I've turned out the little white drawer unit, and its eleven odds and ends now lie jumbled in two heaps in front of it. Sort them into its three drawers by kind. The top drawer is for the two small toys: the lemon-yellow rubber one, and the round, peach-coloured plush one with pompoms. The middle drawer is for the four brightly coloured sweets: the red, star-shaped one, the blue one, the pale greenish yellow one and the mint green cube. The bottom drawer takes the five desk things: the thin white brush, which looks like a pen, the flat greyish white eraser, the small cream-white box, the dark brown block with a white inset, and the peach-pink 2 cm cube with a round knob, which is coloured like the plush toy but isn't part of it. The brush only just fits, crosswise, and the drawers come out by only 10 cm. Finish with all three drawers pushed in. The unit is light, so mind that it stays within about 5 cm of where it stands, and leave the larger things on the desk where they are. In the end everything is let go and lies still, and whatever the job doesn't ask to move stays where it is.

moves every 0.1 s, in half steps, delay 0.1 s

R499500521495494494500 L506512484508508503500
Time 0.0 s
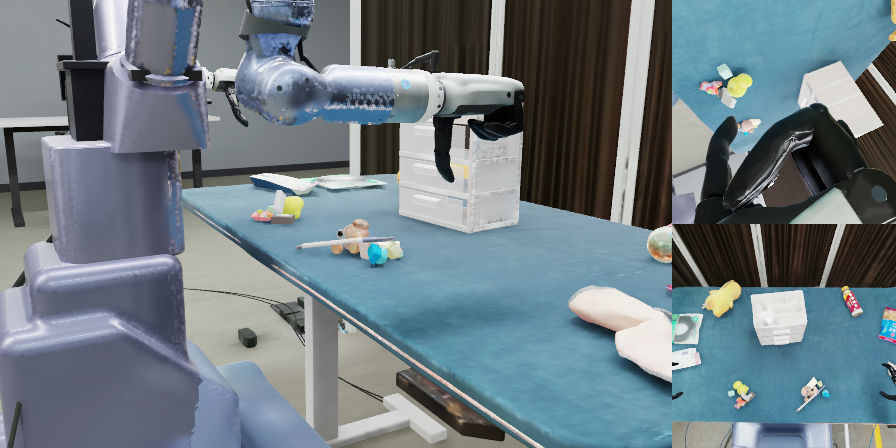C513 R540525453512575565578452541097e484454401 L456521620563566458576460551095e377448614

R496500539491488486500 L512522468515518508500
R494498576487476477500 L522538443522530514500
R493498598482468471500 L527550430530540517500
R492496614480466467500 L531554419533544518493
R492498614478466466500 L529554420533542520493
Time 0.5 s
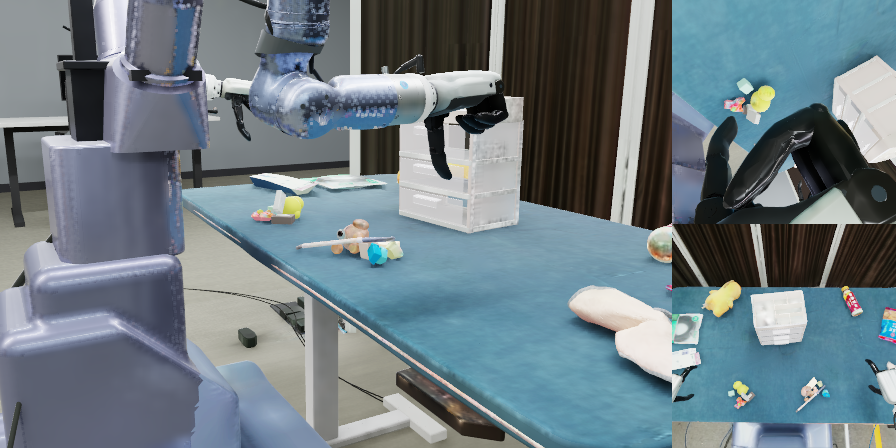C513 R539525468517580557559445560097e488458405 L461529609545581461589461522094e383451615

R490500615478464468500 L529554420531542519495
R490500615478464466500 L528554418531542519500
R490498615478464466500 L528554418533542520500
R490498615478464466500 L528554418532542520500
R490498615478464466495 L529556420532542520494
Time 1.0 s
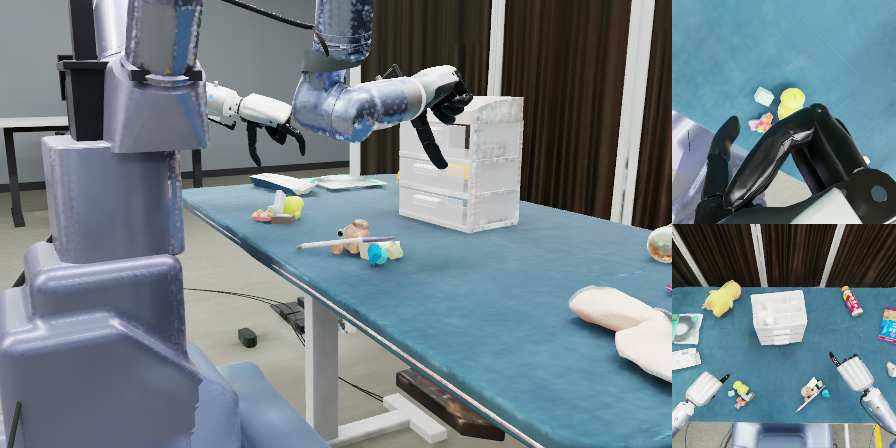C513 R537525497527585545519449584097e499461417 L468543589517596480594478475089e396455617

R490498615478464466495 L527556421532542520494
R489498613476464467500 L522542434523532516500
R489498613476464467500 L516530450514522511500
R490498615477464465500 L509516476507510506500
R490498615477464465500 L502504490
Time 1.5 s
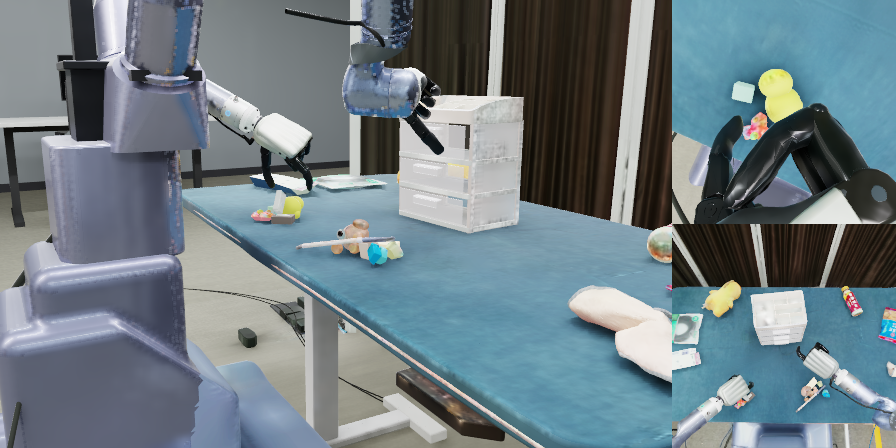C513 R535525526540584537477470593095e509458434 L474554574501600500585499447083e410458615

R488498612478464466500
R489496609477466465500
R491498584481474474500
R491500562487480482500
R496504529493490490500
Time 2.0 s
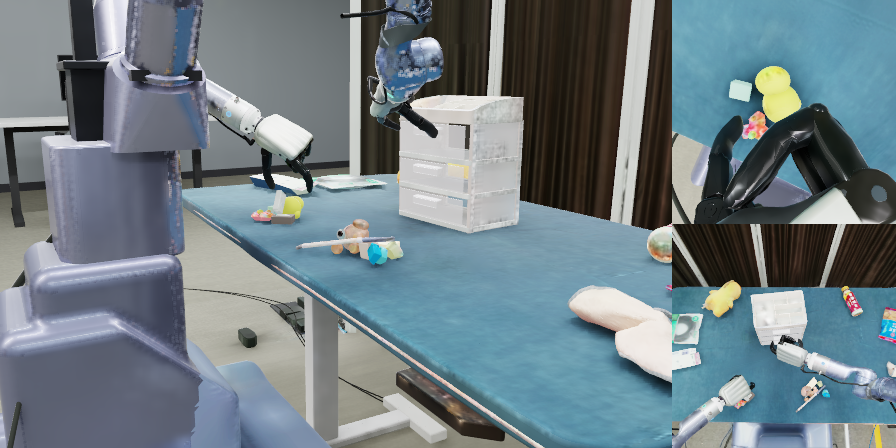C513 R533524550553578535448497586095e513452454 L474554573501600500584500446083e411459615

R495502509
hold
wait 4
R514500511 L500520500
R528500522 L500538500
R529498524 L496538502
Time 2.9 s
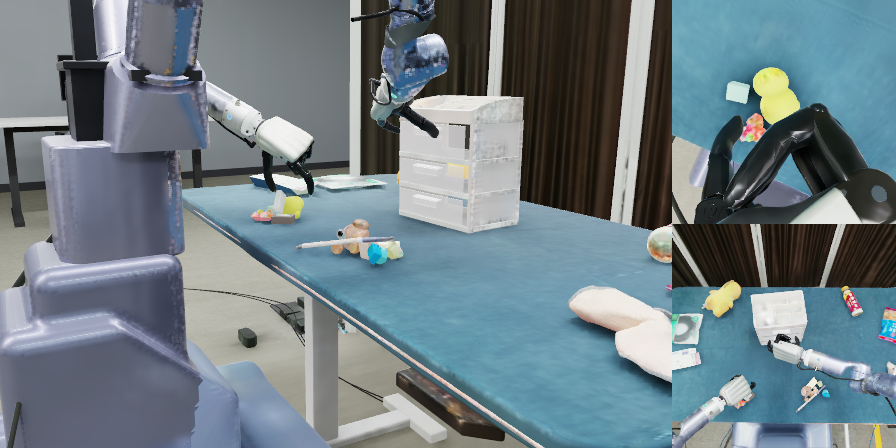C513 R535525554554577534446500584095e513452458 L475557573501600500584499446083e412460614

R523498520 L498530501
R511500510500500500464 L498528501
R500498504502500499464 L497526499
R498498501500500500489 L498514501501500502460
R498498501500500500492 L498504501501500502460
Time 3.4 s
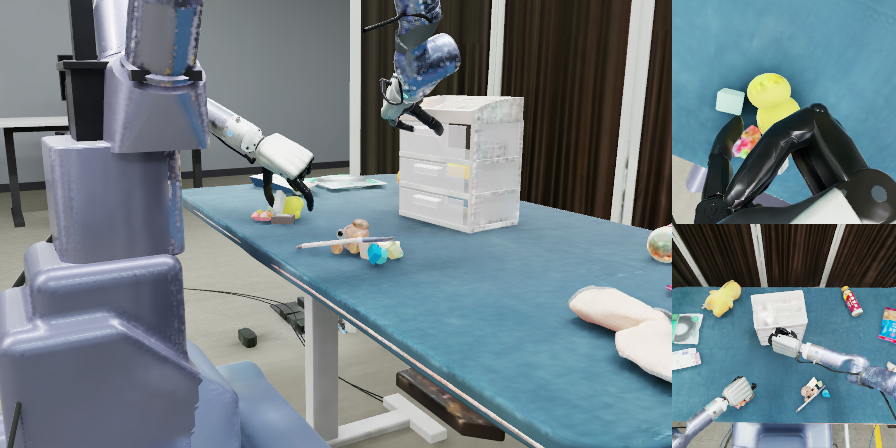C513 R539525557554577535446500584069e513453462 L474564573501600500584500446070e412467612

R499498503500500500492 L498502501500500500460
R499498503500500500492 L499502503500500500461
L499500503500500500465
L498500501500500500465
L500476500500500500465
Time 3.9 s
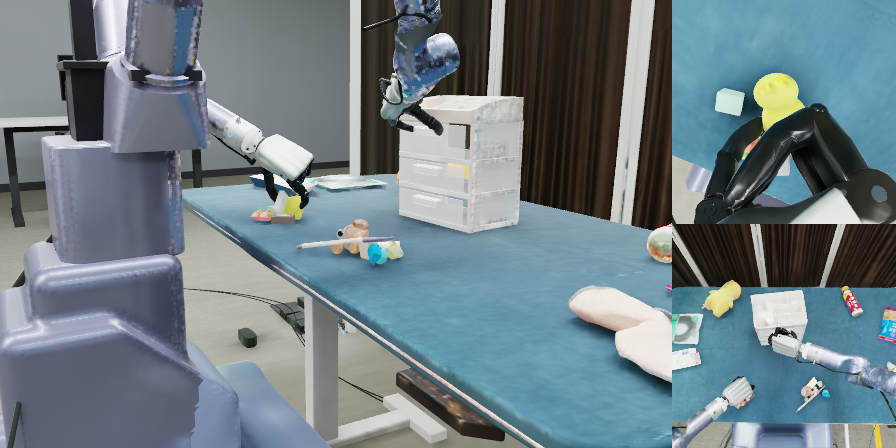C513 R539525557554577534446500584069e513453462 L474564573500600500584500446039e412466613

L500452500
L504442503
L502442504
L502466504
L502490504
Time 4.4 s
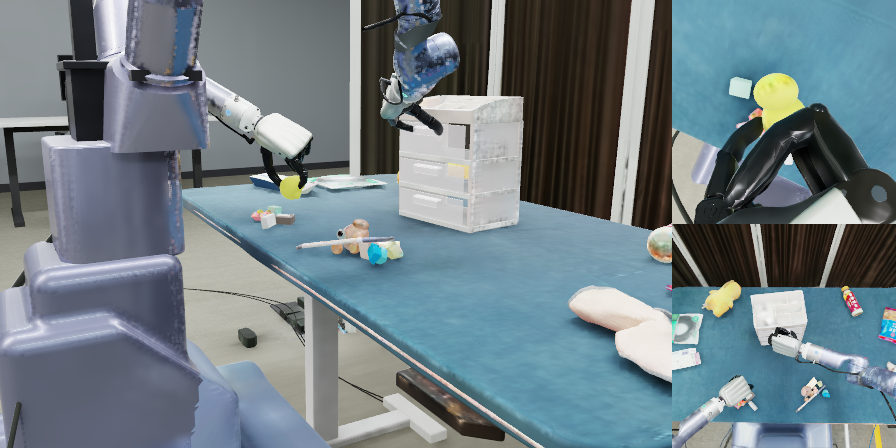C513 R539525557554577534446500584069e513453462 L474553573500600500584500446039e411458615

hold
hold
hold
R484500490
R467500478
R459500469
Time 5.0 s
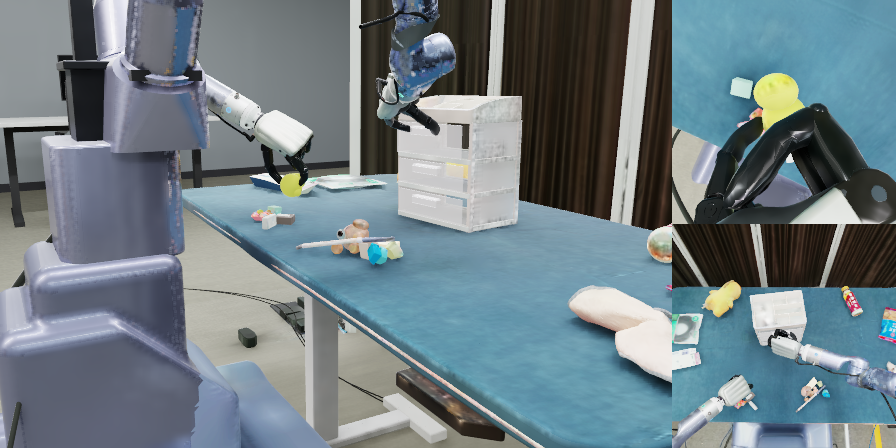C513 R536525556554576535446501584069e513452460 L474552573500600500584500446039e411457615

R460500466
R459500464
R459500464
R462500467
R463500469
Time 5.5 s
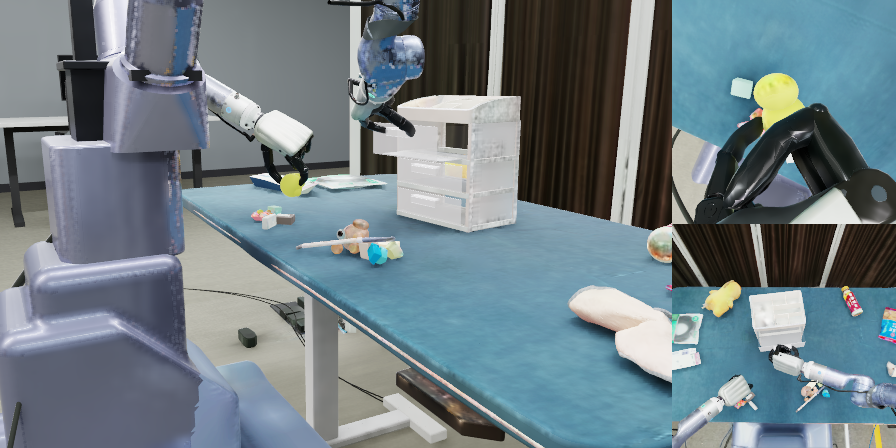C513 R524525548554576535445500584069e513451452 L474552573500600500584500446039e411457615

R472502473
R482502480
R493500490500502500522
R502500495500502500522
R503500496500502500510
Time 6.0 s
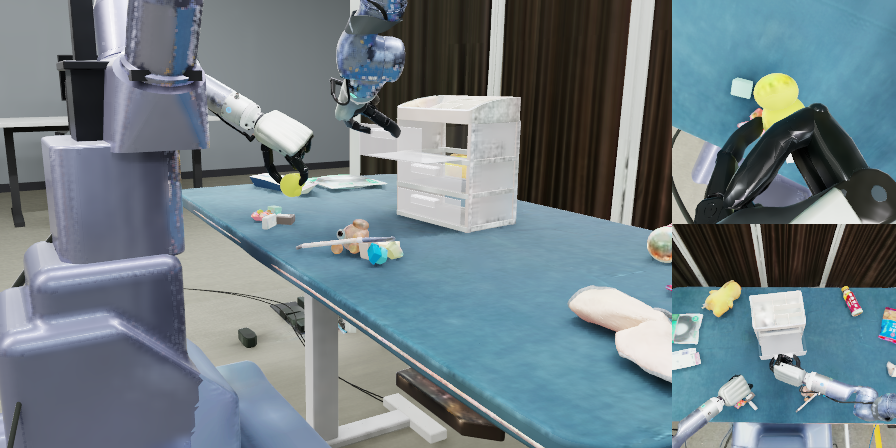C513 R518524544554576535446500584075e513451447 L474552573500600500584500446039e411457615

R504504494
R505506496
R506506495
R505504496
R501502497
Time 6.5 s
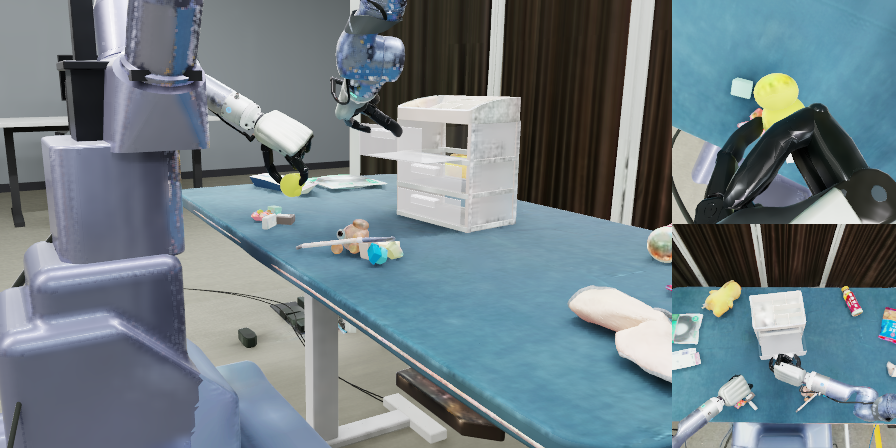C513 R518524544554576535446500584080e513451446 L474552573500600500584500446039e412456615

hold
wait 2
R484496490 L514482493503502505490
R470492479498498501500 L530464484507506510490
R469514462487492510500 L555434472511508515490
R475536447475488514500 L566418462512510521490
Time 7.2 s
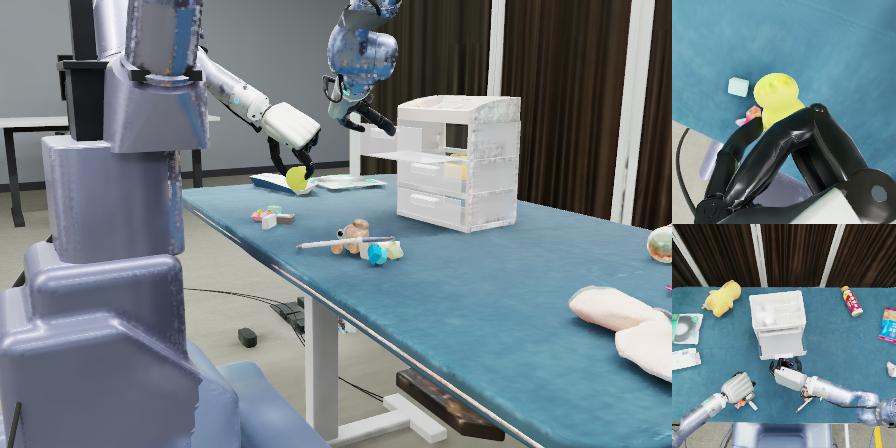C513 R514524540552578534445500584080e513449445 L478547571495600504583507444039e418448613

R478554435465482514500 L575400463512510521490
R475564428460476519500 L570396470514510520490
R480570425459474517500 L566392480514508516490
R479568426459472517500 L563390488513508514490
R476568430460472519500 L573412490514510516490
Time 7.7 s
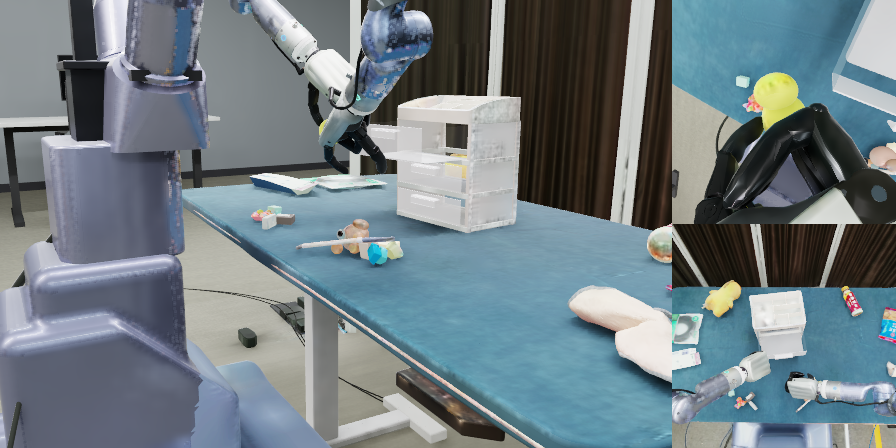C513 R508541521531594511431514571080e513440452 L496522564479596517575527440039e437415595

R473568433462472518500 L587434488514512516490
R476552449471478514500 L592474484515512517490
R483536464481484511500 L595506482515512517490
R491518485492492506500 L562538486511508515490
R494506496 L531554495506504508490
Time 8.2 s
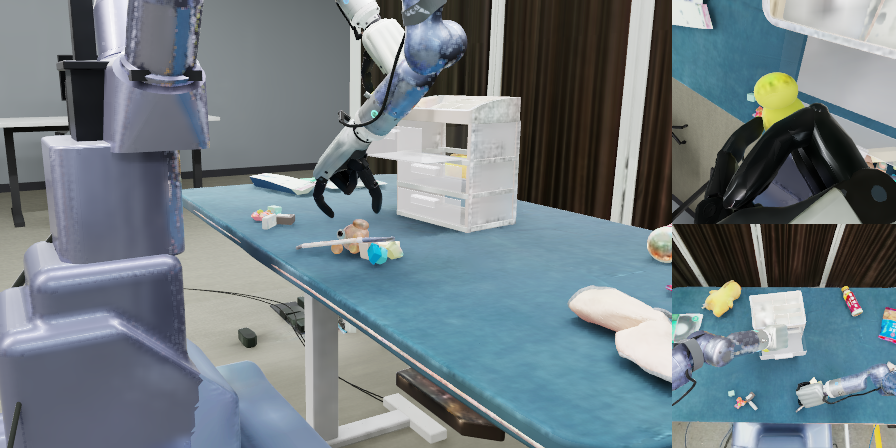C513 R504554507518598489418521554080e513443464 L520512561469590530565543438039e447410576

R496500502 L508570503504502505490
L504574505
L502562504
L502544504
L504520503500500500519
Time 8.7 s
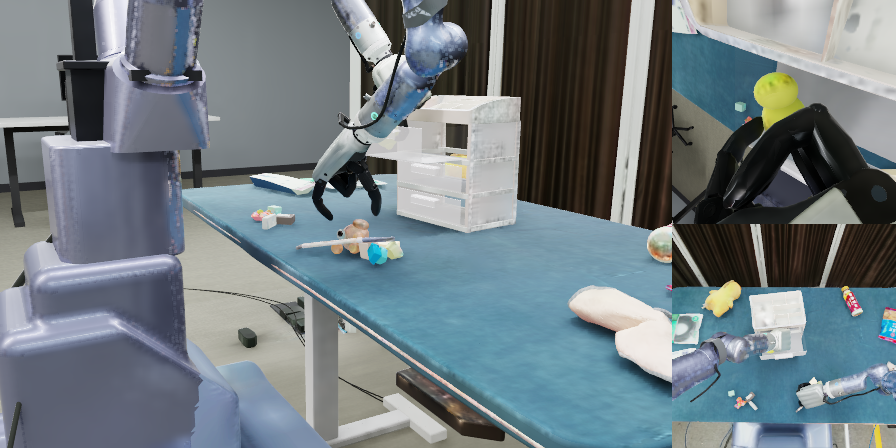C513 R503554507517598489418521553080e513444465 L522527561467588533563547438039e455421574

L501508502500500500519
L503502501500500500515
L501502502500500500506
hold
hold
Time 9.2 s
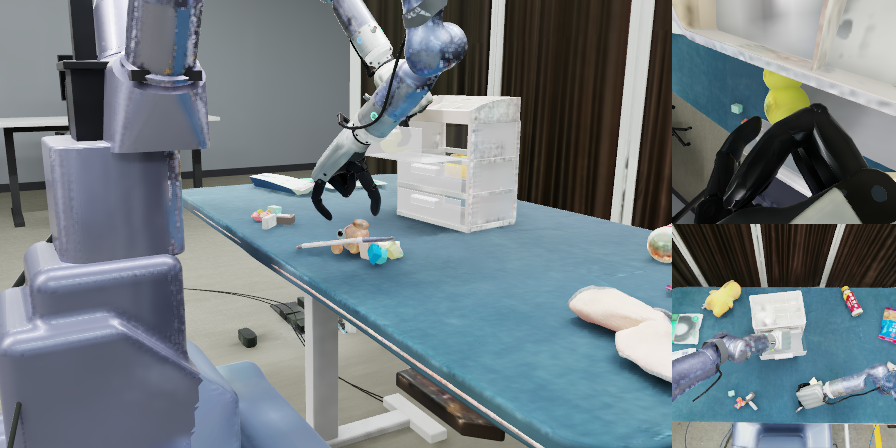C513 R503554507517598489418521553080e513444465 L523528561467588533563547438046e455423574

hold
hold
R501518502 L503480492
R503536501 L508458483
R499540498 L513434476
R498532496 L515426475
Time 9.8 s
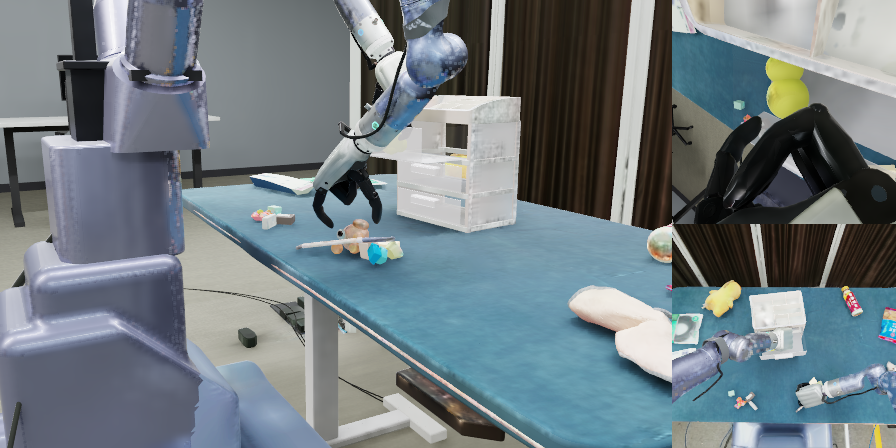C513 R503559508518598489418521553080e513448465 L523523558466588533563547438046e454419573

R496526497 L503440483501504493500
R499526498 L490458493501506488500
R499516498498502501460 L462480509503512474500
R499506498498502501460 L449490519503516459500
R499500498500500500460 L434502529503518454500
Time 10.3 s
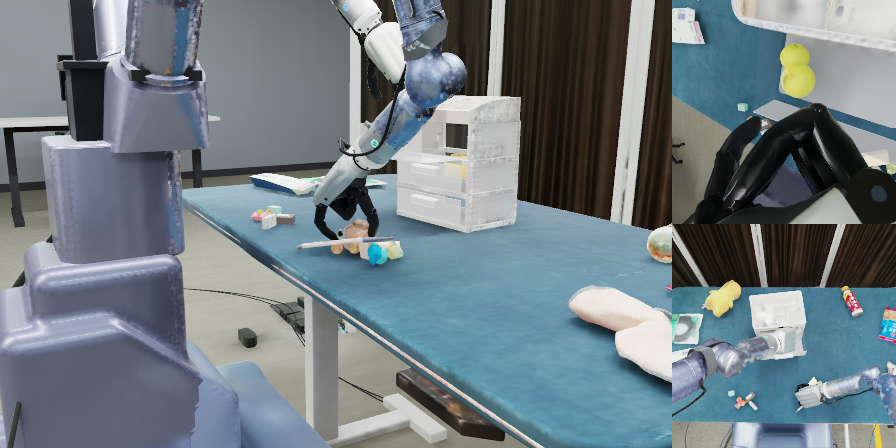C513 R503564508518598489418521553053e512454466 L519513556482591536564539434046e448411576

R499500498500500500475 L437502532503518450500
R499500498500500500483 L435508531501518451496
R499502498498502501484 L433512531501518451500
R502500499500502500484 L428518529501518451500
R502500499500500500484 L424522527500518453500
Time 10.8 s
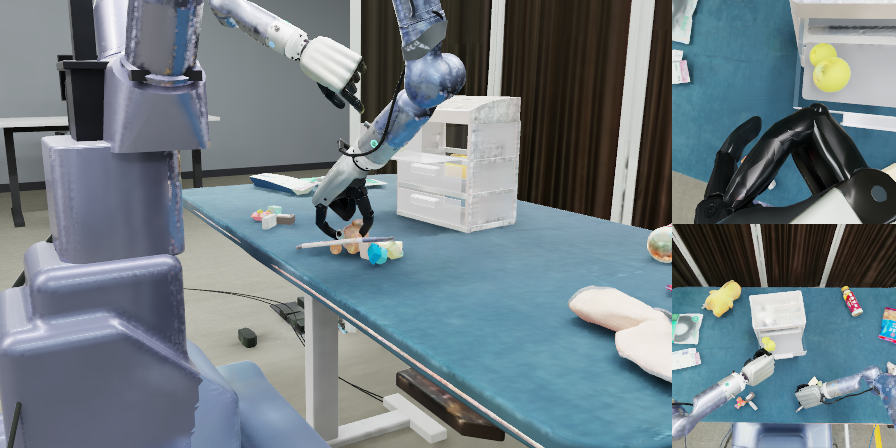C513 R503564507518598489418521553038e512453466 L502515564530587540562514423046e438422598

R500476500 L439520520499514465500
R500452500 L454516515499510474500
R505440502 L479506508500506487500
R507442501 L492504502
R504466500
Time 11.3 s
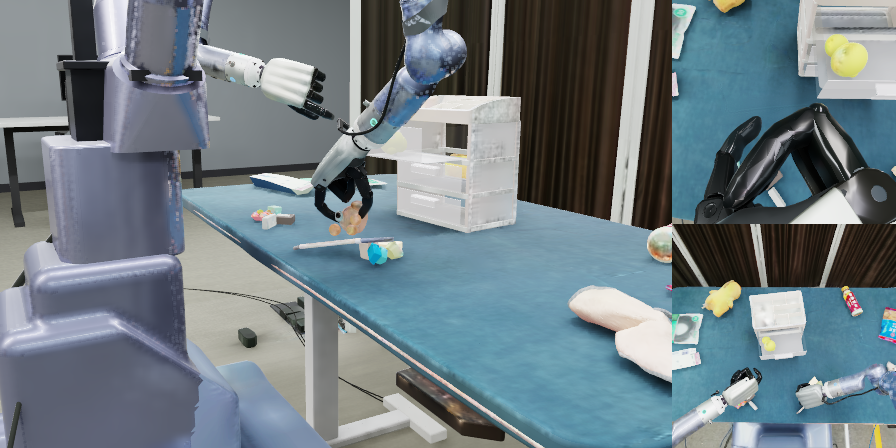C513 R503555507517598489418521553038e513445465 L491519568553577536556500417046e429443610

R502490499
hold
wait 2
R508480512500506500490
R516458524503512501490
R533426546507520501490
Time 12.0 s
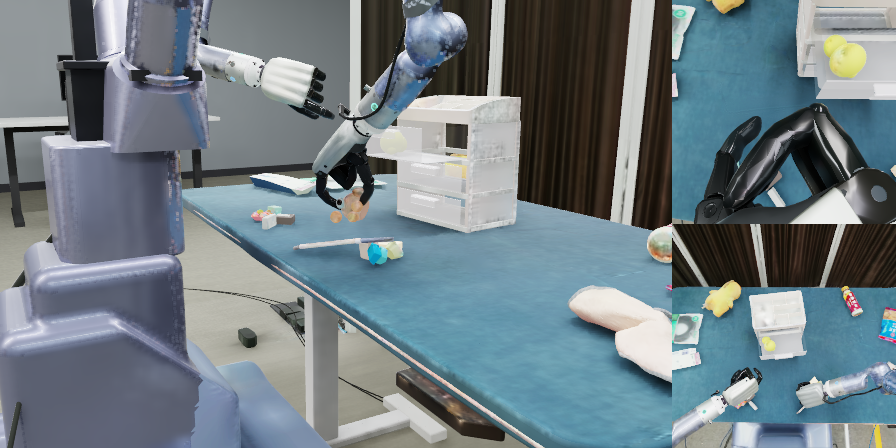C513 R504550508517598488419521555038e512439465 L491519568553577536555500417046e429443610

R541406558507526501490
R547394568509528500490
R547394567509528500490
R549396567508528498490
R549398567508526498490
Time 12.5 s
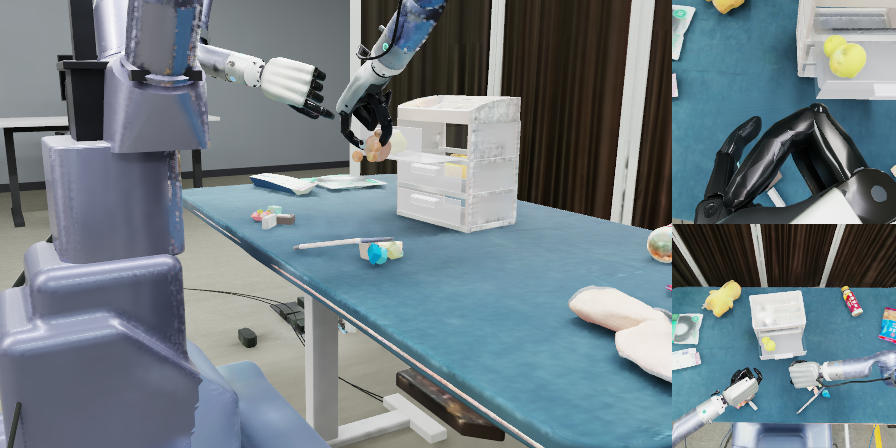C513 R514526523512599490434515574038e508423465 L491519568553577536555500417046e429443610

R560414576508528494490
R569432580507530490490
R572466579506528484490
R573492576503526479490
R545526549500518487490
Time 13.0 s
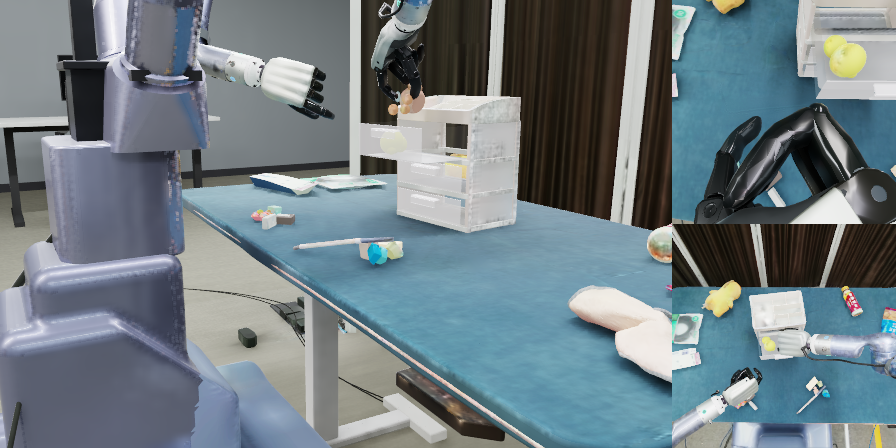C513 R531510542518598492457516589037e503414469 L491519568553577536555500417046e429443610

R523544531501510493490
R509566509
R503574501
R497562499
R497546499
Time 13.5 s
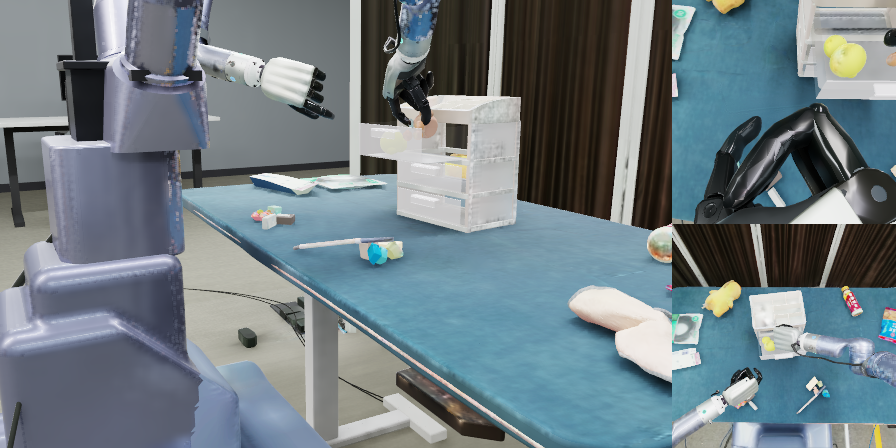C513 R536523547523597491464518591037e507424473 L491519568553577536555500417046e429443610

R501520502501500502539
R500508500499500503539
R501500502500500500521
R499500503500500500506
hold
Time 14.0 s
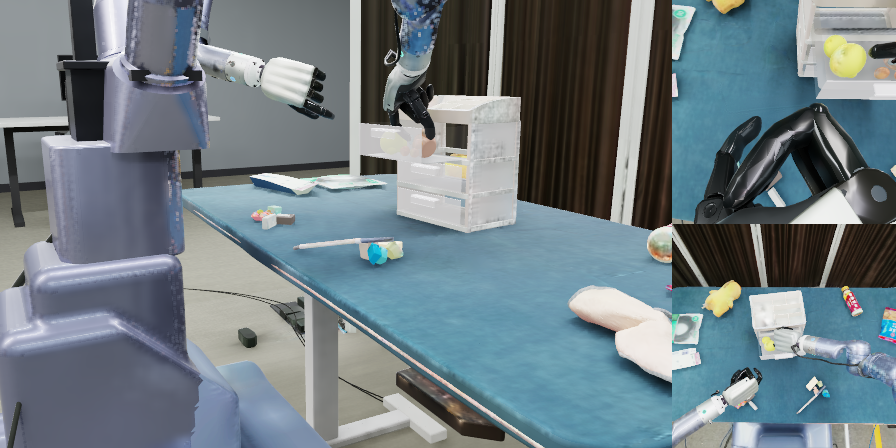C513 R536527547522597490464518592064e508428473 L491519568553577536555500417046e429443610

hold
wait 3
R499480503
R496460506
R497442508
R496438506
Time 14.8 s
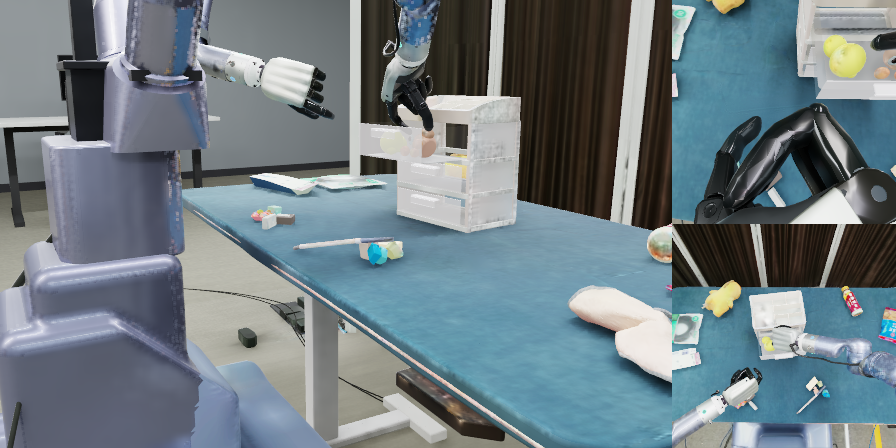C513 R535522548521597490464517592065e507424474 L491519568553577536555500417046e429443610

R498442505
R498448505
R499472503
R501490502
hold
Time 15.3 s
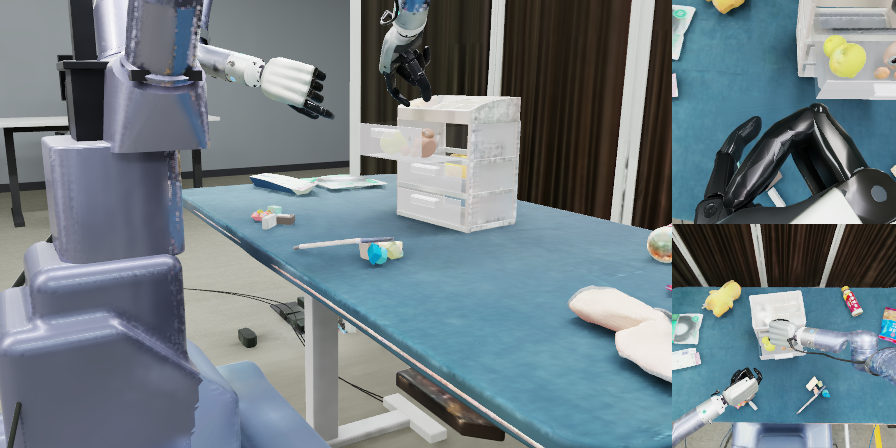C513 R534511550522597491464517592065e503415473 L491519568553577536555500417046e429443610

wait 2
R483504477503506501500
R467510458504512505500
R449520433508526512492
R465514448506522508492
R450522431505530515500
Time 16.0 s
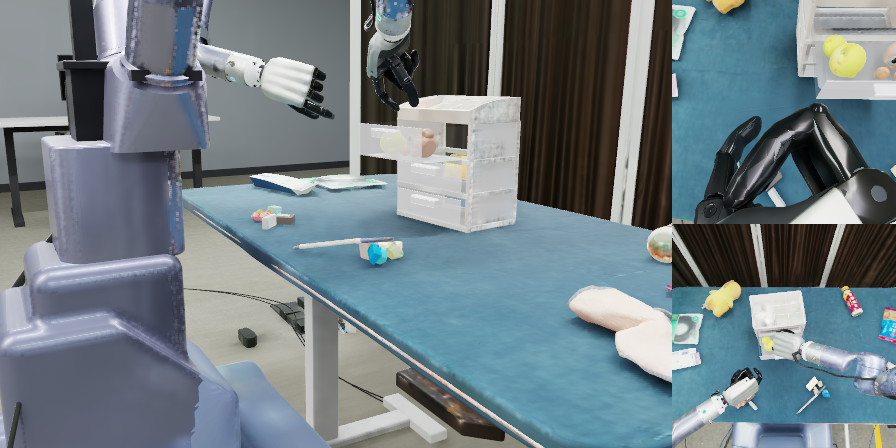C513 R527513542521598492471514595065e505416464 L491519568553577536555500417046e429443610

R441544422510532511493
R434574407508542518493
R449592414507538514491 L513504481
R451602424506536513494 L527510463
R452610425506534513492 L545518430
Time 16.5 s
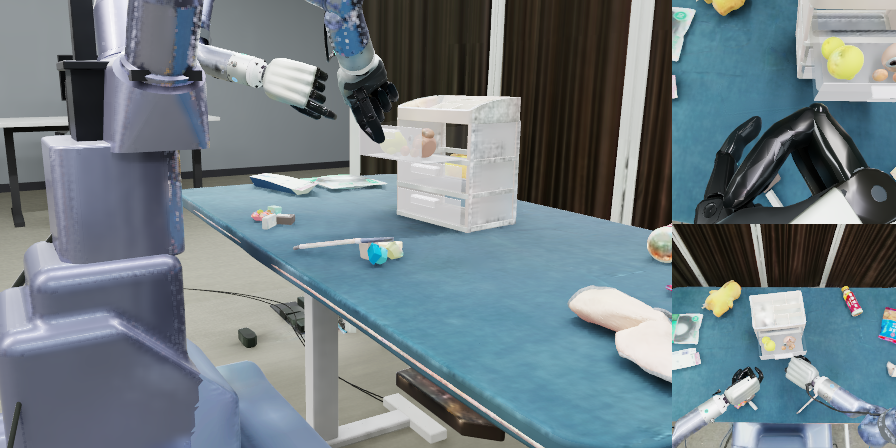C513 R513529522511599495497505600052e510429459 L493519566554576536556501417046e431445609

R446612428506534513494 L560524412
R452610430505534511492 L571524407
R449610433508532512494 L574524412
R459586446506524508495 L562518434
R467562458503518507500 L548514451
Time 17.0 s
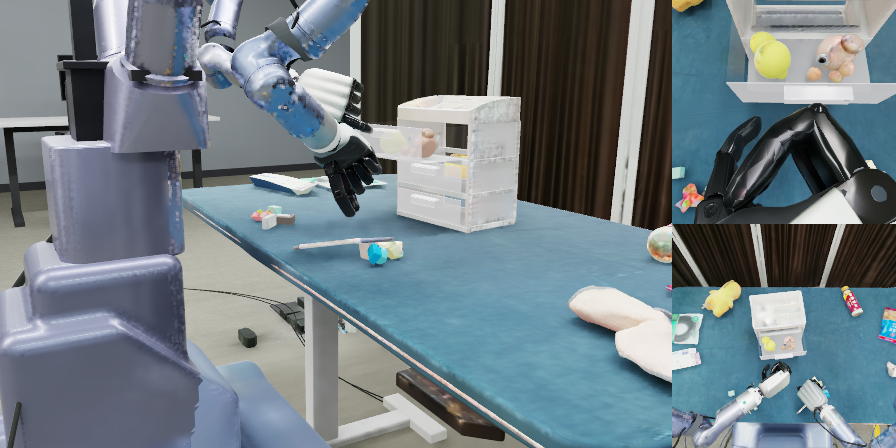C513 R502556505502600499525501597038e510467451 L509525546554576536555500417046e444454598

R485530483502510504500 L526508479
R492510493 L507504490
R500500500 L499504498
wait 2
R499514498 L511502506
R499526498 L525502515
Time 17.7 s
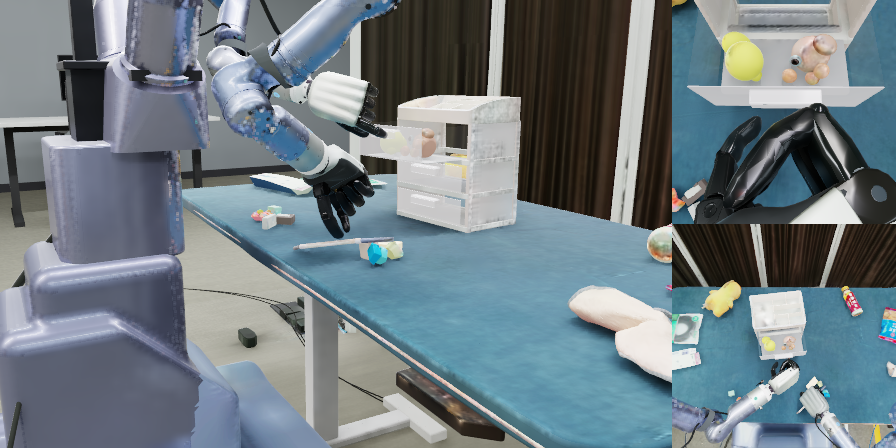C513 R499562501500600500530500595036e505476447 L514526542553577536556500417046e448455594

R497532499 L539498526
R497530499 L545496530
R496518500500500500467 L552496535
R496504500500500500467 L556496535
R498500501 L557496537
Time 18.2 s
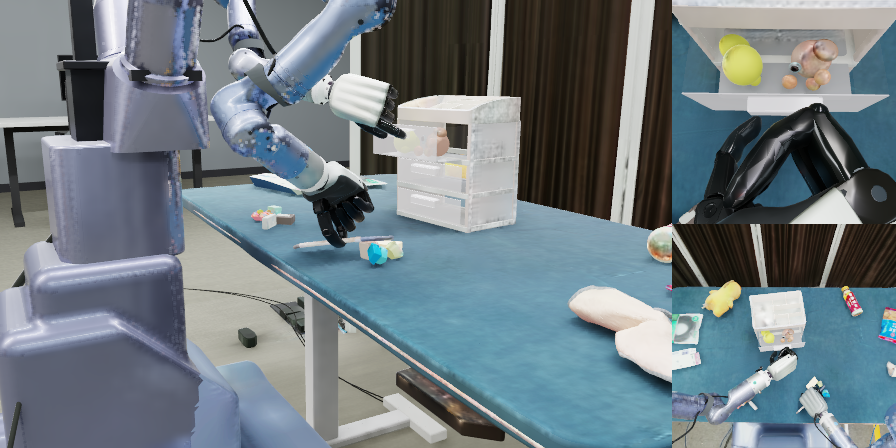C513 R499568501500600500531500595006e503480447 L524527549553577535556500417046e448452594

L555494536
L544494528
L534496521
R500484500 L524498513
R500468500 L518498509
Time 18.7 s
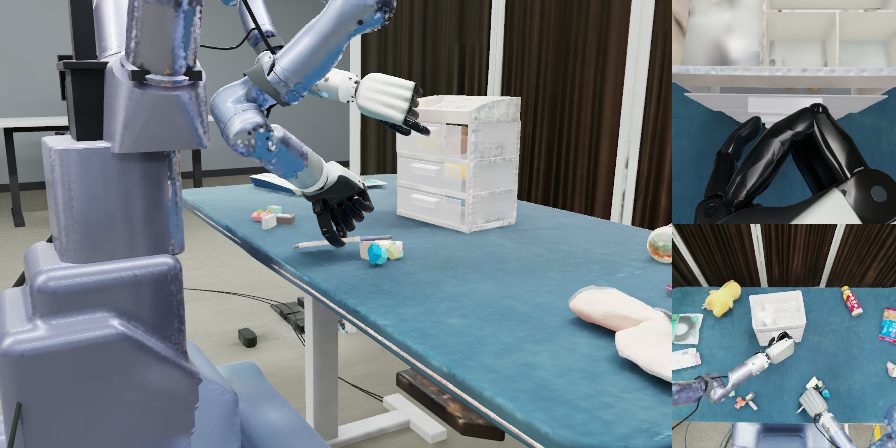C513 R498567501500600500531501595006e503480447 L536526557553577536556500417046e449451593

R504460500 L508500503
R504460500 L504500503
R504476500
R504492500
hold
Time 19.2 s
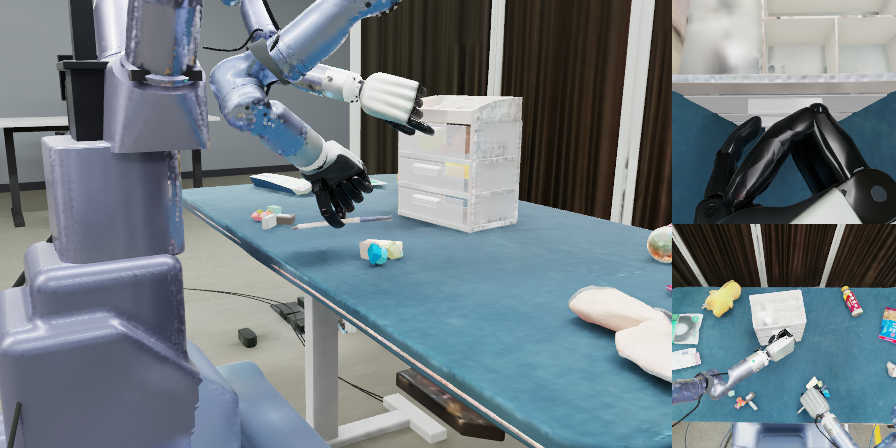C513 R498560501500600500531500595006e506475447 L537526557553577535555500417046e449451593

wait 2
L486502493
L472504482
L474532483498498501509
L487558491498498501509
L492594497498498501521
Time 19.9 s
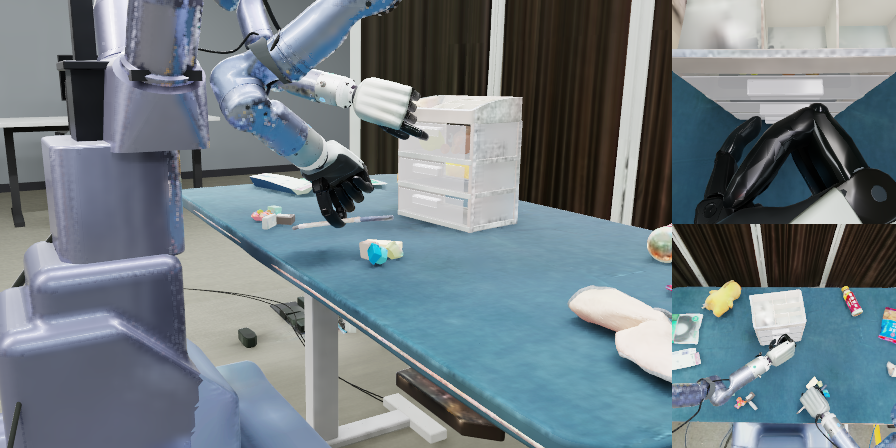C513 R499560501500600500531500595006e506475447 L534530555554576536556500417047e448456592

L496612497498500501520
L496616497501500502525
L498606496502500499519
L510572502500500500513
L519540509500502500507
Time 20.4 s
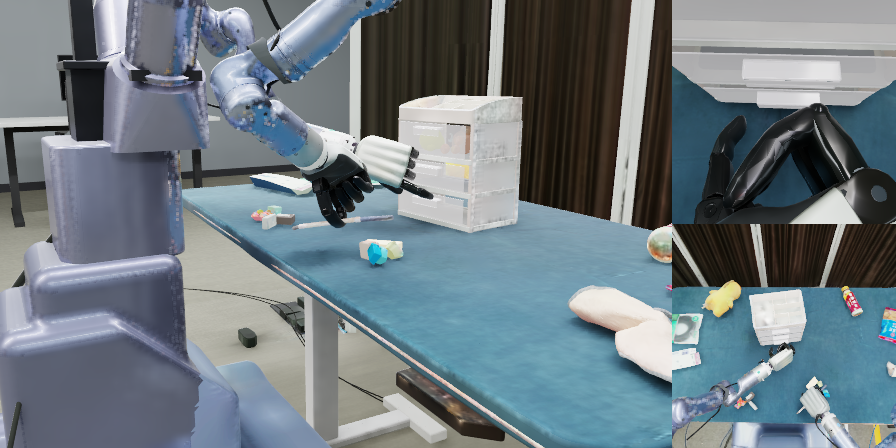C513 R499560501500600500531500595006e506475447 L534556556552577536558499418080e445479582

L528512518502502499505
L522504514
L511500506502502499469
L501502497502502499469
L497504493501502502487
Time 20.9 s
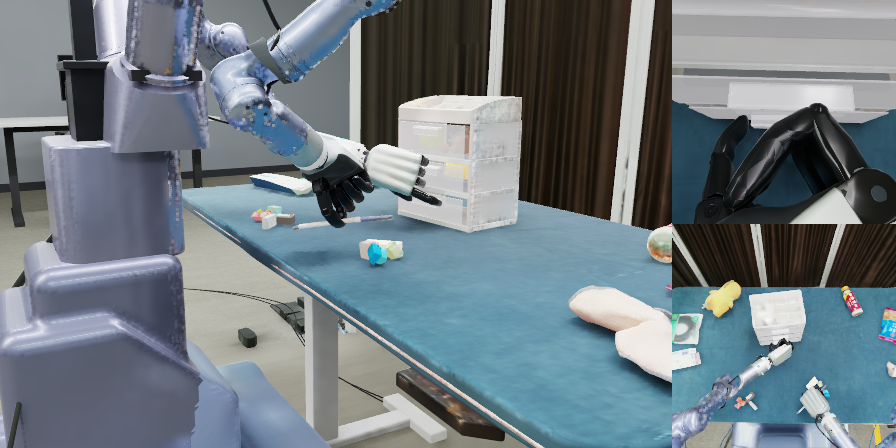C513 R499560501500600500531500595006e506475447 L540559560553576537557499418071e444486575

L497504495501502502492
L497504495501500502492
L497504495500502500492
L498504496
L496502495
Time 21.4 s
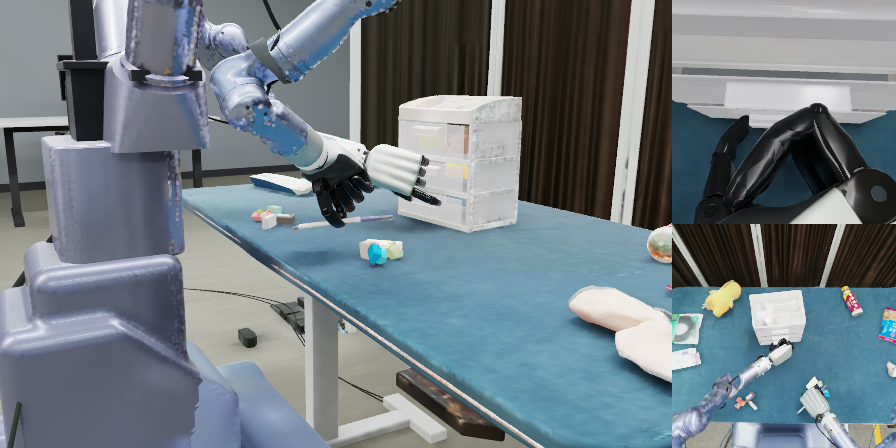C513 R499560501500600500531500595006e506475447 L540559560553576537557499418068e444486575

L496502495
hold
hold
hold
L484502490
L466502479
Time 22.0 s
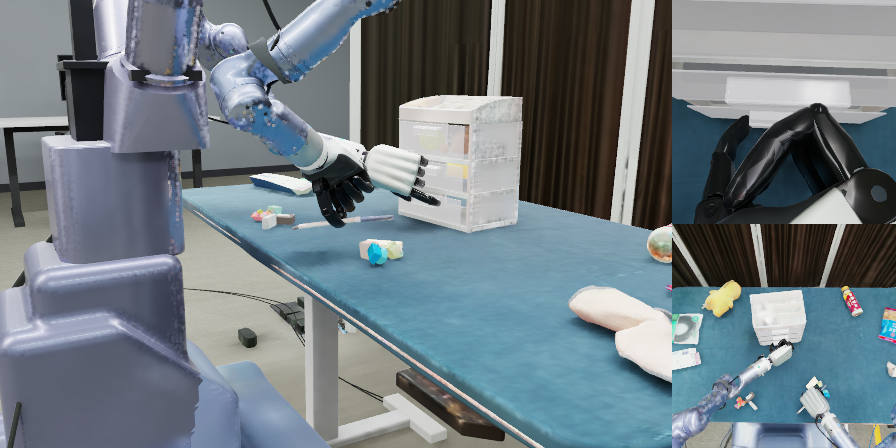C513 R499560501500600500531500595006e506475447 L539559559554576537557500418068e443485575

L456502472
L454502473
L452502474
L452502474
L455502475
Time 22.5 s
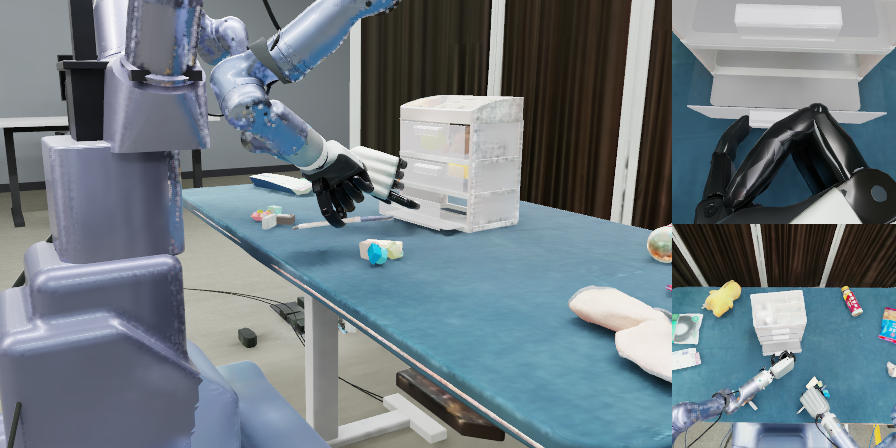C513 R499560501500600500531500595006e506475447 L527559551554576536556500417068e443482582

L459504477
L468504484
L475502490
L488502497499496503522
L497502504499496503522
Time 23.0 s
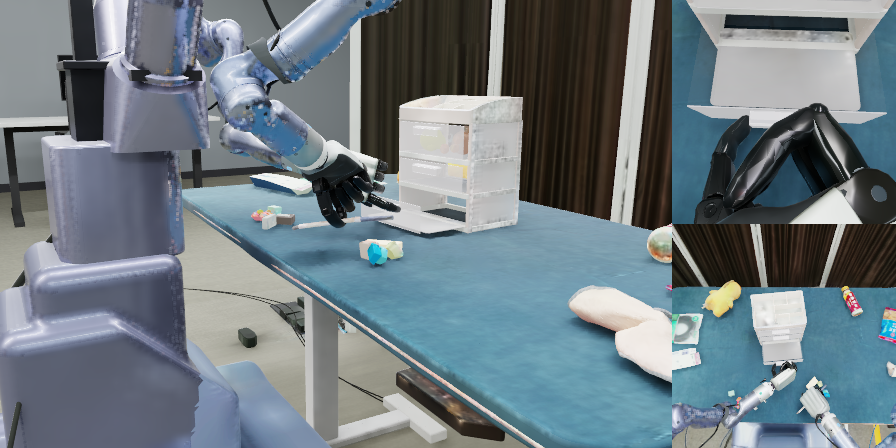C513 R499560501500600500531500595006e506475447 L518559545554576536556500417070e441483584

L503502507498498501510
L507498510
L504498509
L503498507
L503498507
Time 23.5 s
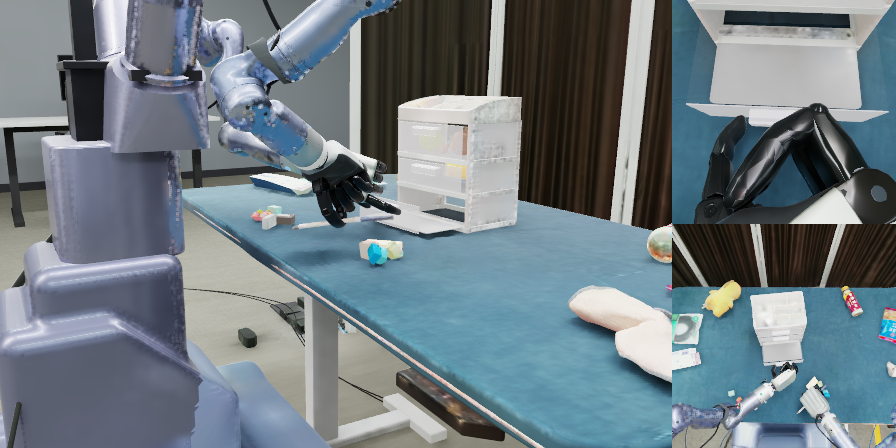C513 R499560501500600500531500595006e506475447 L518559545553577536556500417079e440483584

L503500505
L502500504
hold
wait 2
L482494491
L463488482498498501500
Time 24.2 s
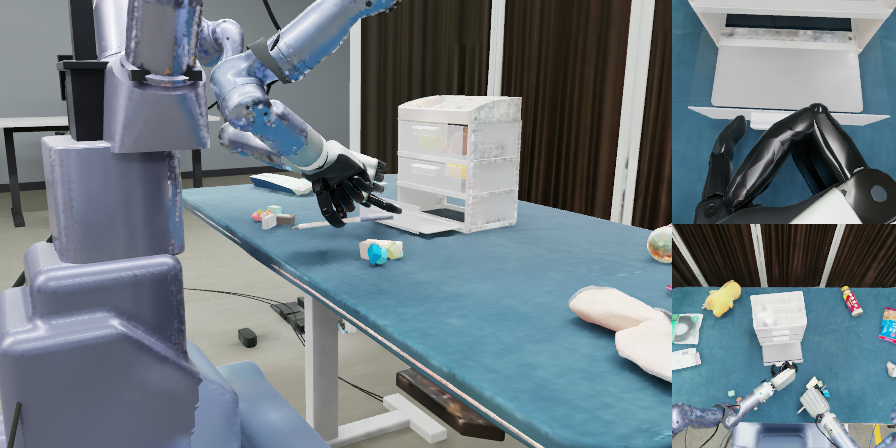C513 R499560501500600500531500595006e506475447 L518559545553577537557500418079e440483585

L436492495485488511496
L418498514476476520500
R514494525498506501498 L405502529470470525491
R527490547496510502498 L395504531466468527492
R544482583494518505498 L392504538467466529488
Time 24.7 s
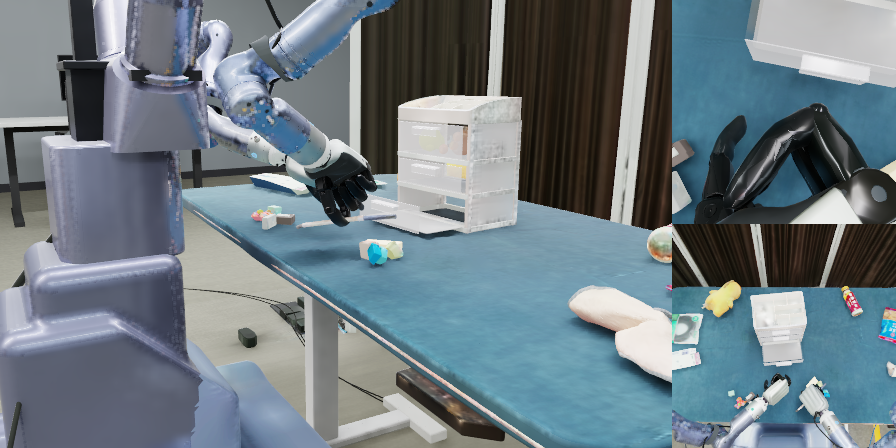C513 R501559504499600499534501594006e507474450 L498558546535589529570495429075e432482593

R555478604490524507498 L390506534465466530491
R560472620492526506498 L395506536465468530489
R561476617490528507498 L396506533467470529492
R559478616490528507498 L422504528477476522494
R555478618491528509498 L443502520485482516500
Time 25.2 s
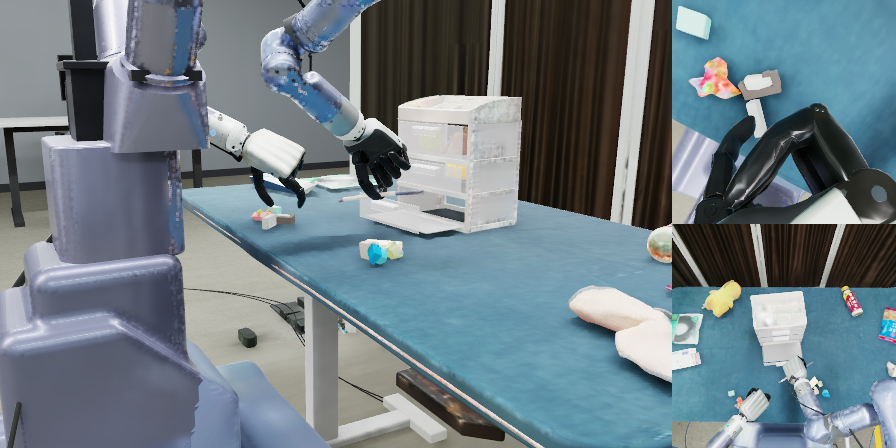C513 R517553531494599490554511583006e508466470 L470560554505600505588498453056e418479604

R540482594494520507498 L474500510493492508500
R526486570496514506498 L493500503
R511498532497508504498
R500500513
R496504500
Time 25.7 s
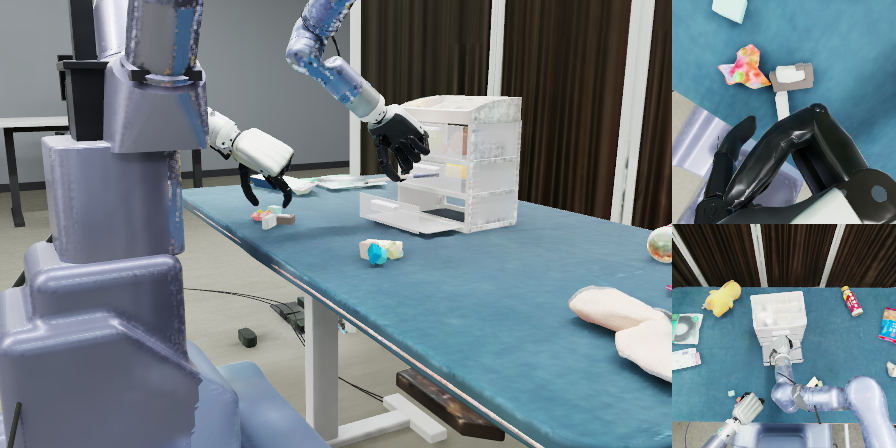C513 R526549548489599487565517574006e503461486 L465560556500600500591500458054e414478606

hold
hold
R504502503511496490498 L500518500
R510502507525492482498 L497536499
R513508505533486471498 L494536496
R516506506539484466498 L496528495
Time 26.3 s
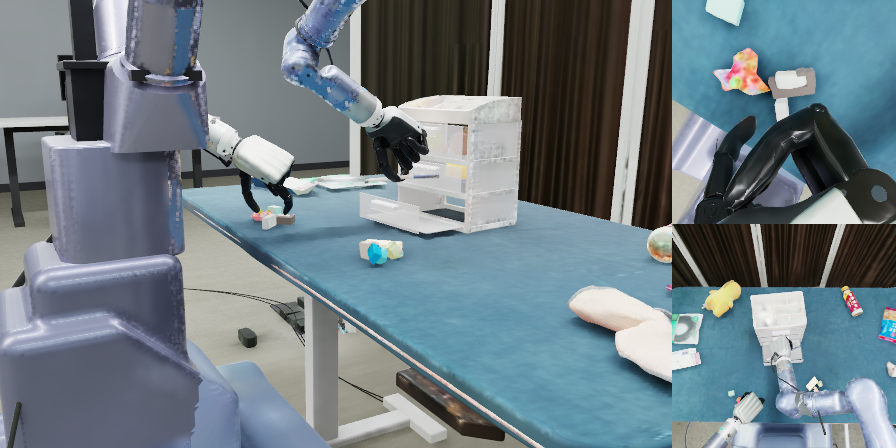C513 R528549550498600501564501577006e503466483 L465564557500600500591500458054e414480605

R510512507536484468498 L498524496
R514514507533488471498 L498524496
R512526507520492482498 L498520496500500500460
R511538506507496490498 L498514496500500500460
R511540510 L498508496499500498476
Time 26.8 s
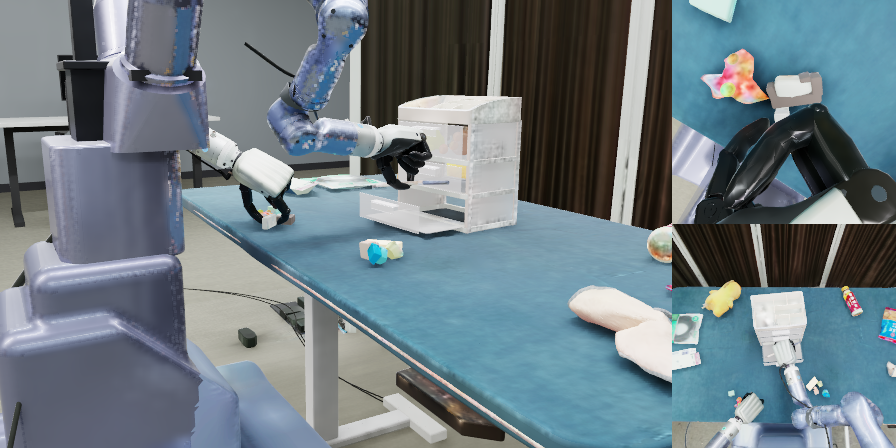C513 R532553552518594528553466578006e497482477 L465570557500600500591500458019e413483603

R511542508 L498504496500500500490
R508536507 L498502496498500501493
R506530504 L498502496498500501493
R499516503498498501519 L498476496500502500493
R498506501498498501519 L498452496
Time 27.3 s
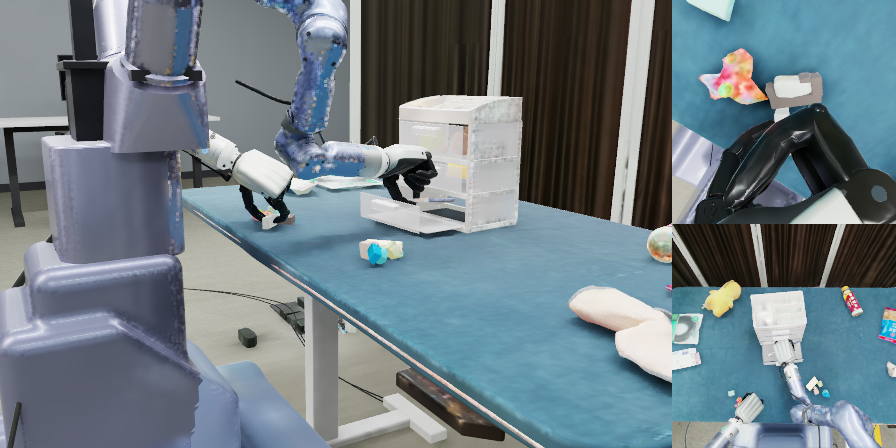C513 R535561554519594529552465578007e491488479 L465569556500600500591500458010e413483603

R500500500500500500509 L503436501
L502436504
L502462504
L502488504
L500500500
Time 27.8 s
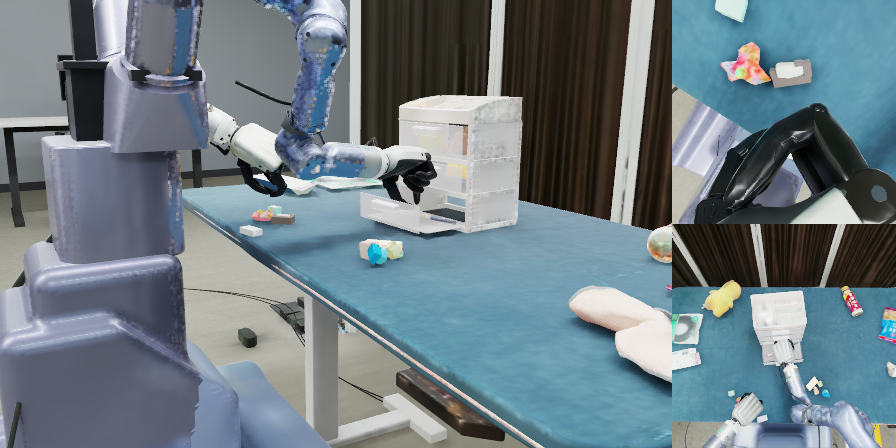C513 R535562554519594529552466578015e491488479 L465558556500600500590500457000e414477607

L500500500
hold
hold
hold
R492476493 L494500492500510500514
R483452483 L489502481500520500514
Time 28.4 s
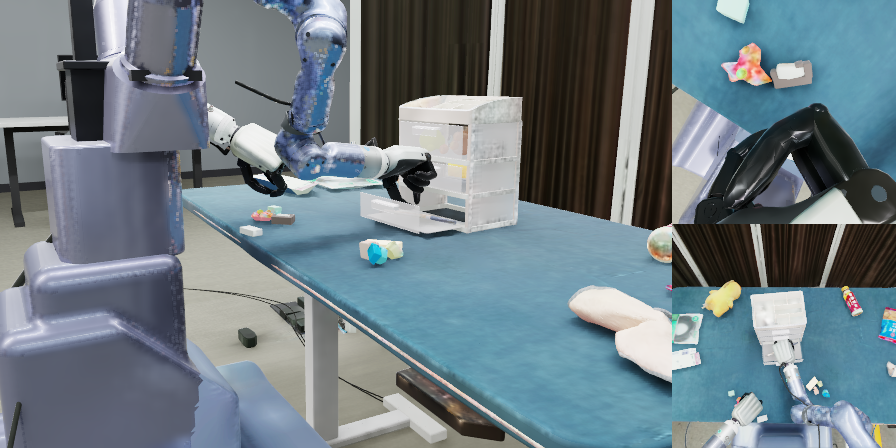C513 R534561554519594529552466578015e492487478 L464558555500600500590500456001e414476607

R482442475500494500500 L484502470500536500537
R485444467497490499500 L478502462500546500532
R487460453488472497507 L477502460503548501540
R485476445482456495507 L476504458502548499534
R487486435478450495508 L481502469502540499533
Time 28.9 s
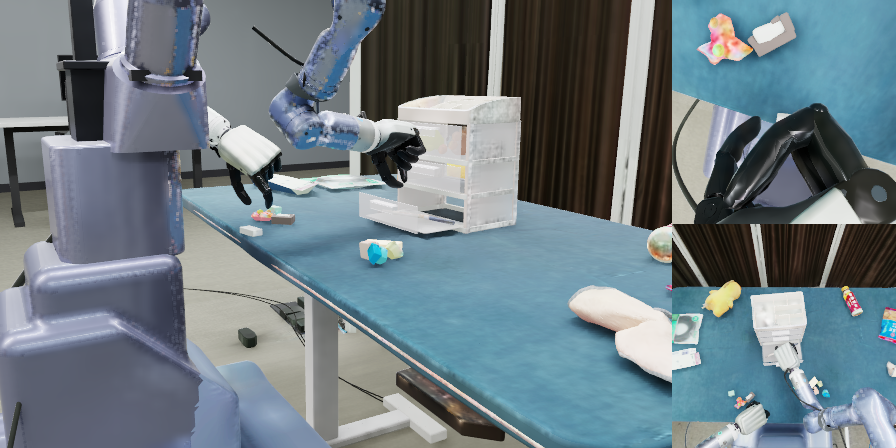C513 R528550547515595526538470587017e504475471 L459558546500600499571499429054e420470609

R483488435478446495507 L485502478504530498521
R482494433477446493508 L495500489502514499509
R479502431476446491507
R475510432477444493508
R478514435479444492507
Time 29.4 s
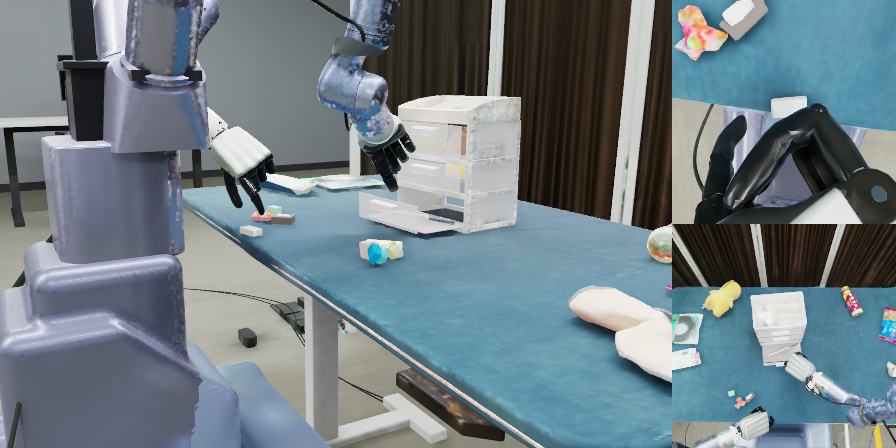C513 R521549530508599513491488599026e512456461 L457558542500600500558500418078e425467608

R478518435478444490508
R474520435478444490507
R475518437479444492508
R473520438480444494507
R473520438480444494508
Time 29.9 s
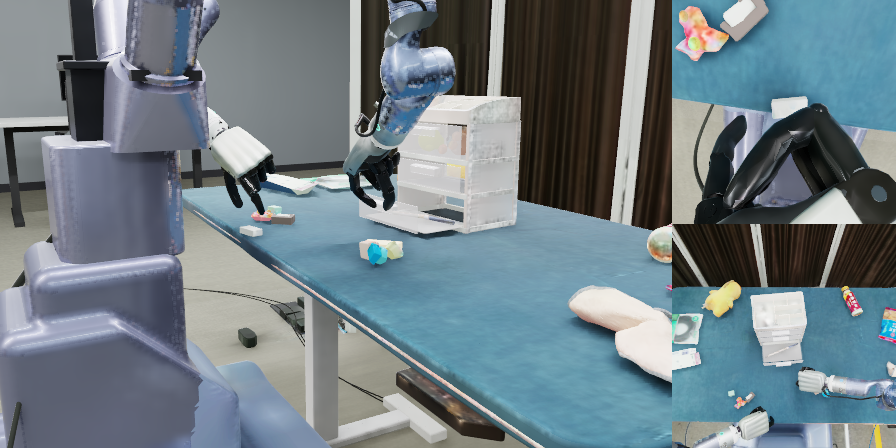C513 R514554513511599498445507583035e513450463 L457558542500600500558500418078e425466608

R468522437478444495507
R476516449482454495507
R480512463488466497505
R491506480493482499500
R497502495497494499500
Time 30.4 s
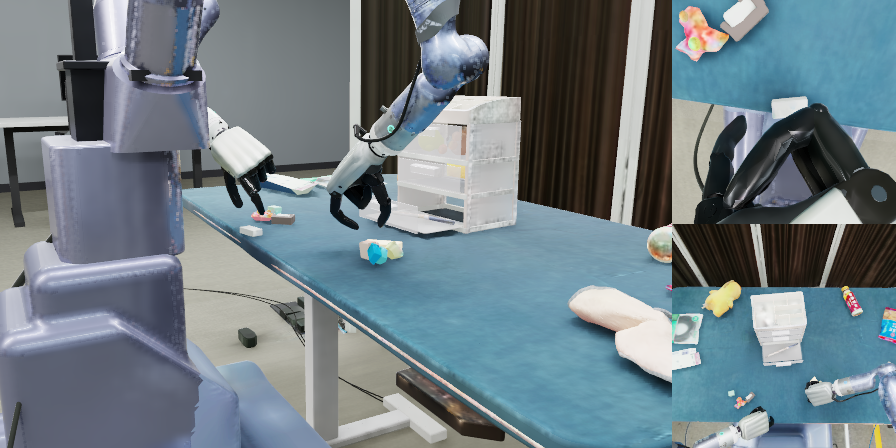C513 R509558500517598489418520554041e512451468 L457558542500600500558500418078e425467608

hold
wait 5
R499518498 L500520500
R501536497 L500540500
R499540498 L496540497
R498532501 L496530497
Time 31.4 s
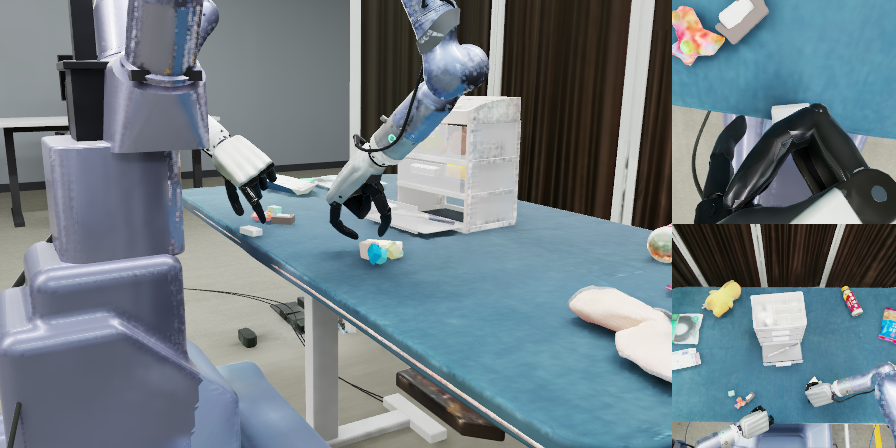C513 R509563500518598489417522552041e511454468 L457563543500600500558500418078e425470607

R496526502 L498526496
R496526502 L498526496
R498520501501502502460 L498520496500502500460
R498516501501502502460 L499512498500502500460
R498508501501500502484 L499504498500500500460
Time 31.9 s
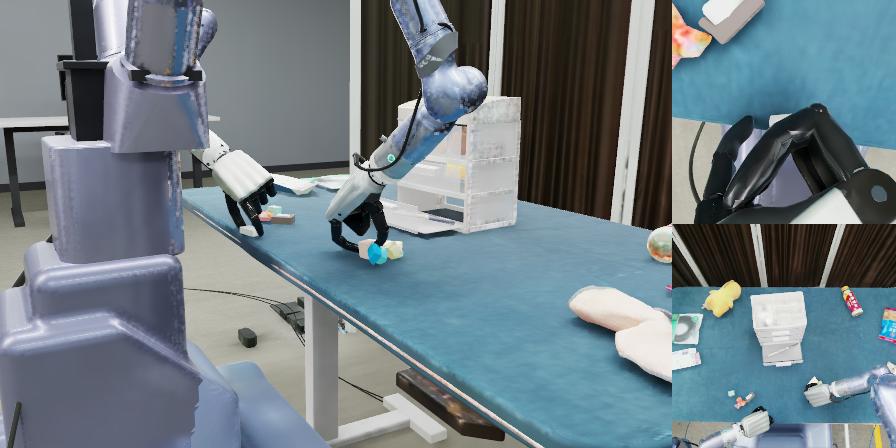C513 R509569500518598489418521552019e510461467 L457569543500600500557500418051e424474605

R498506501500500500485 L498502496500500500461
R500504500500500500485 L498502496500500500464
L499502498500500500464
R499476498 L499500498500500500464
R499450498
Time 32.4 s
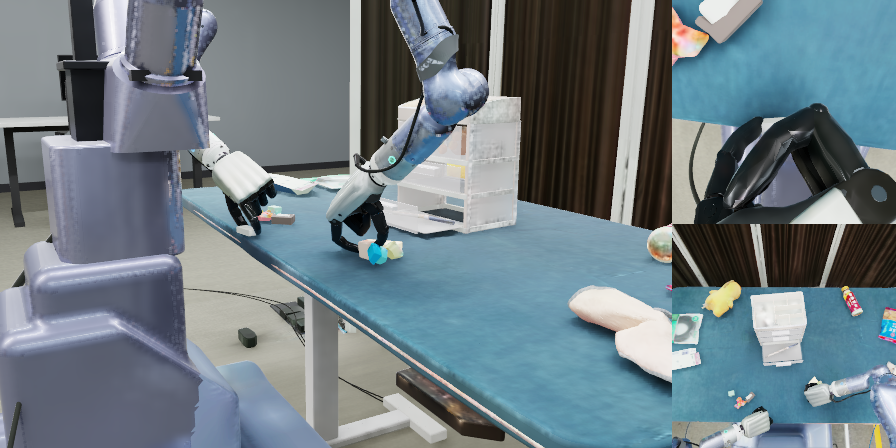C513 R508568500517598489417520553019e510461467 L457570542500600500557500418040e424474605

R505434502 L500474500
R505434502 L500450500
R505460502 L504438503
R505488502 L504438503
L504462503
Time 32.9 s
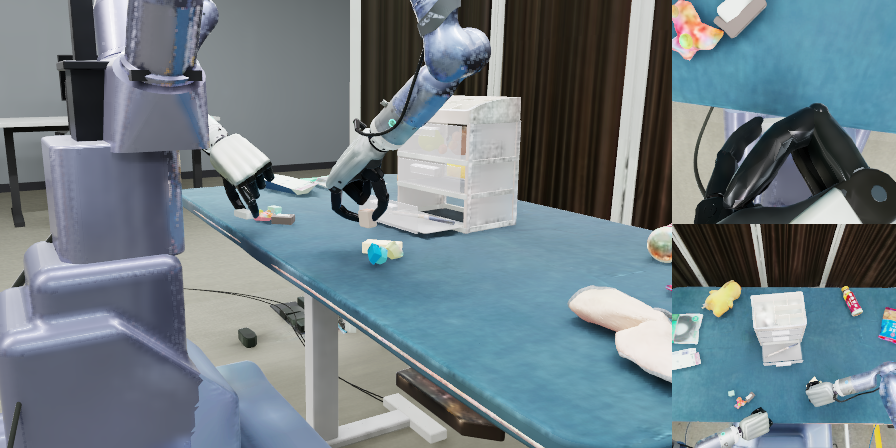C513 R509556500517598489418520553019e512448469 L456560542499600500557500418040e425468607

L504488505
L504498503
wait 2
L528492509503502496490
L553486515506506495490
L592478526511510490490
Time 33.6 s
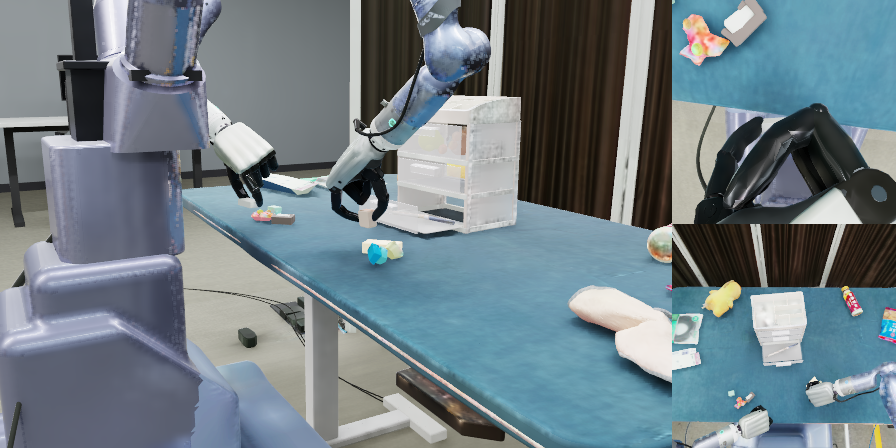C513 R509556500517598489418520553019e512448469 L460556543500600501556501417040e427463608

L616474532515514489490
L629468535517516485490
L628468533517516485490
L627472531517516485490
L628474533519518484490
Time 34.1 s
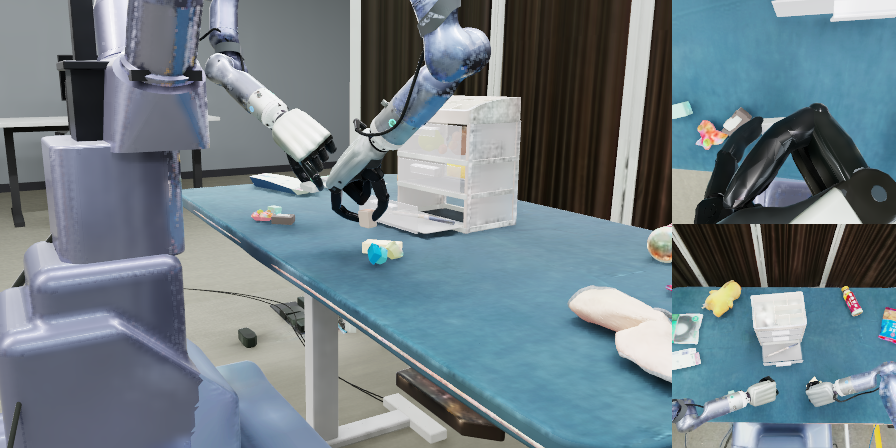C513 R509556500517598489418520553019e512448469 L490550551511599513547506412040e440450602

L627488531520518486490
L629502530522518485490
L606518523518518487490
L589526520515516489490
L556548516508510494490
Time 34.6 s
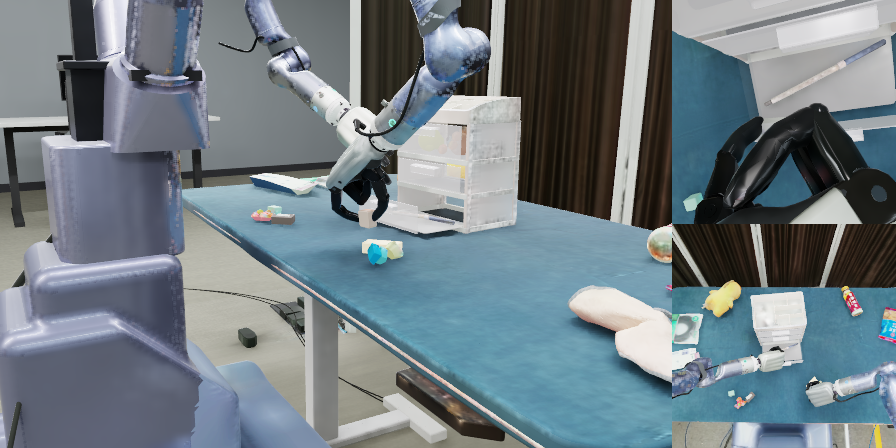C513 R509556500517598489418520553019e512448469 L521549560524594525537515408040e450451591

L534564511505506497490
L512560507
L508544503
L504522500500502500518
L496510497500502500518
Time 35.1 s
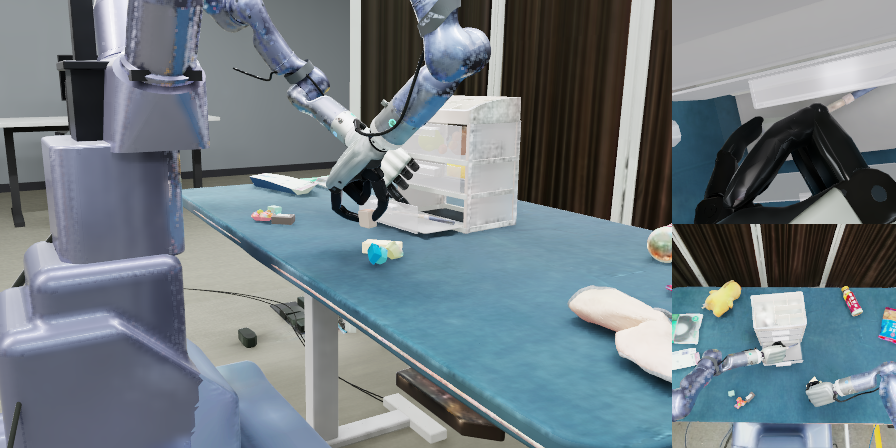C513 R509556500517598489418520553019e512448469 L529561563526593527535517408040e451468583

L497500499500502500514
L497502499500500500506
hold
hold
hold
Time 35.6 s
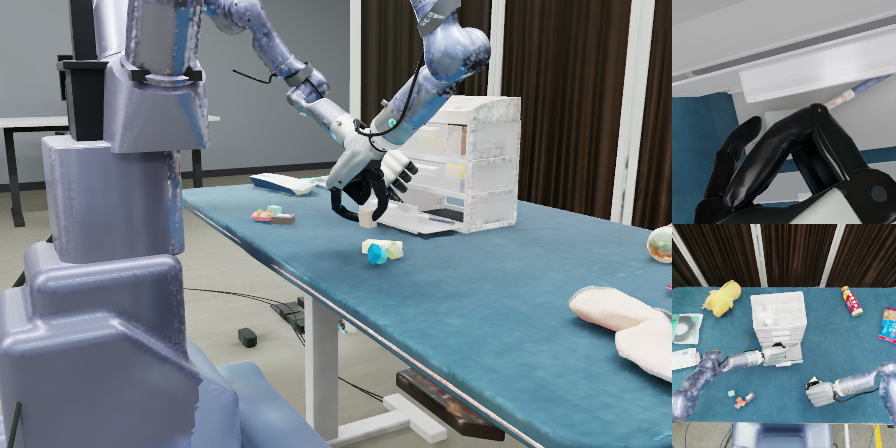C513 R509556500517598489418520553019e512448469 L529562562526593527534517408046e451468583

hold
R510494517498508496490 L495476494
R521488535499516494490 L488454488
R542474571502528490490 L482438484498500501500
R558468590500538487490 L471438485498502501500
R564464605500542482490 L442458494493510503500
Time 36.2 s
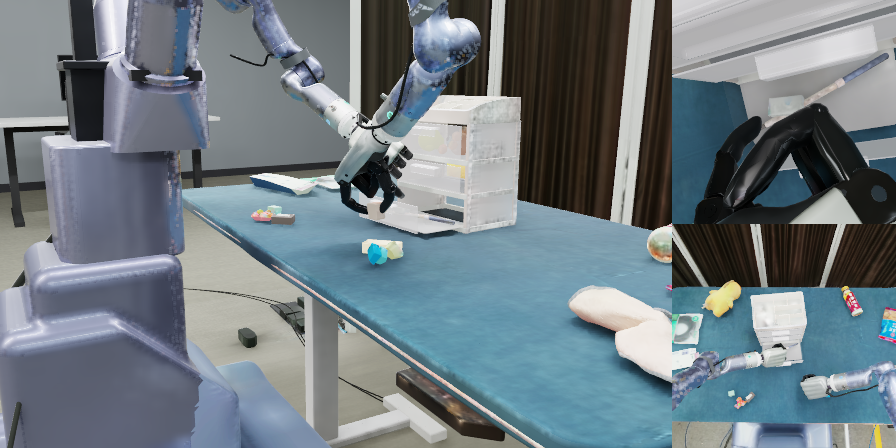C513 R514553509520597485427525564019e511443472 L525553560526593527533517407046e452457587

R564466605500542482490 L416476504490516507500
R559482603501542484490 L389500512489522510505
R556496600501544484490 L379510510486524509505
R537518573499534489490 L374526510489524510505
R524530551499522494490 L376534509489524510500
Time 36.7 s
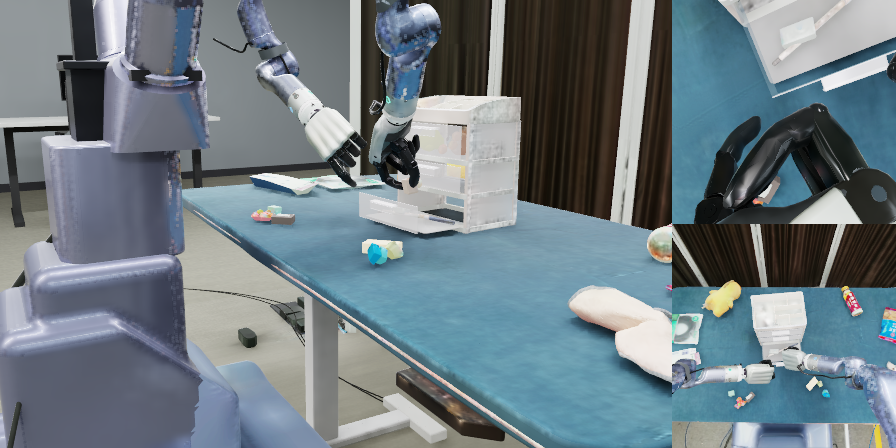C513 R530549535528593477461533586019e507438481 L500550561524596513517509402048e446451596

R521552526498510496490 L378538509489524510500
R515564517 L377540507489524510500
R509560505 L404530503490518507500
R504544500 L428522501492514506500
R503522501500500500519 L464510499497508504500
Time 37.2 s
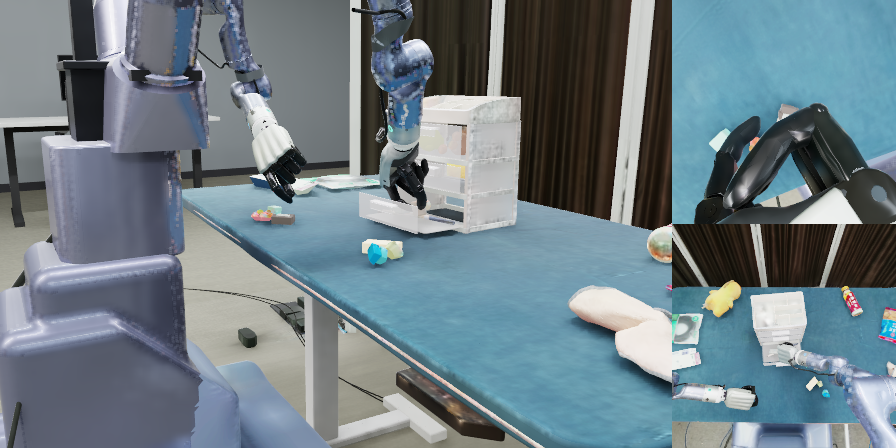C513 R535561541528593475468534588019e505450486 L473558564518598501498501400048e438461602

R499506498500500500519 L486504498
R500500500500500500514
hold
hold
hold
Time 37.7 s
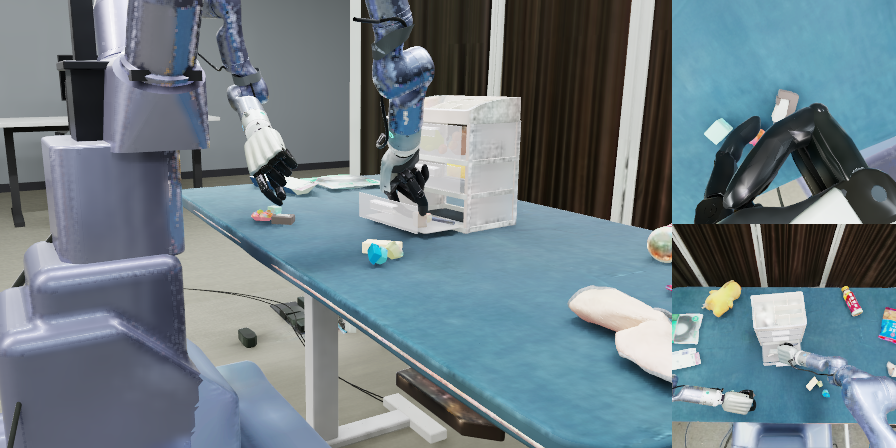C513 R535563541528592474468534588027e505451486 L470559563517599499496500400048e437463602

hold
R490478502 L500518500
R482456504 L500538500
R478436510 L496540495
R475430507503502501500 L496532495
R476448487509514505507 L496526497
R481466465512526507507 L496526495
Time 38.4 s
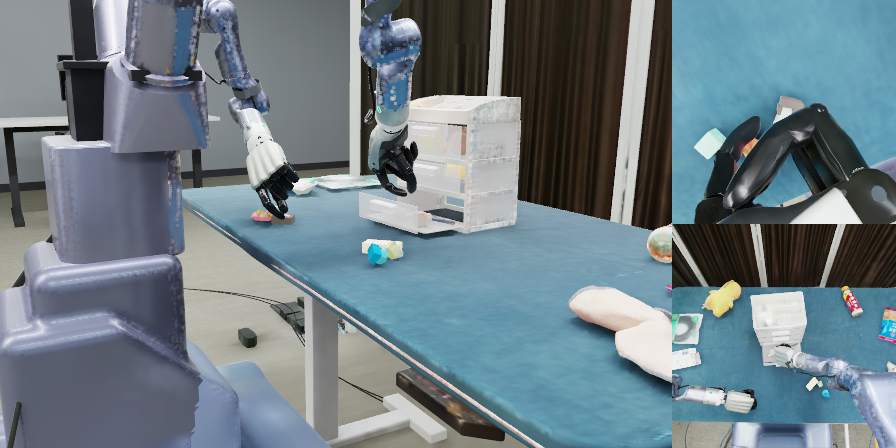C513 R529551541528593476468533589028e506441484 L471567564517598500496501400048e435471600

R476490434518540514511 L496518495498500501460
R473496424524548513510 L496510495498500501460
R469520411525552515512 L496506497498500501472
R470534408525550515510 L496504497498500501481
R463546407523548516512 L495504498500502500481
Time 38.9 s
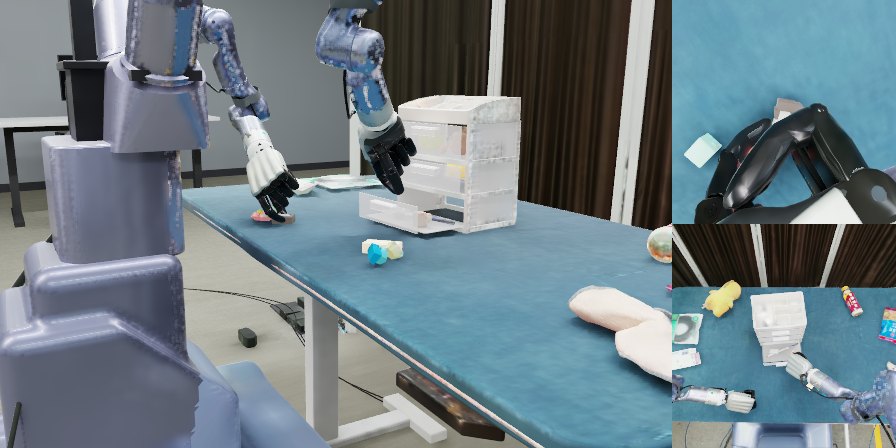C513 R522550524512598487499513599042e510443473 L471570564517598499496500400023e434475598

R463544411522548514509 L495504498500502500481
R469534433517536512508 L495478498
R475524452511524508506 L495452498
R488512479506512504505 L505436502
R494506492 L508436503
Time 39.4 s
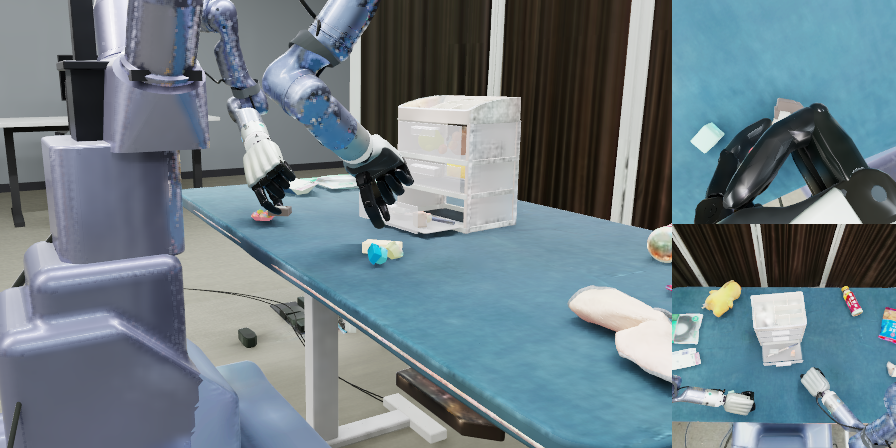C513 R515559507500600500529500596051e511463459 L469564563517599499495500400023e436469600

L505462502
L505488502
hold
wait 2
R500518500 L526492499501490497490
R500536500 L547486498501480497490
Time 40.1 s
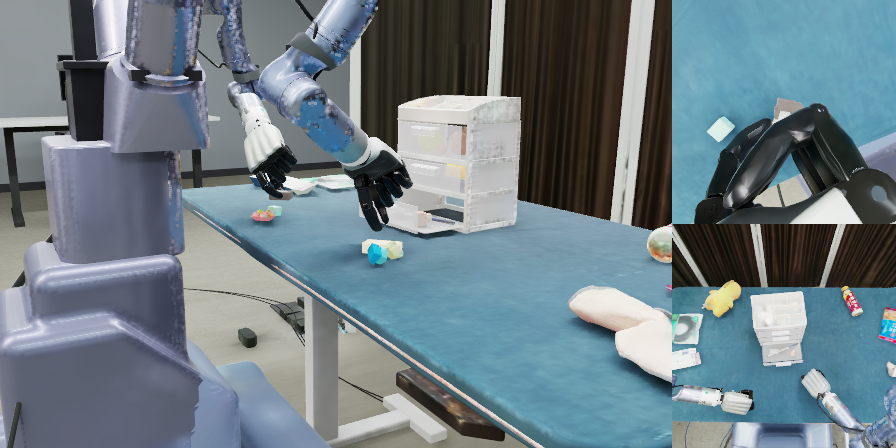C513 R515559507500600500530500595052e511465458 L470557563517599499496500400023e438460602

R497538499 L586474500503466492490
R496532497 L613466500504454489490
R497528499 L628462500502448490490
R497528499 L628464500503448492490
R497520499498500501460 L625478494505446491490
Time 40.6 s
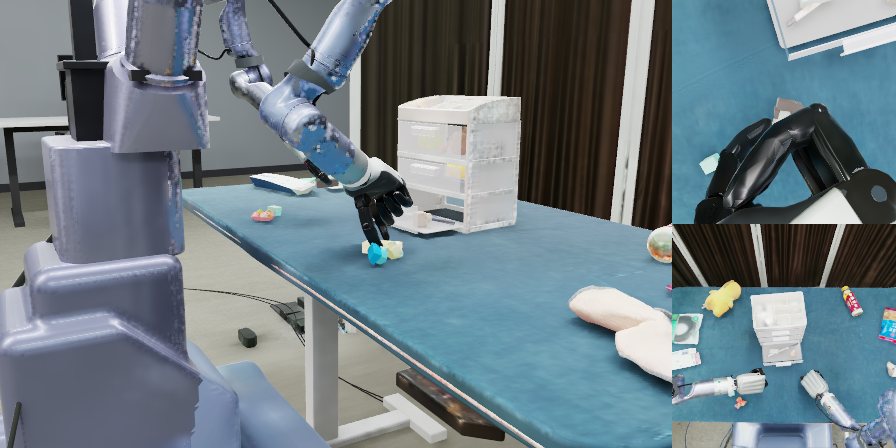C513 R515567507500600501530499595052e509471458 L496550563523597509531502405023e439454602

R496512497498500501460 L622492491504444489490
R499506498500500500469 L597516485499450494490
R501504497500500500484 L576528484496456495490
R501502497500500500484 L550550494496472500490
R499500498500500500484 L529564500496488502490
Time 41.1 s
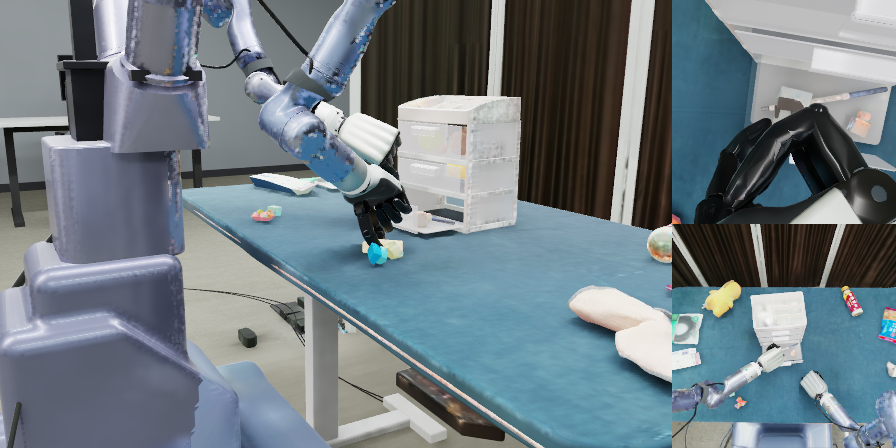C513 R515570507500600500530500595021e508472458 L523551561526594524567500426023e442463597

R500476500 L514558507
R500450500 L505546502
R507436501 L503524501500500500519
R507434501 L500508500500500500519
R507460501 L497504499500500500514
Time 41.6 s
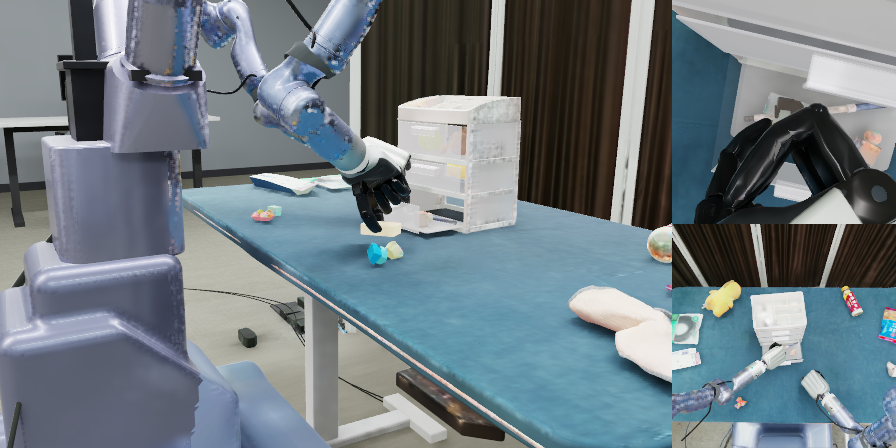C513 R514560507499600500530500595021e510466457 L527562562525594524570500428027e443473590

R505486502
hold
hold
hold
L494474496
L489450492
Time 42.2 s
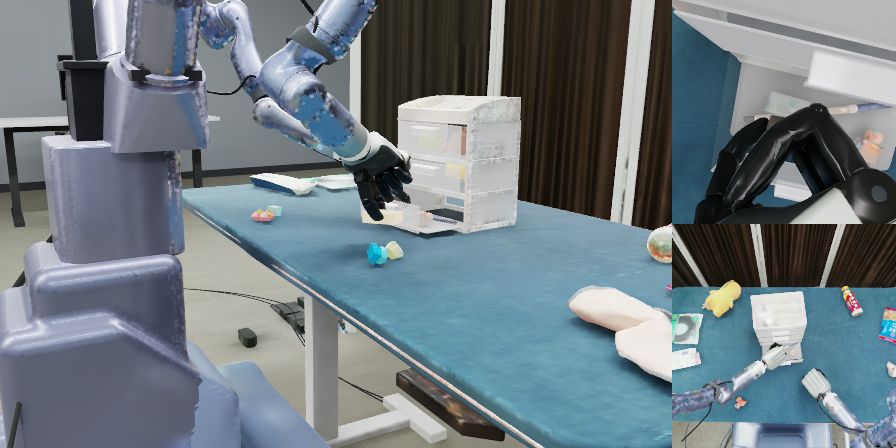C513 R514557507500600500530500595021e511462458 L526561561525594524569500428031e443472591

R508494518500492496490 L480438496501500497500
R515490537500484491490 L470444501502502495500
R529480571499472485490 L432460516508510485507
R538474595500462480490 L402474535518516476507
R543464610502456477490 L379484539519518475507
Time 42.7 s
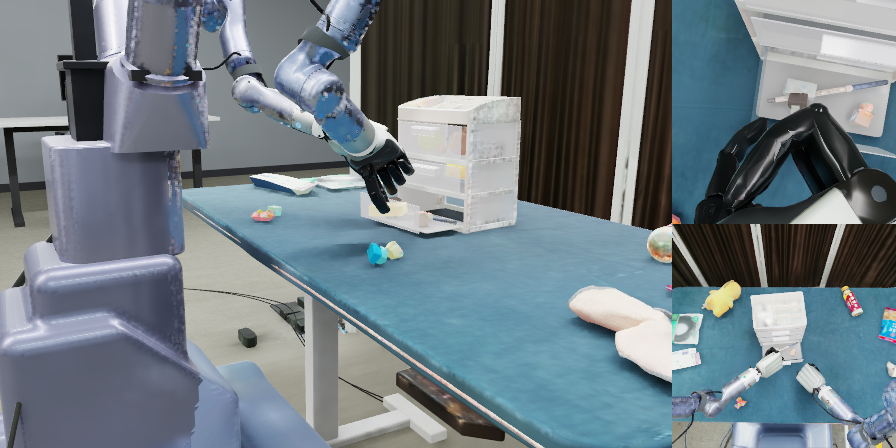C513 R519554517507600500516498599021e512458463 L515549562534590528565499424033e438464600

R540464609502454475490 L381476538520520473506
R538476606501452473490 L406482531517516479506
R536488600501452473490 L431488521510510484505
R527508576498460477490 L468490511505506491500
R517518556498470481490 L490498507
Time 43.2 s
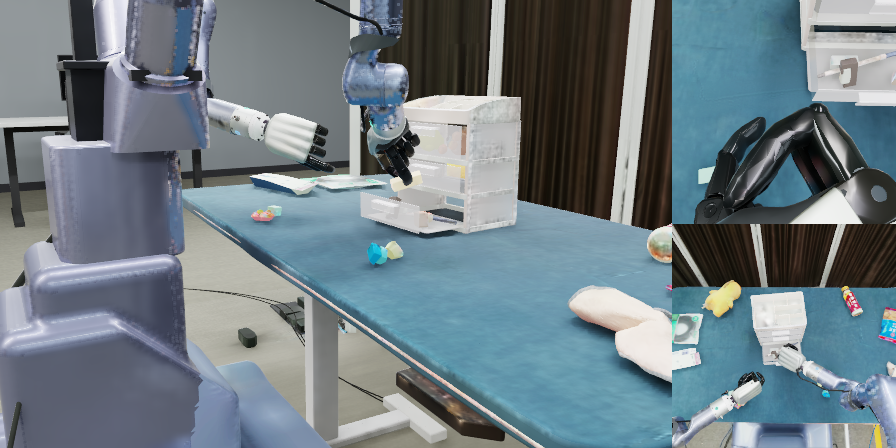C513 R530548544527596510476497597021e510454474 L491545569554577534553500415037e423467609

R512544530498484490490 L504496503
R508562516498492496490
R503562501
R499546498
R499524498500500500519
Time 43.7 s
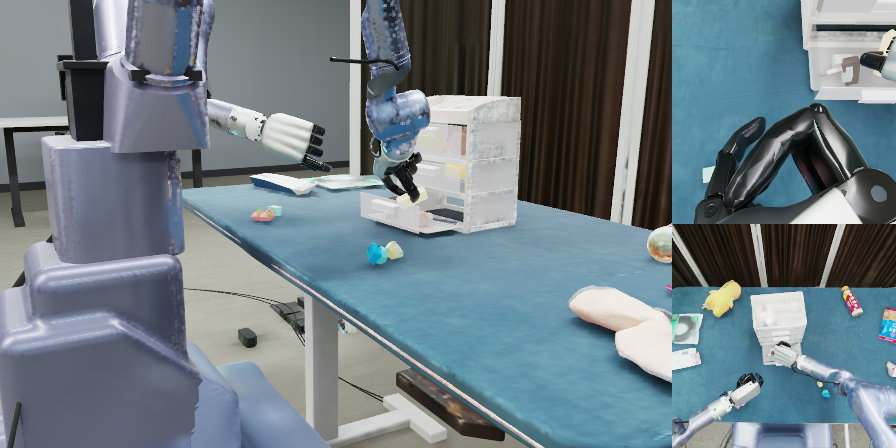C513 R533558551532594512465500594021e506466478 L490545569554577534553500415037e422467609

R498510496500500500519
R499502498498500501514
hold
hold
hold
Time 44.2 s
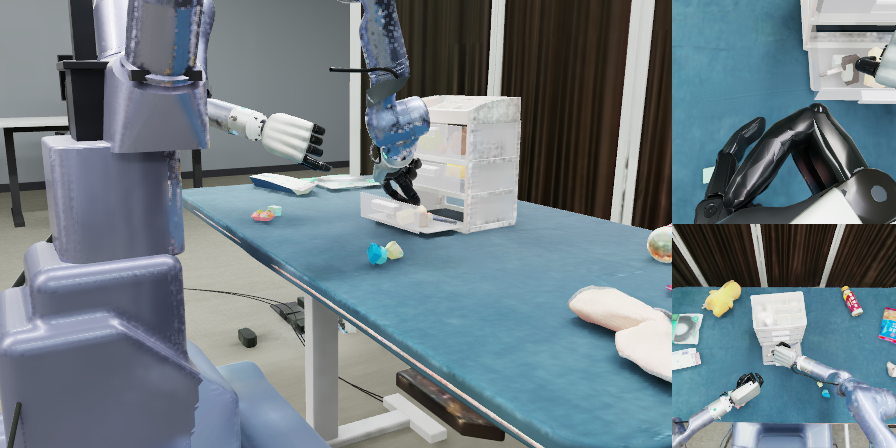C513 R533560551532594512465500594028e505468478 L490545569555577534553500415037e422467609

hold
R496480497
R492456497
R494428496
R493418490501500502500
R498406468496498506509
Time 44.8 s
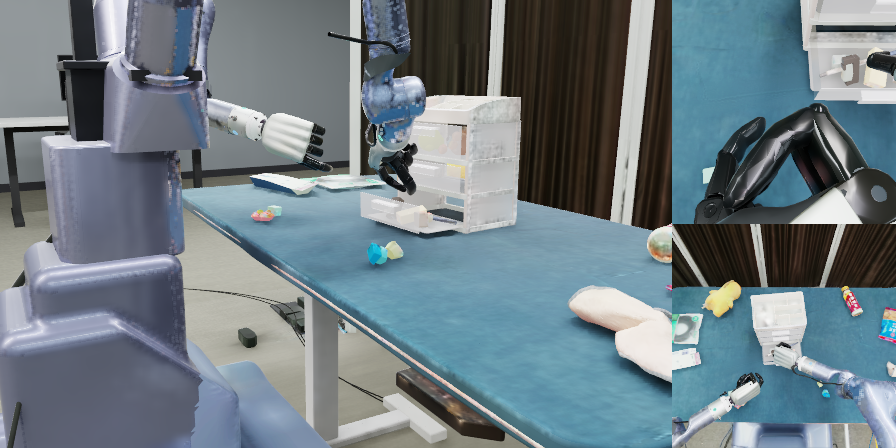C513 R530551549531594511465501594028e508457477 L490545569555577534553500415037e423467609

R500396449493496508509
R497414433493494508511 L513510481
R489438425494494511509 L526522461
R475486410493494514510 L546538428
R469518402494494516508 L558548411498498501500
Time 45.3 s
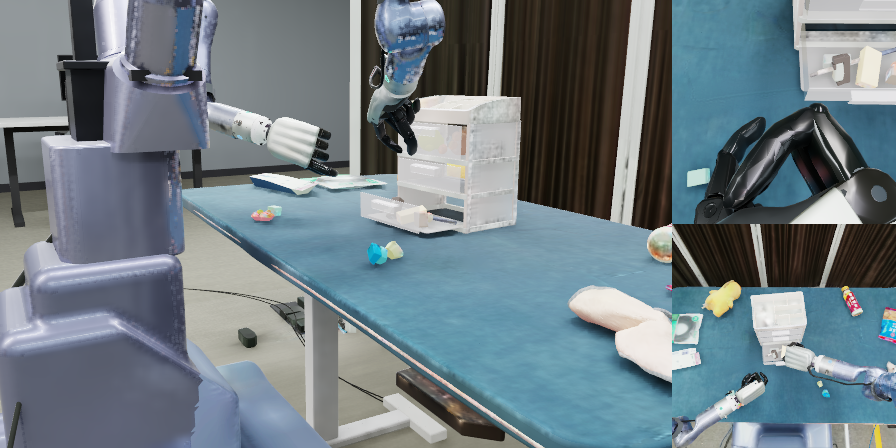C513 R527532533521598507461502592040e511435470 L495548564555576535553500415037e425471606

R462548396493496519510 L567550402
R464556400494496516508 L572552409
R463564402496496515509 L563540433
R462564405497496512507 L550528450
R462566405496496511509 L525514477
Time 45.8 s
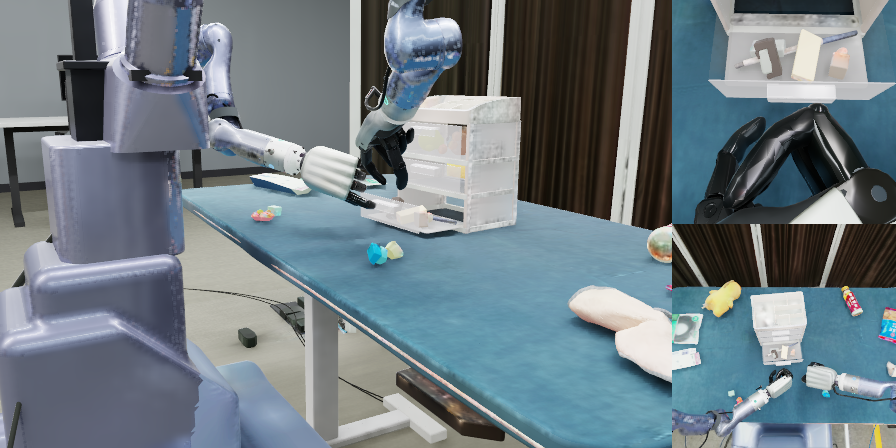C513 R518545508507600503457501590051e513443458 L512559544554577534554500416037e434484590

R463566407495496509507 L504506489
R470552426497496508507 L499504498
R476538445499498507505 L498502496
R488518475 L498502496
R494508492 L498502496
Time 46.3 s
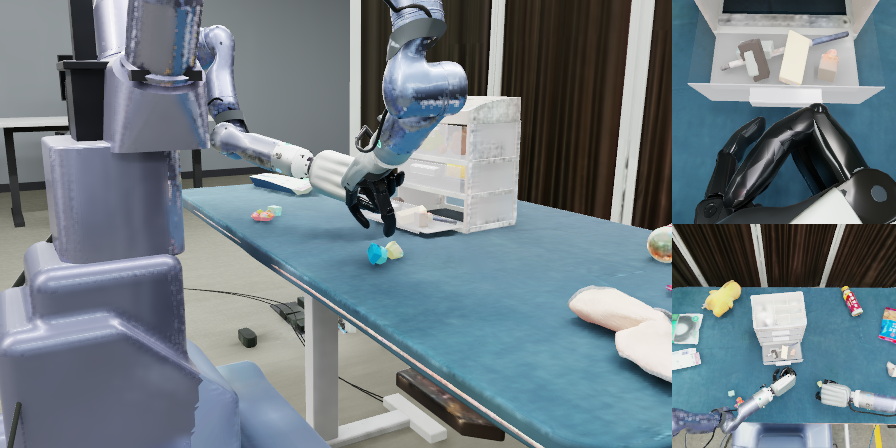C513 R511557489500600500454500589057e512456448 L514560543554576535554500416037e435486587

hold
hold
hold
R501518502 L511500508
R501536502 L523500516
R497538499 L538498524
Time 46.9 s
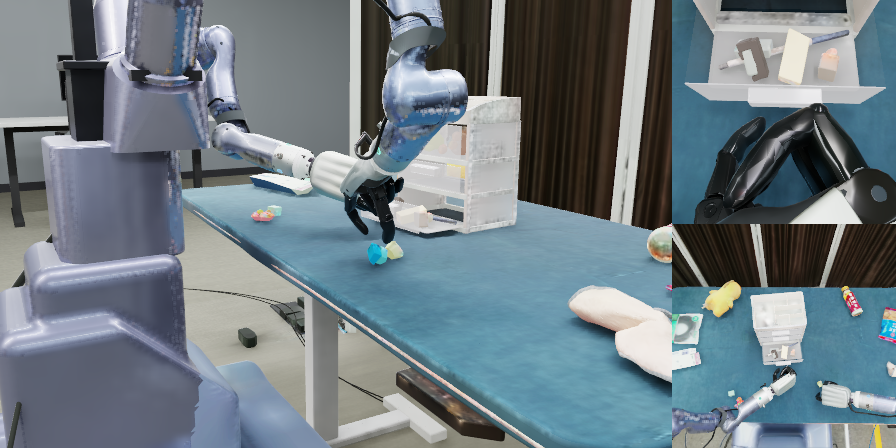C513 R511560489500600500454500589057e512459447 L515560543554577534554499416037e436485586

R497530499 L547498529
R498526501 L554496534
R498526501 L554496534
R500516500500500500460 L553498533
R500504500500500500460 L554498530
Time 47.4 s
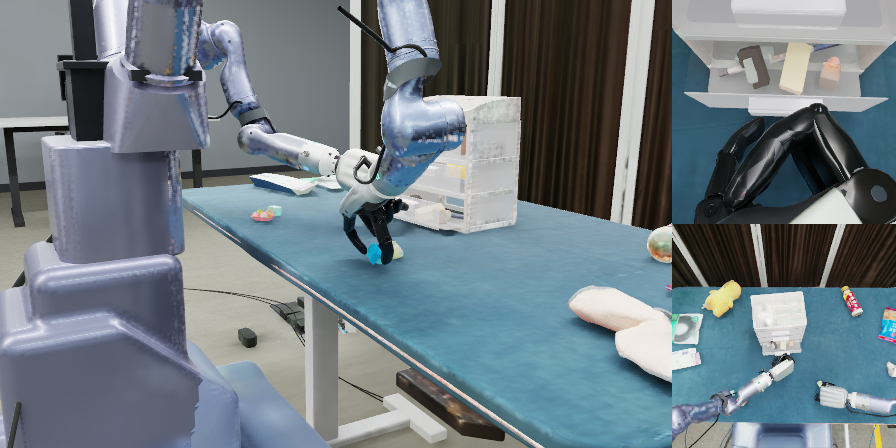C513 R511567489500600500454500589049e510467446 L527560551554577534554499416037e440484583

R501500502500500500464 L542498524
R501500502500500500481 L529498515
R500500500500500500486 L519500509
R500500500500500500486 L517500508
R501476502500500500486 L509500505
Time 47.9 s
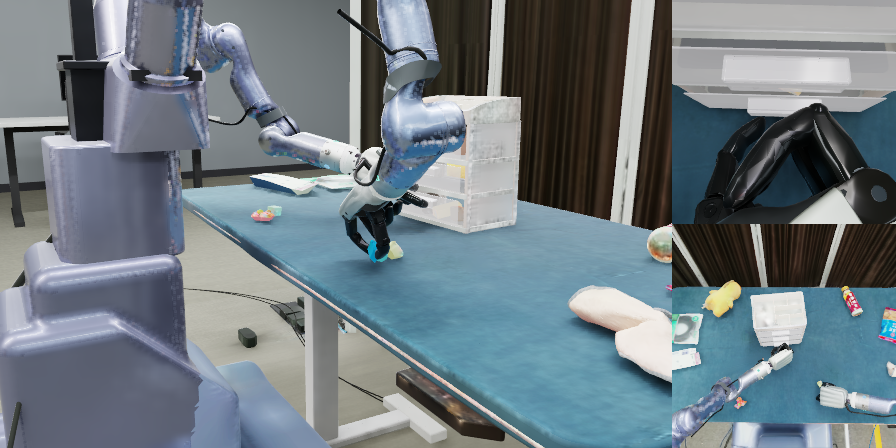C513 R511568489500600500454500589018e510466446 L536560557554577534554499416037e442486578

R501452502
R504440500
R504440498
R504466498
R504490498
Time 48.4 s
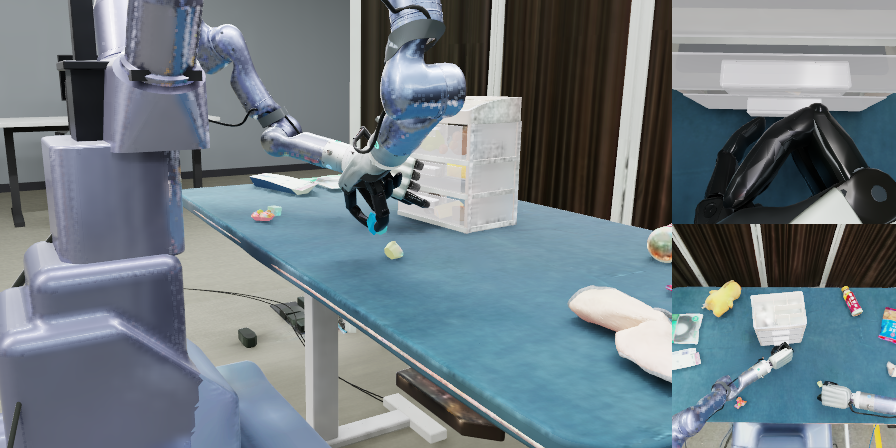C513 R511556489499600500454499589018e512456447 L537560557554577534554500416037e442486577

hold
hold
L485498492
L471498480
L474478488496500502520
L486456498498498501520
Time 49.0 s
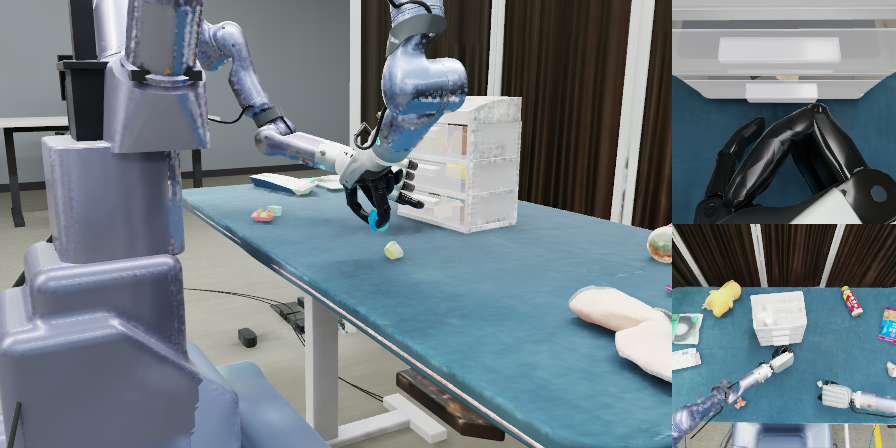C513 R511556489499600500454499589018e513455447 L533559554555576534552500415042e442483580

L500430509500498500535
L501422506496498502529
L518442516498498501519
L527474520498498501509
L527492520500500500505
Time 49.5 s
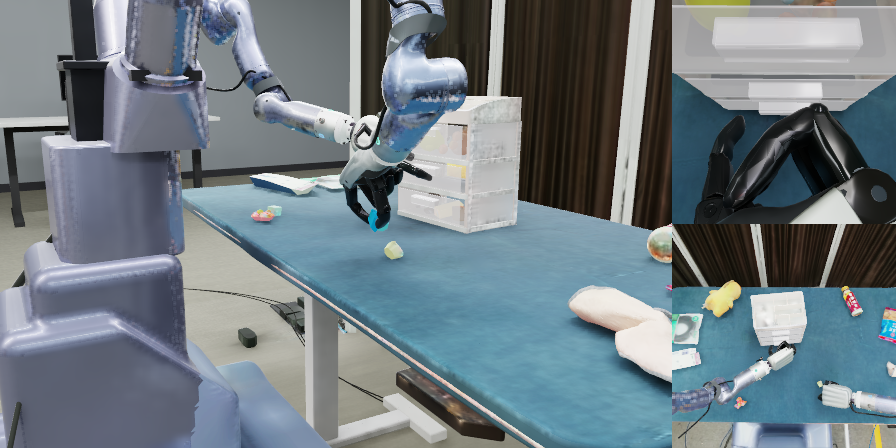C513 R511556489500600500454500589018e513455447 L534545556554577534553500416082e444471591

L526496517
L514500507502502499469
L503502496502502499469
L497502495500500500487
L496502497500500500492
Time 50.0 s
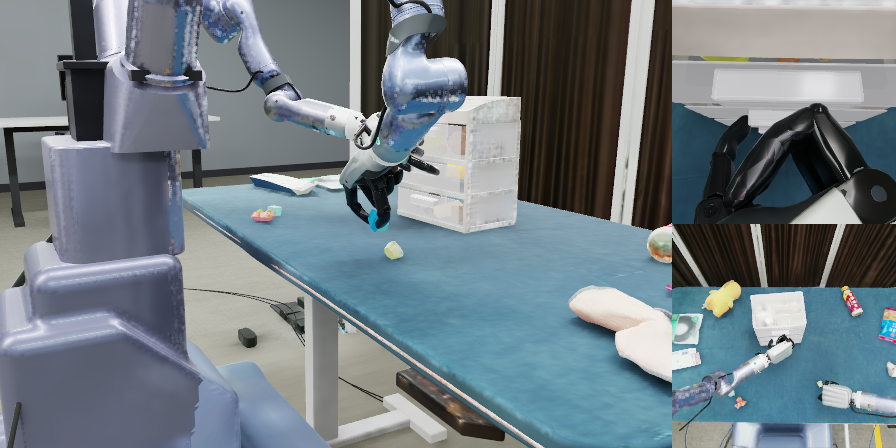C513 R511556489500600500454500589018e513455447 L538544559555576534554500416068e446470589

L496502497501500502492
L498502496501500502492
hold
L499500498
hold
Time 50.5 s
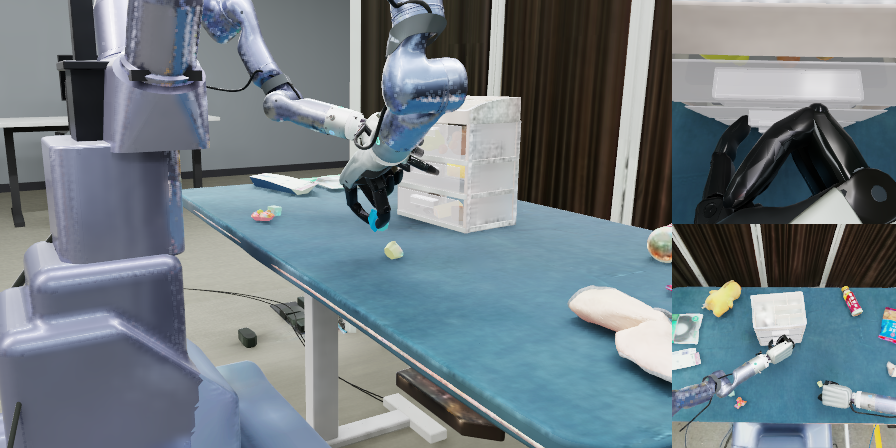C513 R511556489500600500454500589018e513455447 L538544559554577534554500416069e446470589

hold
hold
hold
L482502491
L467502480
L455502475
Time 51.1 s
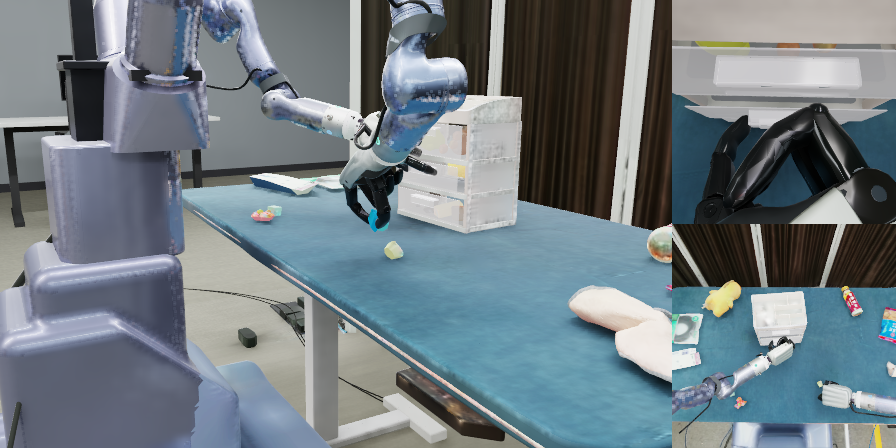C513 R511556489500600500454500589018e513455447 L536544557554576535554501416069e445469590

L450502473
L449502471
L450502473
L453502476
L454502477
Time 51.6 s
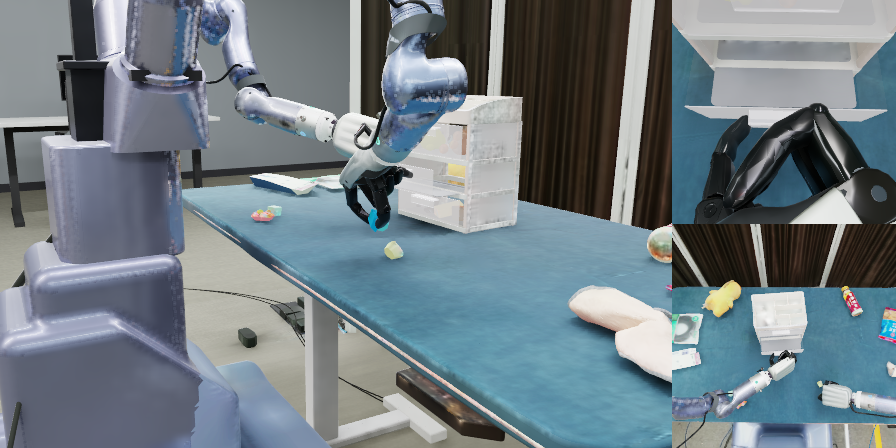C513 R511556489500600500454500589018e513455447 L524544549555576535553501415069e441471594

L464502484
L475502490
L488502497498498501521
L496500502497498499521
L499500503499500498510
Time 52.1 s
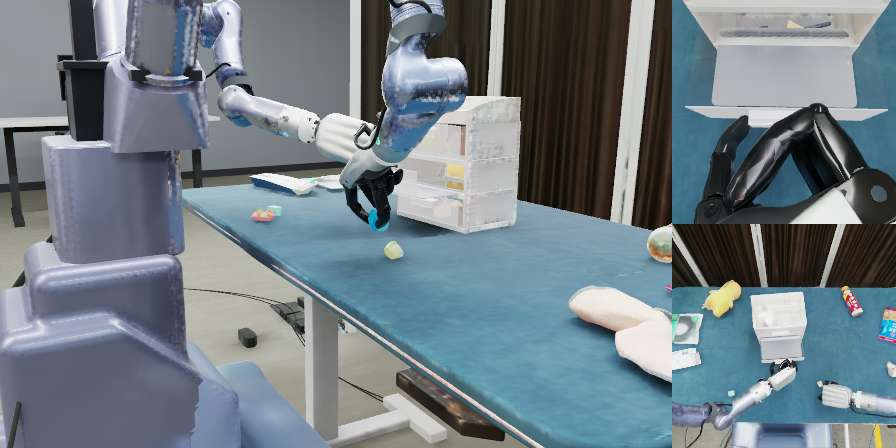C513 R511556489500600500454500589018e513455447 L517544545554577534553500415074e439472595

L503498505499498498505
L503498507
L503498505
L502498504
hold
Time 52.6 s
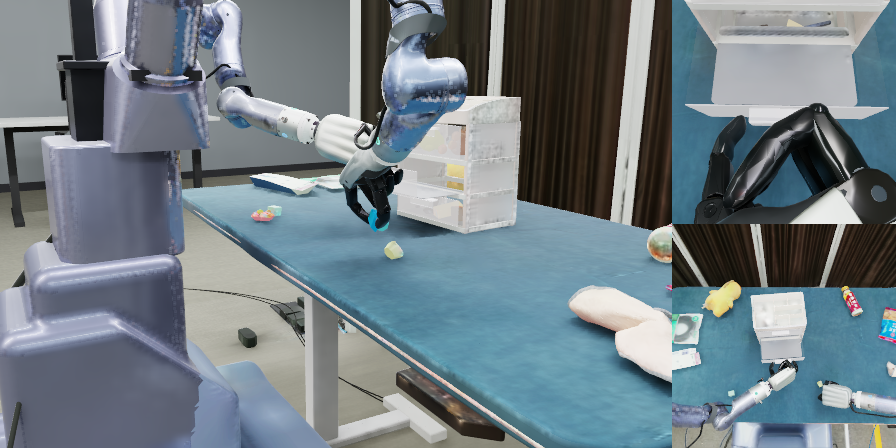C513 R511556489500600500454500589018e513455448 L516544545554577534553500415080e438473596

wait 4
R509488520500500496490 L483494492
R519476540498502492490 L468488484
R535456574500504487490 L450500506492498511500
R544446594500504482490 L438514538487494519500
R547438604501504479490 L425524566485492525493
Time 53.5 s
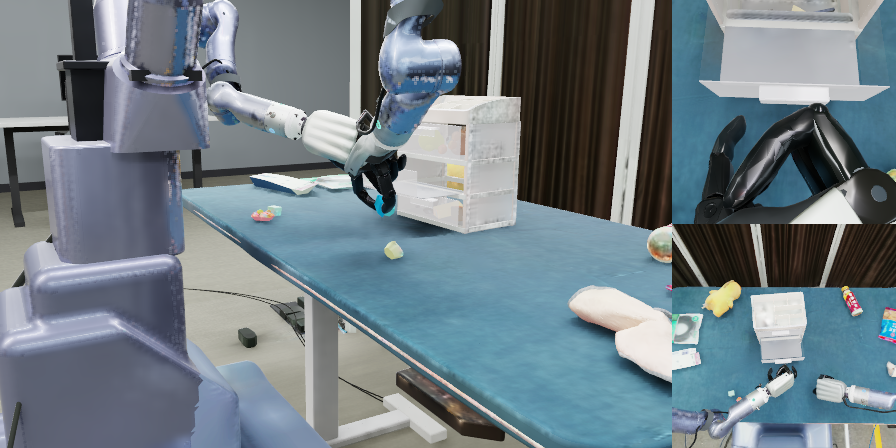C513 R515550499507600499456504590018e513447453 L509543545550581531555499416080e435471599

R546436602500506480490 L413530574480492527493
R542438604500506480490 L410534582482492528492
R541440607501506478490 L409532580482494528493
R541460611499506478490 L411532579482494528492
R543478615499506478490 L410532582482494528494
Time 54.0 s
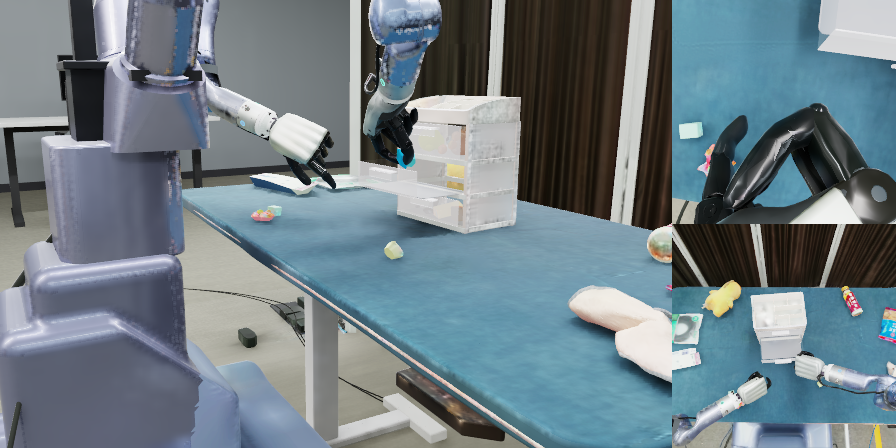C513 R527536525525597498462512592018e511433466 L487551564525596516562497422072e424462610

R532500596500504480490 L412530581482494528492
R524514575500504487490 L414530580483494526494
R515544542499502494490 L433522560489496519500
R508560523 L451516543493498514500
R503560505 L478506519496500506500
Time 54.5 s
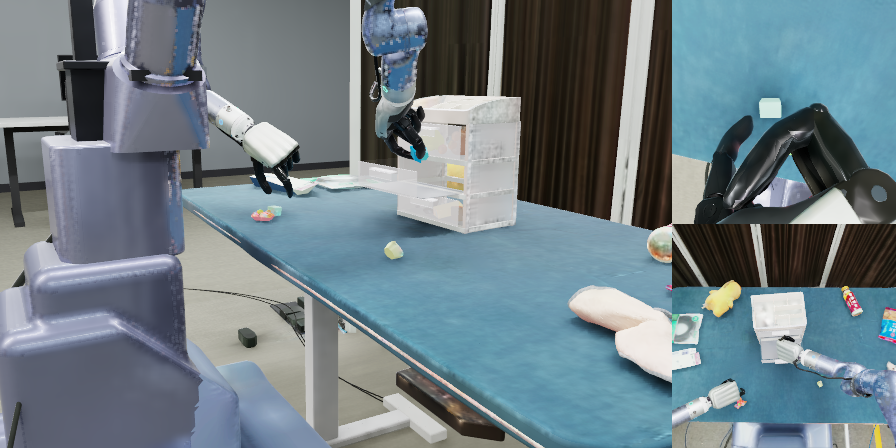C513 R535539544539592497466517593018e509437478 L467559581502600501568499427062e418456614

R502544504 L493502508
R501522502501502502532
R498506501501502502532
R499500503500500500519
R499500503500500500505
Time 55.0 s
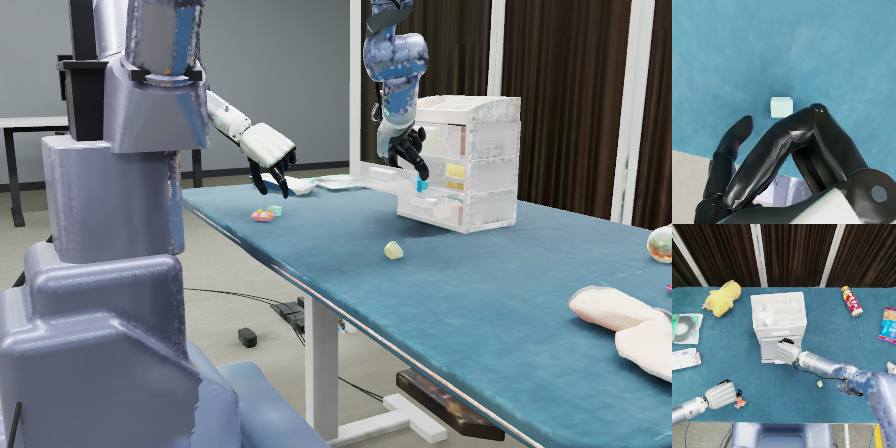C513 R535546544538592496467518593037e509444478 L465559583500600500568500427062e417455614

hold
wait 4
R495476503
R488452503
R490438507
R492438506
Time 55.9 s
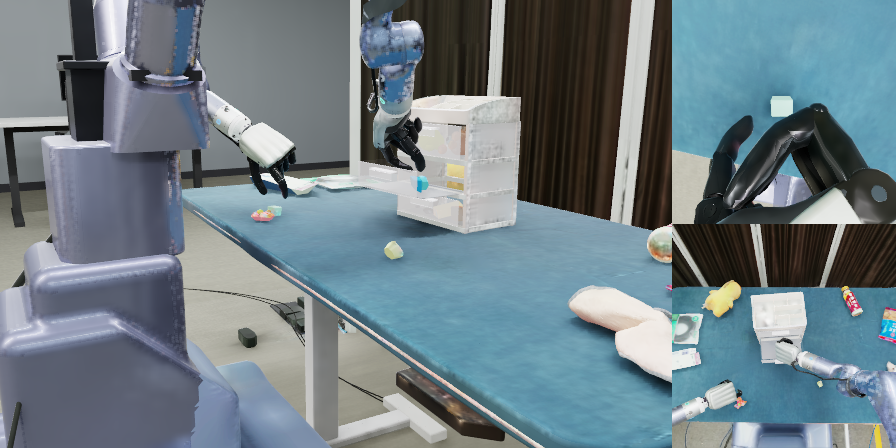C513 R533540545538593496466518593038e509439479 L465559583500600500568500426062e417455614

R495462504
R501486502
hold
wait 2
R494498478504508505505 L500518500
R488496461511514508505 L500538500
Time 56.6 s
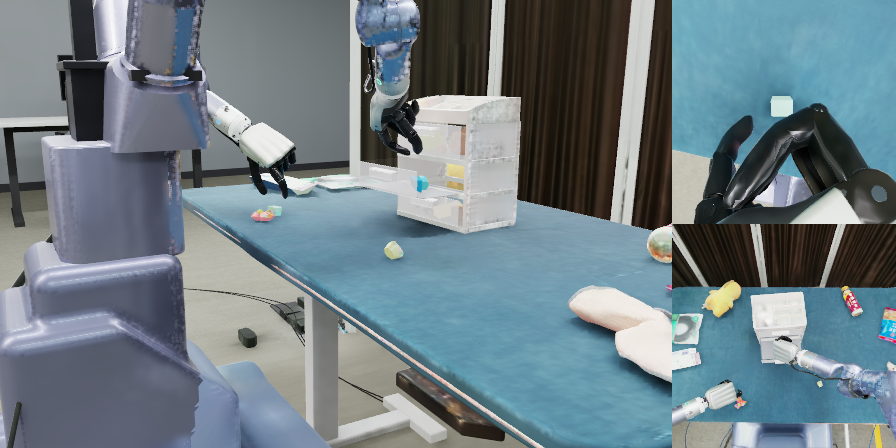C513 R532534545538593497467517593039e508433477 L465560583500600500568500426062e417456614

R478494429518528516506 L498540496
R471492405523538520506 L498530496
R470520395518546525508 L501526497
R474542397511548524507 L501526497
R473570404503548525508 L500514496498500501460
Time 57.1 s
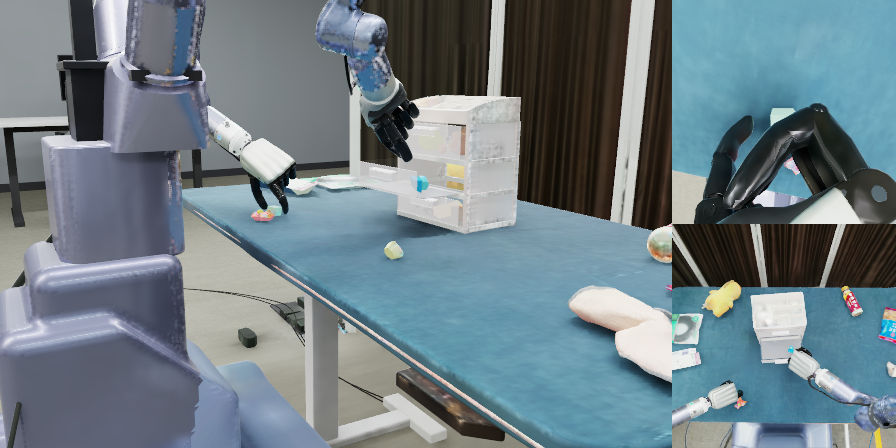C513 R525536525524597502494500600045e512440463 L465568584500600501568500426062e417463612

R477582414498548523506 L498504496498500501460
R476582416502548523507 L501500497500500500468
R477576418507548523506 L501500497500500500483
R485556434506536517506 L502500499500500500487
R490538456505526511505 L503500501500500500487
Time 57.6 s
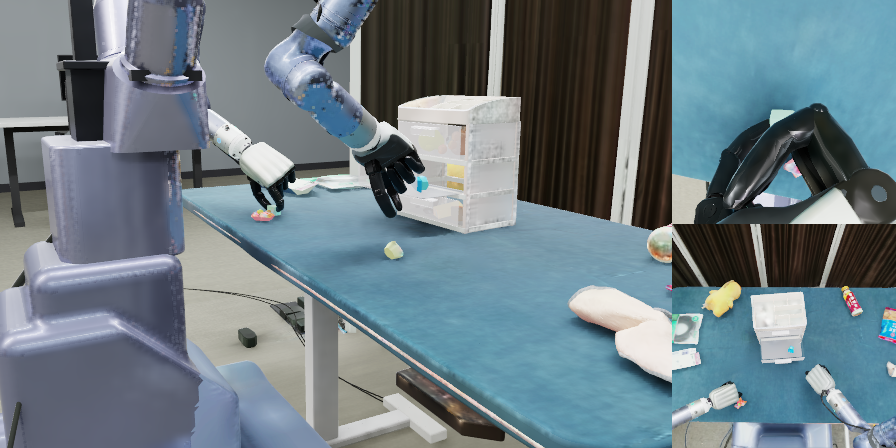C513 R519554503503600498534500594052e512459452 L465569583500600500567500426016e417464612

R497518479503514505500 L502476499500500500487
R498506492 L502452499
L504442503
L502442504
L502466504
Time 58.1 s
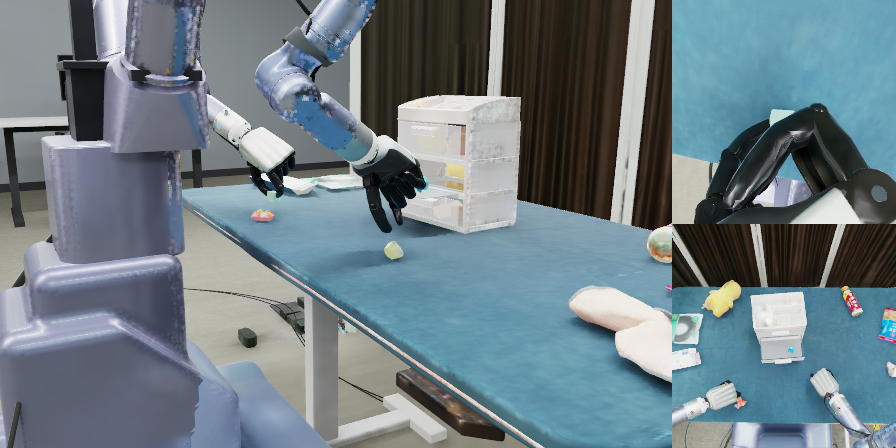C513 R519558499500600500542501591053e511464449 L465560583500600500567500426016e417457614

L502490504
hold
hold
R500520500 L520486491498502501490
R500538500 L540474481497504504490
R496540502 L572452471497508504490
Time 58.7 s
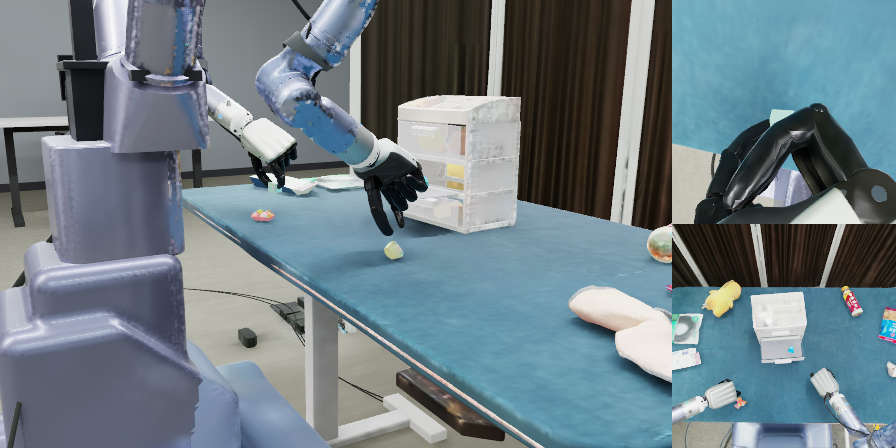C513 R519560499500600500543500590054e510466449 L467556582498600499567500426016e420451614

R496534502 L589440463497508504490
R496530502 L601432457497510504490
R496528500 L599434456496510506490
R496516500500498500460 L601436457497512504490
R497506499500498500460 L603440456497512504490
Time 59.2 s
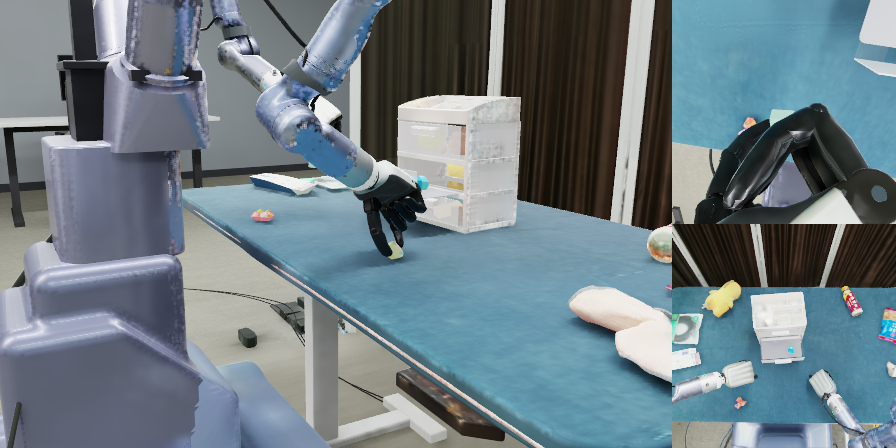C513 R519567499500600500543500590045e508472449 L490541571492600494562500421016e435438606

R500502500500500500468 L606462453498514505490
R500502500500500500485 L610484446498514505490
R500502500500500500489 L590508451498514505490
R500500500500500500488 L572520460497512504490
R498478501500500500488 L542546480501508502490
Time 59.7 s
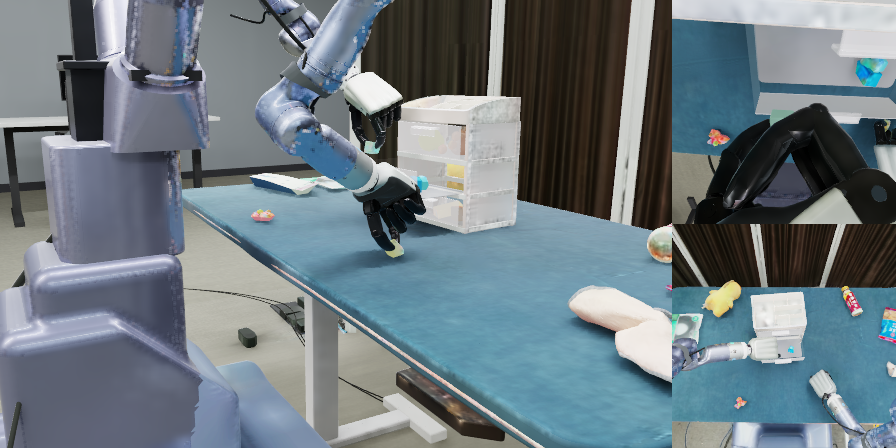C513 R519568499500600500543500590016e508472449 L516535560486598490555500416016e450439592

R500454500 L519564493
R505440502 L503560501
R507438501 L502544504
R504462500 L501520502498500501519
R504486500 L496508500498500501519
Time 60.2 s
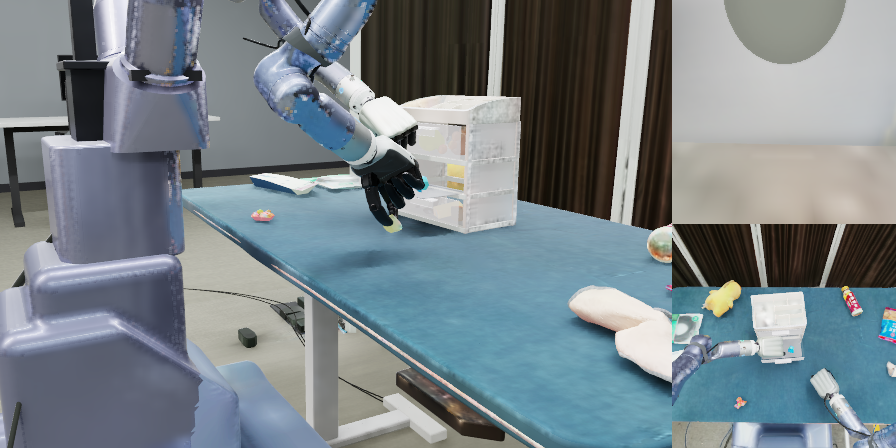C513 R518557499499600500543500590016e511464448 L521546559485598491553500415016e453453587

L497502499500500500512
L497500499500500500505
hold
hold
hold
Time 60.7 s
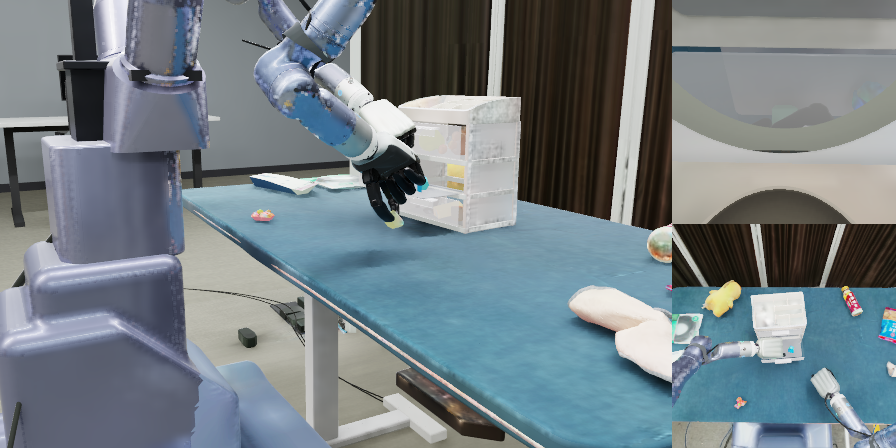C513 R518556499500600500543500590016e511461449 L521547558485598491553500415025e453453587

hold
R504486518496490500490 L497478499
R506470537491482500490 L494454496
R515444570487468500490 L489442496502502499500
R516426592482458500490 L479444499502504499500
R522414604481452498490 L448468511503512496511
R521414605480452500490 L422488521503520492511
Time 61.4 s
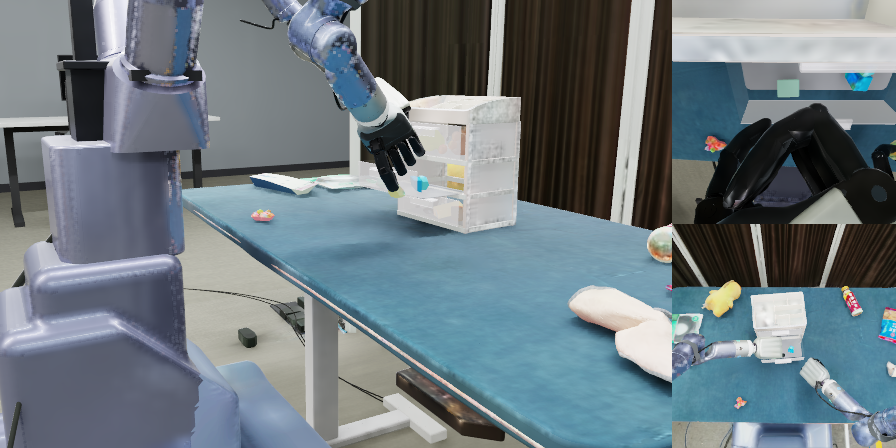C513 R521544514500599489519511598016e513442459 L516536558486599492550500413027e451441590

R524430608478450499490 L393510526502524495516
R526448612477446498490 L385520527504526494513
R505486590479450497490 L386540525502524495515
R525502539485474492490 L433528514499512498512
R529518533484480499490 L432536510500512500507
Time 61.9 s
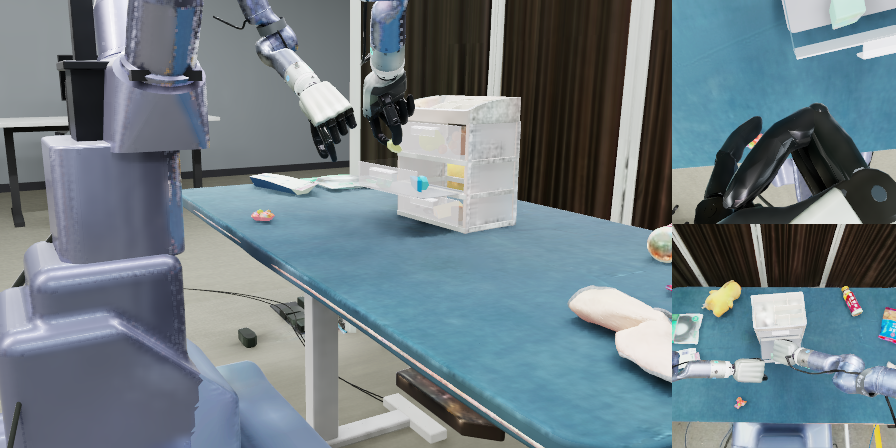C513 R524531541509596474477528593016e511432462 L492539565492600498531500405047e443440600

R518540534488484503490 L414548509501518493511
R485562525495494513490 L386568516501520497511
R495562504496498506490 L391566513499520498514
R497546504 L396566513500520496512
R497526499499502503519 L416552509500516496511
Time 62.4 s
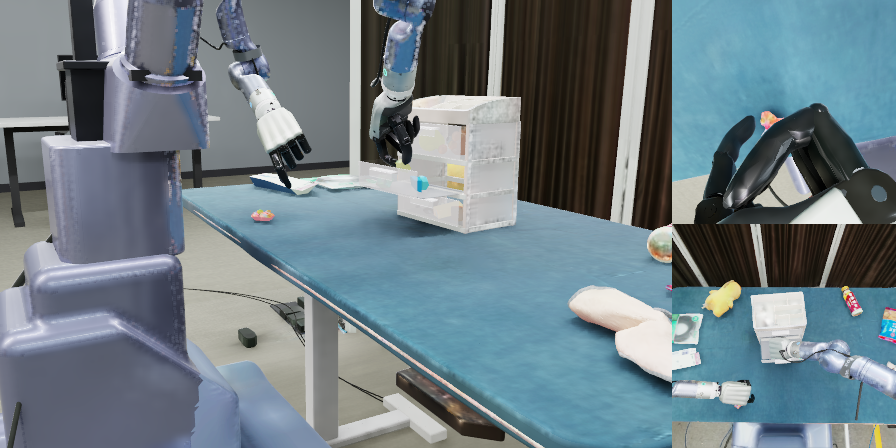C513 R528542546512594468467534588016e513454462 L470553569498600500515500401062e436450605

R499508498498502501519 L436538506499512498507
R502502499500502500511 L470518501500506500505
L486506498
hold
hold
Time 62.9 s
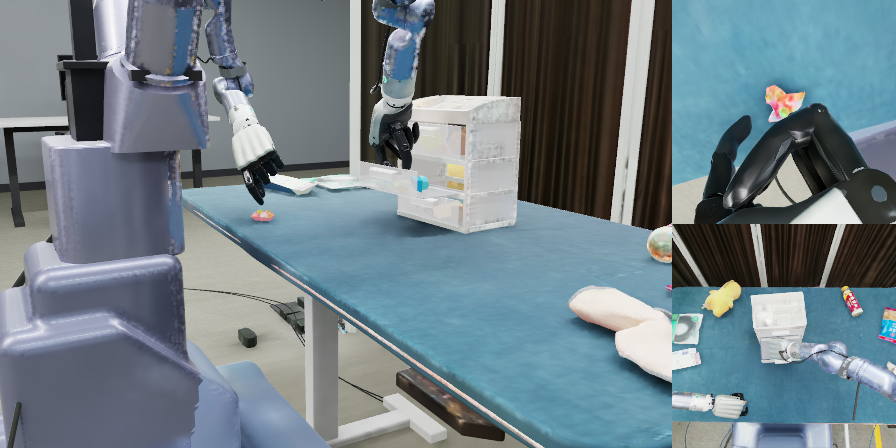C513 R528544547511594468468534589024e512455462 L460559570500600500508500400068e432458607

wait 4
R495476504 L500520500
R489454510 L500538500
R494438501501498497505 L496538495
R496440486501498497505 L496530495
R508446446499500498510 L496528497
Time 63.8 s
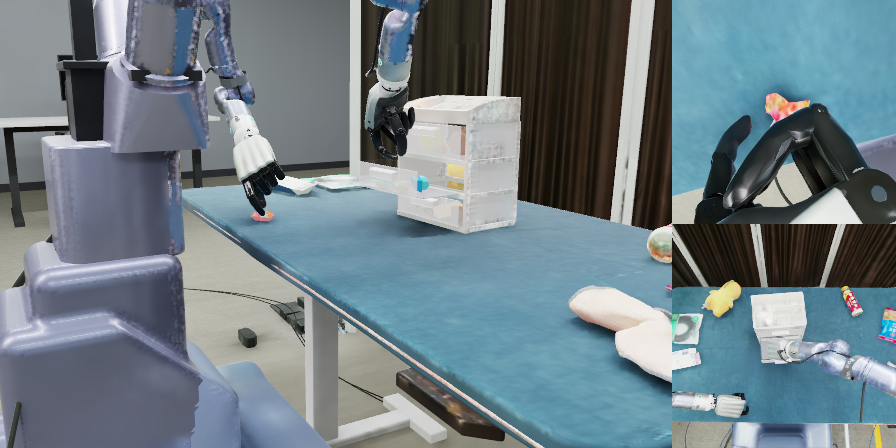C513 R525535546511594468468534589025e513449459 L460565570500600501508501400068e431464606

R514450412499500498509 L496526495
R521452389499502498512 L496516495498500501460
R519448385500502500509 L496506495498500501460
R518448383500504500512 L496502497498500501460
R516448384501504502510 L498502496498500501471
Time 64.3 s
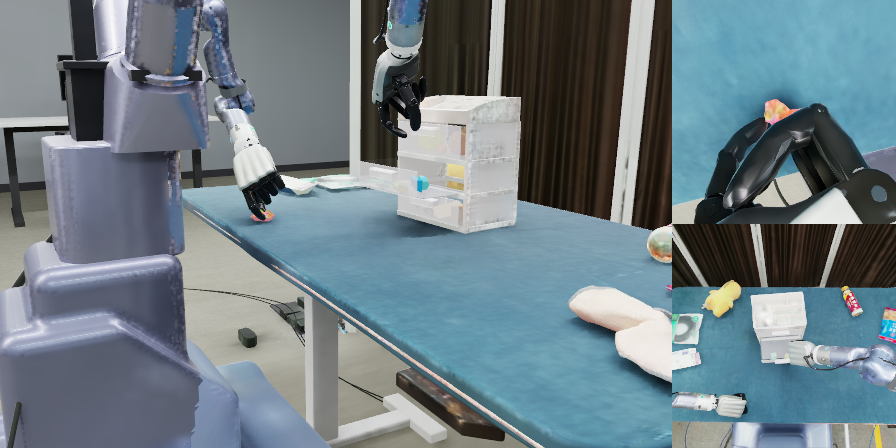C513 R528522523513594468467534588039e511438438 L460569570500600501509501400029e430468605

R516450384499502503512 L496502497500500500477
R514450383499504503509 L496500497500500500477
R508460408501504502509 L500476500500500500477
R505472431499504503507 L501452502
R502484466498502501505 L504440503
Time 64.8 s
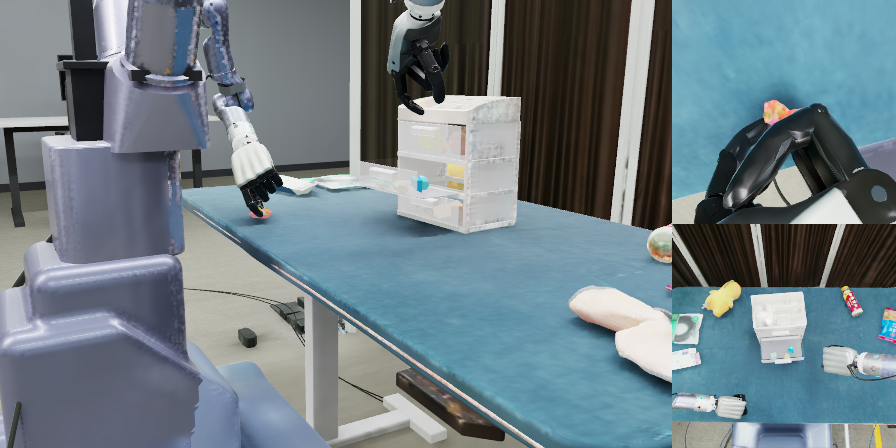C513 R531510496512594468468534588052e500433416 L459566569500600500508500400027e430466605

R504494489 L505440502
L504464500
L504490500
hold
hold
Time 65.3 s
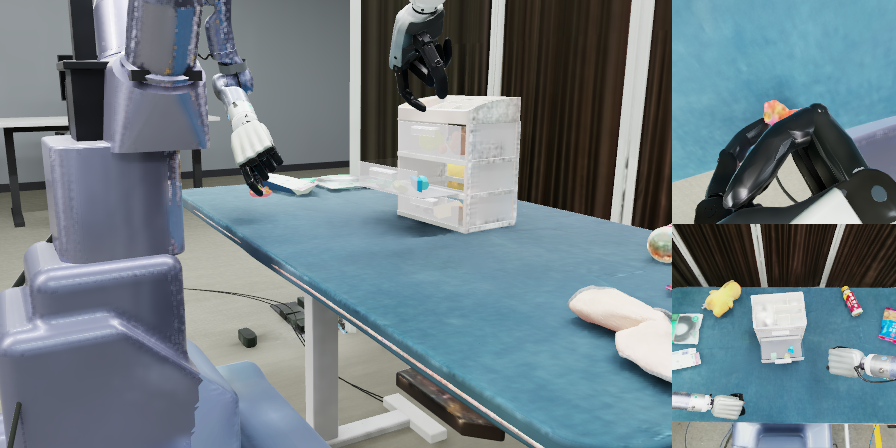C513 R532509494512594467468535588053e498432414 L459557570500600500508500400027e432455608

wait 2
L522488496498496496490
L543476493499492494490
L576456489499484487490
L598442487498480486490
L609436487497478484490
L609438487499480483490
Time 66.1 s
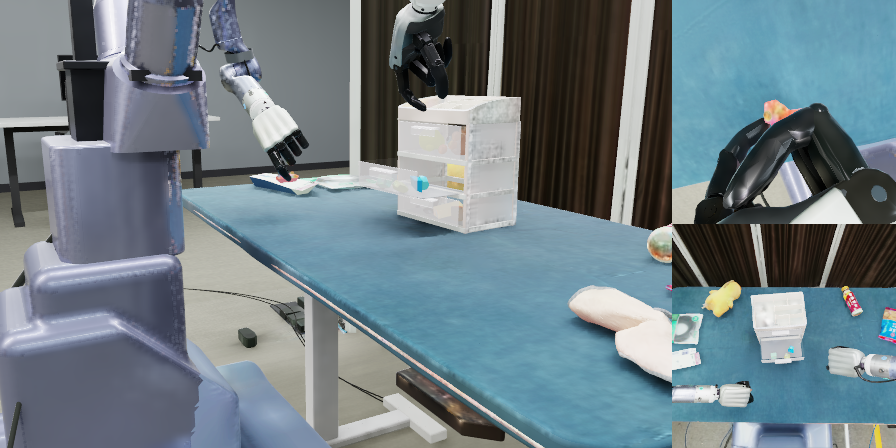C513 R532509494512594467468535588053e498432414 L476548567508600499520497402027e434449607

L608440485499480483490
L608438485499478483490
L610448480496476482490
L613460478495476480490
L609488469496474482490
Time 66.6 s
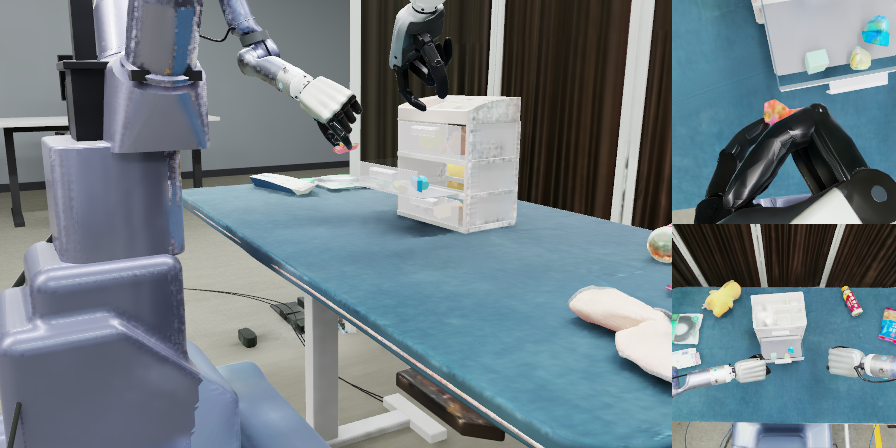C513 R532509494512594467468535588053e498432414 L504534563525597500538491408027e437445605

L609506464497472479490
L579524472496480486490
L555536485495486494490
L537552503498494496490
L523564507
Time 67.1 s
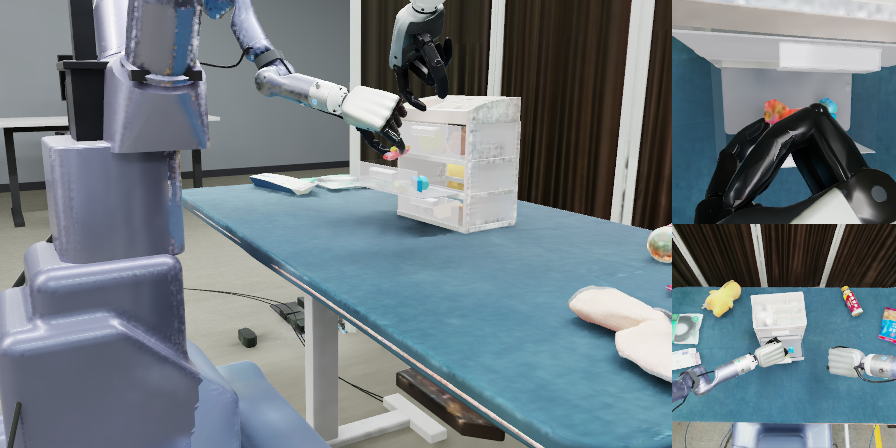C513 R532509494512594467468535588053e498432414 L526538557537593504552483416027e441458599

L512554507
L508540503
L504518500502500499519
L499506498502500499519
L497500499498500501514
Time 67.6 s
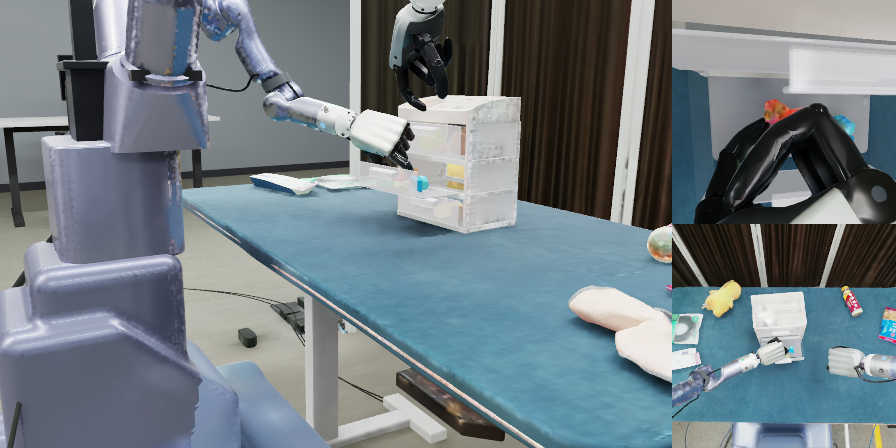C513 R532509494512594467468535588053e498432414 L529547559538592504552483416030e443469593

L501498502500500500505
hold
hold
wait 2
L490476498
L480450496
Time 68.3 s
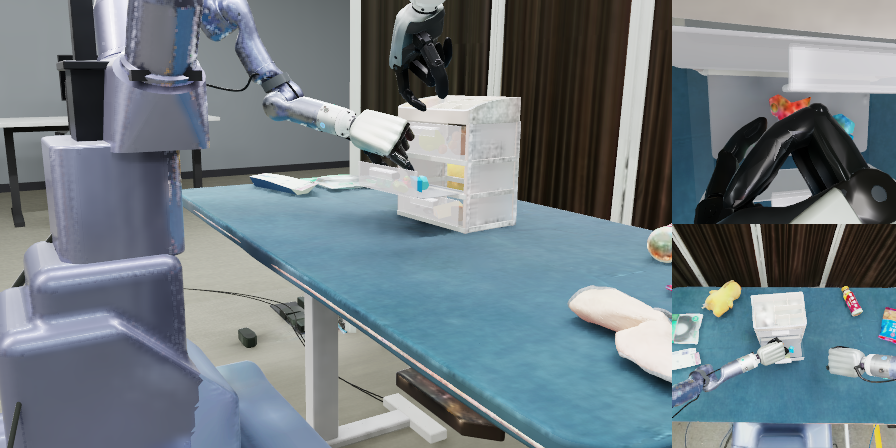C513 R532509494512594467468535588053e498432414 L529547558538593504551483416034e442468594

L474434497
L468434493502498499500
L453460465514496493505
L439486440525494486505
L433532428524494489505
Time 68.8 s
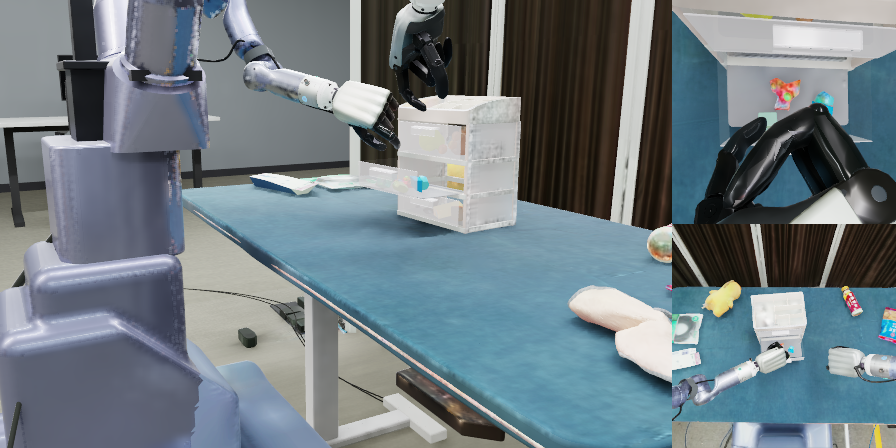C513 R532509494512594467468535588053e498432414 L520533553545588515550489414035e438458602

L443560434523492487505
L471562456518494487505
L497552479515496489500
L509524500512498492500
L498508496
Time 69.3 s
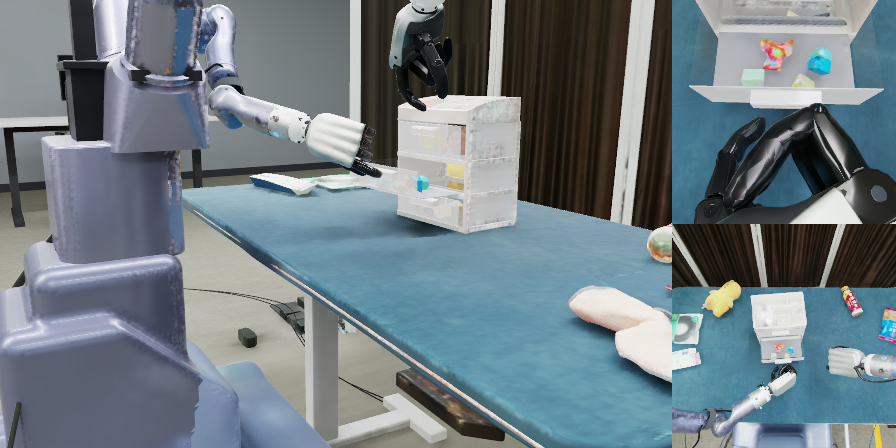C513 R532509494512594467468535588053e498432414 L513544542554577534553500415037e435475597

hold
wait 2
L512502507
L525502515
L540498523
L548496526
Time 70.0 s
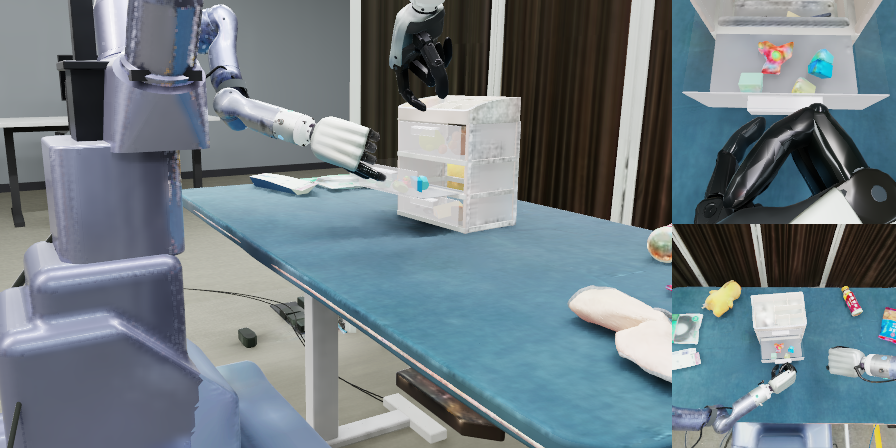C513 R532509494512594467468535588053e498432414 L516545544554577534553500415037e437475596

L555496532
L558496535
L558496535
L558496535
L545498525
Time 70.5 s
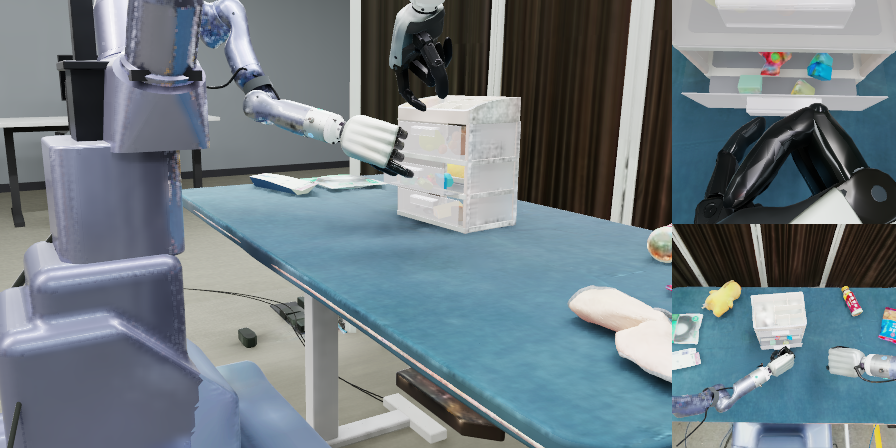C513 R532509494512594467468535588053e498432414 L530545553554577534553500415037e441472594

L532500516
L519502509
L517500508
L507502501
hold
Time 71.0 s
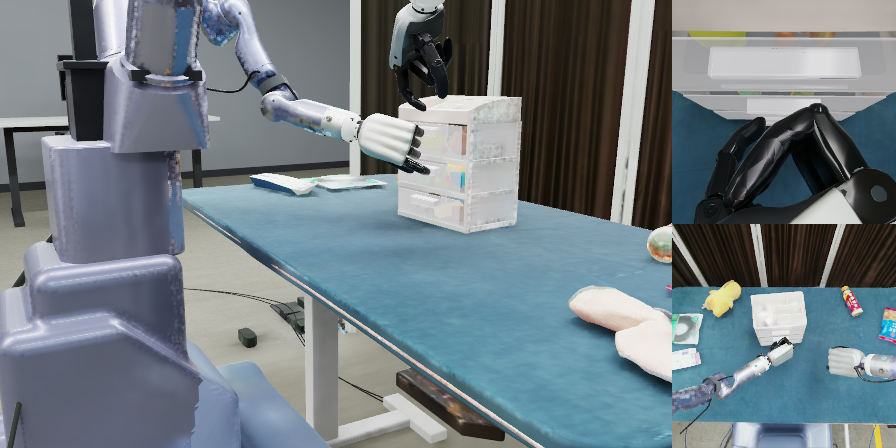C513 R532509494512594467468535588054e498432414 L537545557554577534553500415037e444471591

hold
hold
L479498488500500500505
L457496474500500500505
L433474461496498502520
L419450454496498502519
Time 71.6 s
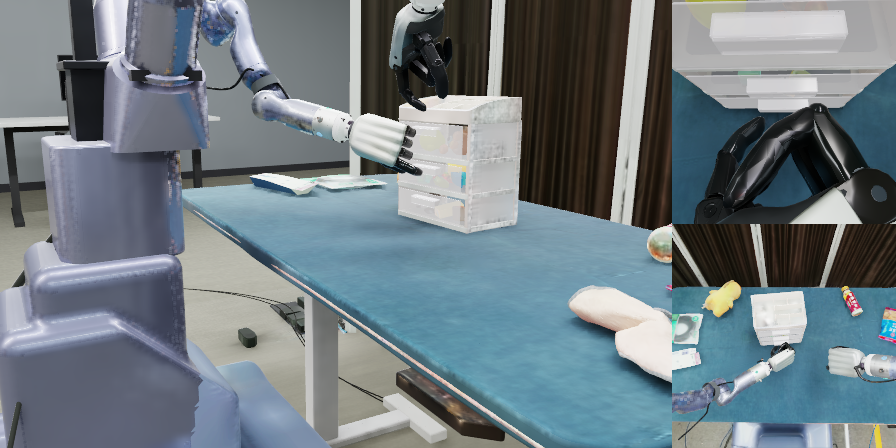C513 R532509494512594467468535588054e498432414 L530543553555576535552502414043e442470593

L431452462495498503518
L448466474495496503512
L476482491496496502507
L495494498
L503498505
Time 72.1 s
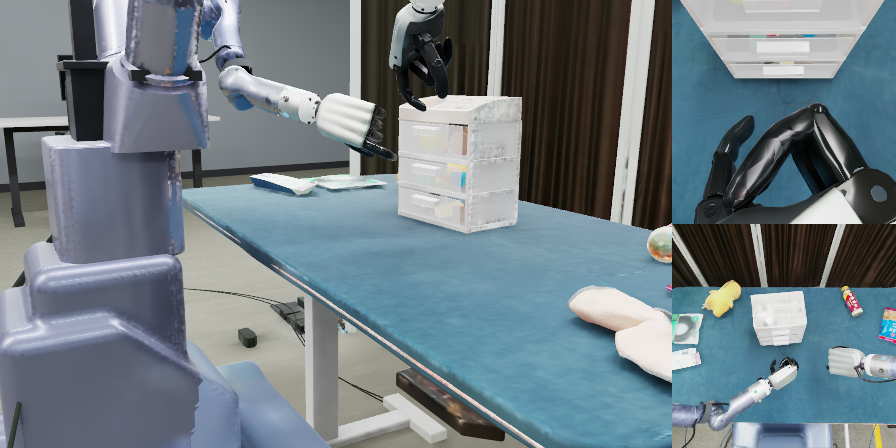C513 R532509494512594467468535588054e498432414 L517535545554577534552500415062e437467600

hold
hold
hold
hold
hold
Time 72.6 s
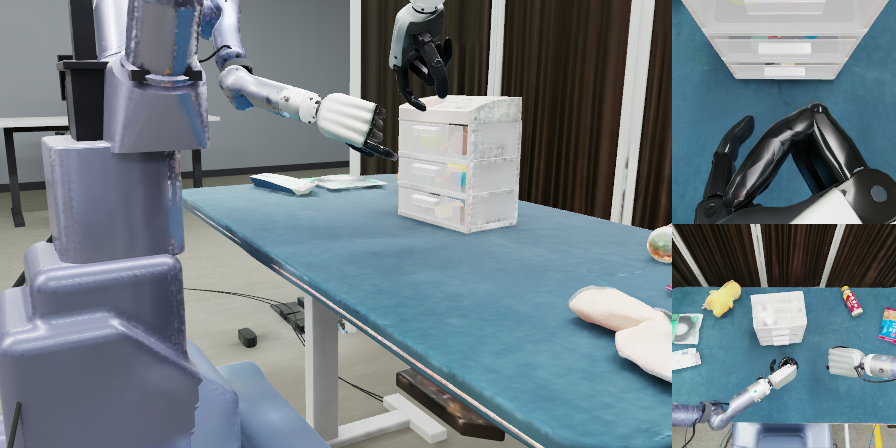C513 R532509494512594467468535588054e498432414 L517535545554577534553500415062e437467600

hold
hold
hold
hold
hold
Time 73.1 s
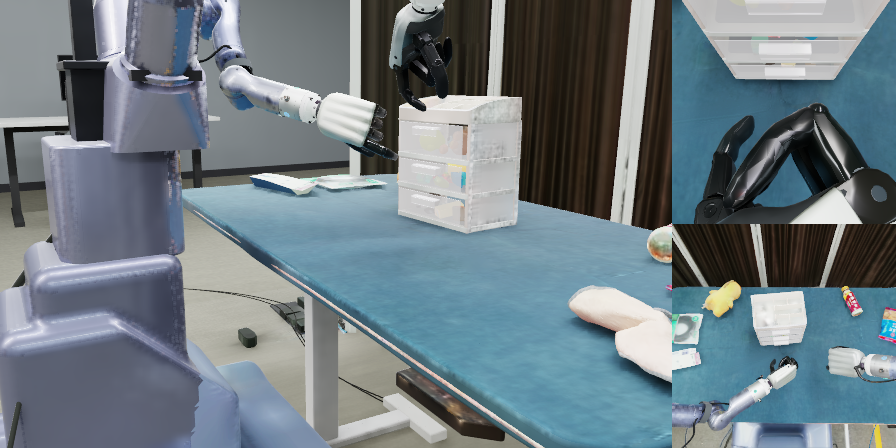C513 R532509494512594467468535588054e498432414 L517535545554577534553500415062e437467600

hold
hold
hold
hold
hold
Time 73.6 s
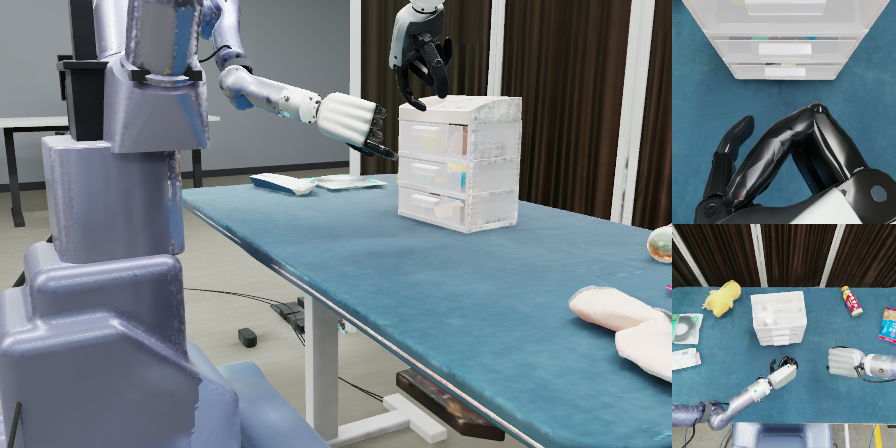C513 R532509494512594467468535588054e498432414 L517535545554577534553500415062e437467600

done
